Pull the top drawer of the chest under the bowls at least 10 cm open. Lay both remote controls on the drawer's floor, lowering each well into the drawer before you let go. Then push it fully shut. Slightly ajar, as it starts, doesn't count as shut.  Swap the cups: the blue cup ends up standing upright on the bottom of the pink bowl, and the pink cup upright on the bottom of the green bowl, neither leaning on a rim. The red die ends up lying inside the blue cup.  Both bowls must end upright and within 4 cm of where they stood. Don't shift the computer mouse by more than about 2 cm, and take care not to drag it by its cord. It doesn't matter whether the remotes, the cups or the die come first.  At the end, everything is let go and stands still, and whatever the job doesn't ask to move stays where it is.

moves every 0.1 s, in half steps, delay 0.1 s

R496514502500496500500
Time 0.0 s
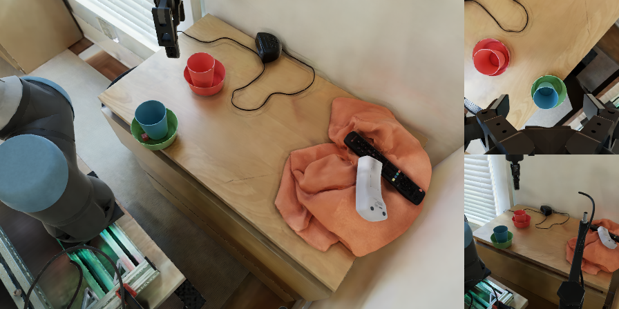C561 R478594356499600502498502400085

R483550506500482500500
R462602512500466500500
R438646513498450498500
R418670511498442498500
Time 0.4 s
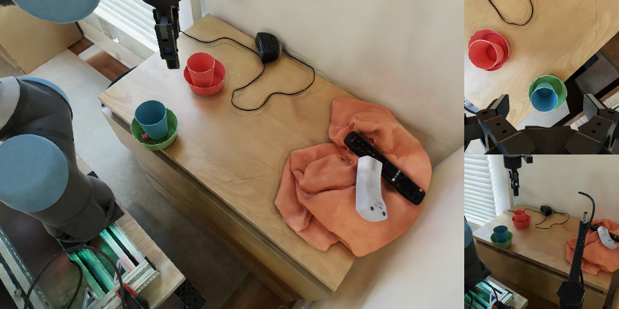C561 R476601357499600502507502400085

R405674501498438498500
R402662493498442500500
R411632488498452500500
R439586489498468500500
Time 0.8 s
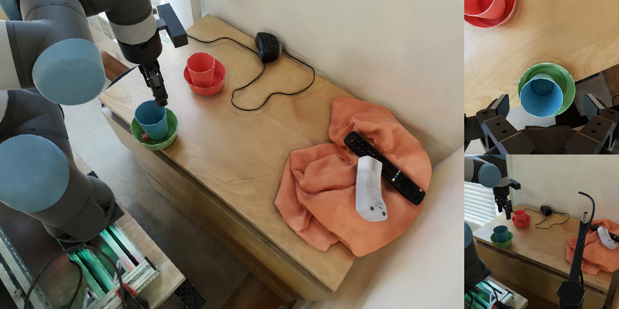C561 R458634358500600500546500411085

R471540493500486500500
R490512497
R496504498
R496504500
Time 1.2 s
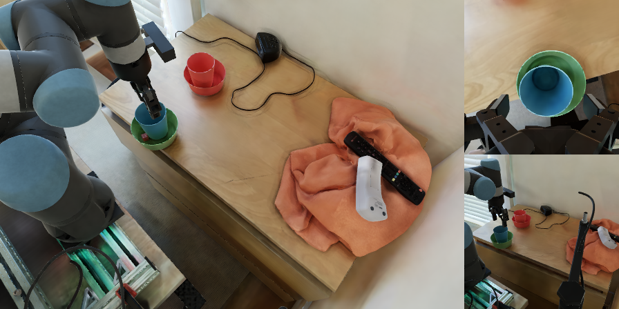C561 R453642357500600500555500416085

R496504498
R496504500
R498502498
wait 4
R498512500
R500524500
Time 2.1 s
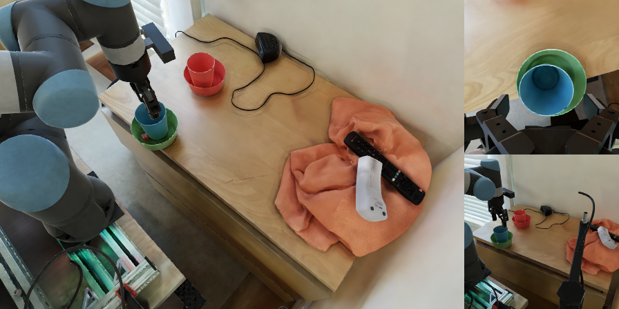C561 R453642356500600500555500416085

R500534500
R500534500
R500534498
R500534498
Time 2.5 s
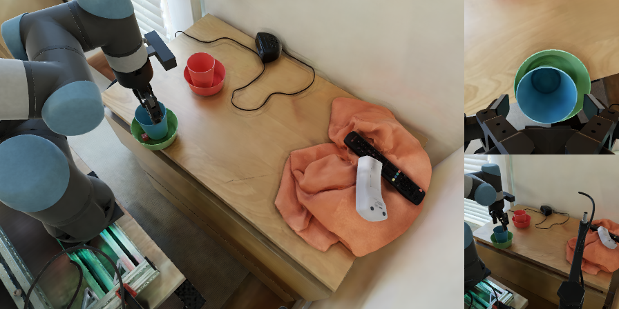C561 R453648356500600500555500416085

R502534500
R500526500
R500518500
R500512500
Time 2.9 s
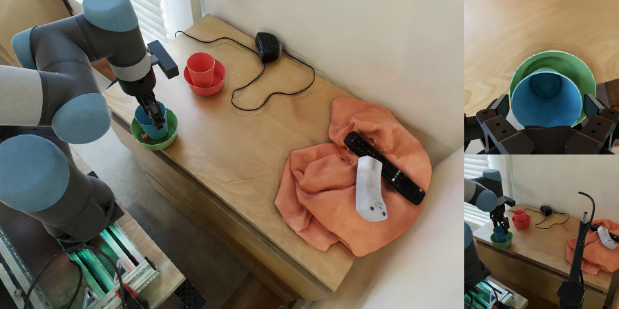C561 R453653356500600500555500416085

R500508500500500500460
R500504500500500500460
R500500500500500500460
R500500500500500500460
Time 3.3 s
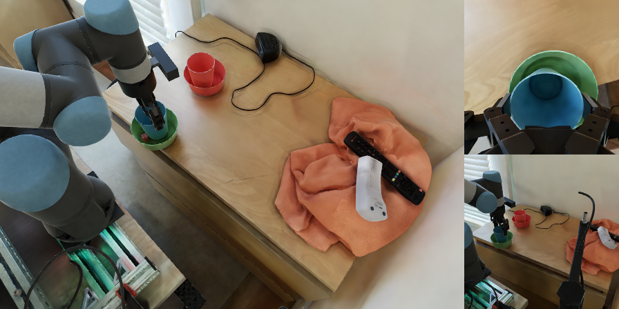C561 R453654356500600500555500416075

R500500500500500500460
R500500500500500500460
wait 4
R500466500
R502432500
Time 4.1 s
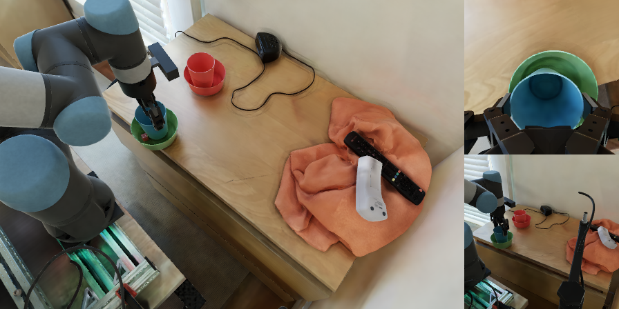C561 R453654356500600500555500416074

R521406508500492500490
R540410517500484500490
R567418528500474500490
R581426533500470498490
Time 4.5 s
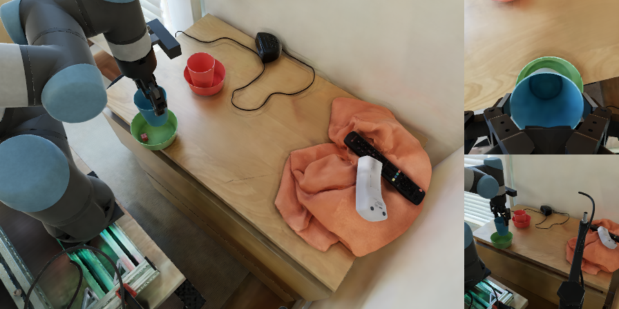C561 R457639358499600500560500420074

R558454523500480498490
R527480511500492500490
hold
hold
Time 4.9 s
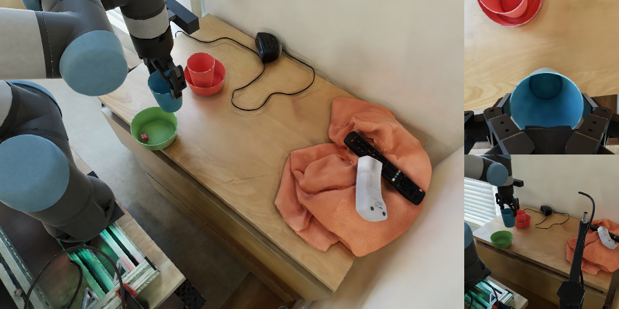C561 R465632362500600500568500427074

hold
hold
R512508503500496498490
R537532514500486498490
R565564527500476500490
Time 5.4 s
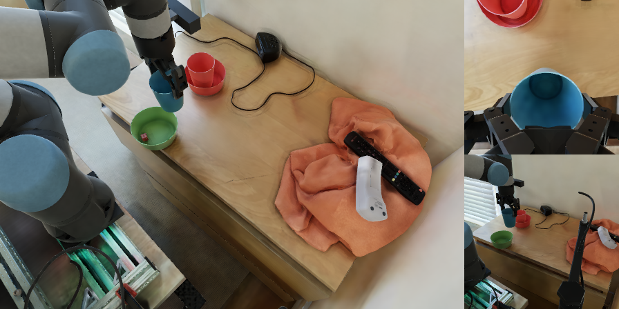C561 R467633362500600500569500428074

R581590533500470502490
R573592530500470500490
R550570520500478500490
R523534509500490500490
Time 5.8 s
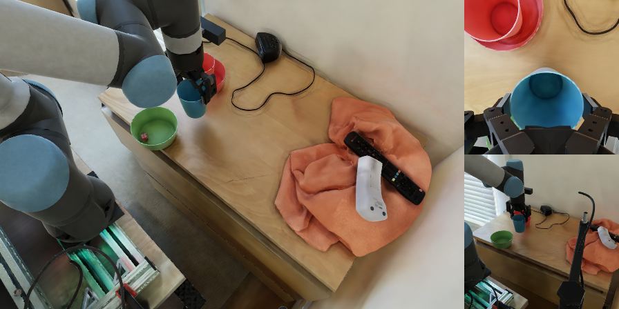C561 R479647367500600500580500441074

R506510501
hold
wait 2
R500510500
R500522500
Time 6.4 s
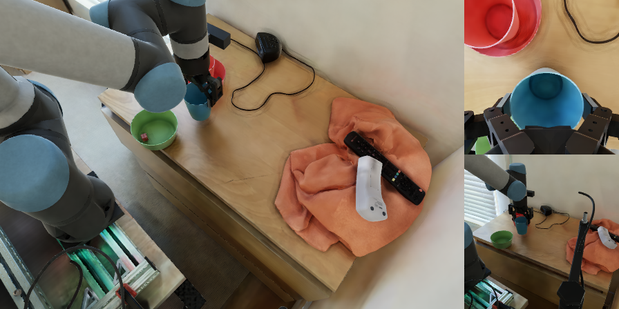C561 R481650368500600500582500443074

R500526500
R500524500
R498516500
R498514500
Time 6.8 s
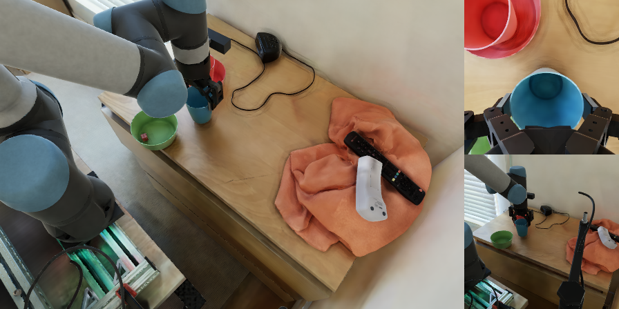C561 R481653368500600500582500443074

R498508500
R498506500
R498502500500500500514
R498502500500500500511
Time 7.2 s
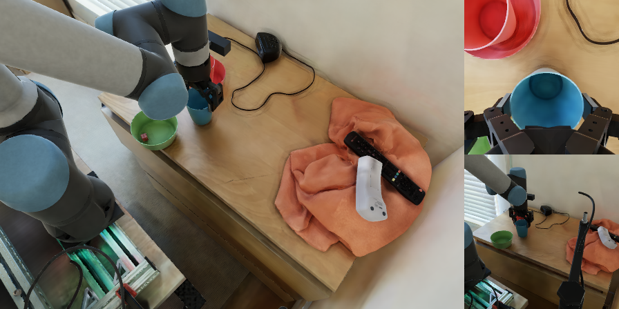C561 R481655368500600500582500443074

R498502500500500500511
R498502500500500500505
R492470497500502502500
R485438492500504502500
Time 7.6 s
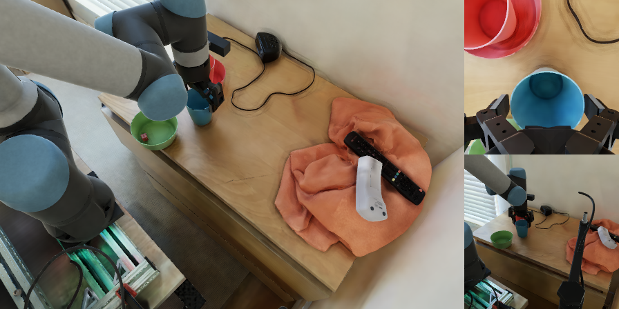C561 R481655368500600500582500443085

R458420479498518504500
R437426469493530505500
R447452474495526506460
R472472485498510502460
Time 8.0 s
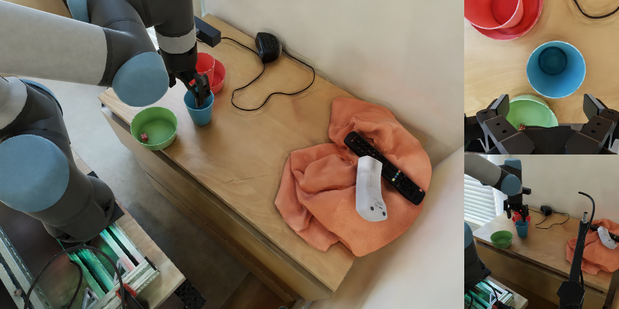C561 R473643364497600498575501433084

R494492497500500498460
R498494498500500498460
R500498500500500500475
R500498500500500500486
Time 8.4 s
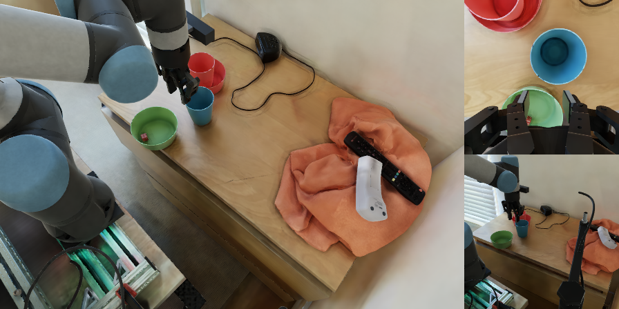C561 R471640363496600498573501432033

hold
hold
hold
hold
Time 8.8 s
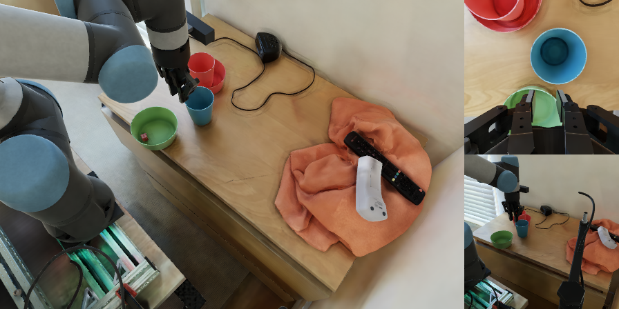C561 R471640363496600497573501431026

R487506492500506502500
R456522477495524508500
R416540456492546513500
R391552446488560515500
R393552448489558513500
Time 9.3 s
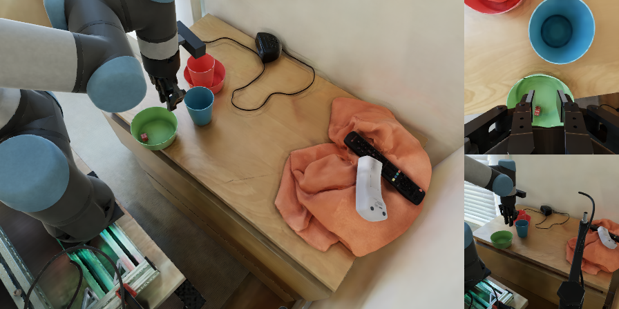C561 R461645358491599495560502420026

R424540463489542509500
R464520482495522506500
R491506495498506502500
hold
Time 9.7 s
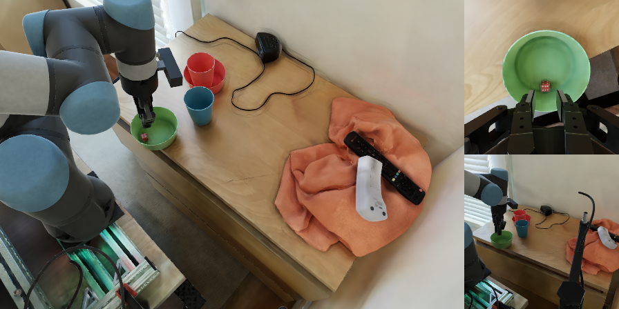C561 R449651352484599493539500408026

hold
hold
hold
R498512500
R496524498
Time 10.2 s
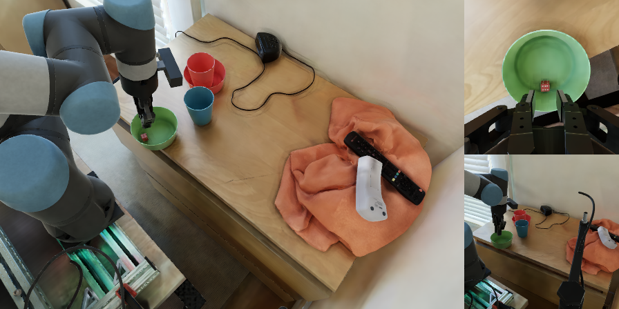C561 R449651352484599493539500408026

R492534497
R492534497500498500500
R494528497
R494528497
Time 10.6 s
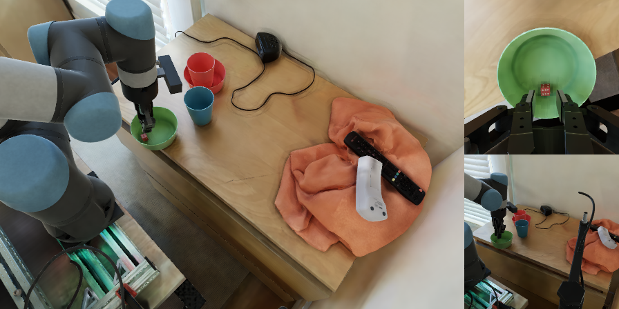C561 R448656352484599493540500408026

R494530497
R492534497
R494534497
R494528497
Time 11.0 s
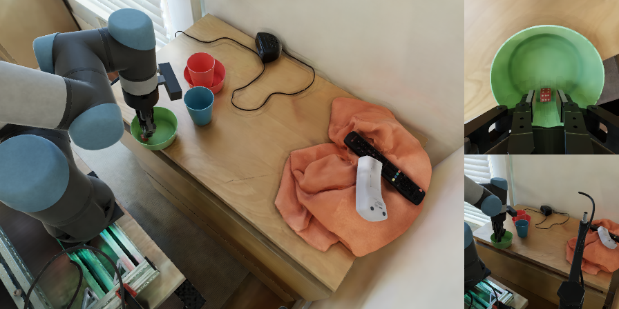C561 R448662351485599493540500408026

R494522499
R496516500
R496512500
R498510498
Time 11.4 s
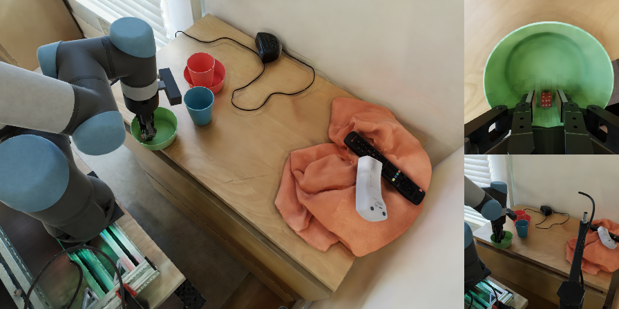C561 R447665351485599493540500408026

R498506498500500500474
R498504500500500500474
R498500500500500500477
R498500500500500502487
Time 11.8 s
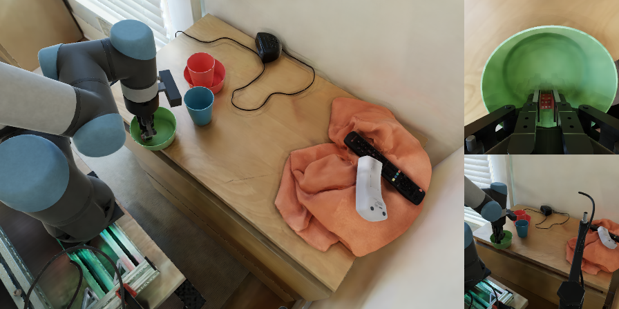C561 R447666351485599493540500408013

R500500500500500502487
R500500500500500500487
hold
hold
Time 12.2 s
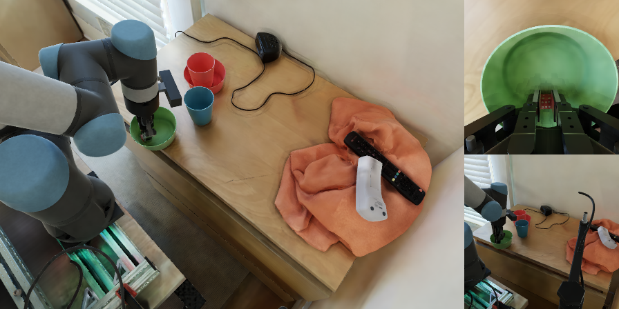C561 R447666351484598493540500408014

hold
hold
R504466502
R508432503
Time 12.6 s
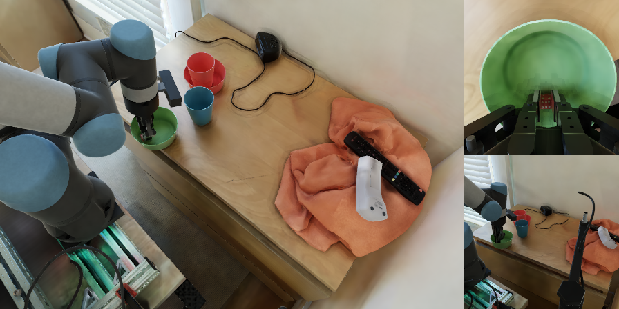C561 R447666351484598493540500408014

R529410513502492496490
R548414523505484494490
R571424534507474491490
R582428539507470491490
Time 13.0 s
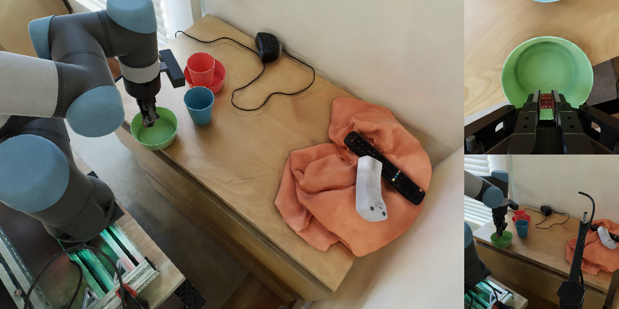C561 R452652354487599494545500411013

R555458526505480492490
R525480513502492498490
hold
hold
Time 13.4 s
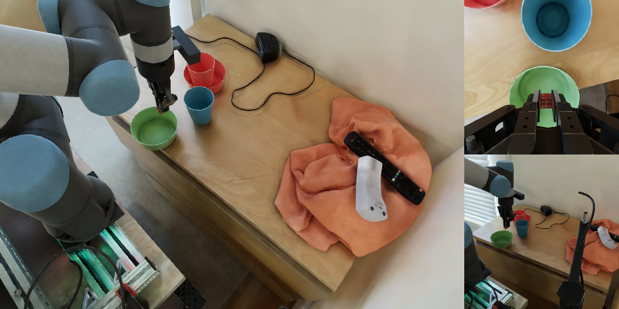C561 R461644358490599495555501416013

hold
hold
R525496513502490496490
R580490539507470489490
R632486565512452483490
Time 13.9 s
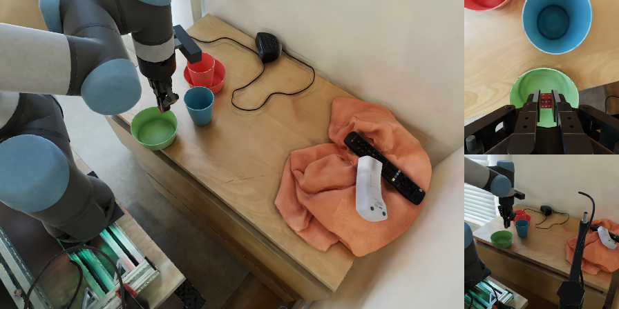C561 R461644358491599495555501417013

R626490562510454485490
R569496534505474492490
R519500508500494498490
hold
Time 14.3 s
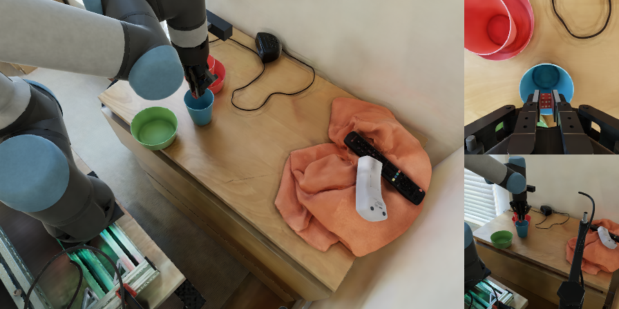C561 R481642368500600500575500433013

hold
hold
hold
R500512500
R500524502
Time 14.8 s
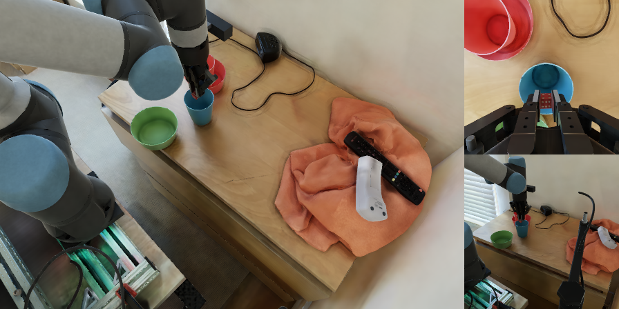C561 R481643368500600500574500433013

R500534500
R500534500
R500534500
R500534500
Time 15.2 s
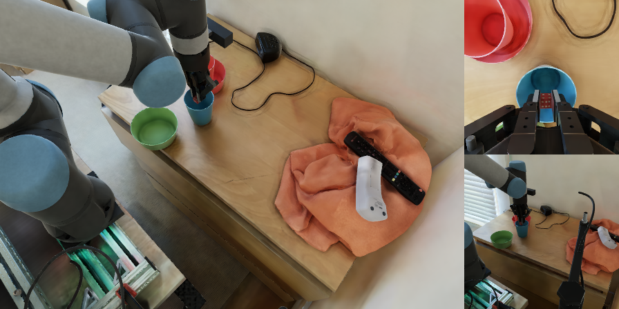C561 R481648368500600500574500433013

R500536500
R498536500
R498524500
R498518498
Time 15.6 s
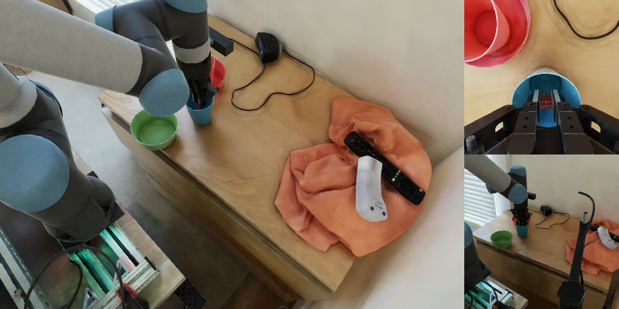C561 R482654368500600500574500433013

R498514498
R498516498
R498510500
R498506500500500500514
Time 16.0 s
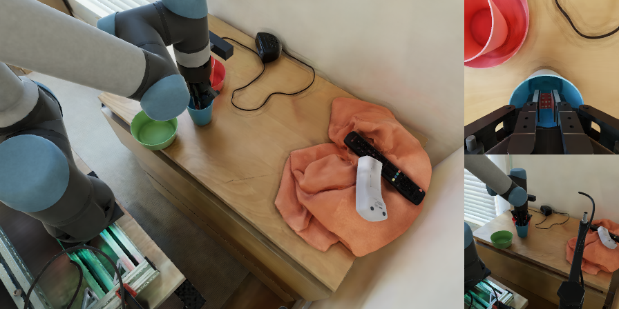C561 R482656368500600500574500433013

R498504500
hold
R498502498500500500496
R498470500
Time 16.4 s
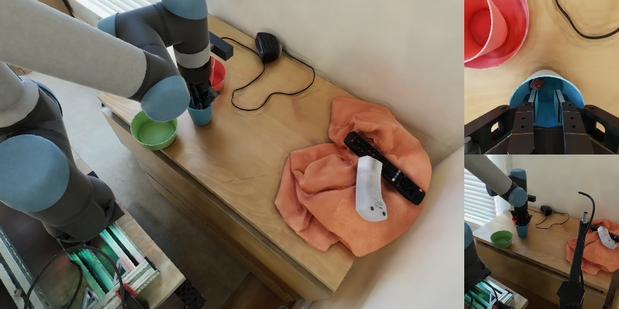C561 R482656368500600500574500433022

R498440500
R499418524500490500500
R499422546500482500500
R501446544500484500540
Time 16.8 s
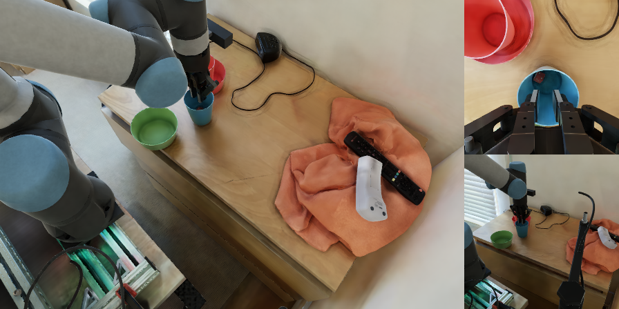C561 R481647370500600500576500435018

R501468526500492500540
R501490508500498500540
R502494504502500498540
R500498500502500498540
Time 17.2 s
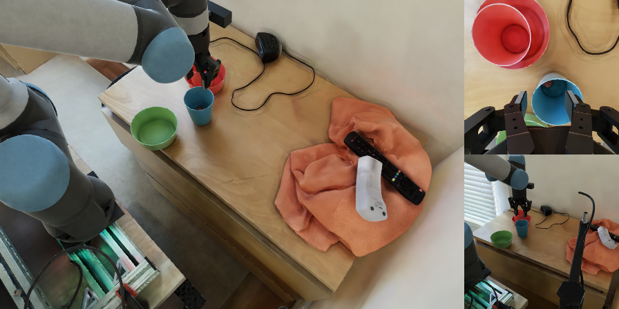C561 R481641375500600499580500439051

R500498500500500500528
R500498502500500500516
hold
hold
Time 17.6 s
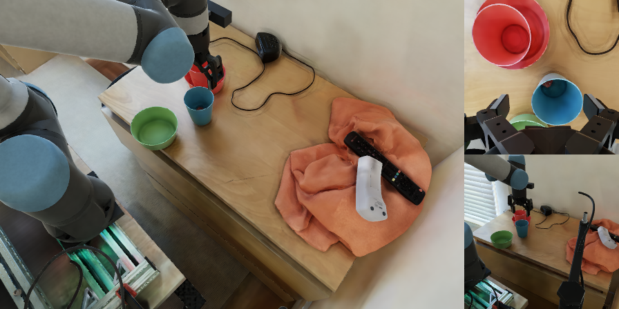C561 R481641375500600500579500439085

hold
hold
R503498508500492500500
R504498535500472500500
R504498569500448500500
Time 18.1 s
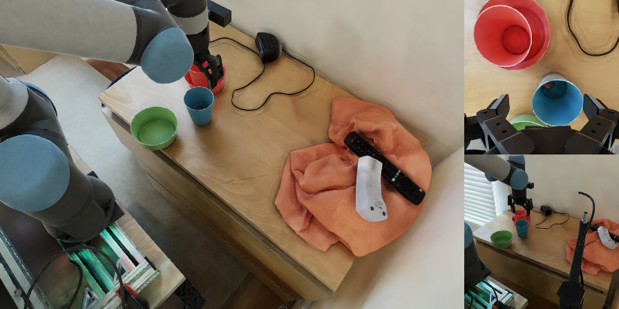C561 R482641376500600500581500442085

R501502597500430500500
R498506604500424500500
R495508596500432500500
R494508568500452500500
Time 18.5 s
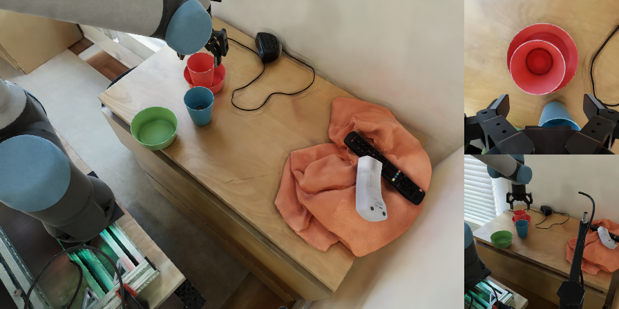C561 R482641392500600500598500479085

R496504534500478500500
R499502510500494500500
hold
hold
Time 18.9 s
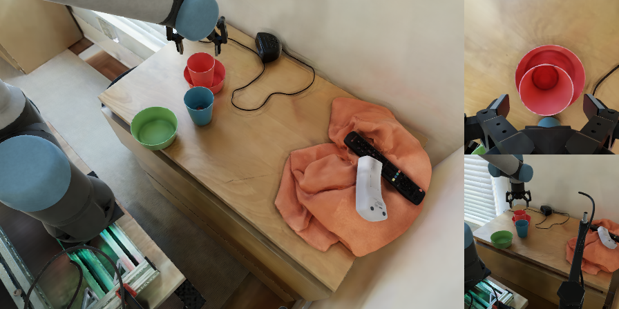C561 R481642398500600500600500494085

hold
R500512502
R500524500
R500534500
R498536498
R498536498
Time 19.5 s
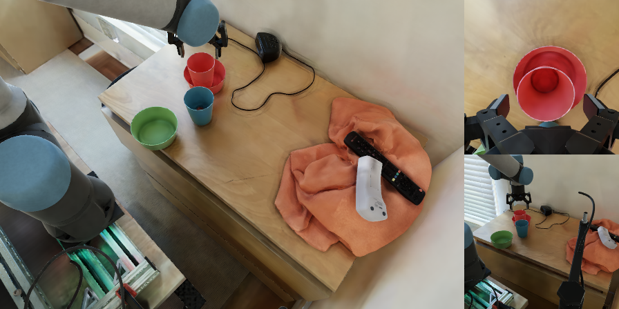C561 R481646398500600500600500494085

R498536498
R500536498
R498532496
R498524496
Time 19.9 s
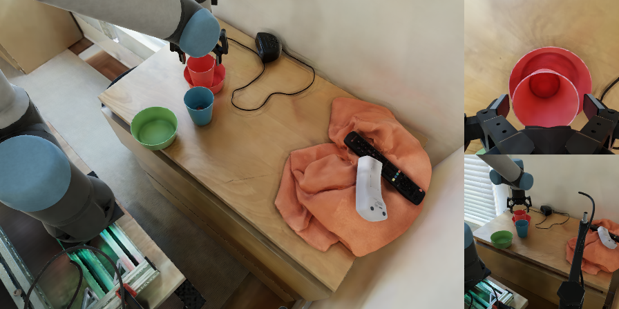C561 R481652398500600500600500494085

R498516496
R500510498500500500460
R498506498500500500460
R498504498498500500460
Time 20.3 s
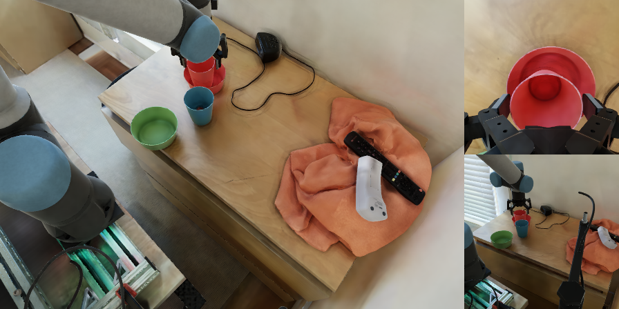C561 R481654398500600501600500494078

R498504496498500502460
R498504496498500502460
R498504496500500502460
R498502498
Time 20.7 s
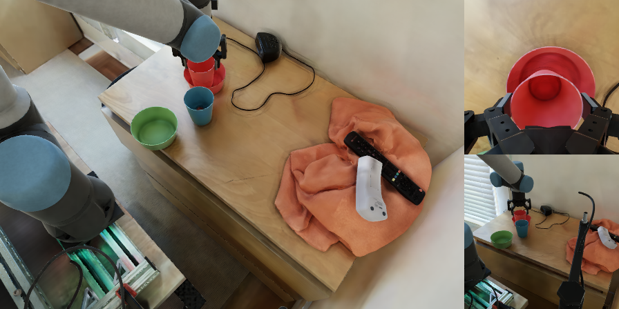C561 R481654398500600500600500494074

R498502498
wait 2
R498472498
R498442498
R493418487
R487416476
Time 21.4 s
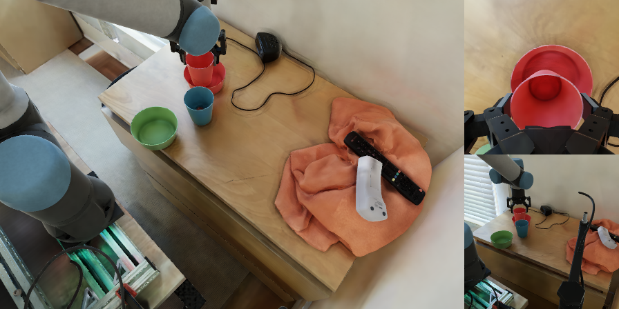C561 R481648398499600500600501494073

R473422455500496498490
R464430440500494498490
R458436429502492498490
R456438429502492500490
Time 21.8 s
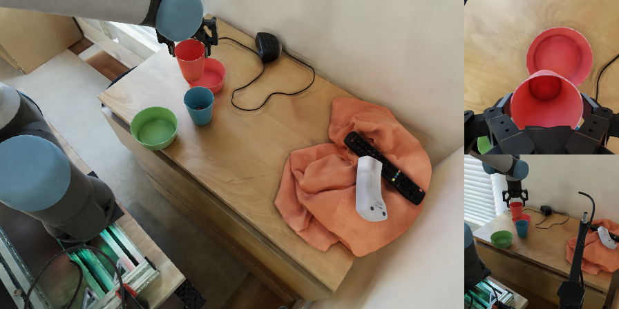C561 R475635389500600499600500497073

R473458455
R488482481
hold
hold
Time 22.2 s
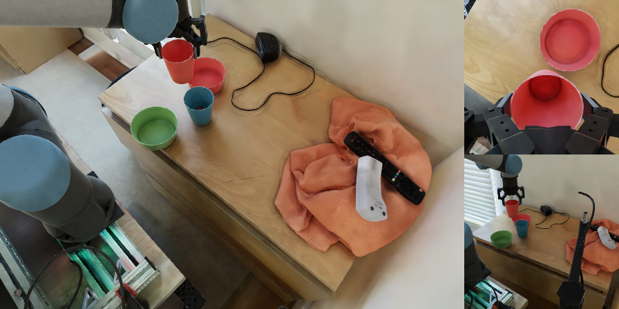C561 R471629382499600500600501500073

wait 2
R494500485
R476506447500496498490
R451518402500492498490
R430534373500488500490
R419550374500488500490
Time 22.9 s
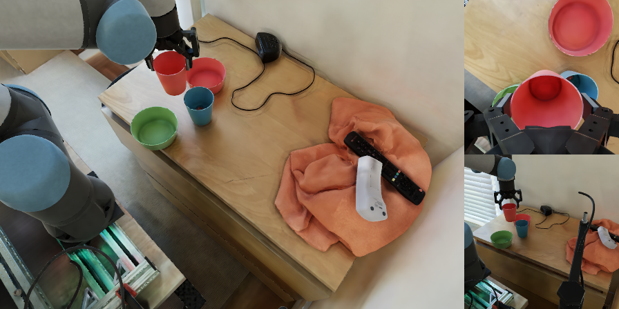C561 R465631371500600500600500503073

R425554397500488500490
R447544434500492500490
R475522471
R495506493
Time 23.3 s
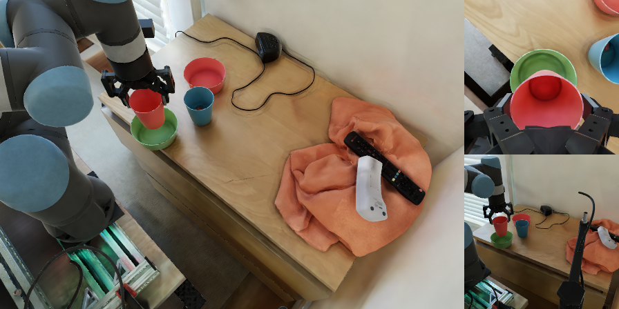C561 R454639354500600500600500509073

hold
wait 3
R500512500
R500524500
R500534500
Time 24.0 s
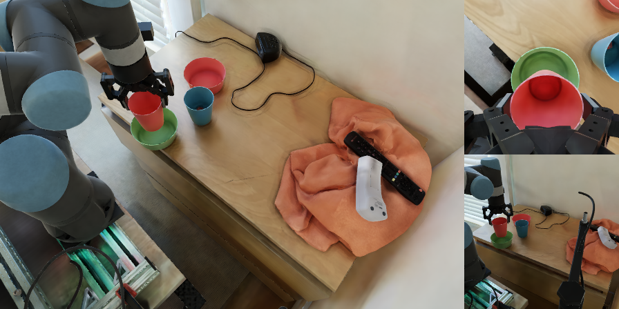C561 R453641354500600500600500509073

R500534500
R498534500
R498534500
R498534500
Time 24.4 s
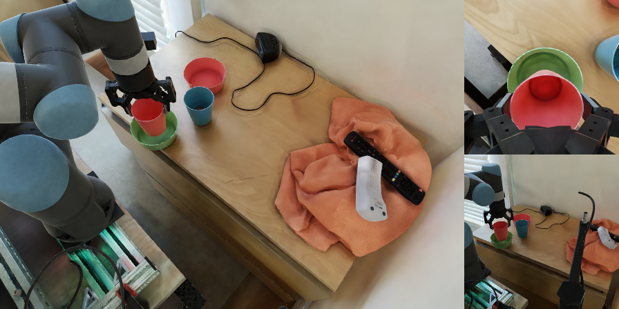C561 R453647354500600500600500509073

R498534500
R498528500
R498522500
R498516500
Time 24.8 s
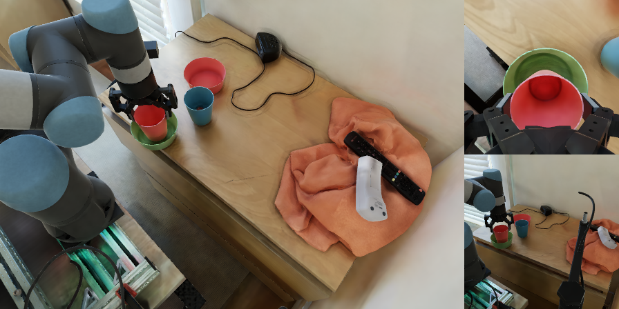C561 R453652354500600500600500509073

R498512500
R498508500
R498504500
R498504500500500500514
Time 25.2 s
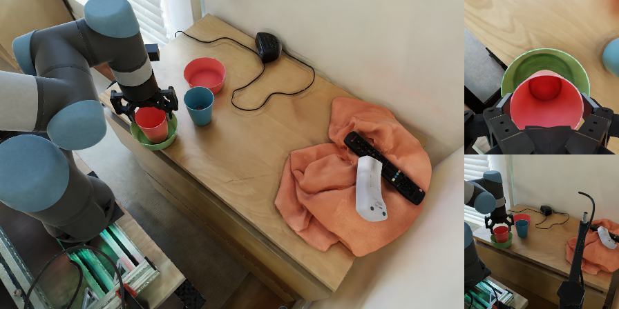C561 R453654354500600500600500509073

R498502500500500500512
R498502500500500500512
R500502500500500500506
R502478500
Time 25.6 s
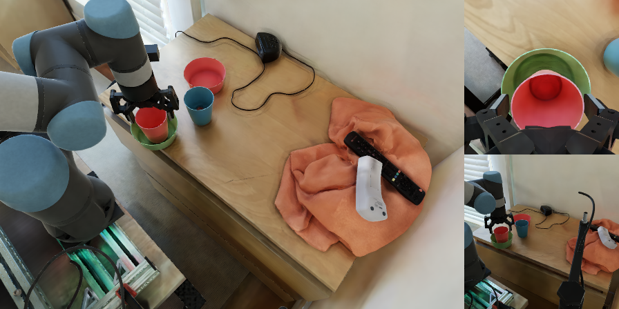C561 R453654354500600500600500509085

R504454500
R523438511500490500500
R540442521500482500500
R536464518500484500500
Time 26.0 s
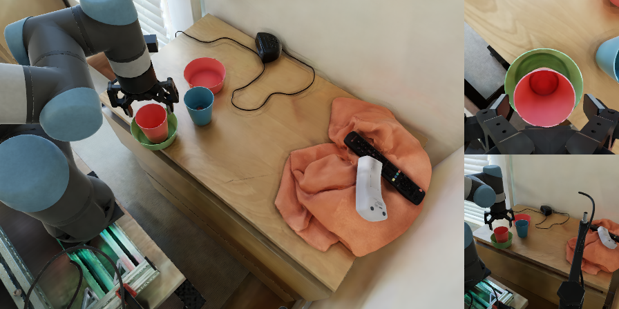C561 R454648354500600500599500510085

R517484508500494498500
hold
hold
hold
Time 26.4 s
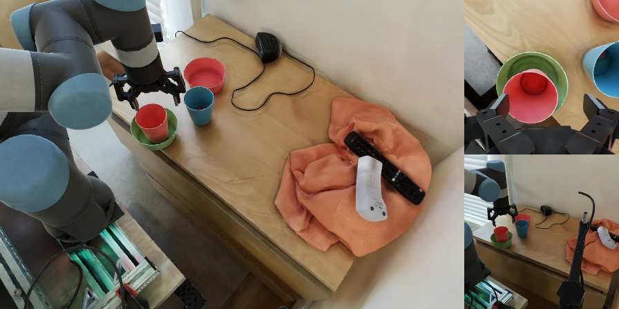C561 R458644357500600500599500517085

R513496506500494500500
R546490523500478500500
R588486544500460500500
R616492559500450500500
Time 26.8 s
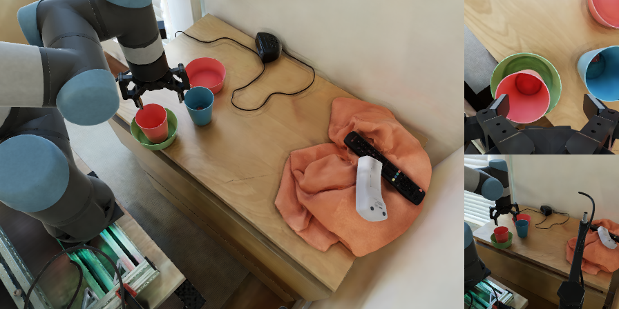C561 R461643358500600500598500521085

R616502557500450500500
R586506544500464500500
R542504521500482500500
R513500508
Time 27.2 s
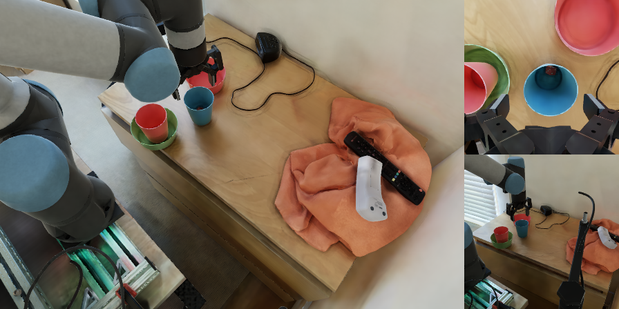C561 R480643367500600500587500549085

hold
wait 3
R500512500
R500524500
R500534500
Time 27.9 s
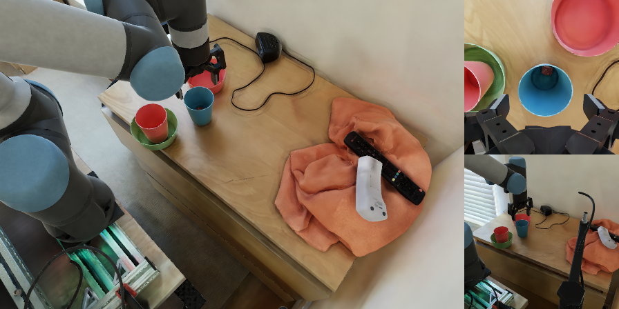C561 R481644368500600500587500550085

R500534500
R498534498
R498534498
R498536498
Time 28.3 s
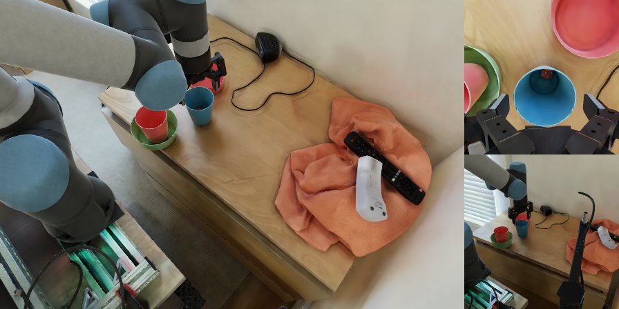C561 R482649368500600500587500550085

R498530500
R496522498
R498514498
R498510498500500500460
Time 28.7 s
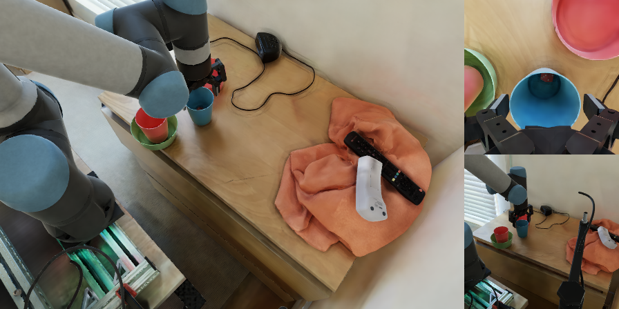C561 R482654368500600500586500550085

R498506500500500500460
R498502498500500500460
R496502498500500502460
R496502498500500502460
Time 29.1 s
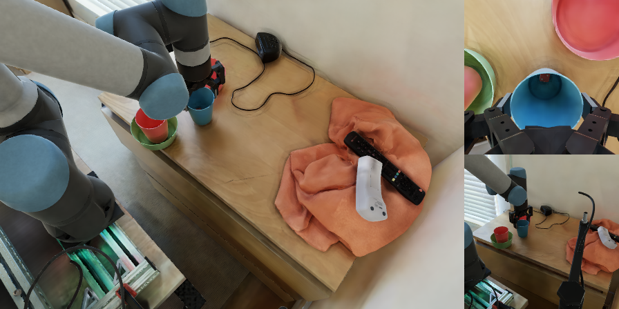C561 R482655368500600500586500550074

R496502498500500500460
hold
hold
hold
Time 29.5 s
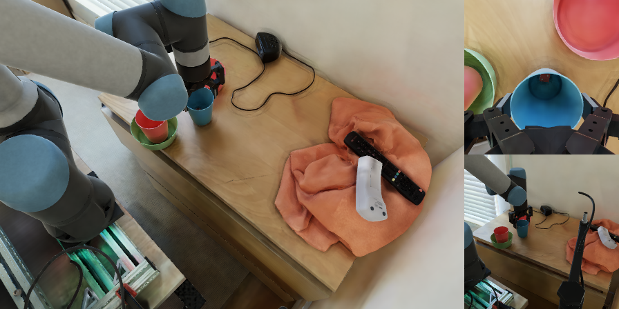C561 R481655368501600500586499550074

hold
R499472506500498502490
R500442514500494502490
R502420536500482500490
R504420555500472498490
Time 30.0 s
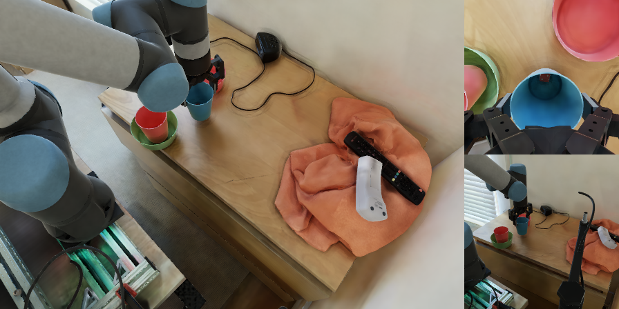C561 R481651369499600500586501551074

R504418569500464498490
R506416569500464500490
R503446545500476500490
R502476520500490500490
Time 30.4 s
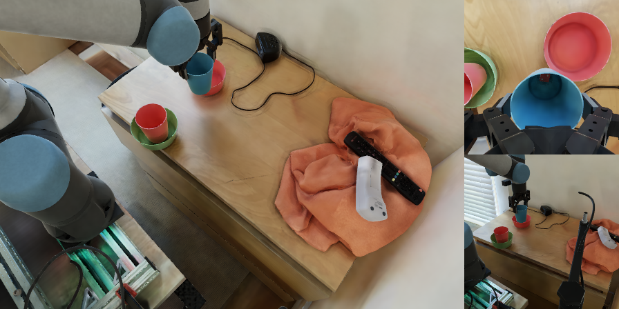C561 R482635380500600500573501568073

hold
R502498502
R502496502
R502496502
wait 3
R504506523500484500490
R507524567500452500490
R508544610500422500490
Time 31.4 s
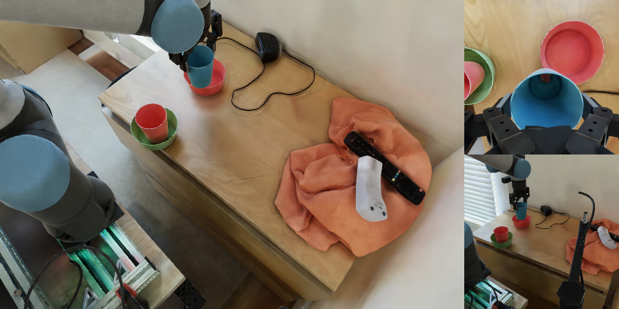C561 R482634384500600500567500574073

R503544603500428500490
R500526558500460500490
R498508516500488500490
hold
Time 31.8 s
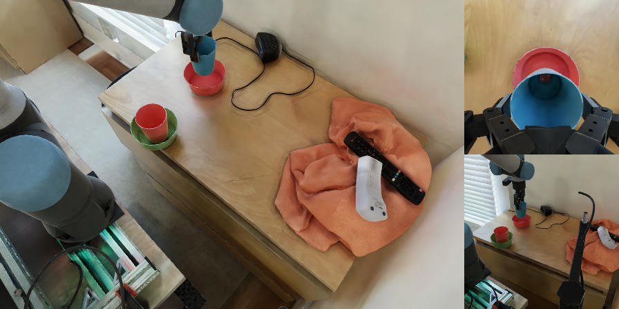C561 R483640399500600500537500593074

hold
hold
R500514500
R500526500
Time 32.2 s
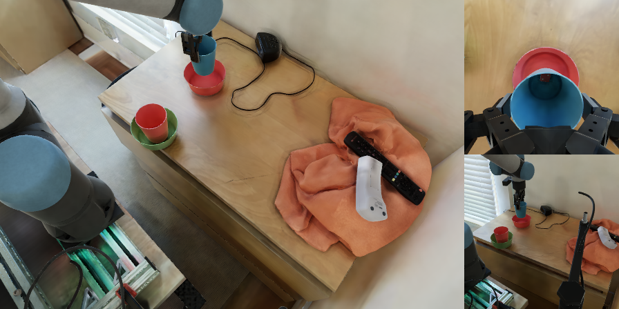C561 R483640399500600500537500593074

R500534500
R500534498
R500536498
R498538498
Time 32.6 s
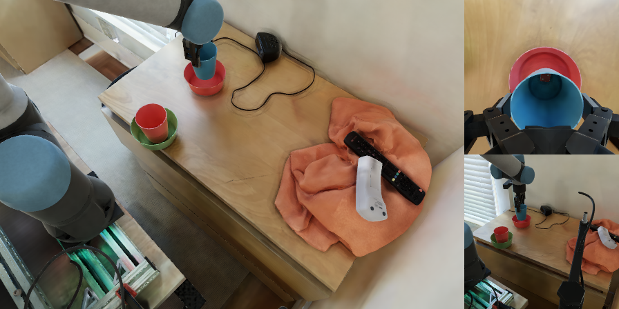C561 R483645399500600500537500593073

R498538498
R498532498
R498526498
R498522498
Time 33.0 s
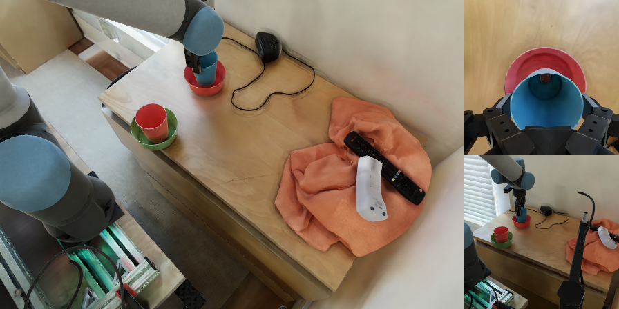C561 R483651399500600500536500593073

R498518498
R498514498
R498508498
R498506498
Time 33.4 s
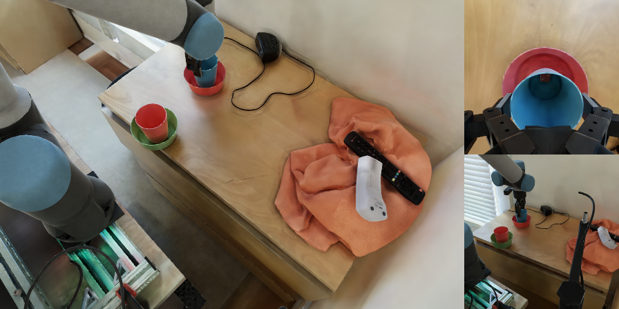C561 R483653399500600500536500593073

R498504498500500500514
R498504498500500500512
R500504498500500500512
R500502500500500500506
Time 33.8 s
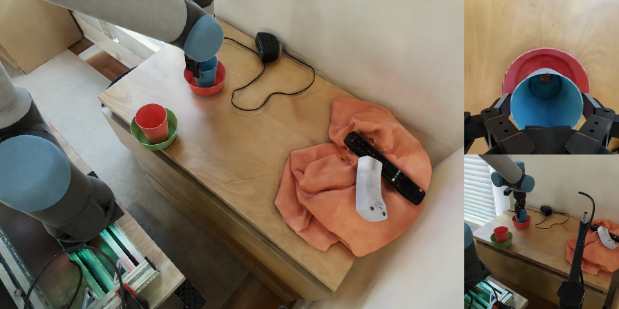C561 R483654399500600500536500593082

R504464486502502500500
R507426473504502498500
R517406436509504495500
R526414412511506493500
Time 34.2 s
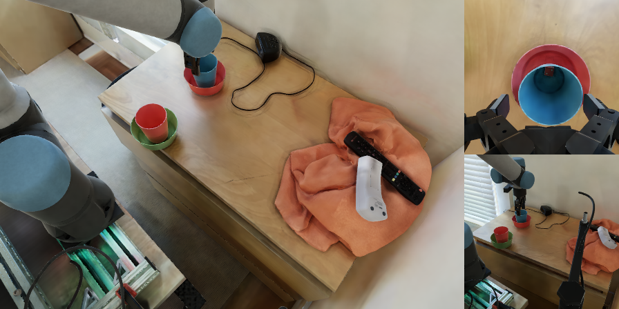C561 R484647395500600501537499593085

R532420395513508491500
R530422397513508491500
R528422394513508491500
R528422392513508491500
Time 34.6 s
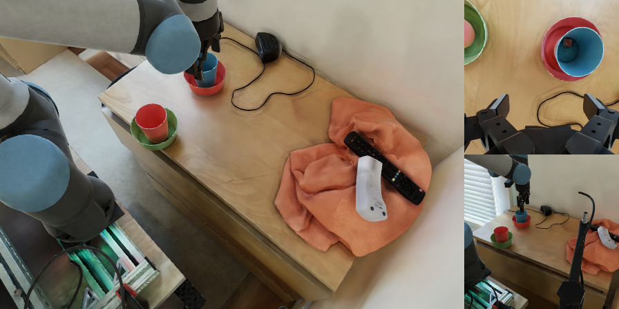C561 R488634380505600508541491591085

R528422394513508491500
R528424394515508492500
R518450432509506495500
R508478469
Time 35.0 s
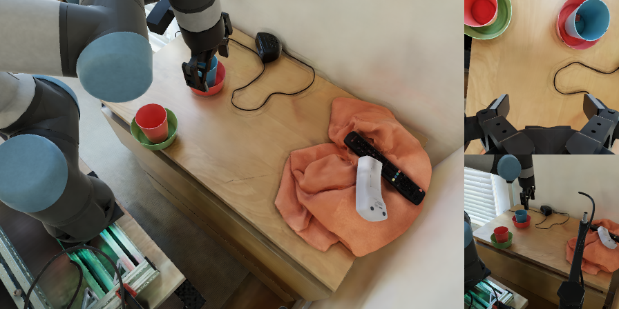C561 R494619359511598516545480587085

hold
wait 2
R506504497
R522518484502500502500
R546540463506500505500
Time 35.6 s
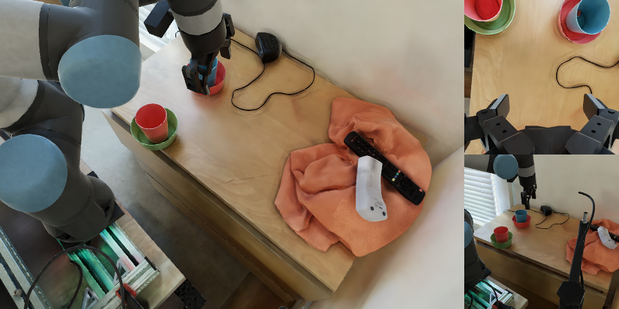C561 R494617357512598517545480587085

R569562439509502505500
R584582415511504505500
R589596391514506504500
R587608369518508504500
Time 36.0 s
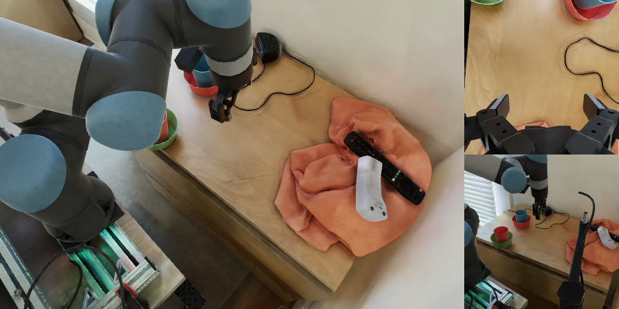C561 R507629345509597522547476585085

R577614350520508500500
R562618338523510496500
R543616332521512490500
R523614331522514486500
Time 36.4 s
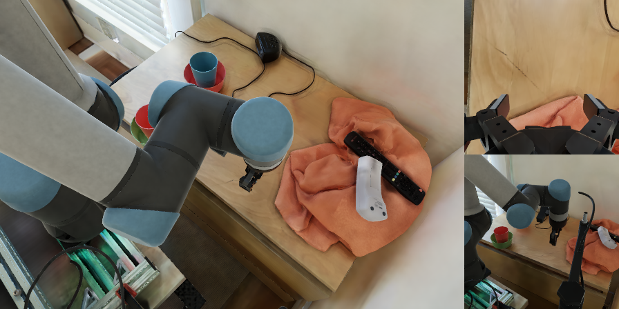C561 R520647322510594532551467580085

R504606337520514482500
R491596350518514480500
R481582367514514479500
R474570386510514481500
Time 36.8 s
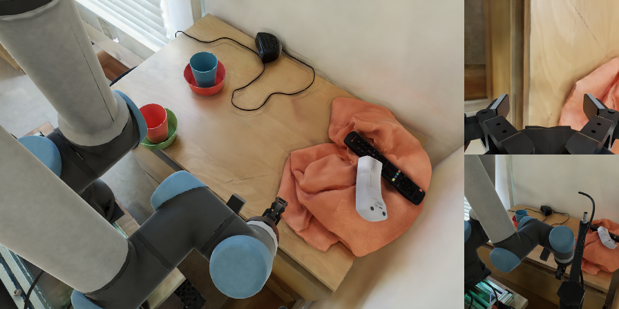C561 R522668290525587543553451569085

R472556410508512483500
R477540435506510487500
R484524460503506490500
R492510483
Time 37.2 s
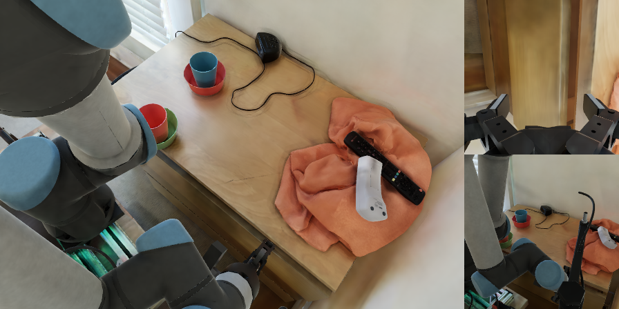C561 R517677274536581545552442562085

R496504496
hold
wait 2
R504512504
R509522509
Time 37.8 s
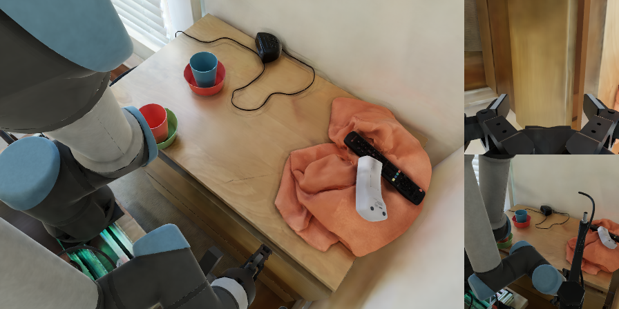C561 R517678273538581545552441562085

R511530513
R512528515
R510528515
R512528515
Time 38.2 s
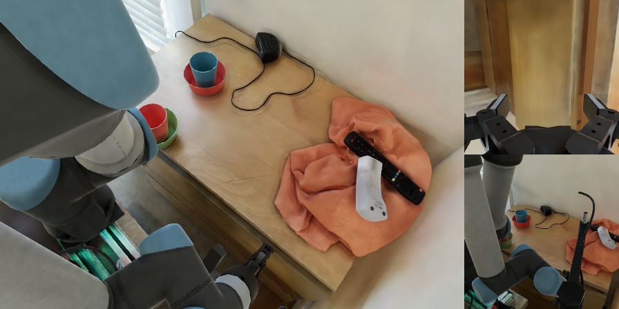C561 R518683275538581545552441562085

R513530513
R509520509
R503514506
R502512502
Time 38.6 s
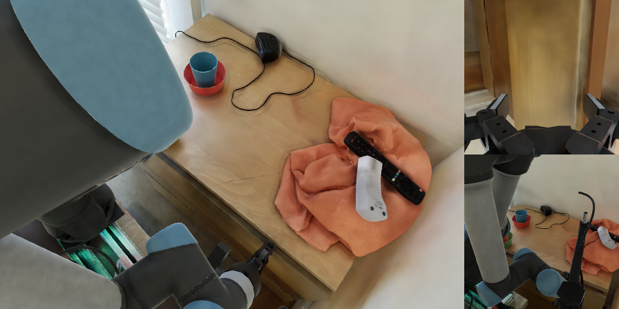C561 R520687277538581545552441562085

R502514502
R502514500
R500512500
R500512500
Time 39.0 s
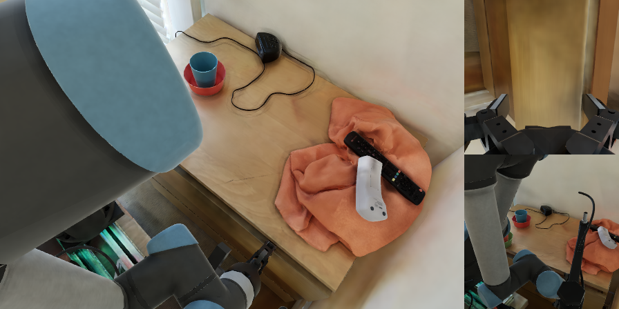C561 R520689277538581545552441562085

R496508496
R495504493
R491502489498500504500
R487500487495500506500
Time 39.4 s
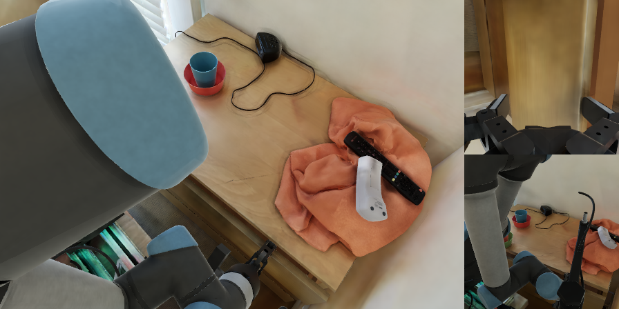C561 R520690276538581545552441562085

R482498480493500507500
R479498475491500507500
R484500482493500505500
R484500480493500505500
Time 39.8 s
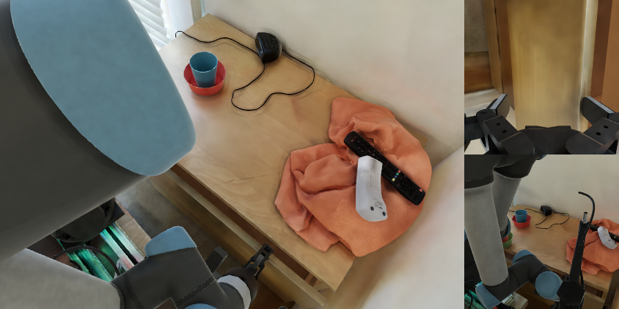C561 R517690273535584542554445564085

R482498478495500506500
R484498480495500506500
R484498480495500506500
R482498480493500505500
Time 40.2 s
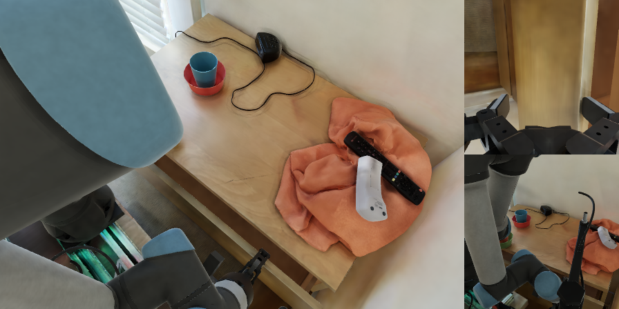C561 R515690270533586540555448565085

R484498480493500505500
R484498480493500505500
R482498480493500505500
R484498482494500503500
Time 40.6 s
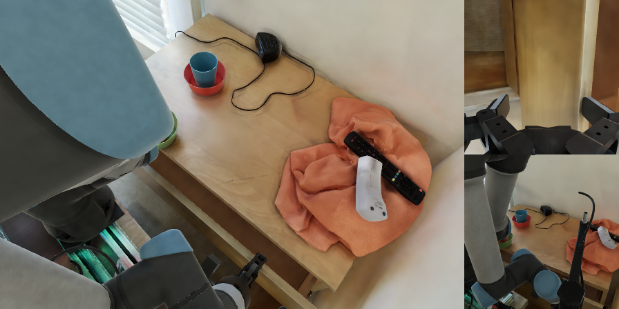C561 R513689268531588537556452567085

R484498480493500505500
R482498480493500505500
R484498482495500506500
R484498480495500506500
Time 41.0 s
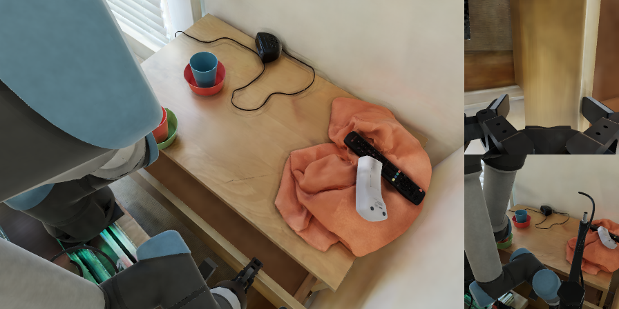C561 R509689264528590533558456569085

R482498478493500505500
R484498480493500505500
R484498480493500505500
R482496480495500506500
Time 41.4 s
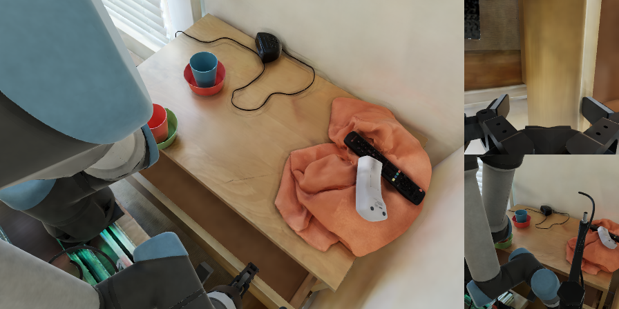C561 R507689261526592531559460570085

R477496471491500507500
R477496471491500507500
R477496471491500507500
R477496471491500507500
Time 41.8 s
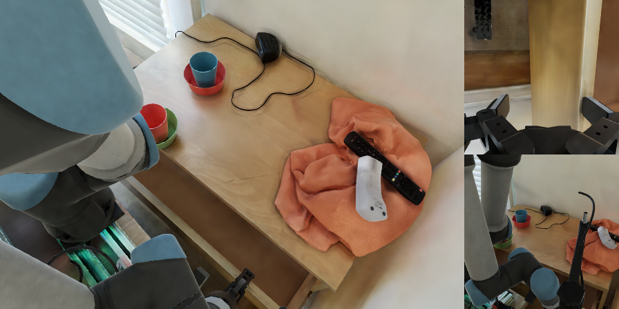C561 R503688257522594527560465572085

R480494478495500506500
R486490482
R488484485
R490480485
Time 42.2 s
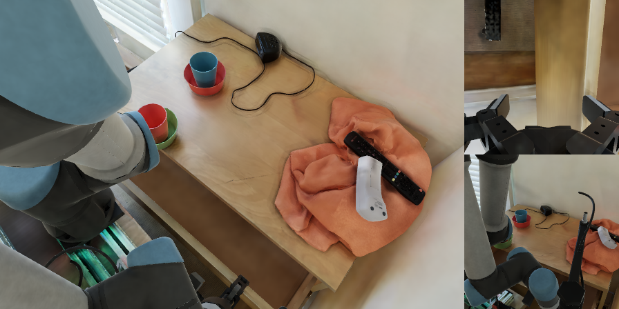C561 R500687253520595525561469573085

R497454512492510503500
R505428541485518508500
R512406570476528513500
R515404580474532515500
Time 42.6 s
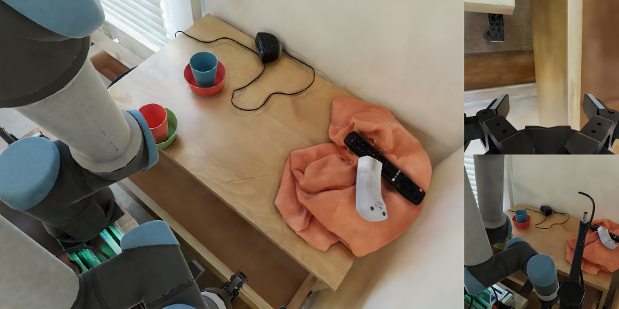C561 R500678257518597518567475570085

R517404586474534515500
R516404588474534515500
R514402588474534515500
R514400588472534515500
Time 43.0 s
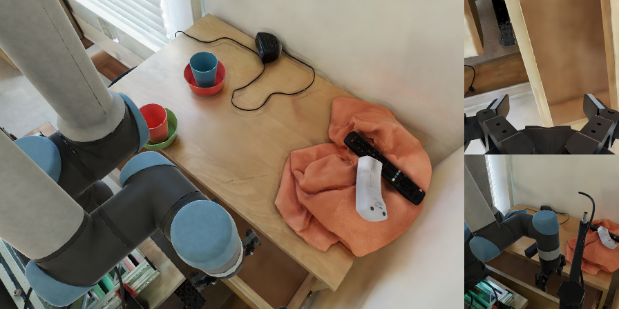C561 R503661272510600499582492557085

R517400586474534515500
R517402586474534515500
R516402588474534515500
R516400588472534513500
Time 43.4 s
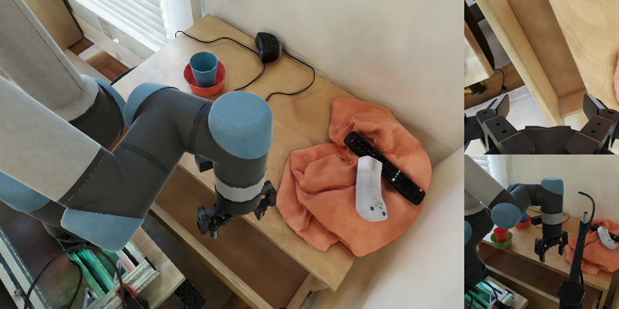C561 R505644288497598482592509537085

R513430562483520508481
R506462533492508503481
R501492508500500500484
R502494504
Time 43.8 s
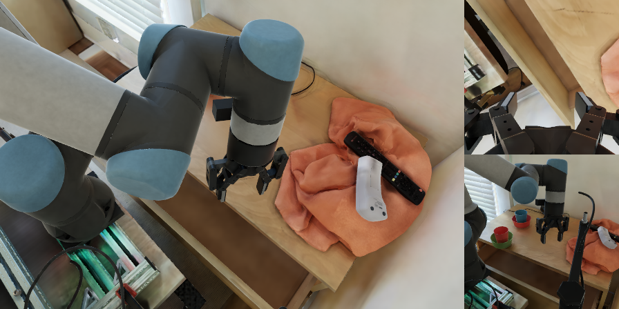C561 R507633298490596473595517525067

hold
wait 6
R506496501
R520490500500502502500
R542482501498506504500
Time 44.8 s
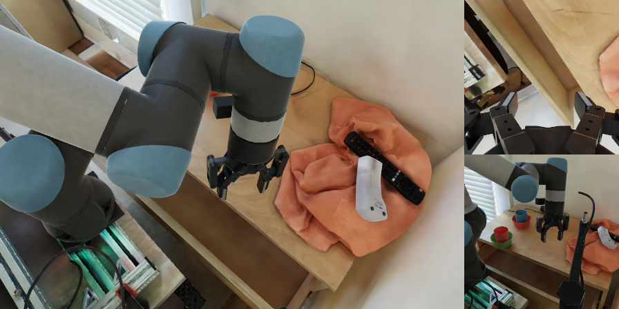C561 R507632298490596473595517525066

R564476501497510506500
R586472504495512508500
R602470507495514509500
R616470511491516509500
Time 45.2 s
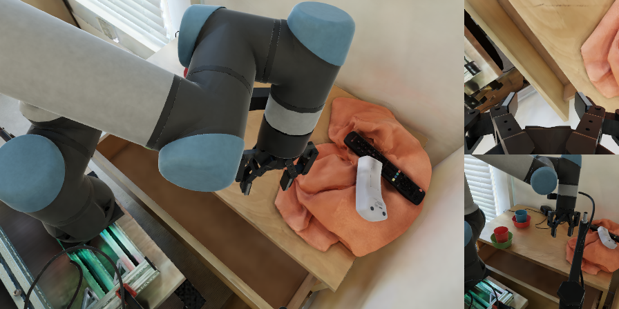C561 R520627298485595472596520519066

R625474518491518511500
R630482523489518511500
R631492531489518511500
R629500537485518508500
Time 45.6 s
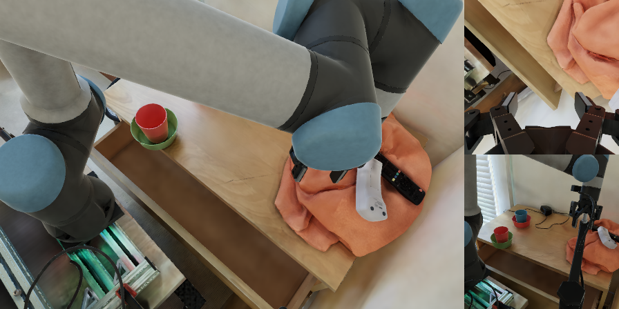C561 R542622302476592468596527506066

R620510542485516508500
R612516543485516508500
R600524543485514508500
R588526544485512506500
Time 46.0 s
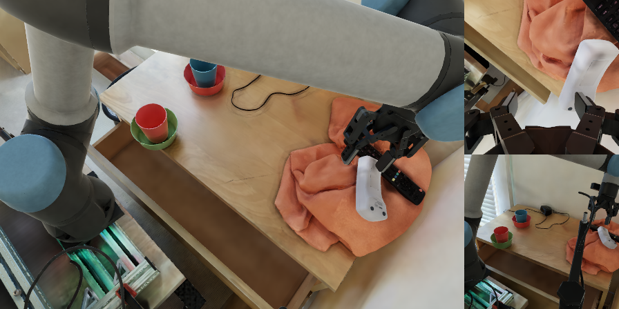C561 R564623309468587463595532494066

R572528542487510505500
R554528536489508505500
R539524527492506503500
R522520517494504503500
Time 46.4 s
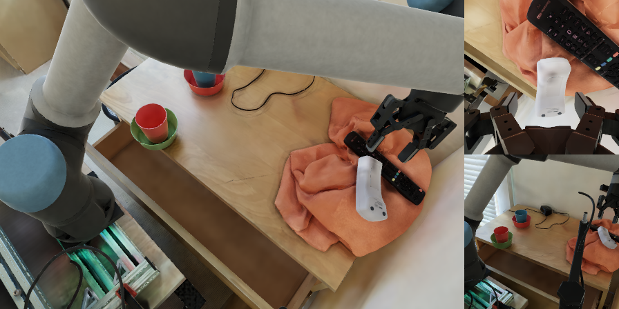C561 R576626316464583458593533485066

R509512507
R502508502
R500506500
R500506500
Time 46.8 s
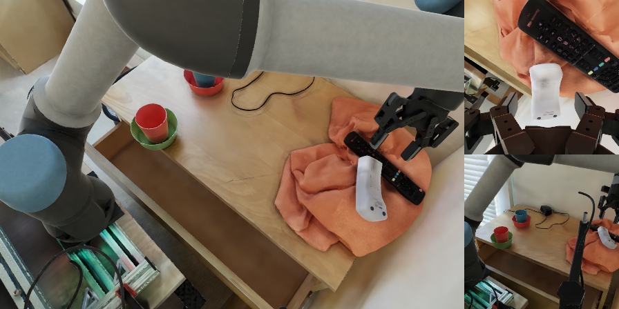C561 R579627317463582457593534483066

R500506500
R500506500
R500504500
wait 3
R494512495
R489522491
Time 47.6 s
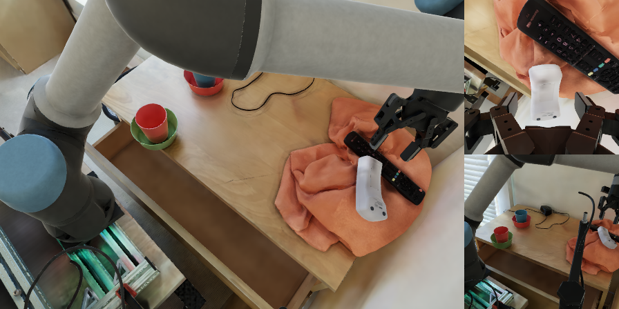C561 R579628317462582457593534483066

R485528488
R487524487
R487522487
R488522485
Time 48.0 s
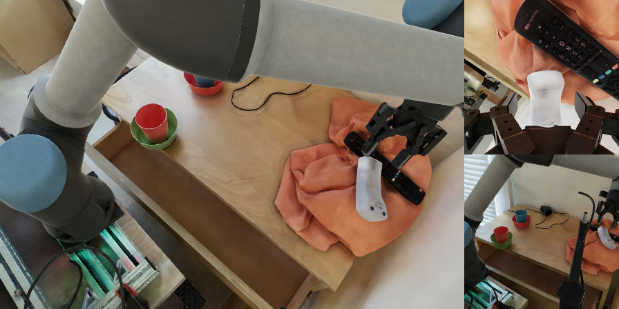C561 R577633316462582457592534484066

R488522485
R488520485
R489514487
R493506489
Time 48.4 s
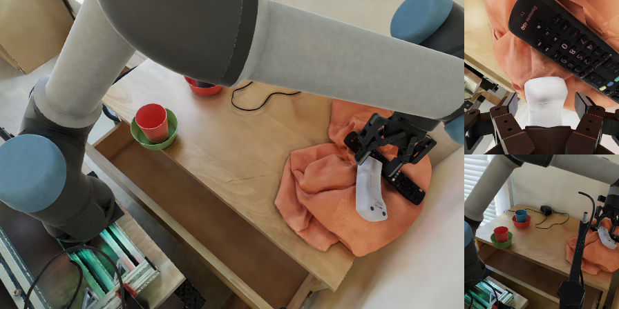C561 R574639314462582457592535484066

R497500492
R497498492
R499496494502500498470
R498494496502500498470
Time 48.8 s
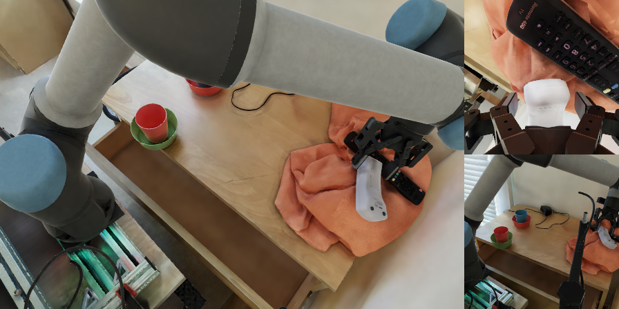C561 R573640313462582457592535484066

R500494496500500498473
R500494496500500500488
R500494496500500500491
R500496498500500500491
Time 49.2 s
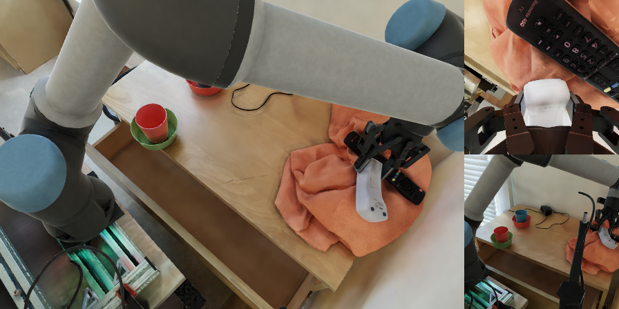C561 R573640313462582457593534484046

R500498498500500498491
hold
hold
hold
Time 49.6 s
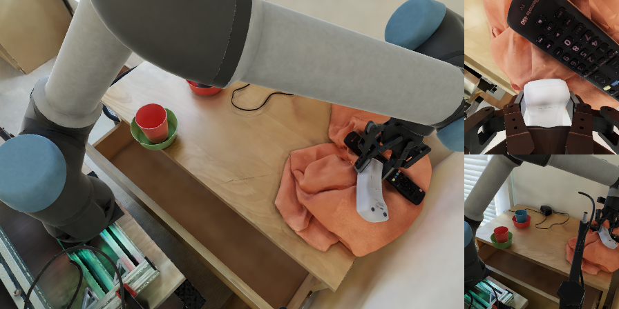C561 R573640312463582458593534484046

hold
R491470495500496502490
R483442488502492502490
R459424469506480505490
R441432455509472507490
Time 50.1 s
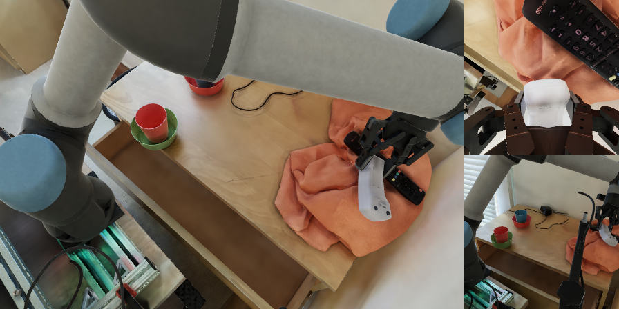C561 R571633311463582457593535488046

R426434443511464509490
R426434443511464509490
R426434443511464507490
R426436445511464507490
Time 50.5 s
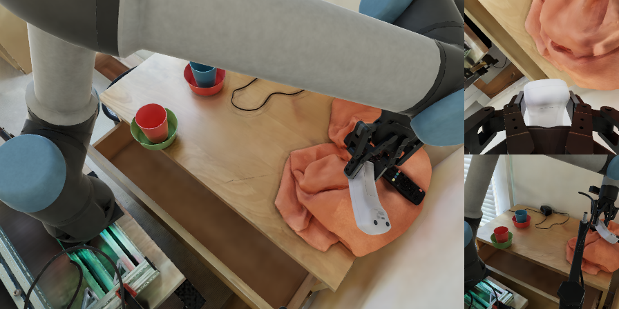C561 R559621302468583455591540510046

R426436443511464507490
R426436443511464509490
R452458464508476505490
R479482486504490502490
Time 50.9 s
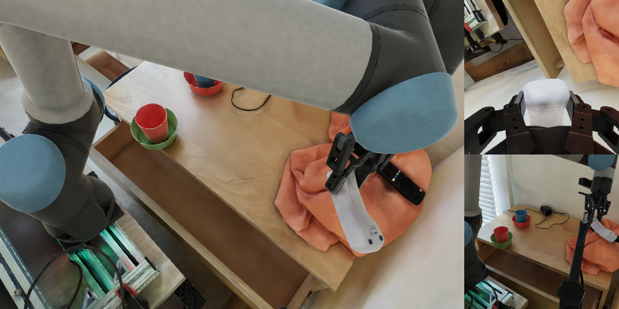C561 R546610292474585455584543532046

hold
hold
hold
hold
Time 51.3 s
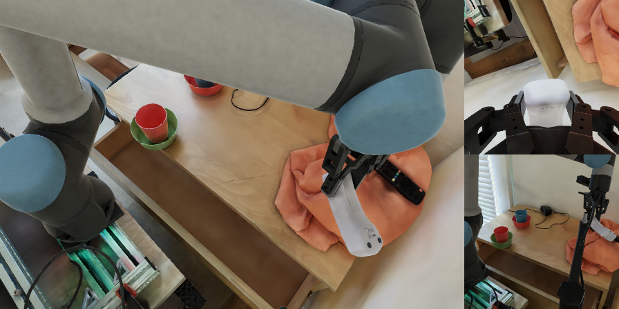C561 R544609291475585455584543534046

R500504500
R498506498502496502490
R497510494504494504490
R495514489507490507490
R493518487509488507490
R492524483511484509490
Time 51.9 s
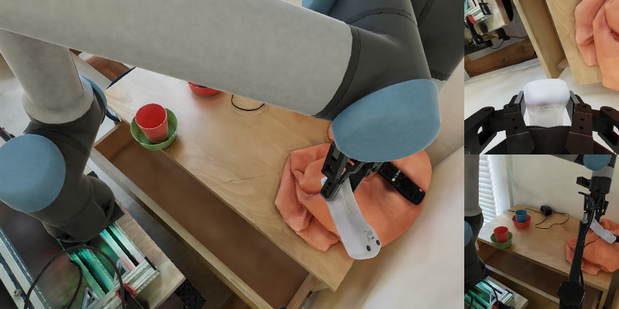C561 R544611290474586456581544539046

R490526481511480509490
R488530479513478510490
R484532478515474512490
R483534476517472512490
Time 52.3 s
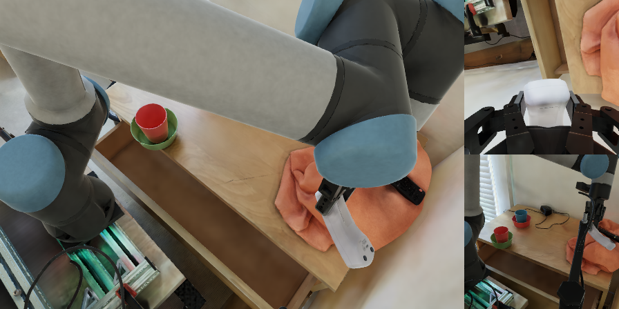C561 R542615287474587459574546550046

R481536474517470512490
R481538472519468512490
R479540471519466512490
R475540471521462512490
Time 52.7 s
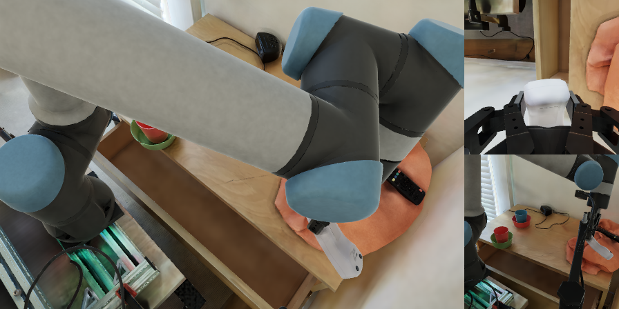C561 R539623282474590464557544569046

R473542473521462510490
R473542473521460510490
R473544473521458510490
R469544472521456510490
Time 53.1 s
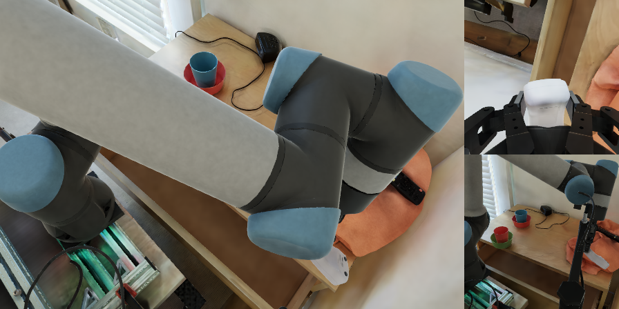C561 R534631277476592470535537586046

R469544472521456508490
R467542474521456506490
R468540476519456506490
R466540480519454506490
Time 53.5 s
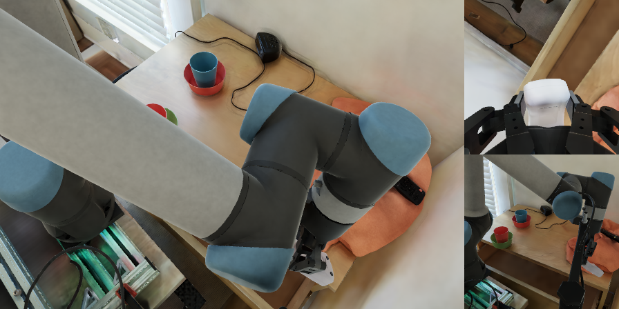C561 R529638273478594475511528595046

R466538480518454504490
R466538482518456504490
R466534484516456502490
R467534486516456502490
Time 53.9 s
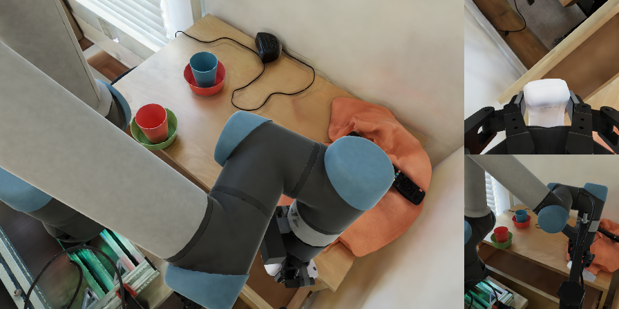C561 R523645269481596481483516597046

R467532488514458500490
R469530488512460499490
R469528490510460499490
R473524491510462499490
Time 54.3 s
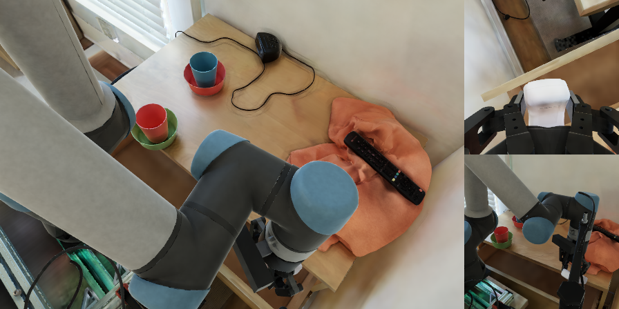C561 R516652266485598485455506589046

R475522493510464499490
R476520495508468499490
R476518497506470499490
R480516498506474499490
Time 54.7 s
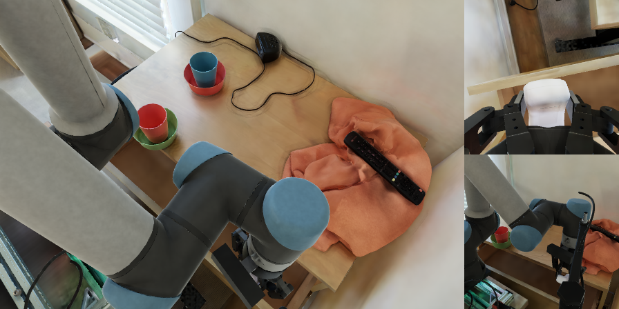C561 R512657265488599488436502577046

R482512496506476499490
R486510496504480498490
R488508499502484498490
R492506501502490498490
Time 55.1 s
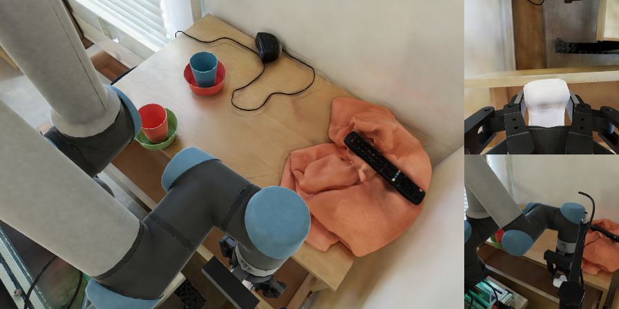C561 R509659265491599490426500567046

R494504499502494498490
hold
hold
hold
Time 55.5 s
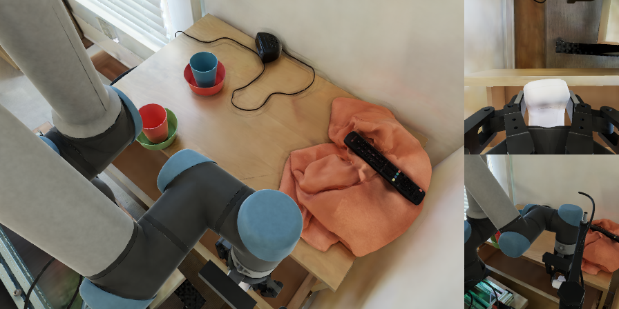C561 R508660265492599491423500564046

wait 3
R504510504
R507520509
R509530511
R509532513
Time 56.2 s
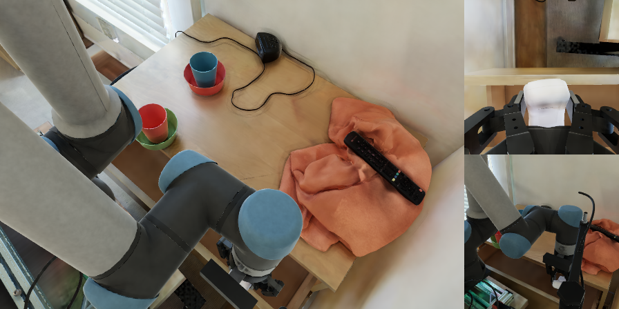C561 R509662265492599490423500564046

R509534513
R508532515
R509532513502500498490
R507526511
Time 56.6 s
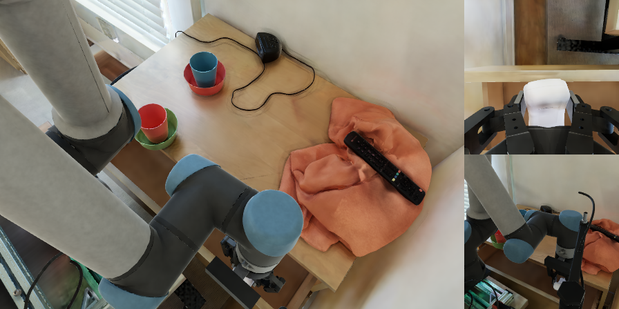C561 R510667267492599491423500564046

R507526511
R507528511
R508534515
R508534515
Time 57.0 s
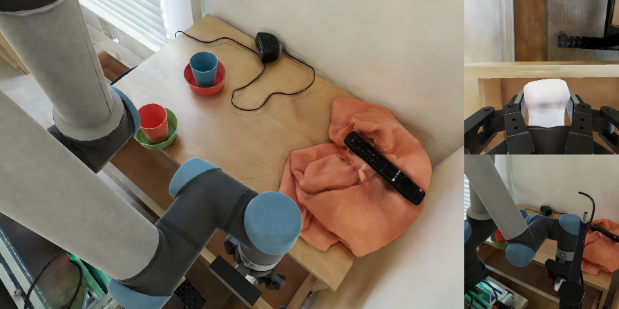C561 R512672269493599491424501564046

R508534515502498500490
R509532513
R509534513
R507526511
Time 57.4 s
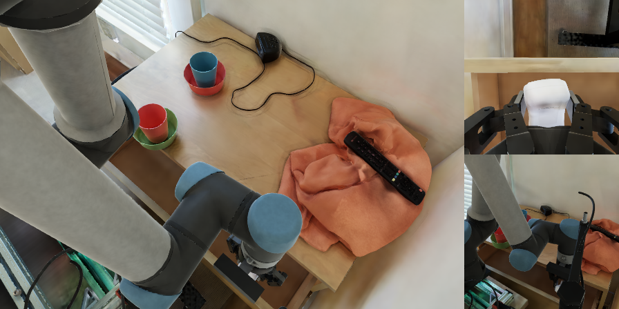C561 R513677271494599492423500564046

R507526511502500500490
R507528509
R507534511
R507534509502500498490
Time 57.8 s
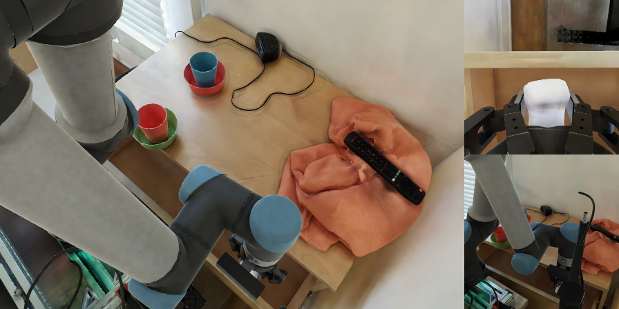C561 R514682272494600493423500564046

R509532509
R509534509
R507534511
R505526509
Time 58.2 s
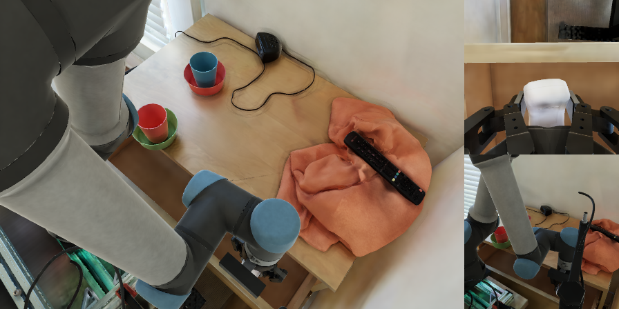C561 R516687274495600494423500564046

R503528506502500498490
R504530502
R502536502504500496490
R502536502
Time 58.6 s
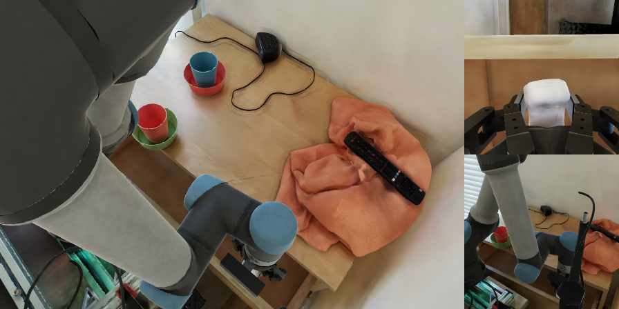C561 R516692275496600494423500564046

R502536504
R502536504502500498490
R502536504
R502528502
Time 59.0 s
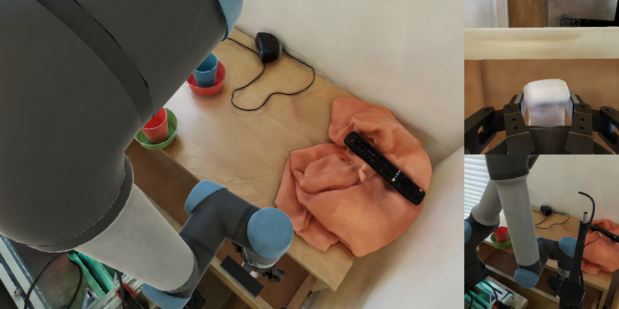C561 R516698275497600496423500564046

R502528502502500500490
R502530502504500498490
R502536502
R502536502
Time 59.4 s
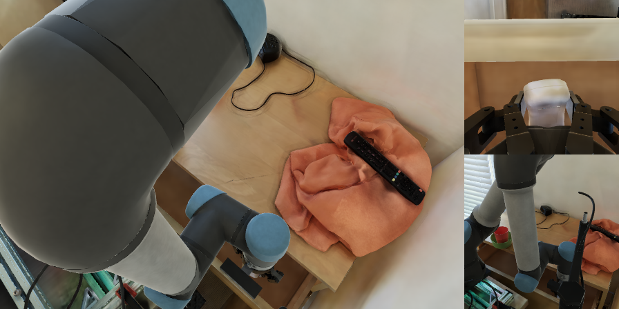C561 R517703275498600498423500564046

R502536502502500498490
R502536502
R502536502504500498490
R500528502
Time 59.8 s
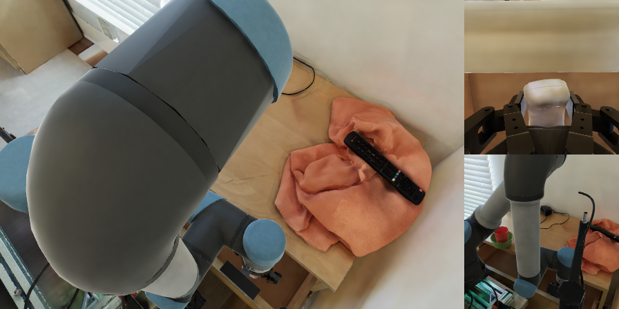C561 R517709276499600499423500564046

R500518502502500498514
R500506500500498500511
R500504500500498500511
hold
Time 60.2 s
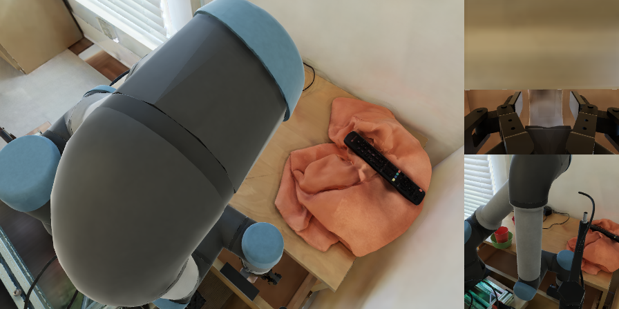C561 R517712276500600500423500564056

hold
hold
hold
hold
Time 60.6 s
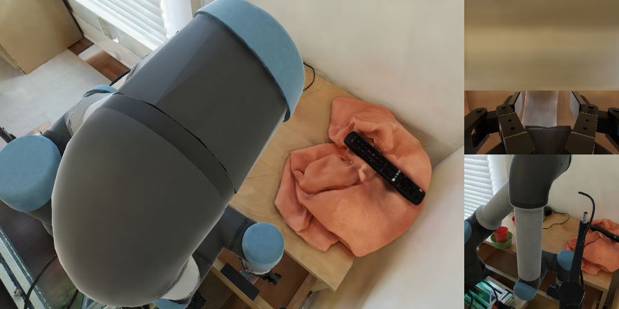C561 R517712276500600500423500564057

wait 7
R500462500
R500422500
R500390500
R500390500
R500392500
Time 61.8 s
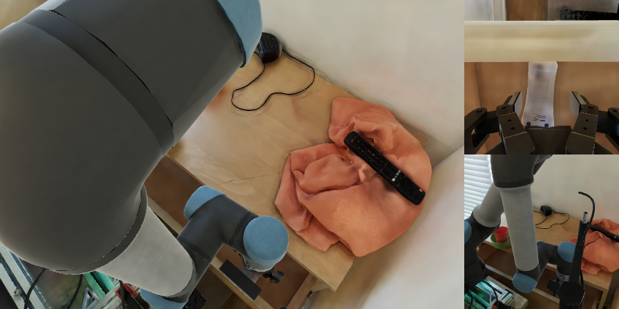C561 R517702276499600500423499564057

R502392498
R502392500
R502390500
R522398521498512498500
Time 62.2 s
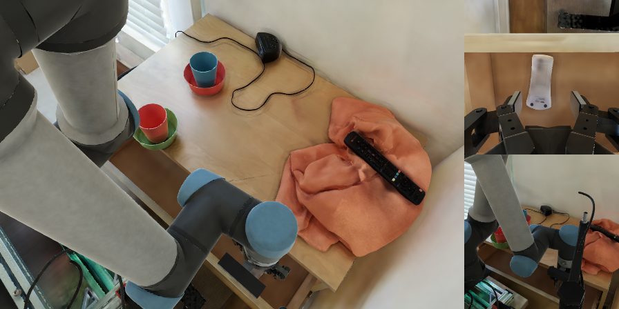C561 R517680276499600500423499564057

R540404541498526496500
R561414565499538494500
R568418572499542494500
R576422577499544494500
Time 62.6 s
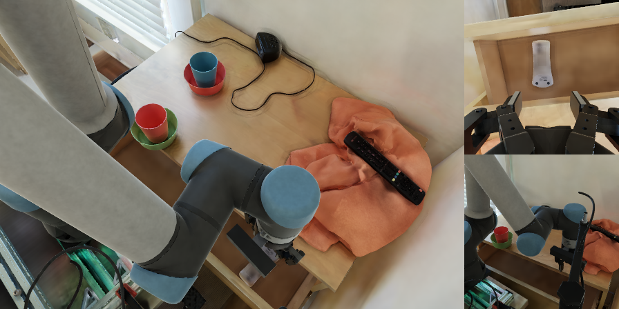C561 R524664284501600500434501575057

R576422579499546494500
R574422579499544494500
R574422579499544494500
R547450550498528496500
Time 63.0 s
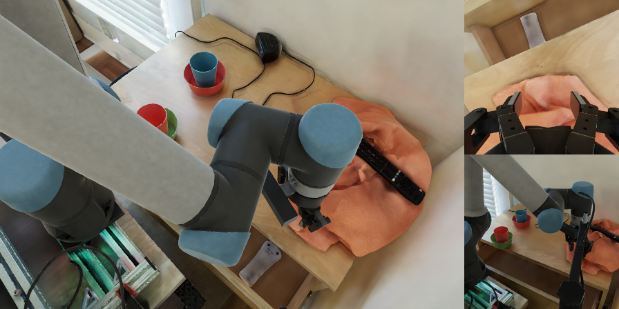C561 R537651298504600498457503590057

R522476521498514496500
hold
hold
hold
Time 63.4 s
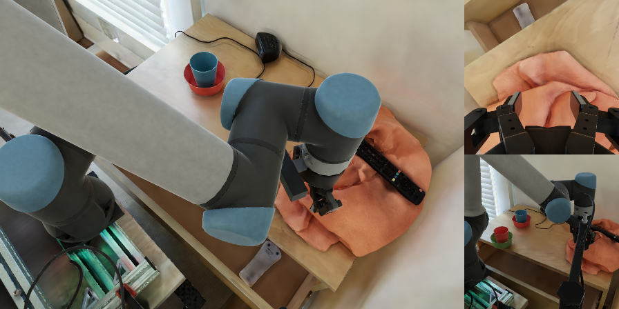C561 R542646303506600497465505594057

hold
R500496500
R506496503500506500500
R513494508500514500500
R523492515500520500500
R530488521498526500500
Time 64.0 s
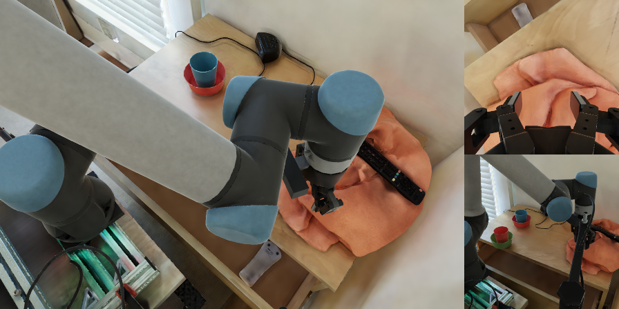C561 R543646303506600497469505595057

R535488526498530500500
R541486531498536498500
R544486535498540498500
R546484539496544496500
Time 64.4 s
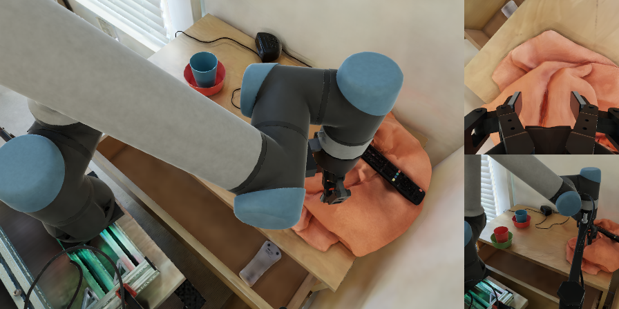C561 R549643308506600494490506599057

R547484544496546496500
R549482548498546496500
R549482552498548496500
R546484553499546494500
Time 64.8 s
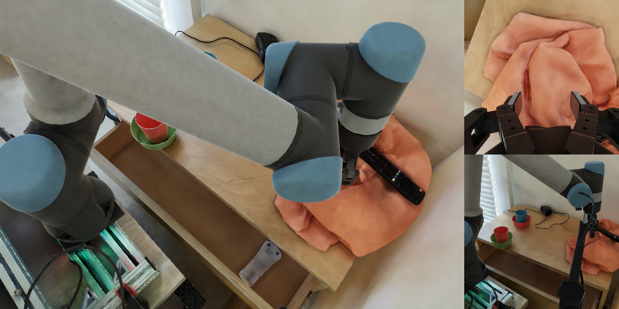C561 R557640314506599491516508598057

R544486555497546494500
R542486555499544494500
R538486555499542494500
R532488552499540492500
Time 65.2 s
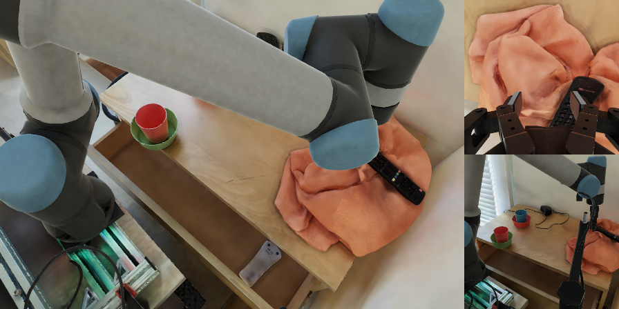C561 R566636325507599488547507588057

R529490548499534494500
R526492541499530494500
R520492534500524496500
R515496528500518496500
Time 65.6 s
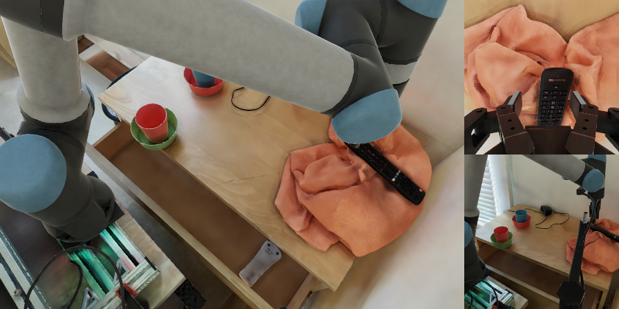C561 R571634333509598485565505576057

R508498519500510498500
R505502511
R502502504
hold
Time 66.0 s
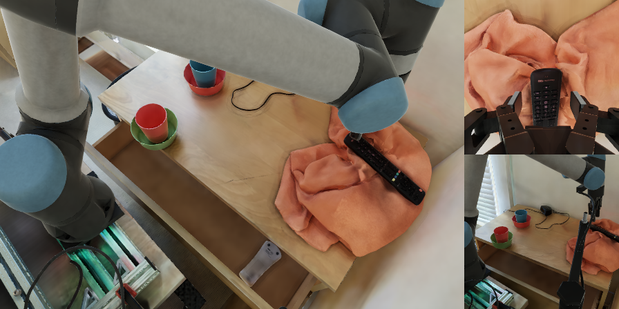C561 R572633335510598485570504572057

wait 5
R502512498500500502500
R502524496500500504500
R503534494497500506500
R503532494497500506500
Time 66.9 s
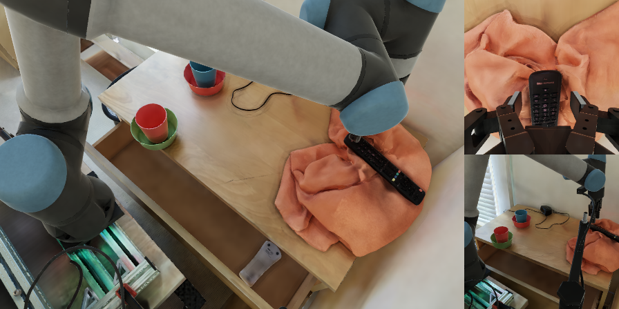C561 R572636335508598484569506572057

R505532492497500506500
R503530494497500506500
R499528494
R492522495
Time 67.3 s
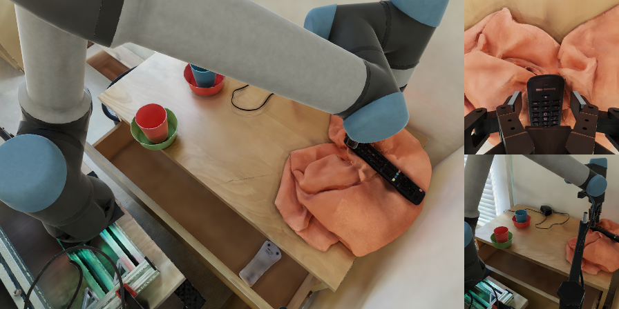C561 R573642335504598483569509572057

R491516495
R491512495
R491504493500498502500
R489500491498496502500
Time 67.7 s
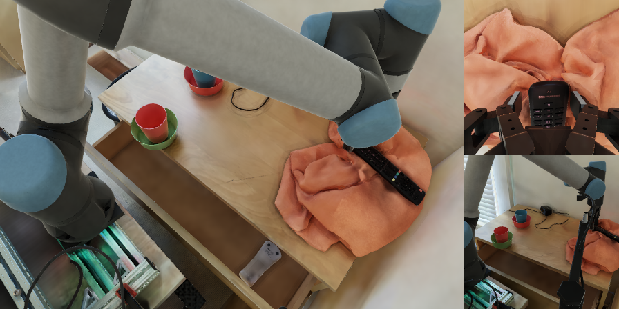C561 R572644334504598482569510572057

R487494487498494504500
R487494487495494506500
R495496491495494506500
R500502498495494506500
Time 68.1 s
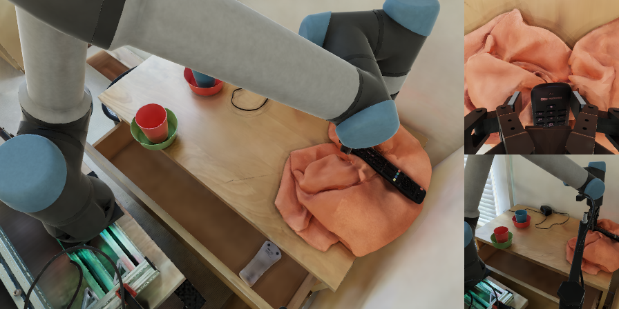C561 R570644333502598481566513574057

R502506500496496504500
R500508502495498506500
R500506500
R500504500
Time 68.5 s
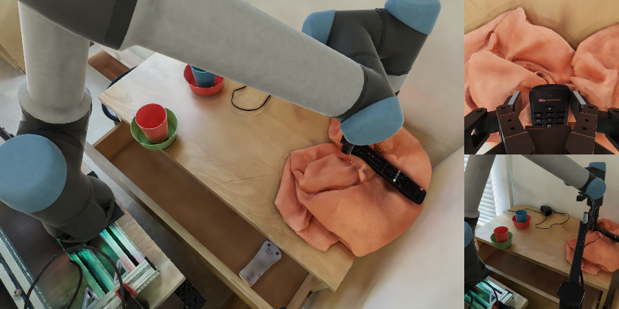C561 R570645333500598478564517575057

R498502498500500500479
R498502498500500500479
R498502498500500500482
R500500500500500500490
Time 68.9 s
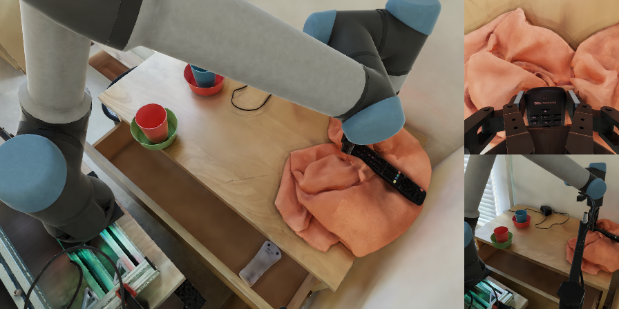C561 R570646333499597478564518575046

R500500498500500500490
R500500498500500500490
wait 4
R489468493502494502490
R478436483502488504490
R452416464503476508490
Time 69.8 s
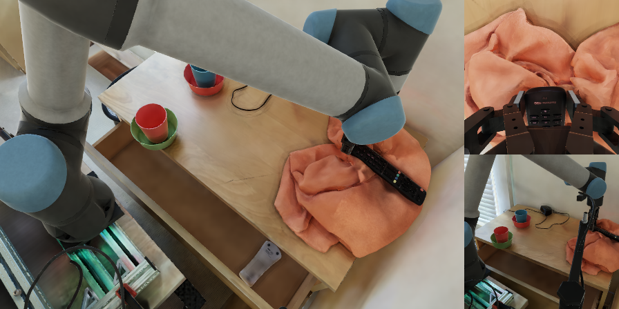C561 R569643332499598478562518576046

R433422450503468512490
R418424441504462515490
R418424441504460515490
R418424441504460515490
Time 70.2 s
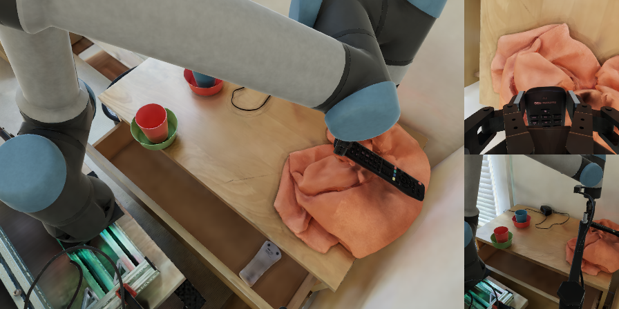C561 R557629323495598479544521587046

R418424439504460515490
R418424439504462515490
R416424438504460515490
R418426441502460514490
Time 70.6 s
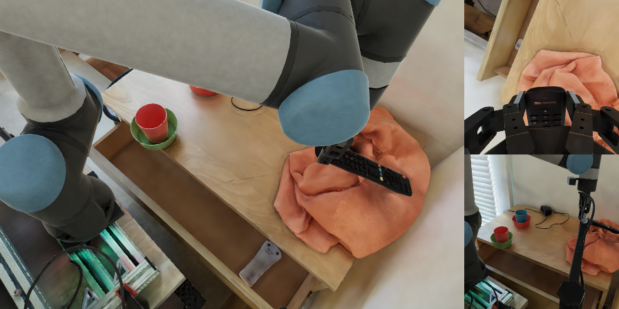C561 R544618314491598480522521595046

R418424441502460514490
R448452462501476510490
R476478483502490504490
hold
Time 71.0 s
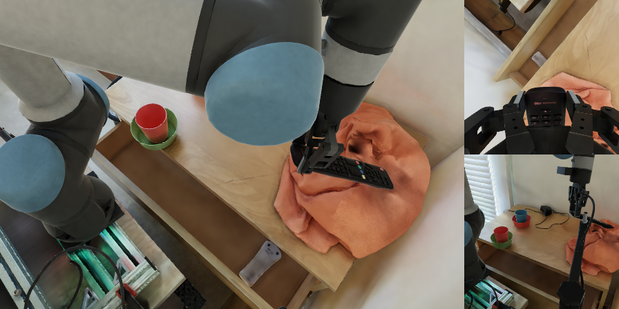C561 R530605303487597480498520598046

hold
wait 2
R498498498
R493504489500494500490
R485512476500488502490
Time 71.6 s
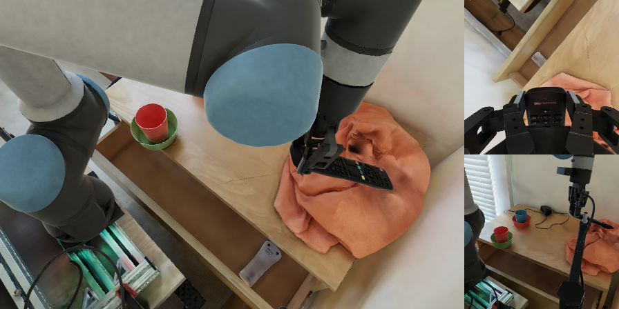C561 R530605303487597480498520598046

R476520463500482504490
R467526452499480506490
R458532443501474508490
R451538438501470510490
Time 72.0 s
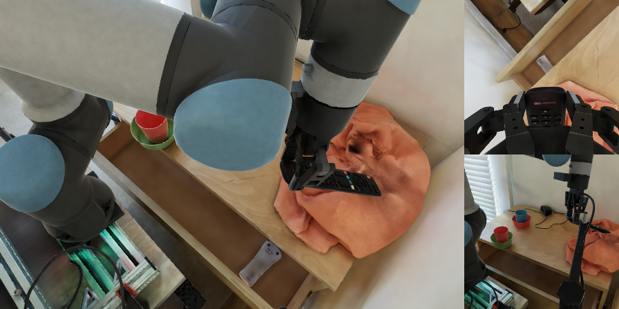C561 R526608298487597478488520597046

R443542433501468512490
R437546435501466512490
R429548434501464512490
R425550437502462514490
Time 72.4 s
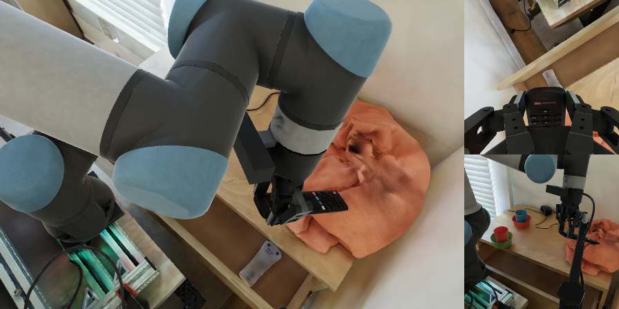C561 R516616286484596476469518593046

R420550443502464514490
R421550449502464516490
R421550455502466514490
R424546461502468516490
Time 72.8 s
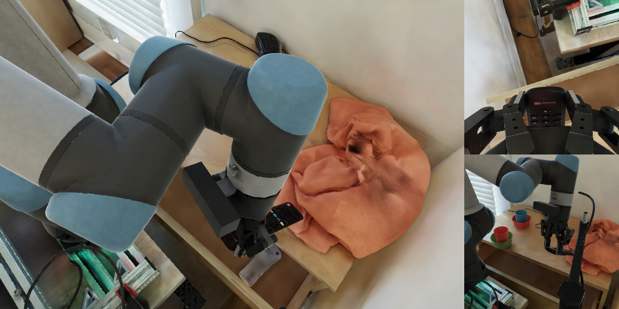C561 R502625276482595474446513584046

R427544468504470515490
R432538474504472515490
R442534479505476511490
R451528485503482510490
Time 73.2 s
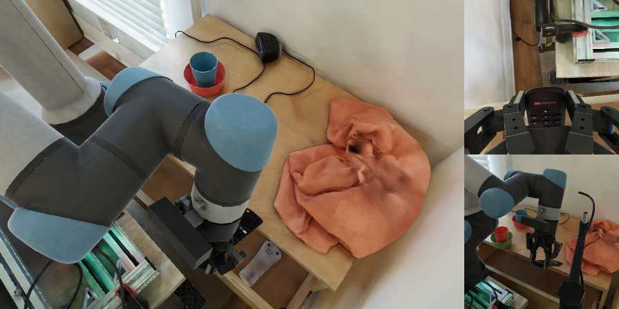C561 R487634269478593472429504570046

R465522490501486506490
R479512494502492504490
R490504497
hold
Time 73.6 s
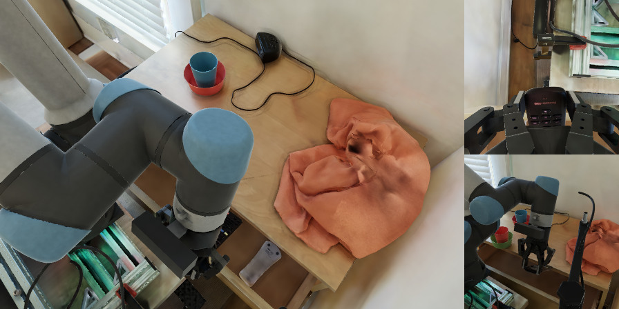C561 R482637267476593471423500564046

hold
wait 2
R504512504498500502490
R505524507
R507532509
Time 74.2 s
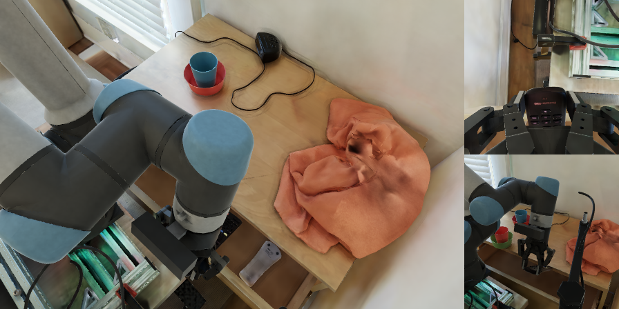C561 R482638268476593471423500564046

R507532509498500502490
R507532511
R507534511
R507532511498498502490
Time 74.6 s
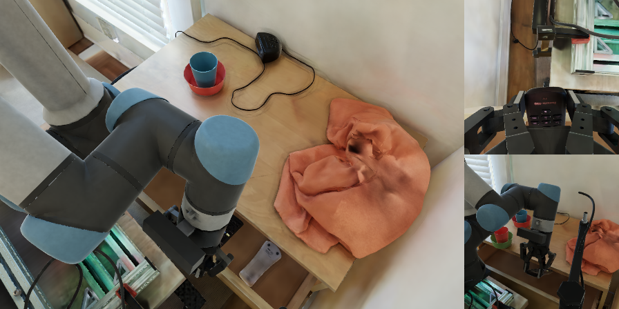C561 R483644269475592470424500564046

R507528509
R507528511
R507530511500500502490
R507534513498500504490
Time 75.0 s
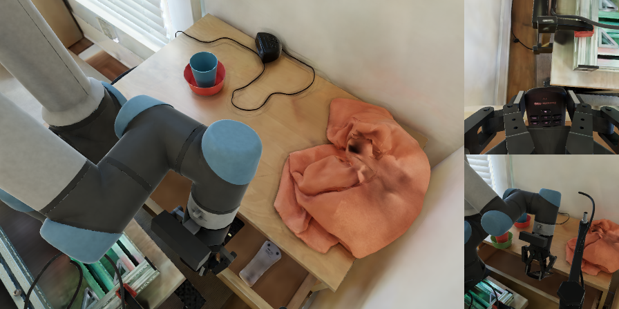C561 R484649270475591469423501564046

R507532511
R507532511
R509532511498500502490
R509534513
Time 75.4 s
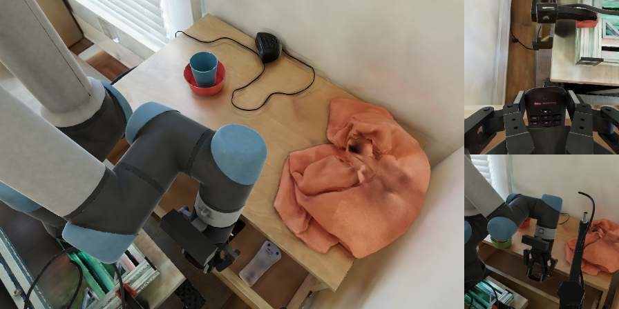C561 R485654272473591468423500564046

R507528511
R509526513502500500490
R510526515504500496490
R512528519507500495490
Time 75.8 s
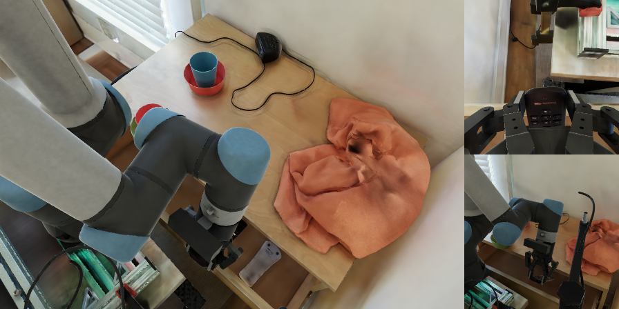C561 R487659274473591467423500564046

R512528517509500493490
R514528518509500495490
R514530518509500495490
R512530517507500495490
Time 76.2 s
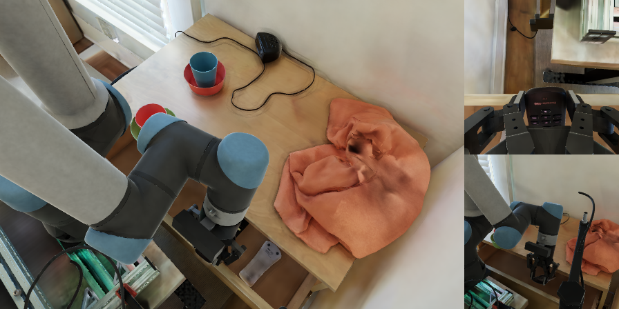C561 R490664277476593472423500564046

R510526515507500495490
R510524515507500495490
R512524517509500495490
R514528520509500493490
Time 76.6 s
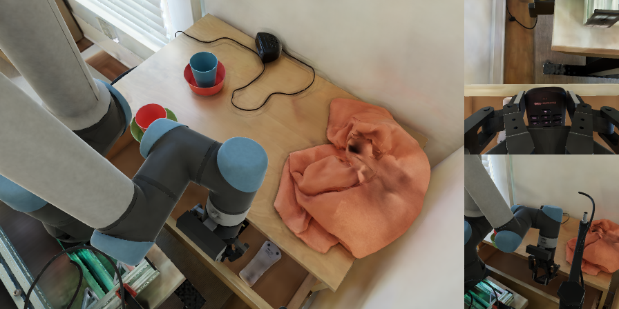C561 R492668279480595476423500564046

R514528520509500493490
R512528517509500493490
R512528517509498495490
R512528517509498495490
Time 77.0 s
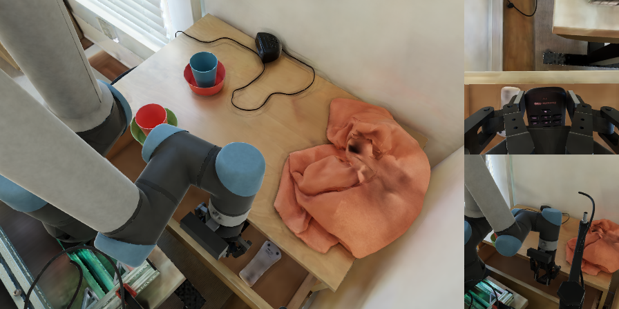C561 R494673283484597481423500564046

R512524517507500495490
R508526515507500495490
R507530511507500495490
R505534511506500497490
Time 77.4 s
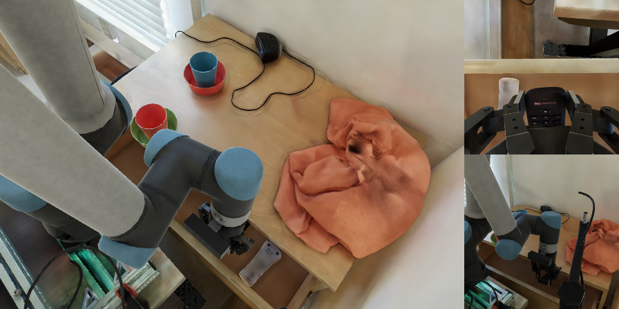C561 R497678285488598485423500564046

R505534511506500497490
R505534511506500497490
R505534511507500495490
R507534509506500497490
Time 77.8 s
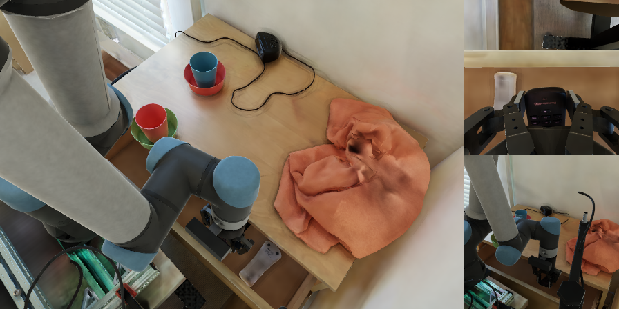C561 R498683287490599488423500564046

R505528509
R503528506504500498490
R502530504502500496490
R502536504504500496490
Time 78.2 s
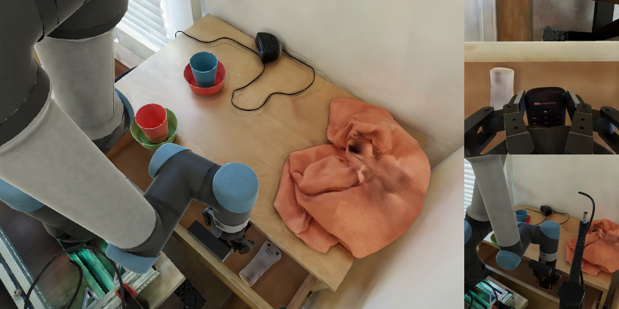C561 R499688288493599491423500564046

R502536504504500496490
R502534504
R502534504504500496490
R502534504
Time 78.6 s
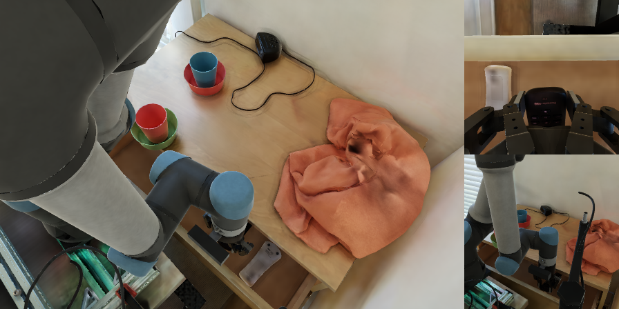C561 R499694288495600493423500564046

R502532504504500496490
R502530504
R502532504504500496490
R502534504
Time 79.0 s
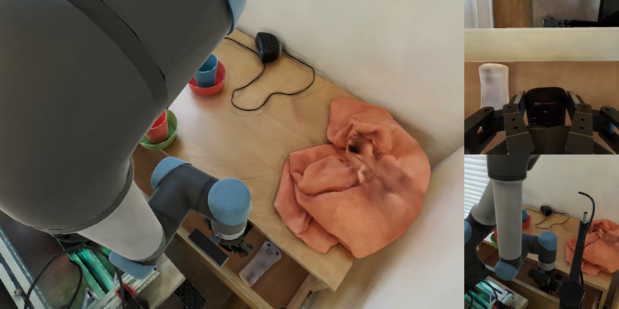C561 R499700289497600495423500564046

R502536504506500497490
R502536504
R502536504504500496490
R504534504504500496490
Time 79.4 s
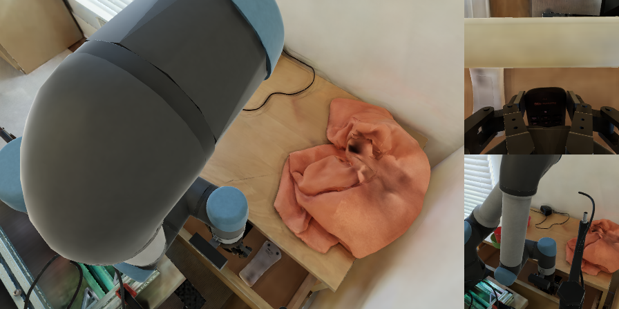C561 R500706289499600498423500564046

R504530502
R502518502502500498514
R500508500500500500510
R500502502500500500510
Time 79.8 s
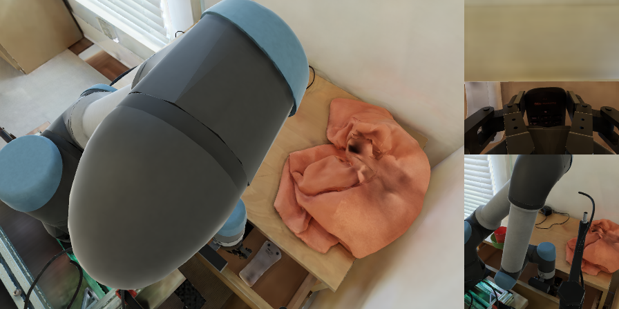C561 R500710290500600500423500564051

hold
hold
hold
hold
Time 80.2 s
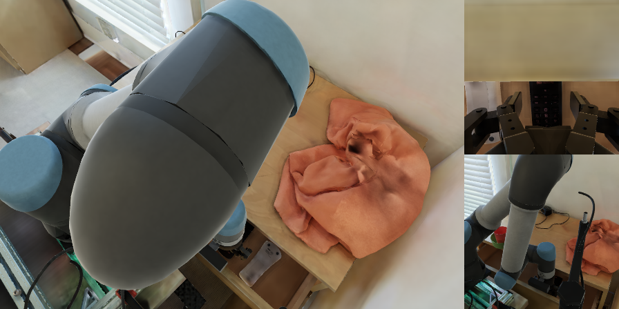C561 R500710290500600500423500564056

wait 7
R500454500
R500408500
R500372496
R500372496
R491384471507500495500
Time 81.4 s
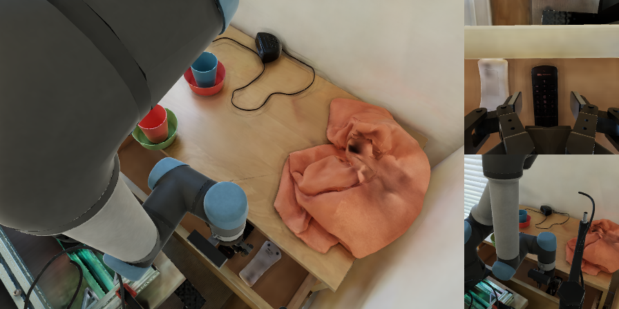C561 R500695290500600500423500564056

R482394446513500489500
R471412418518500484500
R468418410518500482500
R464426405520500482500
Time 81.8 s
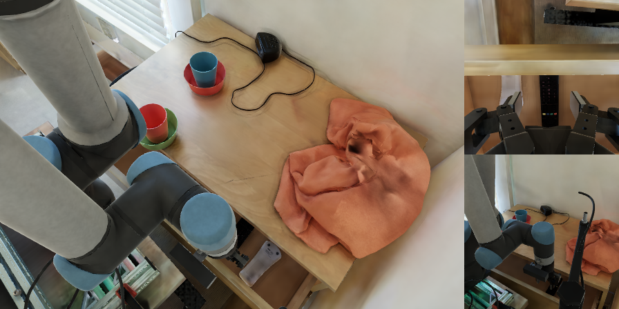C561 R497677280506599508423500564056

R464424405522500482500
R479450437513500487500
R491476471505500494500
hold
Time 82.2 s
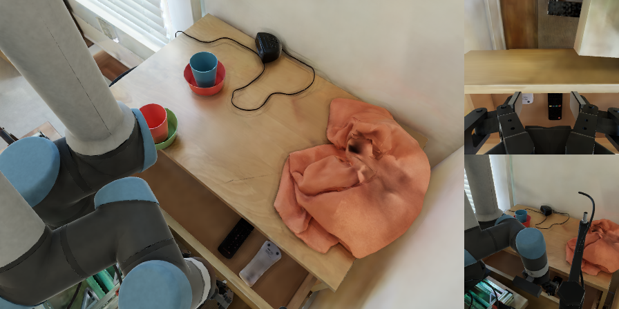C561 R492666266515597519423500564056

hold
hold
hold
R505508494502500498500
R520526484507500495500
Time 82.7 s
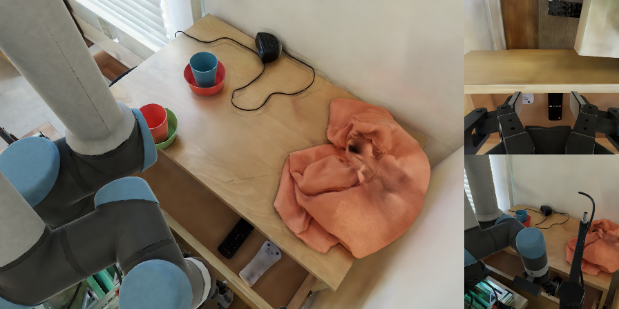C561 R492666266515597519423500564056

R536554470513500489500
R546578463518500486500
R546590463518500484500
R540584470516500486500
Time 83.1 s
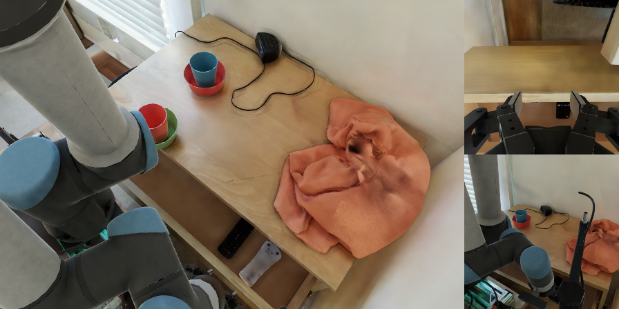C561 R498676261521594527423499564056

R526562481511500489500
R511530491507500495500
R502508498
hold
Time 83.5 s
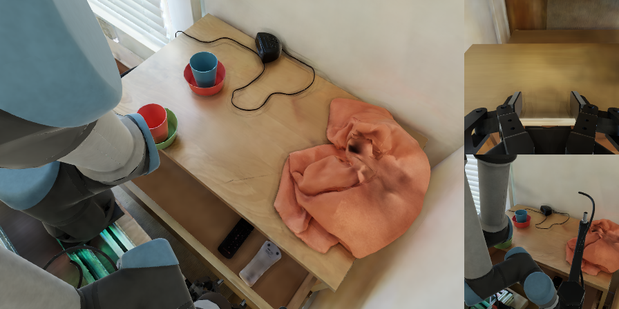C561 R502685258527591533423500564056

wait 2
R502500502
R505500507
R507500509
R507502509
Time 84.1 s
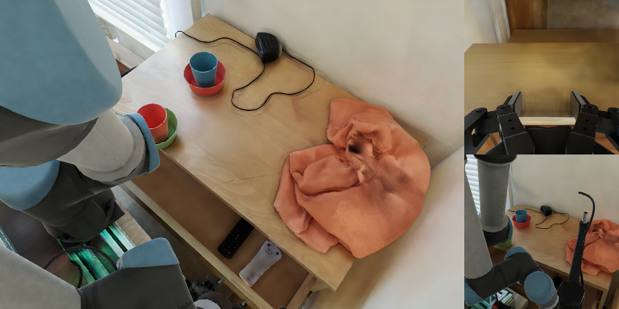C561 R503685258527591533423500564056

R507502511
R509502513
R512500517
R514500520
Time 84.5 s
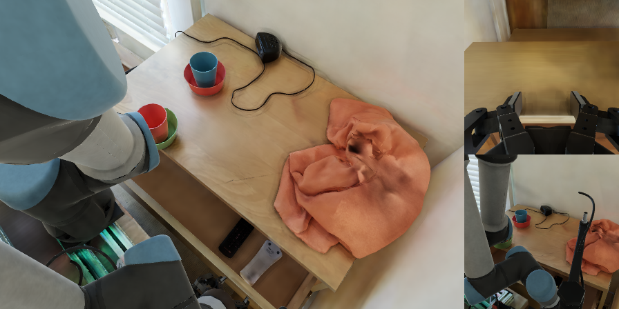C561 R504685260527591532423500564056

R516500522
R514502522
R514502522
R514502522
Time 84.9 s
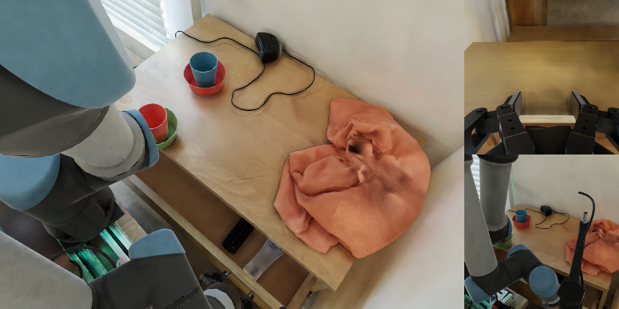C561 R507685263527591532423500564056

R516500522
R516500522
R516500522
R512502517
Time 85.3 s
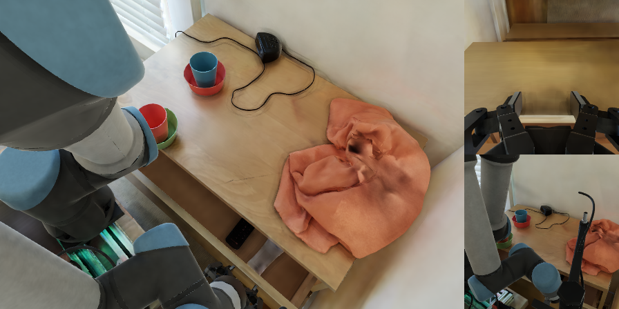C561 R509685266527591532423500564056

R512502517
R514502520
R516500522
R516500522
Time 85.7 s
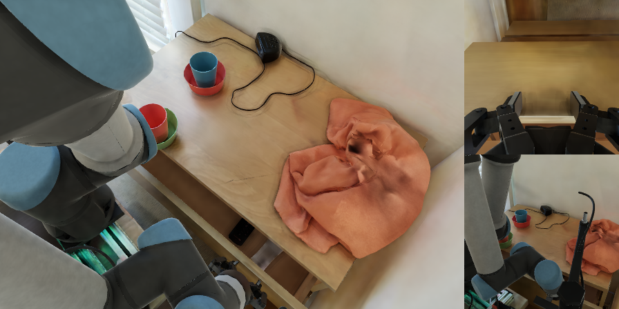C561 R511685269527591532423500564056

R514500520
R516502520
R516502520
R516500522
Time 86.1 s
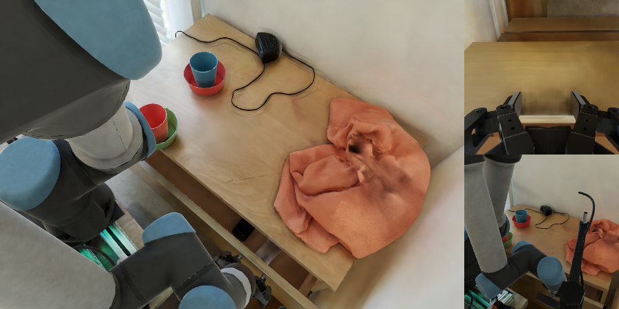C561 R513685271527591532423500564056

R516500522
R512500517
R514502516
R514500518
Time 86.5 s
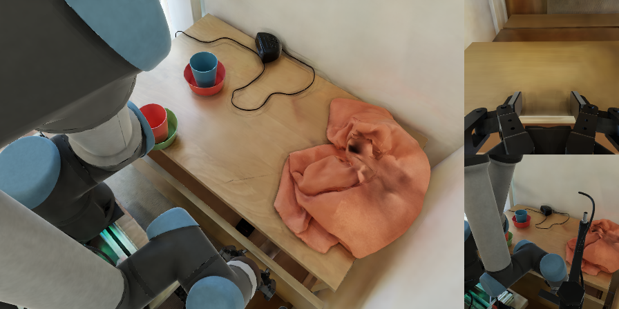C561 R516685274527591533423500564056

R516500520
R516500520
R516500520
R516500520
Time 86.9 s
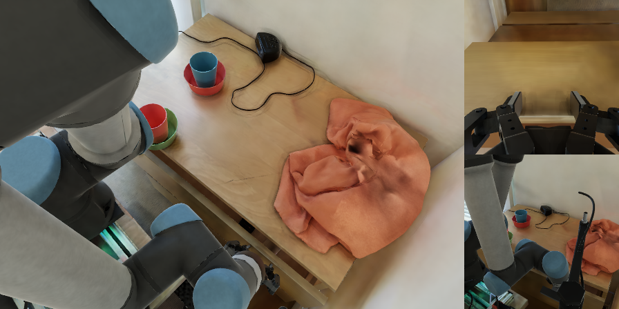C561 R518685277527591533423500564056

R516500520
R516502520
R516500520
R512500517
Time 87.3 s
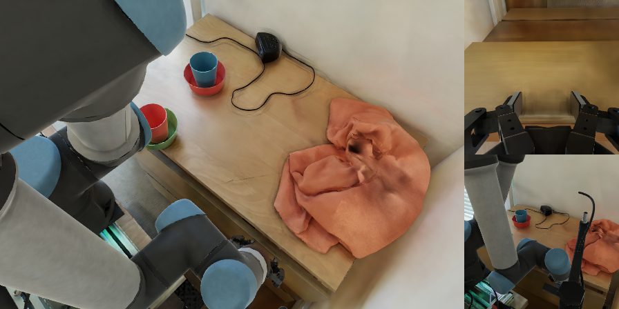C561 R521685281527591533423500564056

R511500513
R509502511
R509502511
R507500509
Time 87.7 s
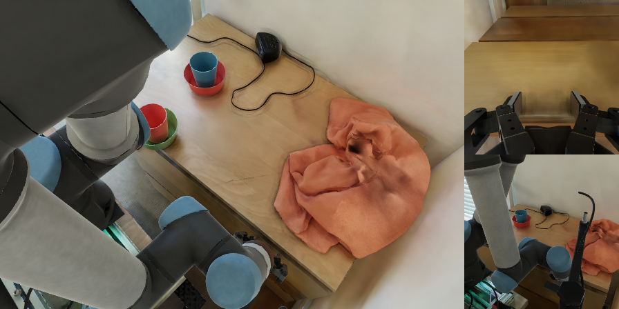C561 R523685283527591533423500564056

R505500507
R503500506
R504500504
R504500504
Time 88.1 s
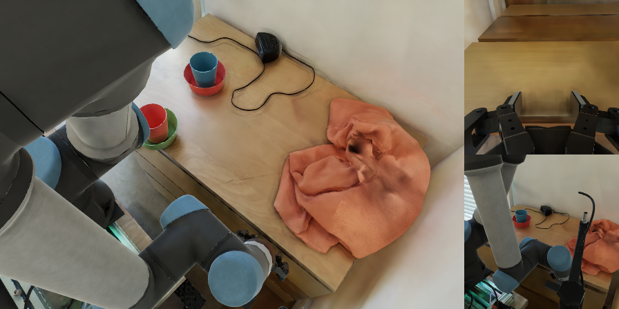C561 R524685283527591533423500564056

R502500504
R501500506
R501500506
R504500504
R502500504
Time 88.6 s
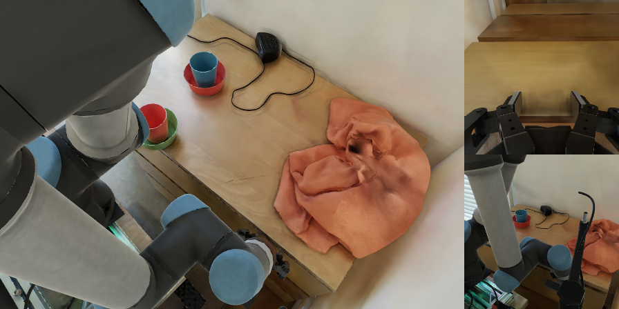C561 R524685284527591533423500564056

R502502504
R502500504
R503500506
R503500506
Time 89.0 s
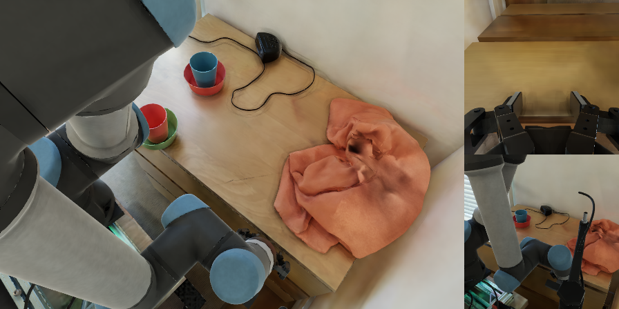C561 R524686284527591532423500564056

R500500500
hold
R498498500
hold
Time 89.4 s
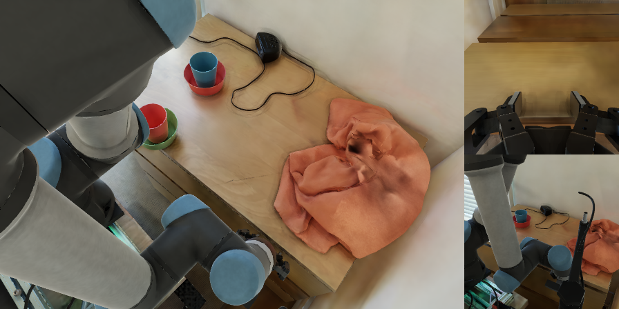C561 R524686284527591533423500564056

R495494493500500500529
R489490487500500500529
R475450469498500500526
R462414458498500500514
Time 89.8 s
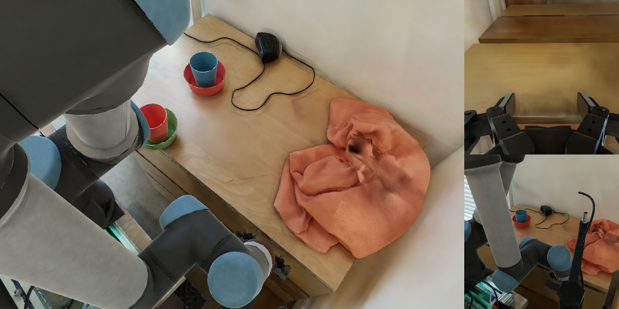C561 R523684283527591533423500564078

R456384445
R456384447
R474426465
R488466483
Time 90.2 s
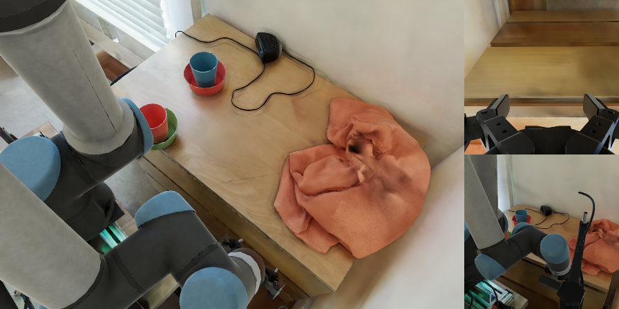C561 R516666274527591532423500564085

R500500498
R498498498
hold
hold
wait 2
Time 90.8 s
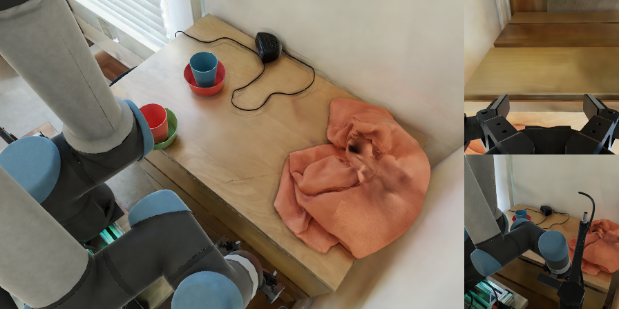C561 R515664273527591532423500564085

hold
hold
hold
hold
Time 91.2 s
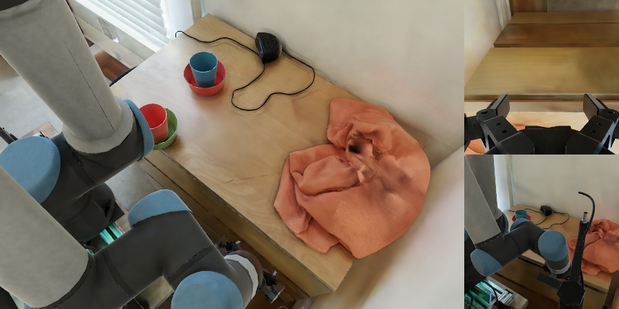C561 R515664273527591532423500564085

hold
hold
hold
hold
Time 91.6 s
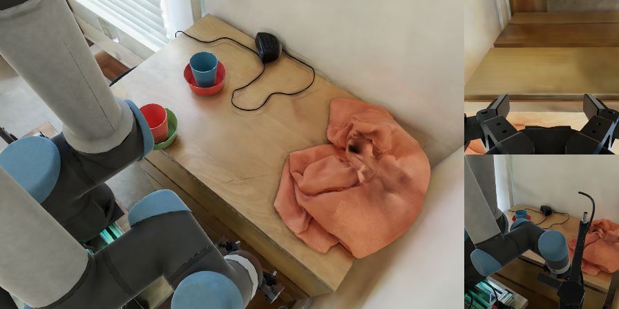C561 R515664273527591532423500564085

hold
hold
hold
hold
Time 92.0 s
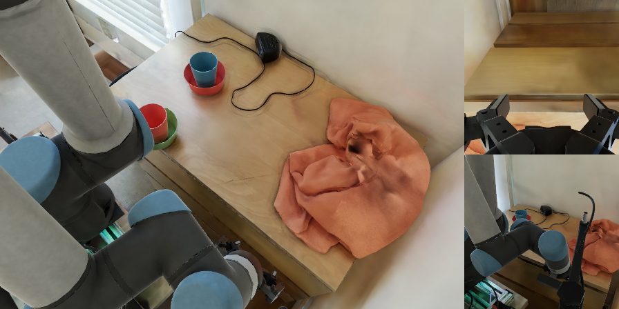C561 R515664273527591532423500564085

done
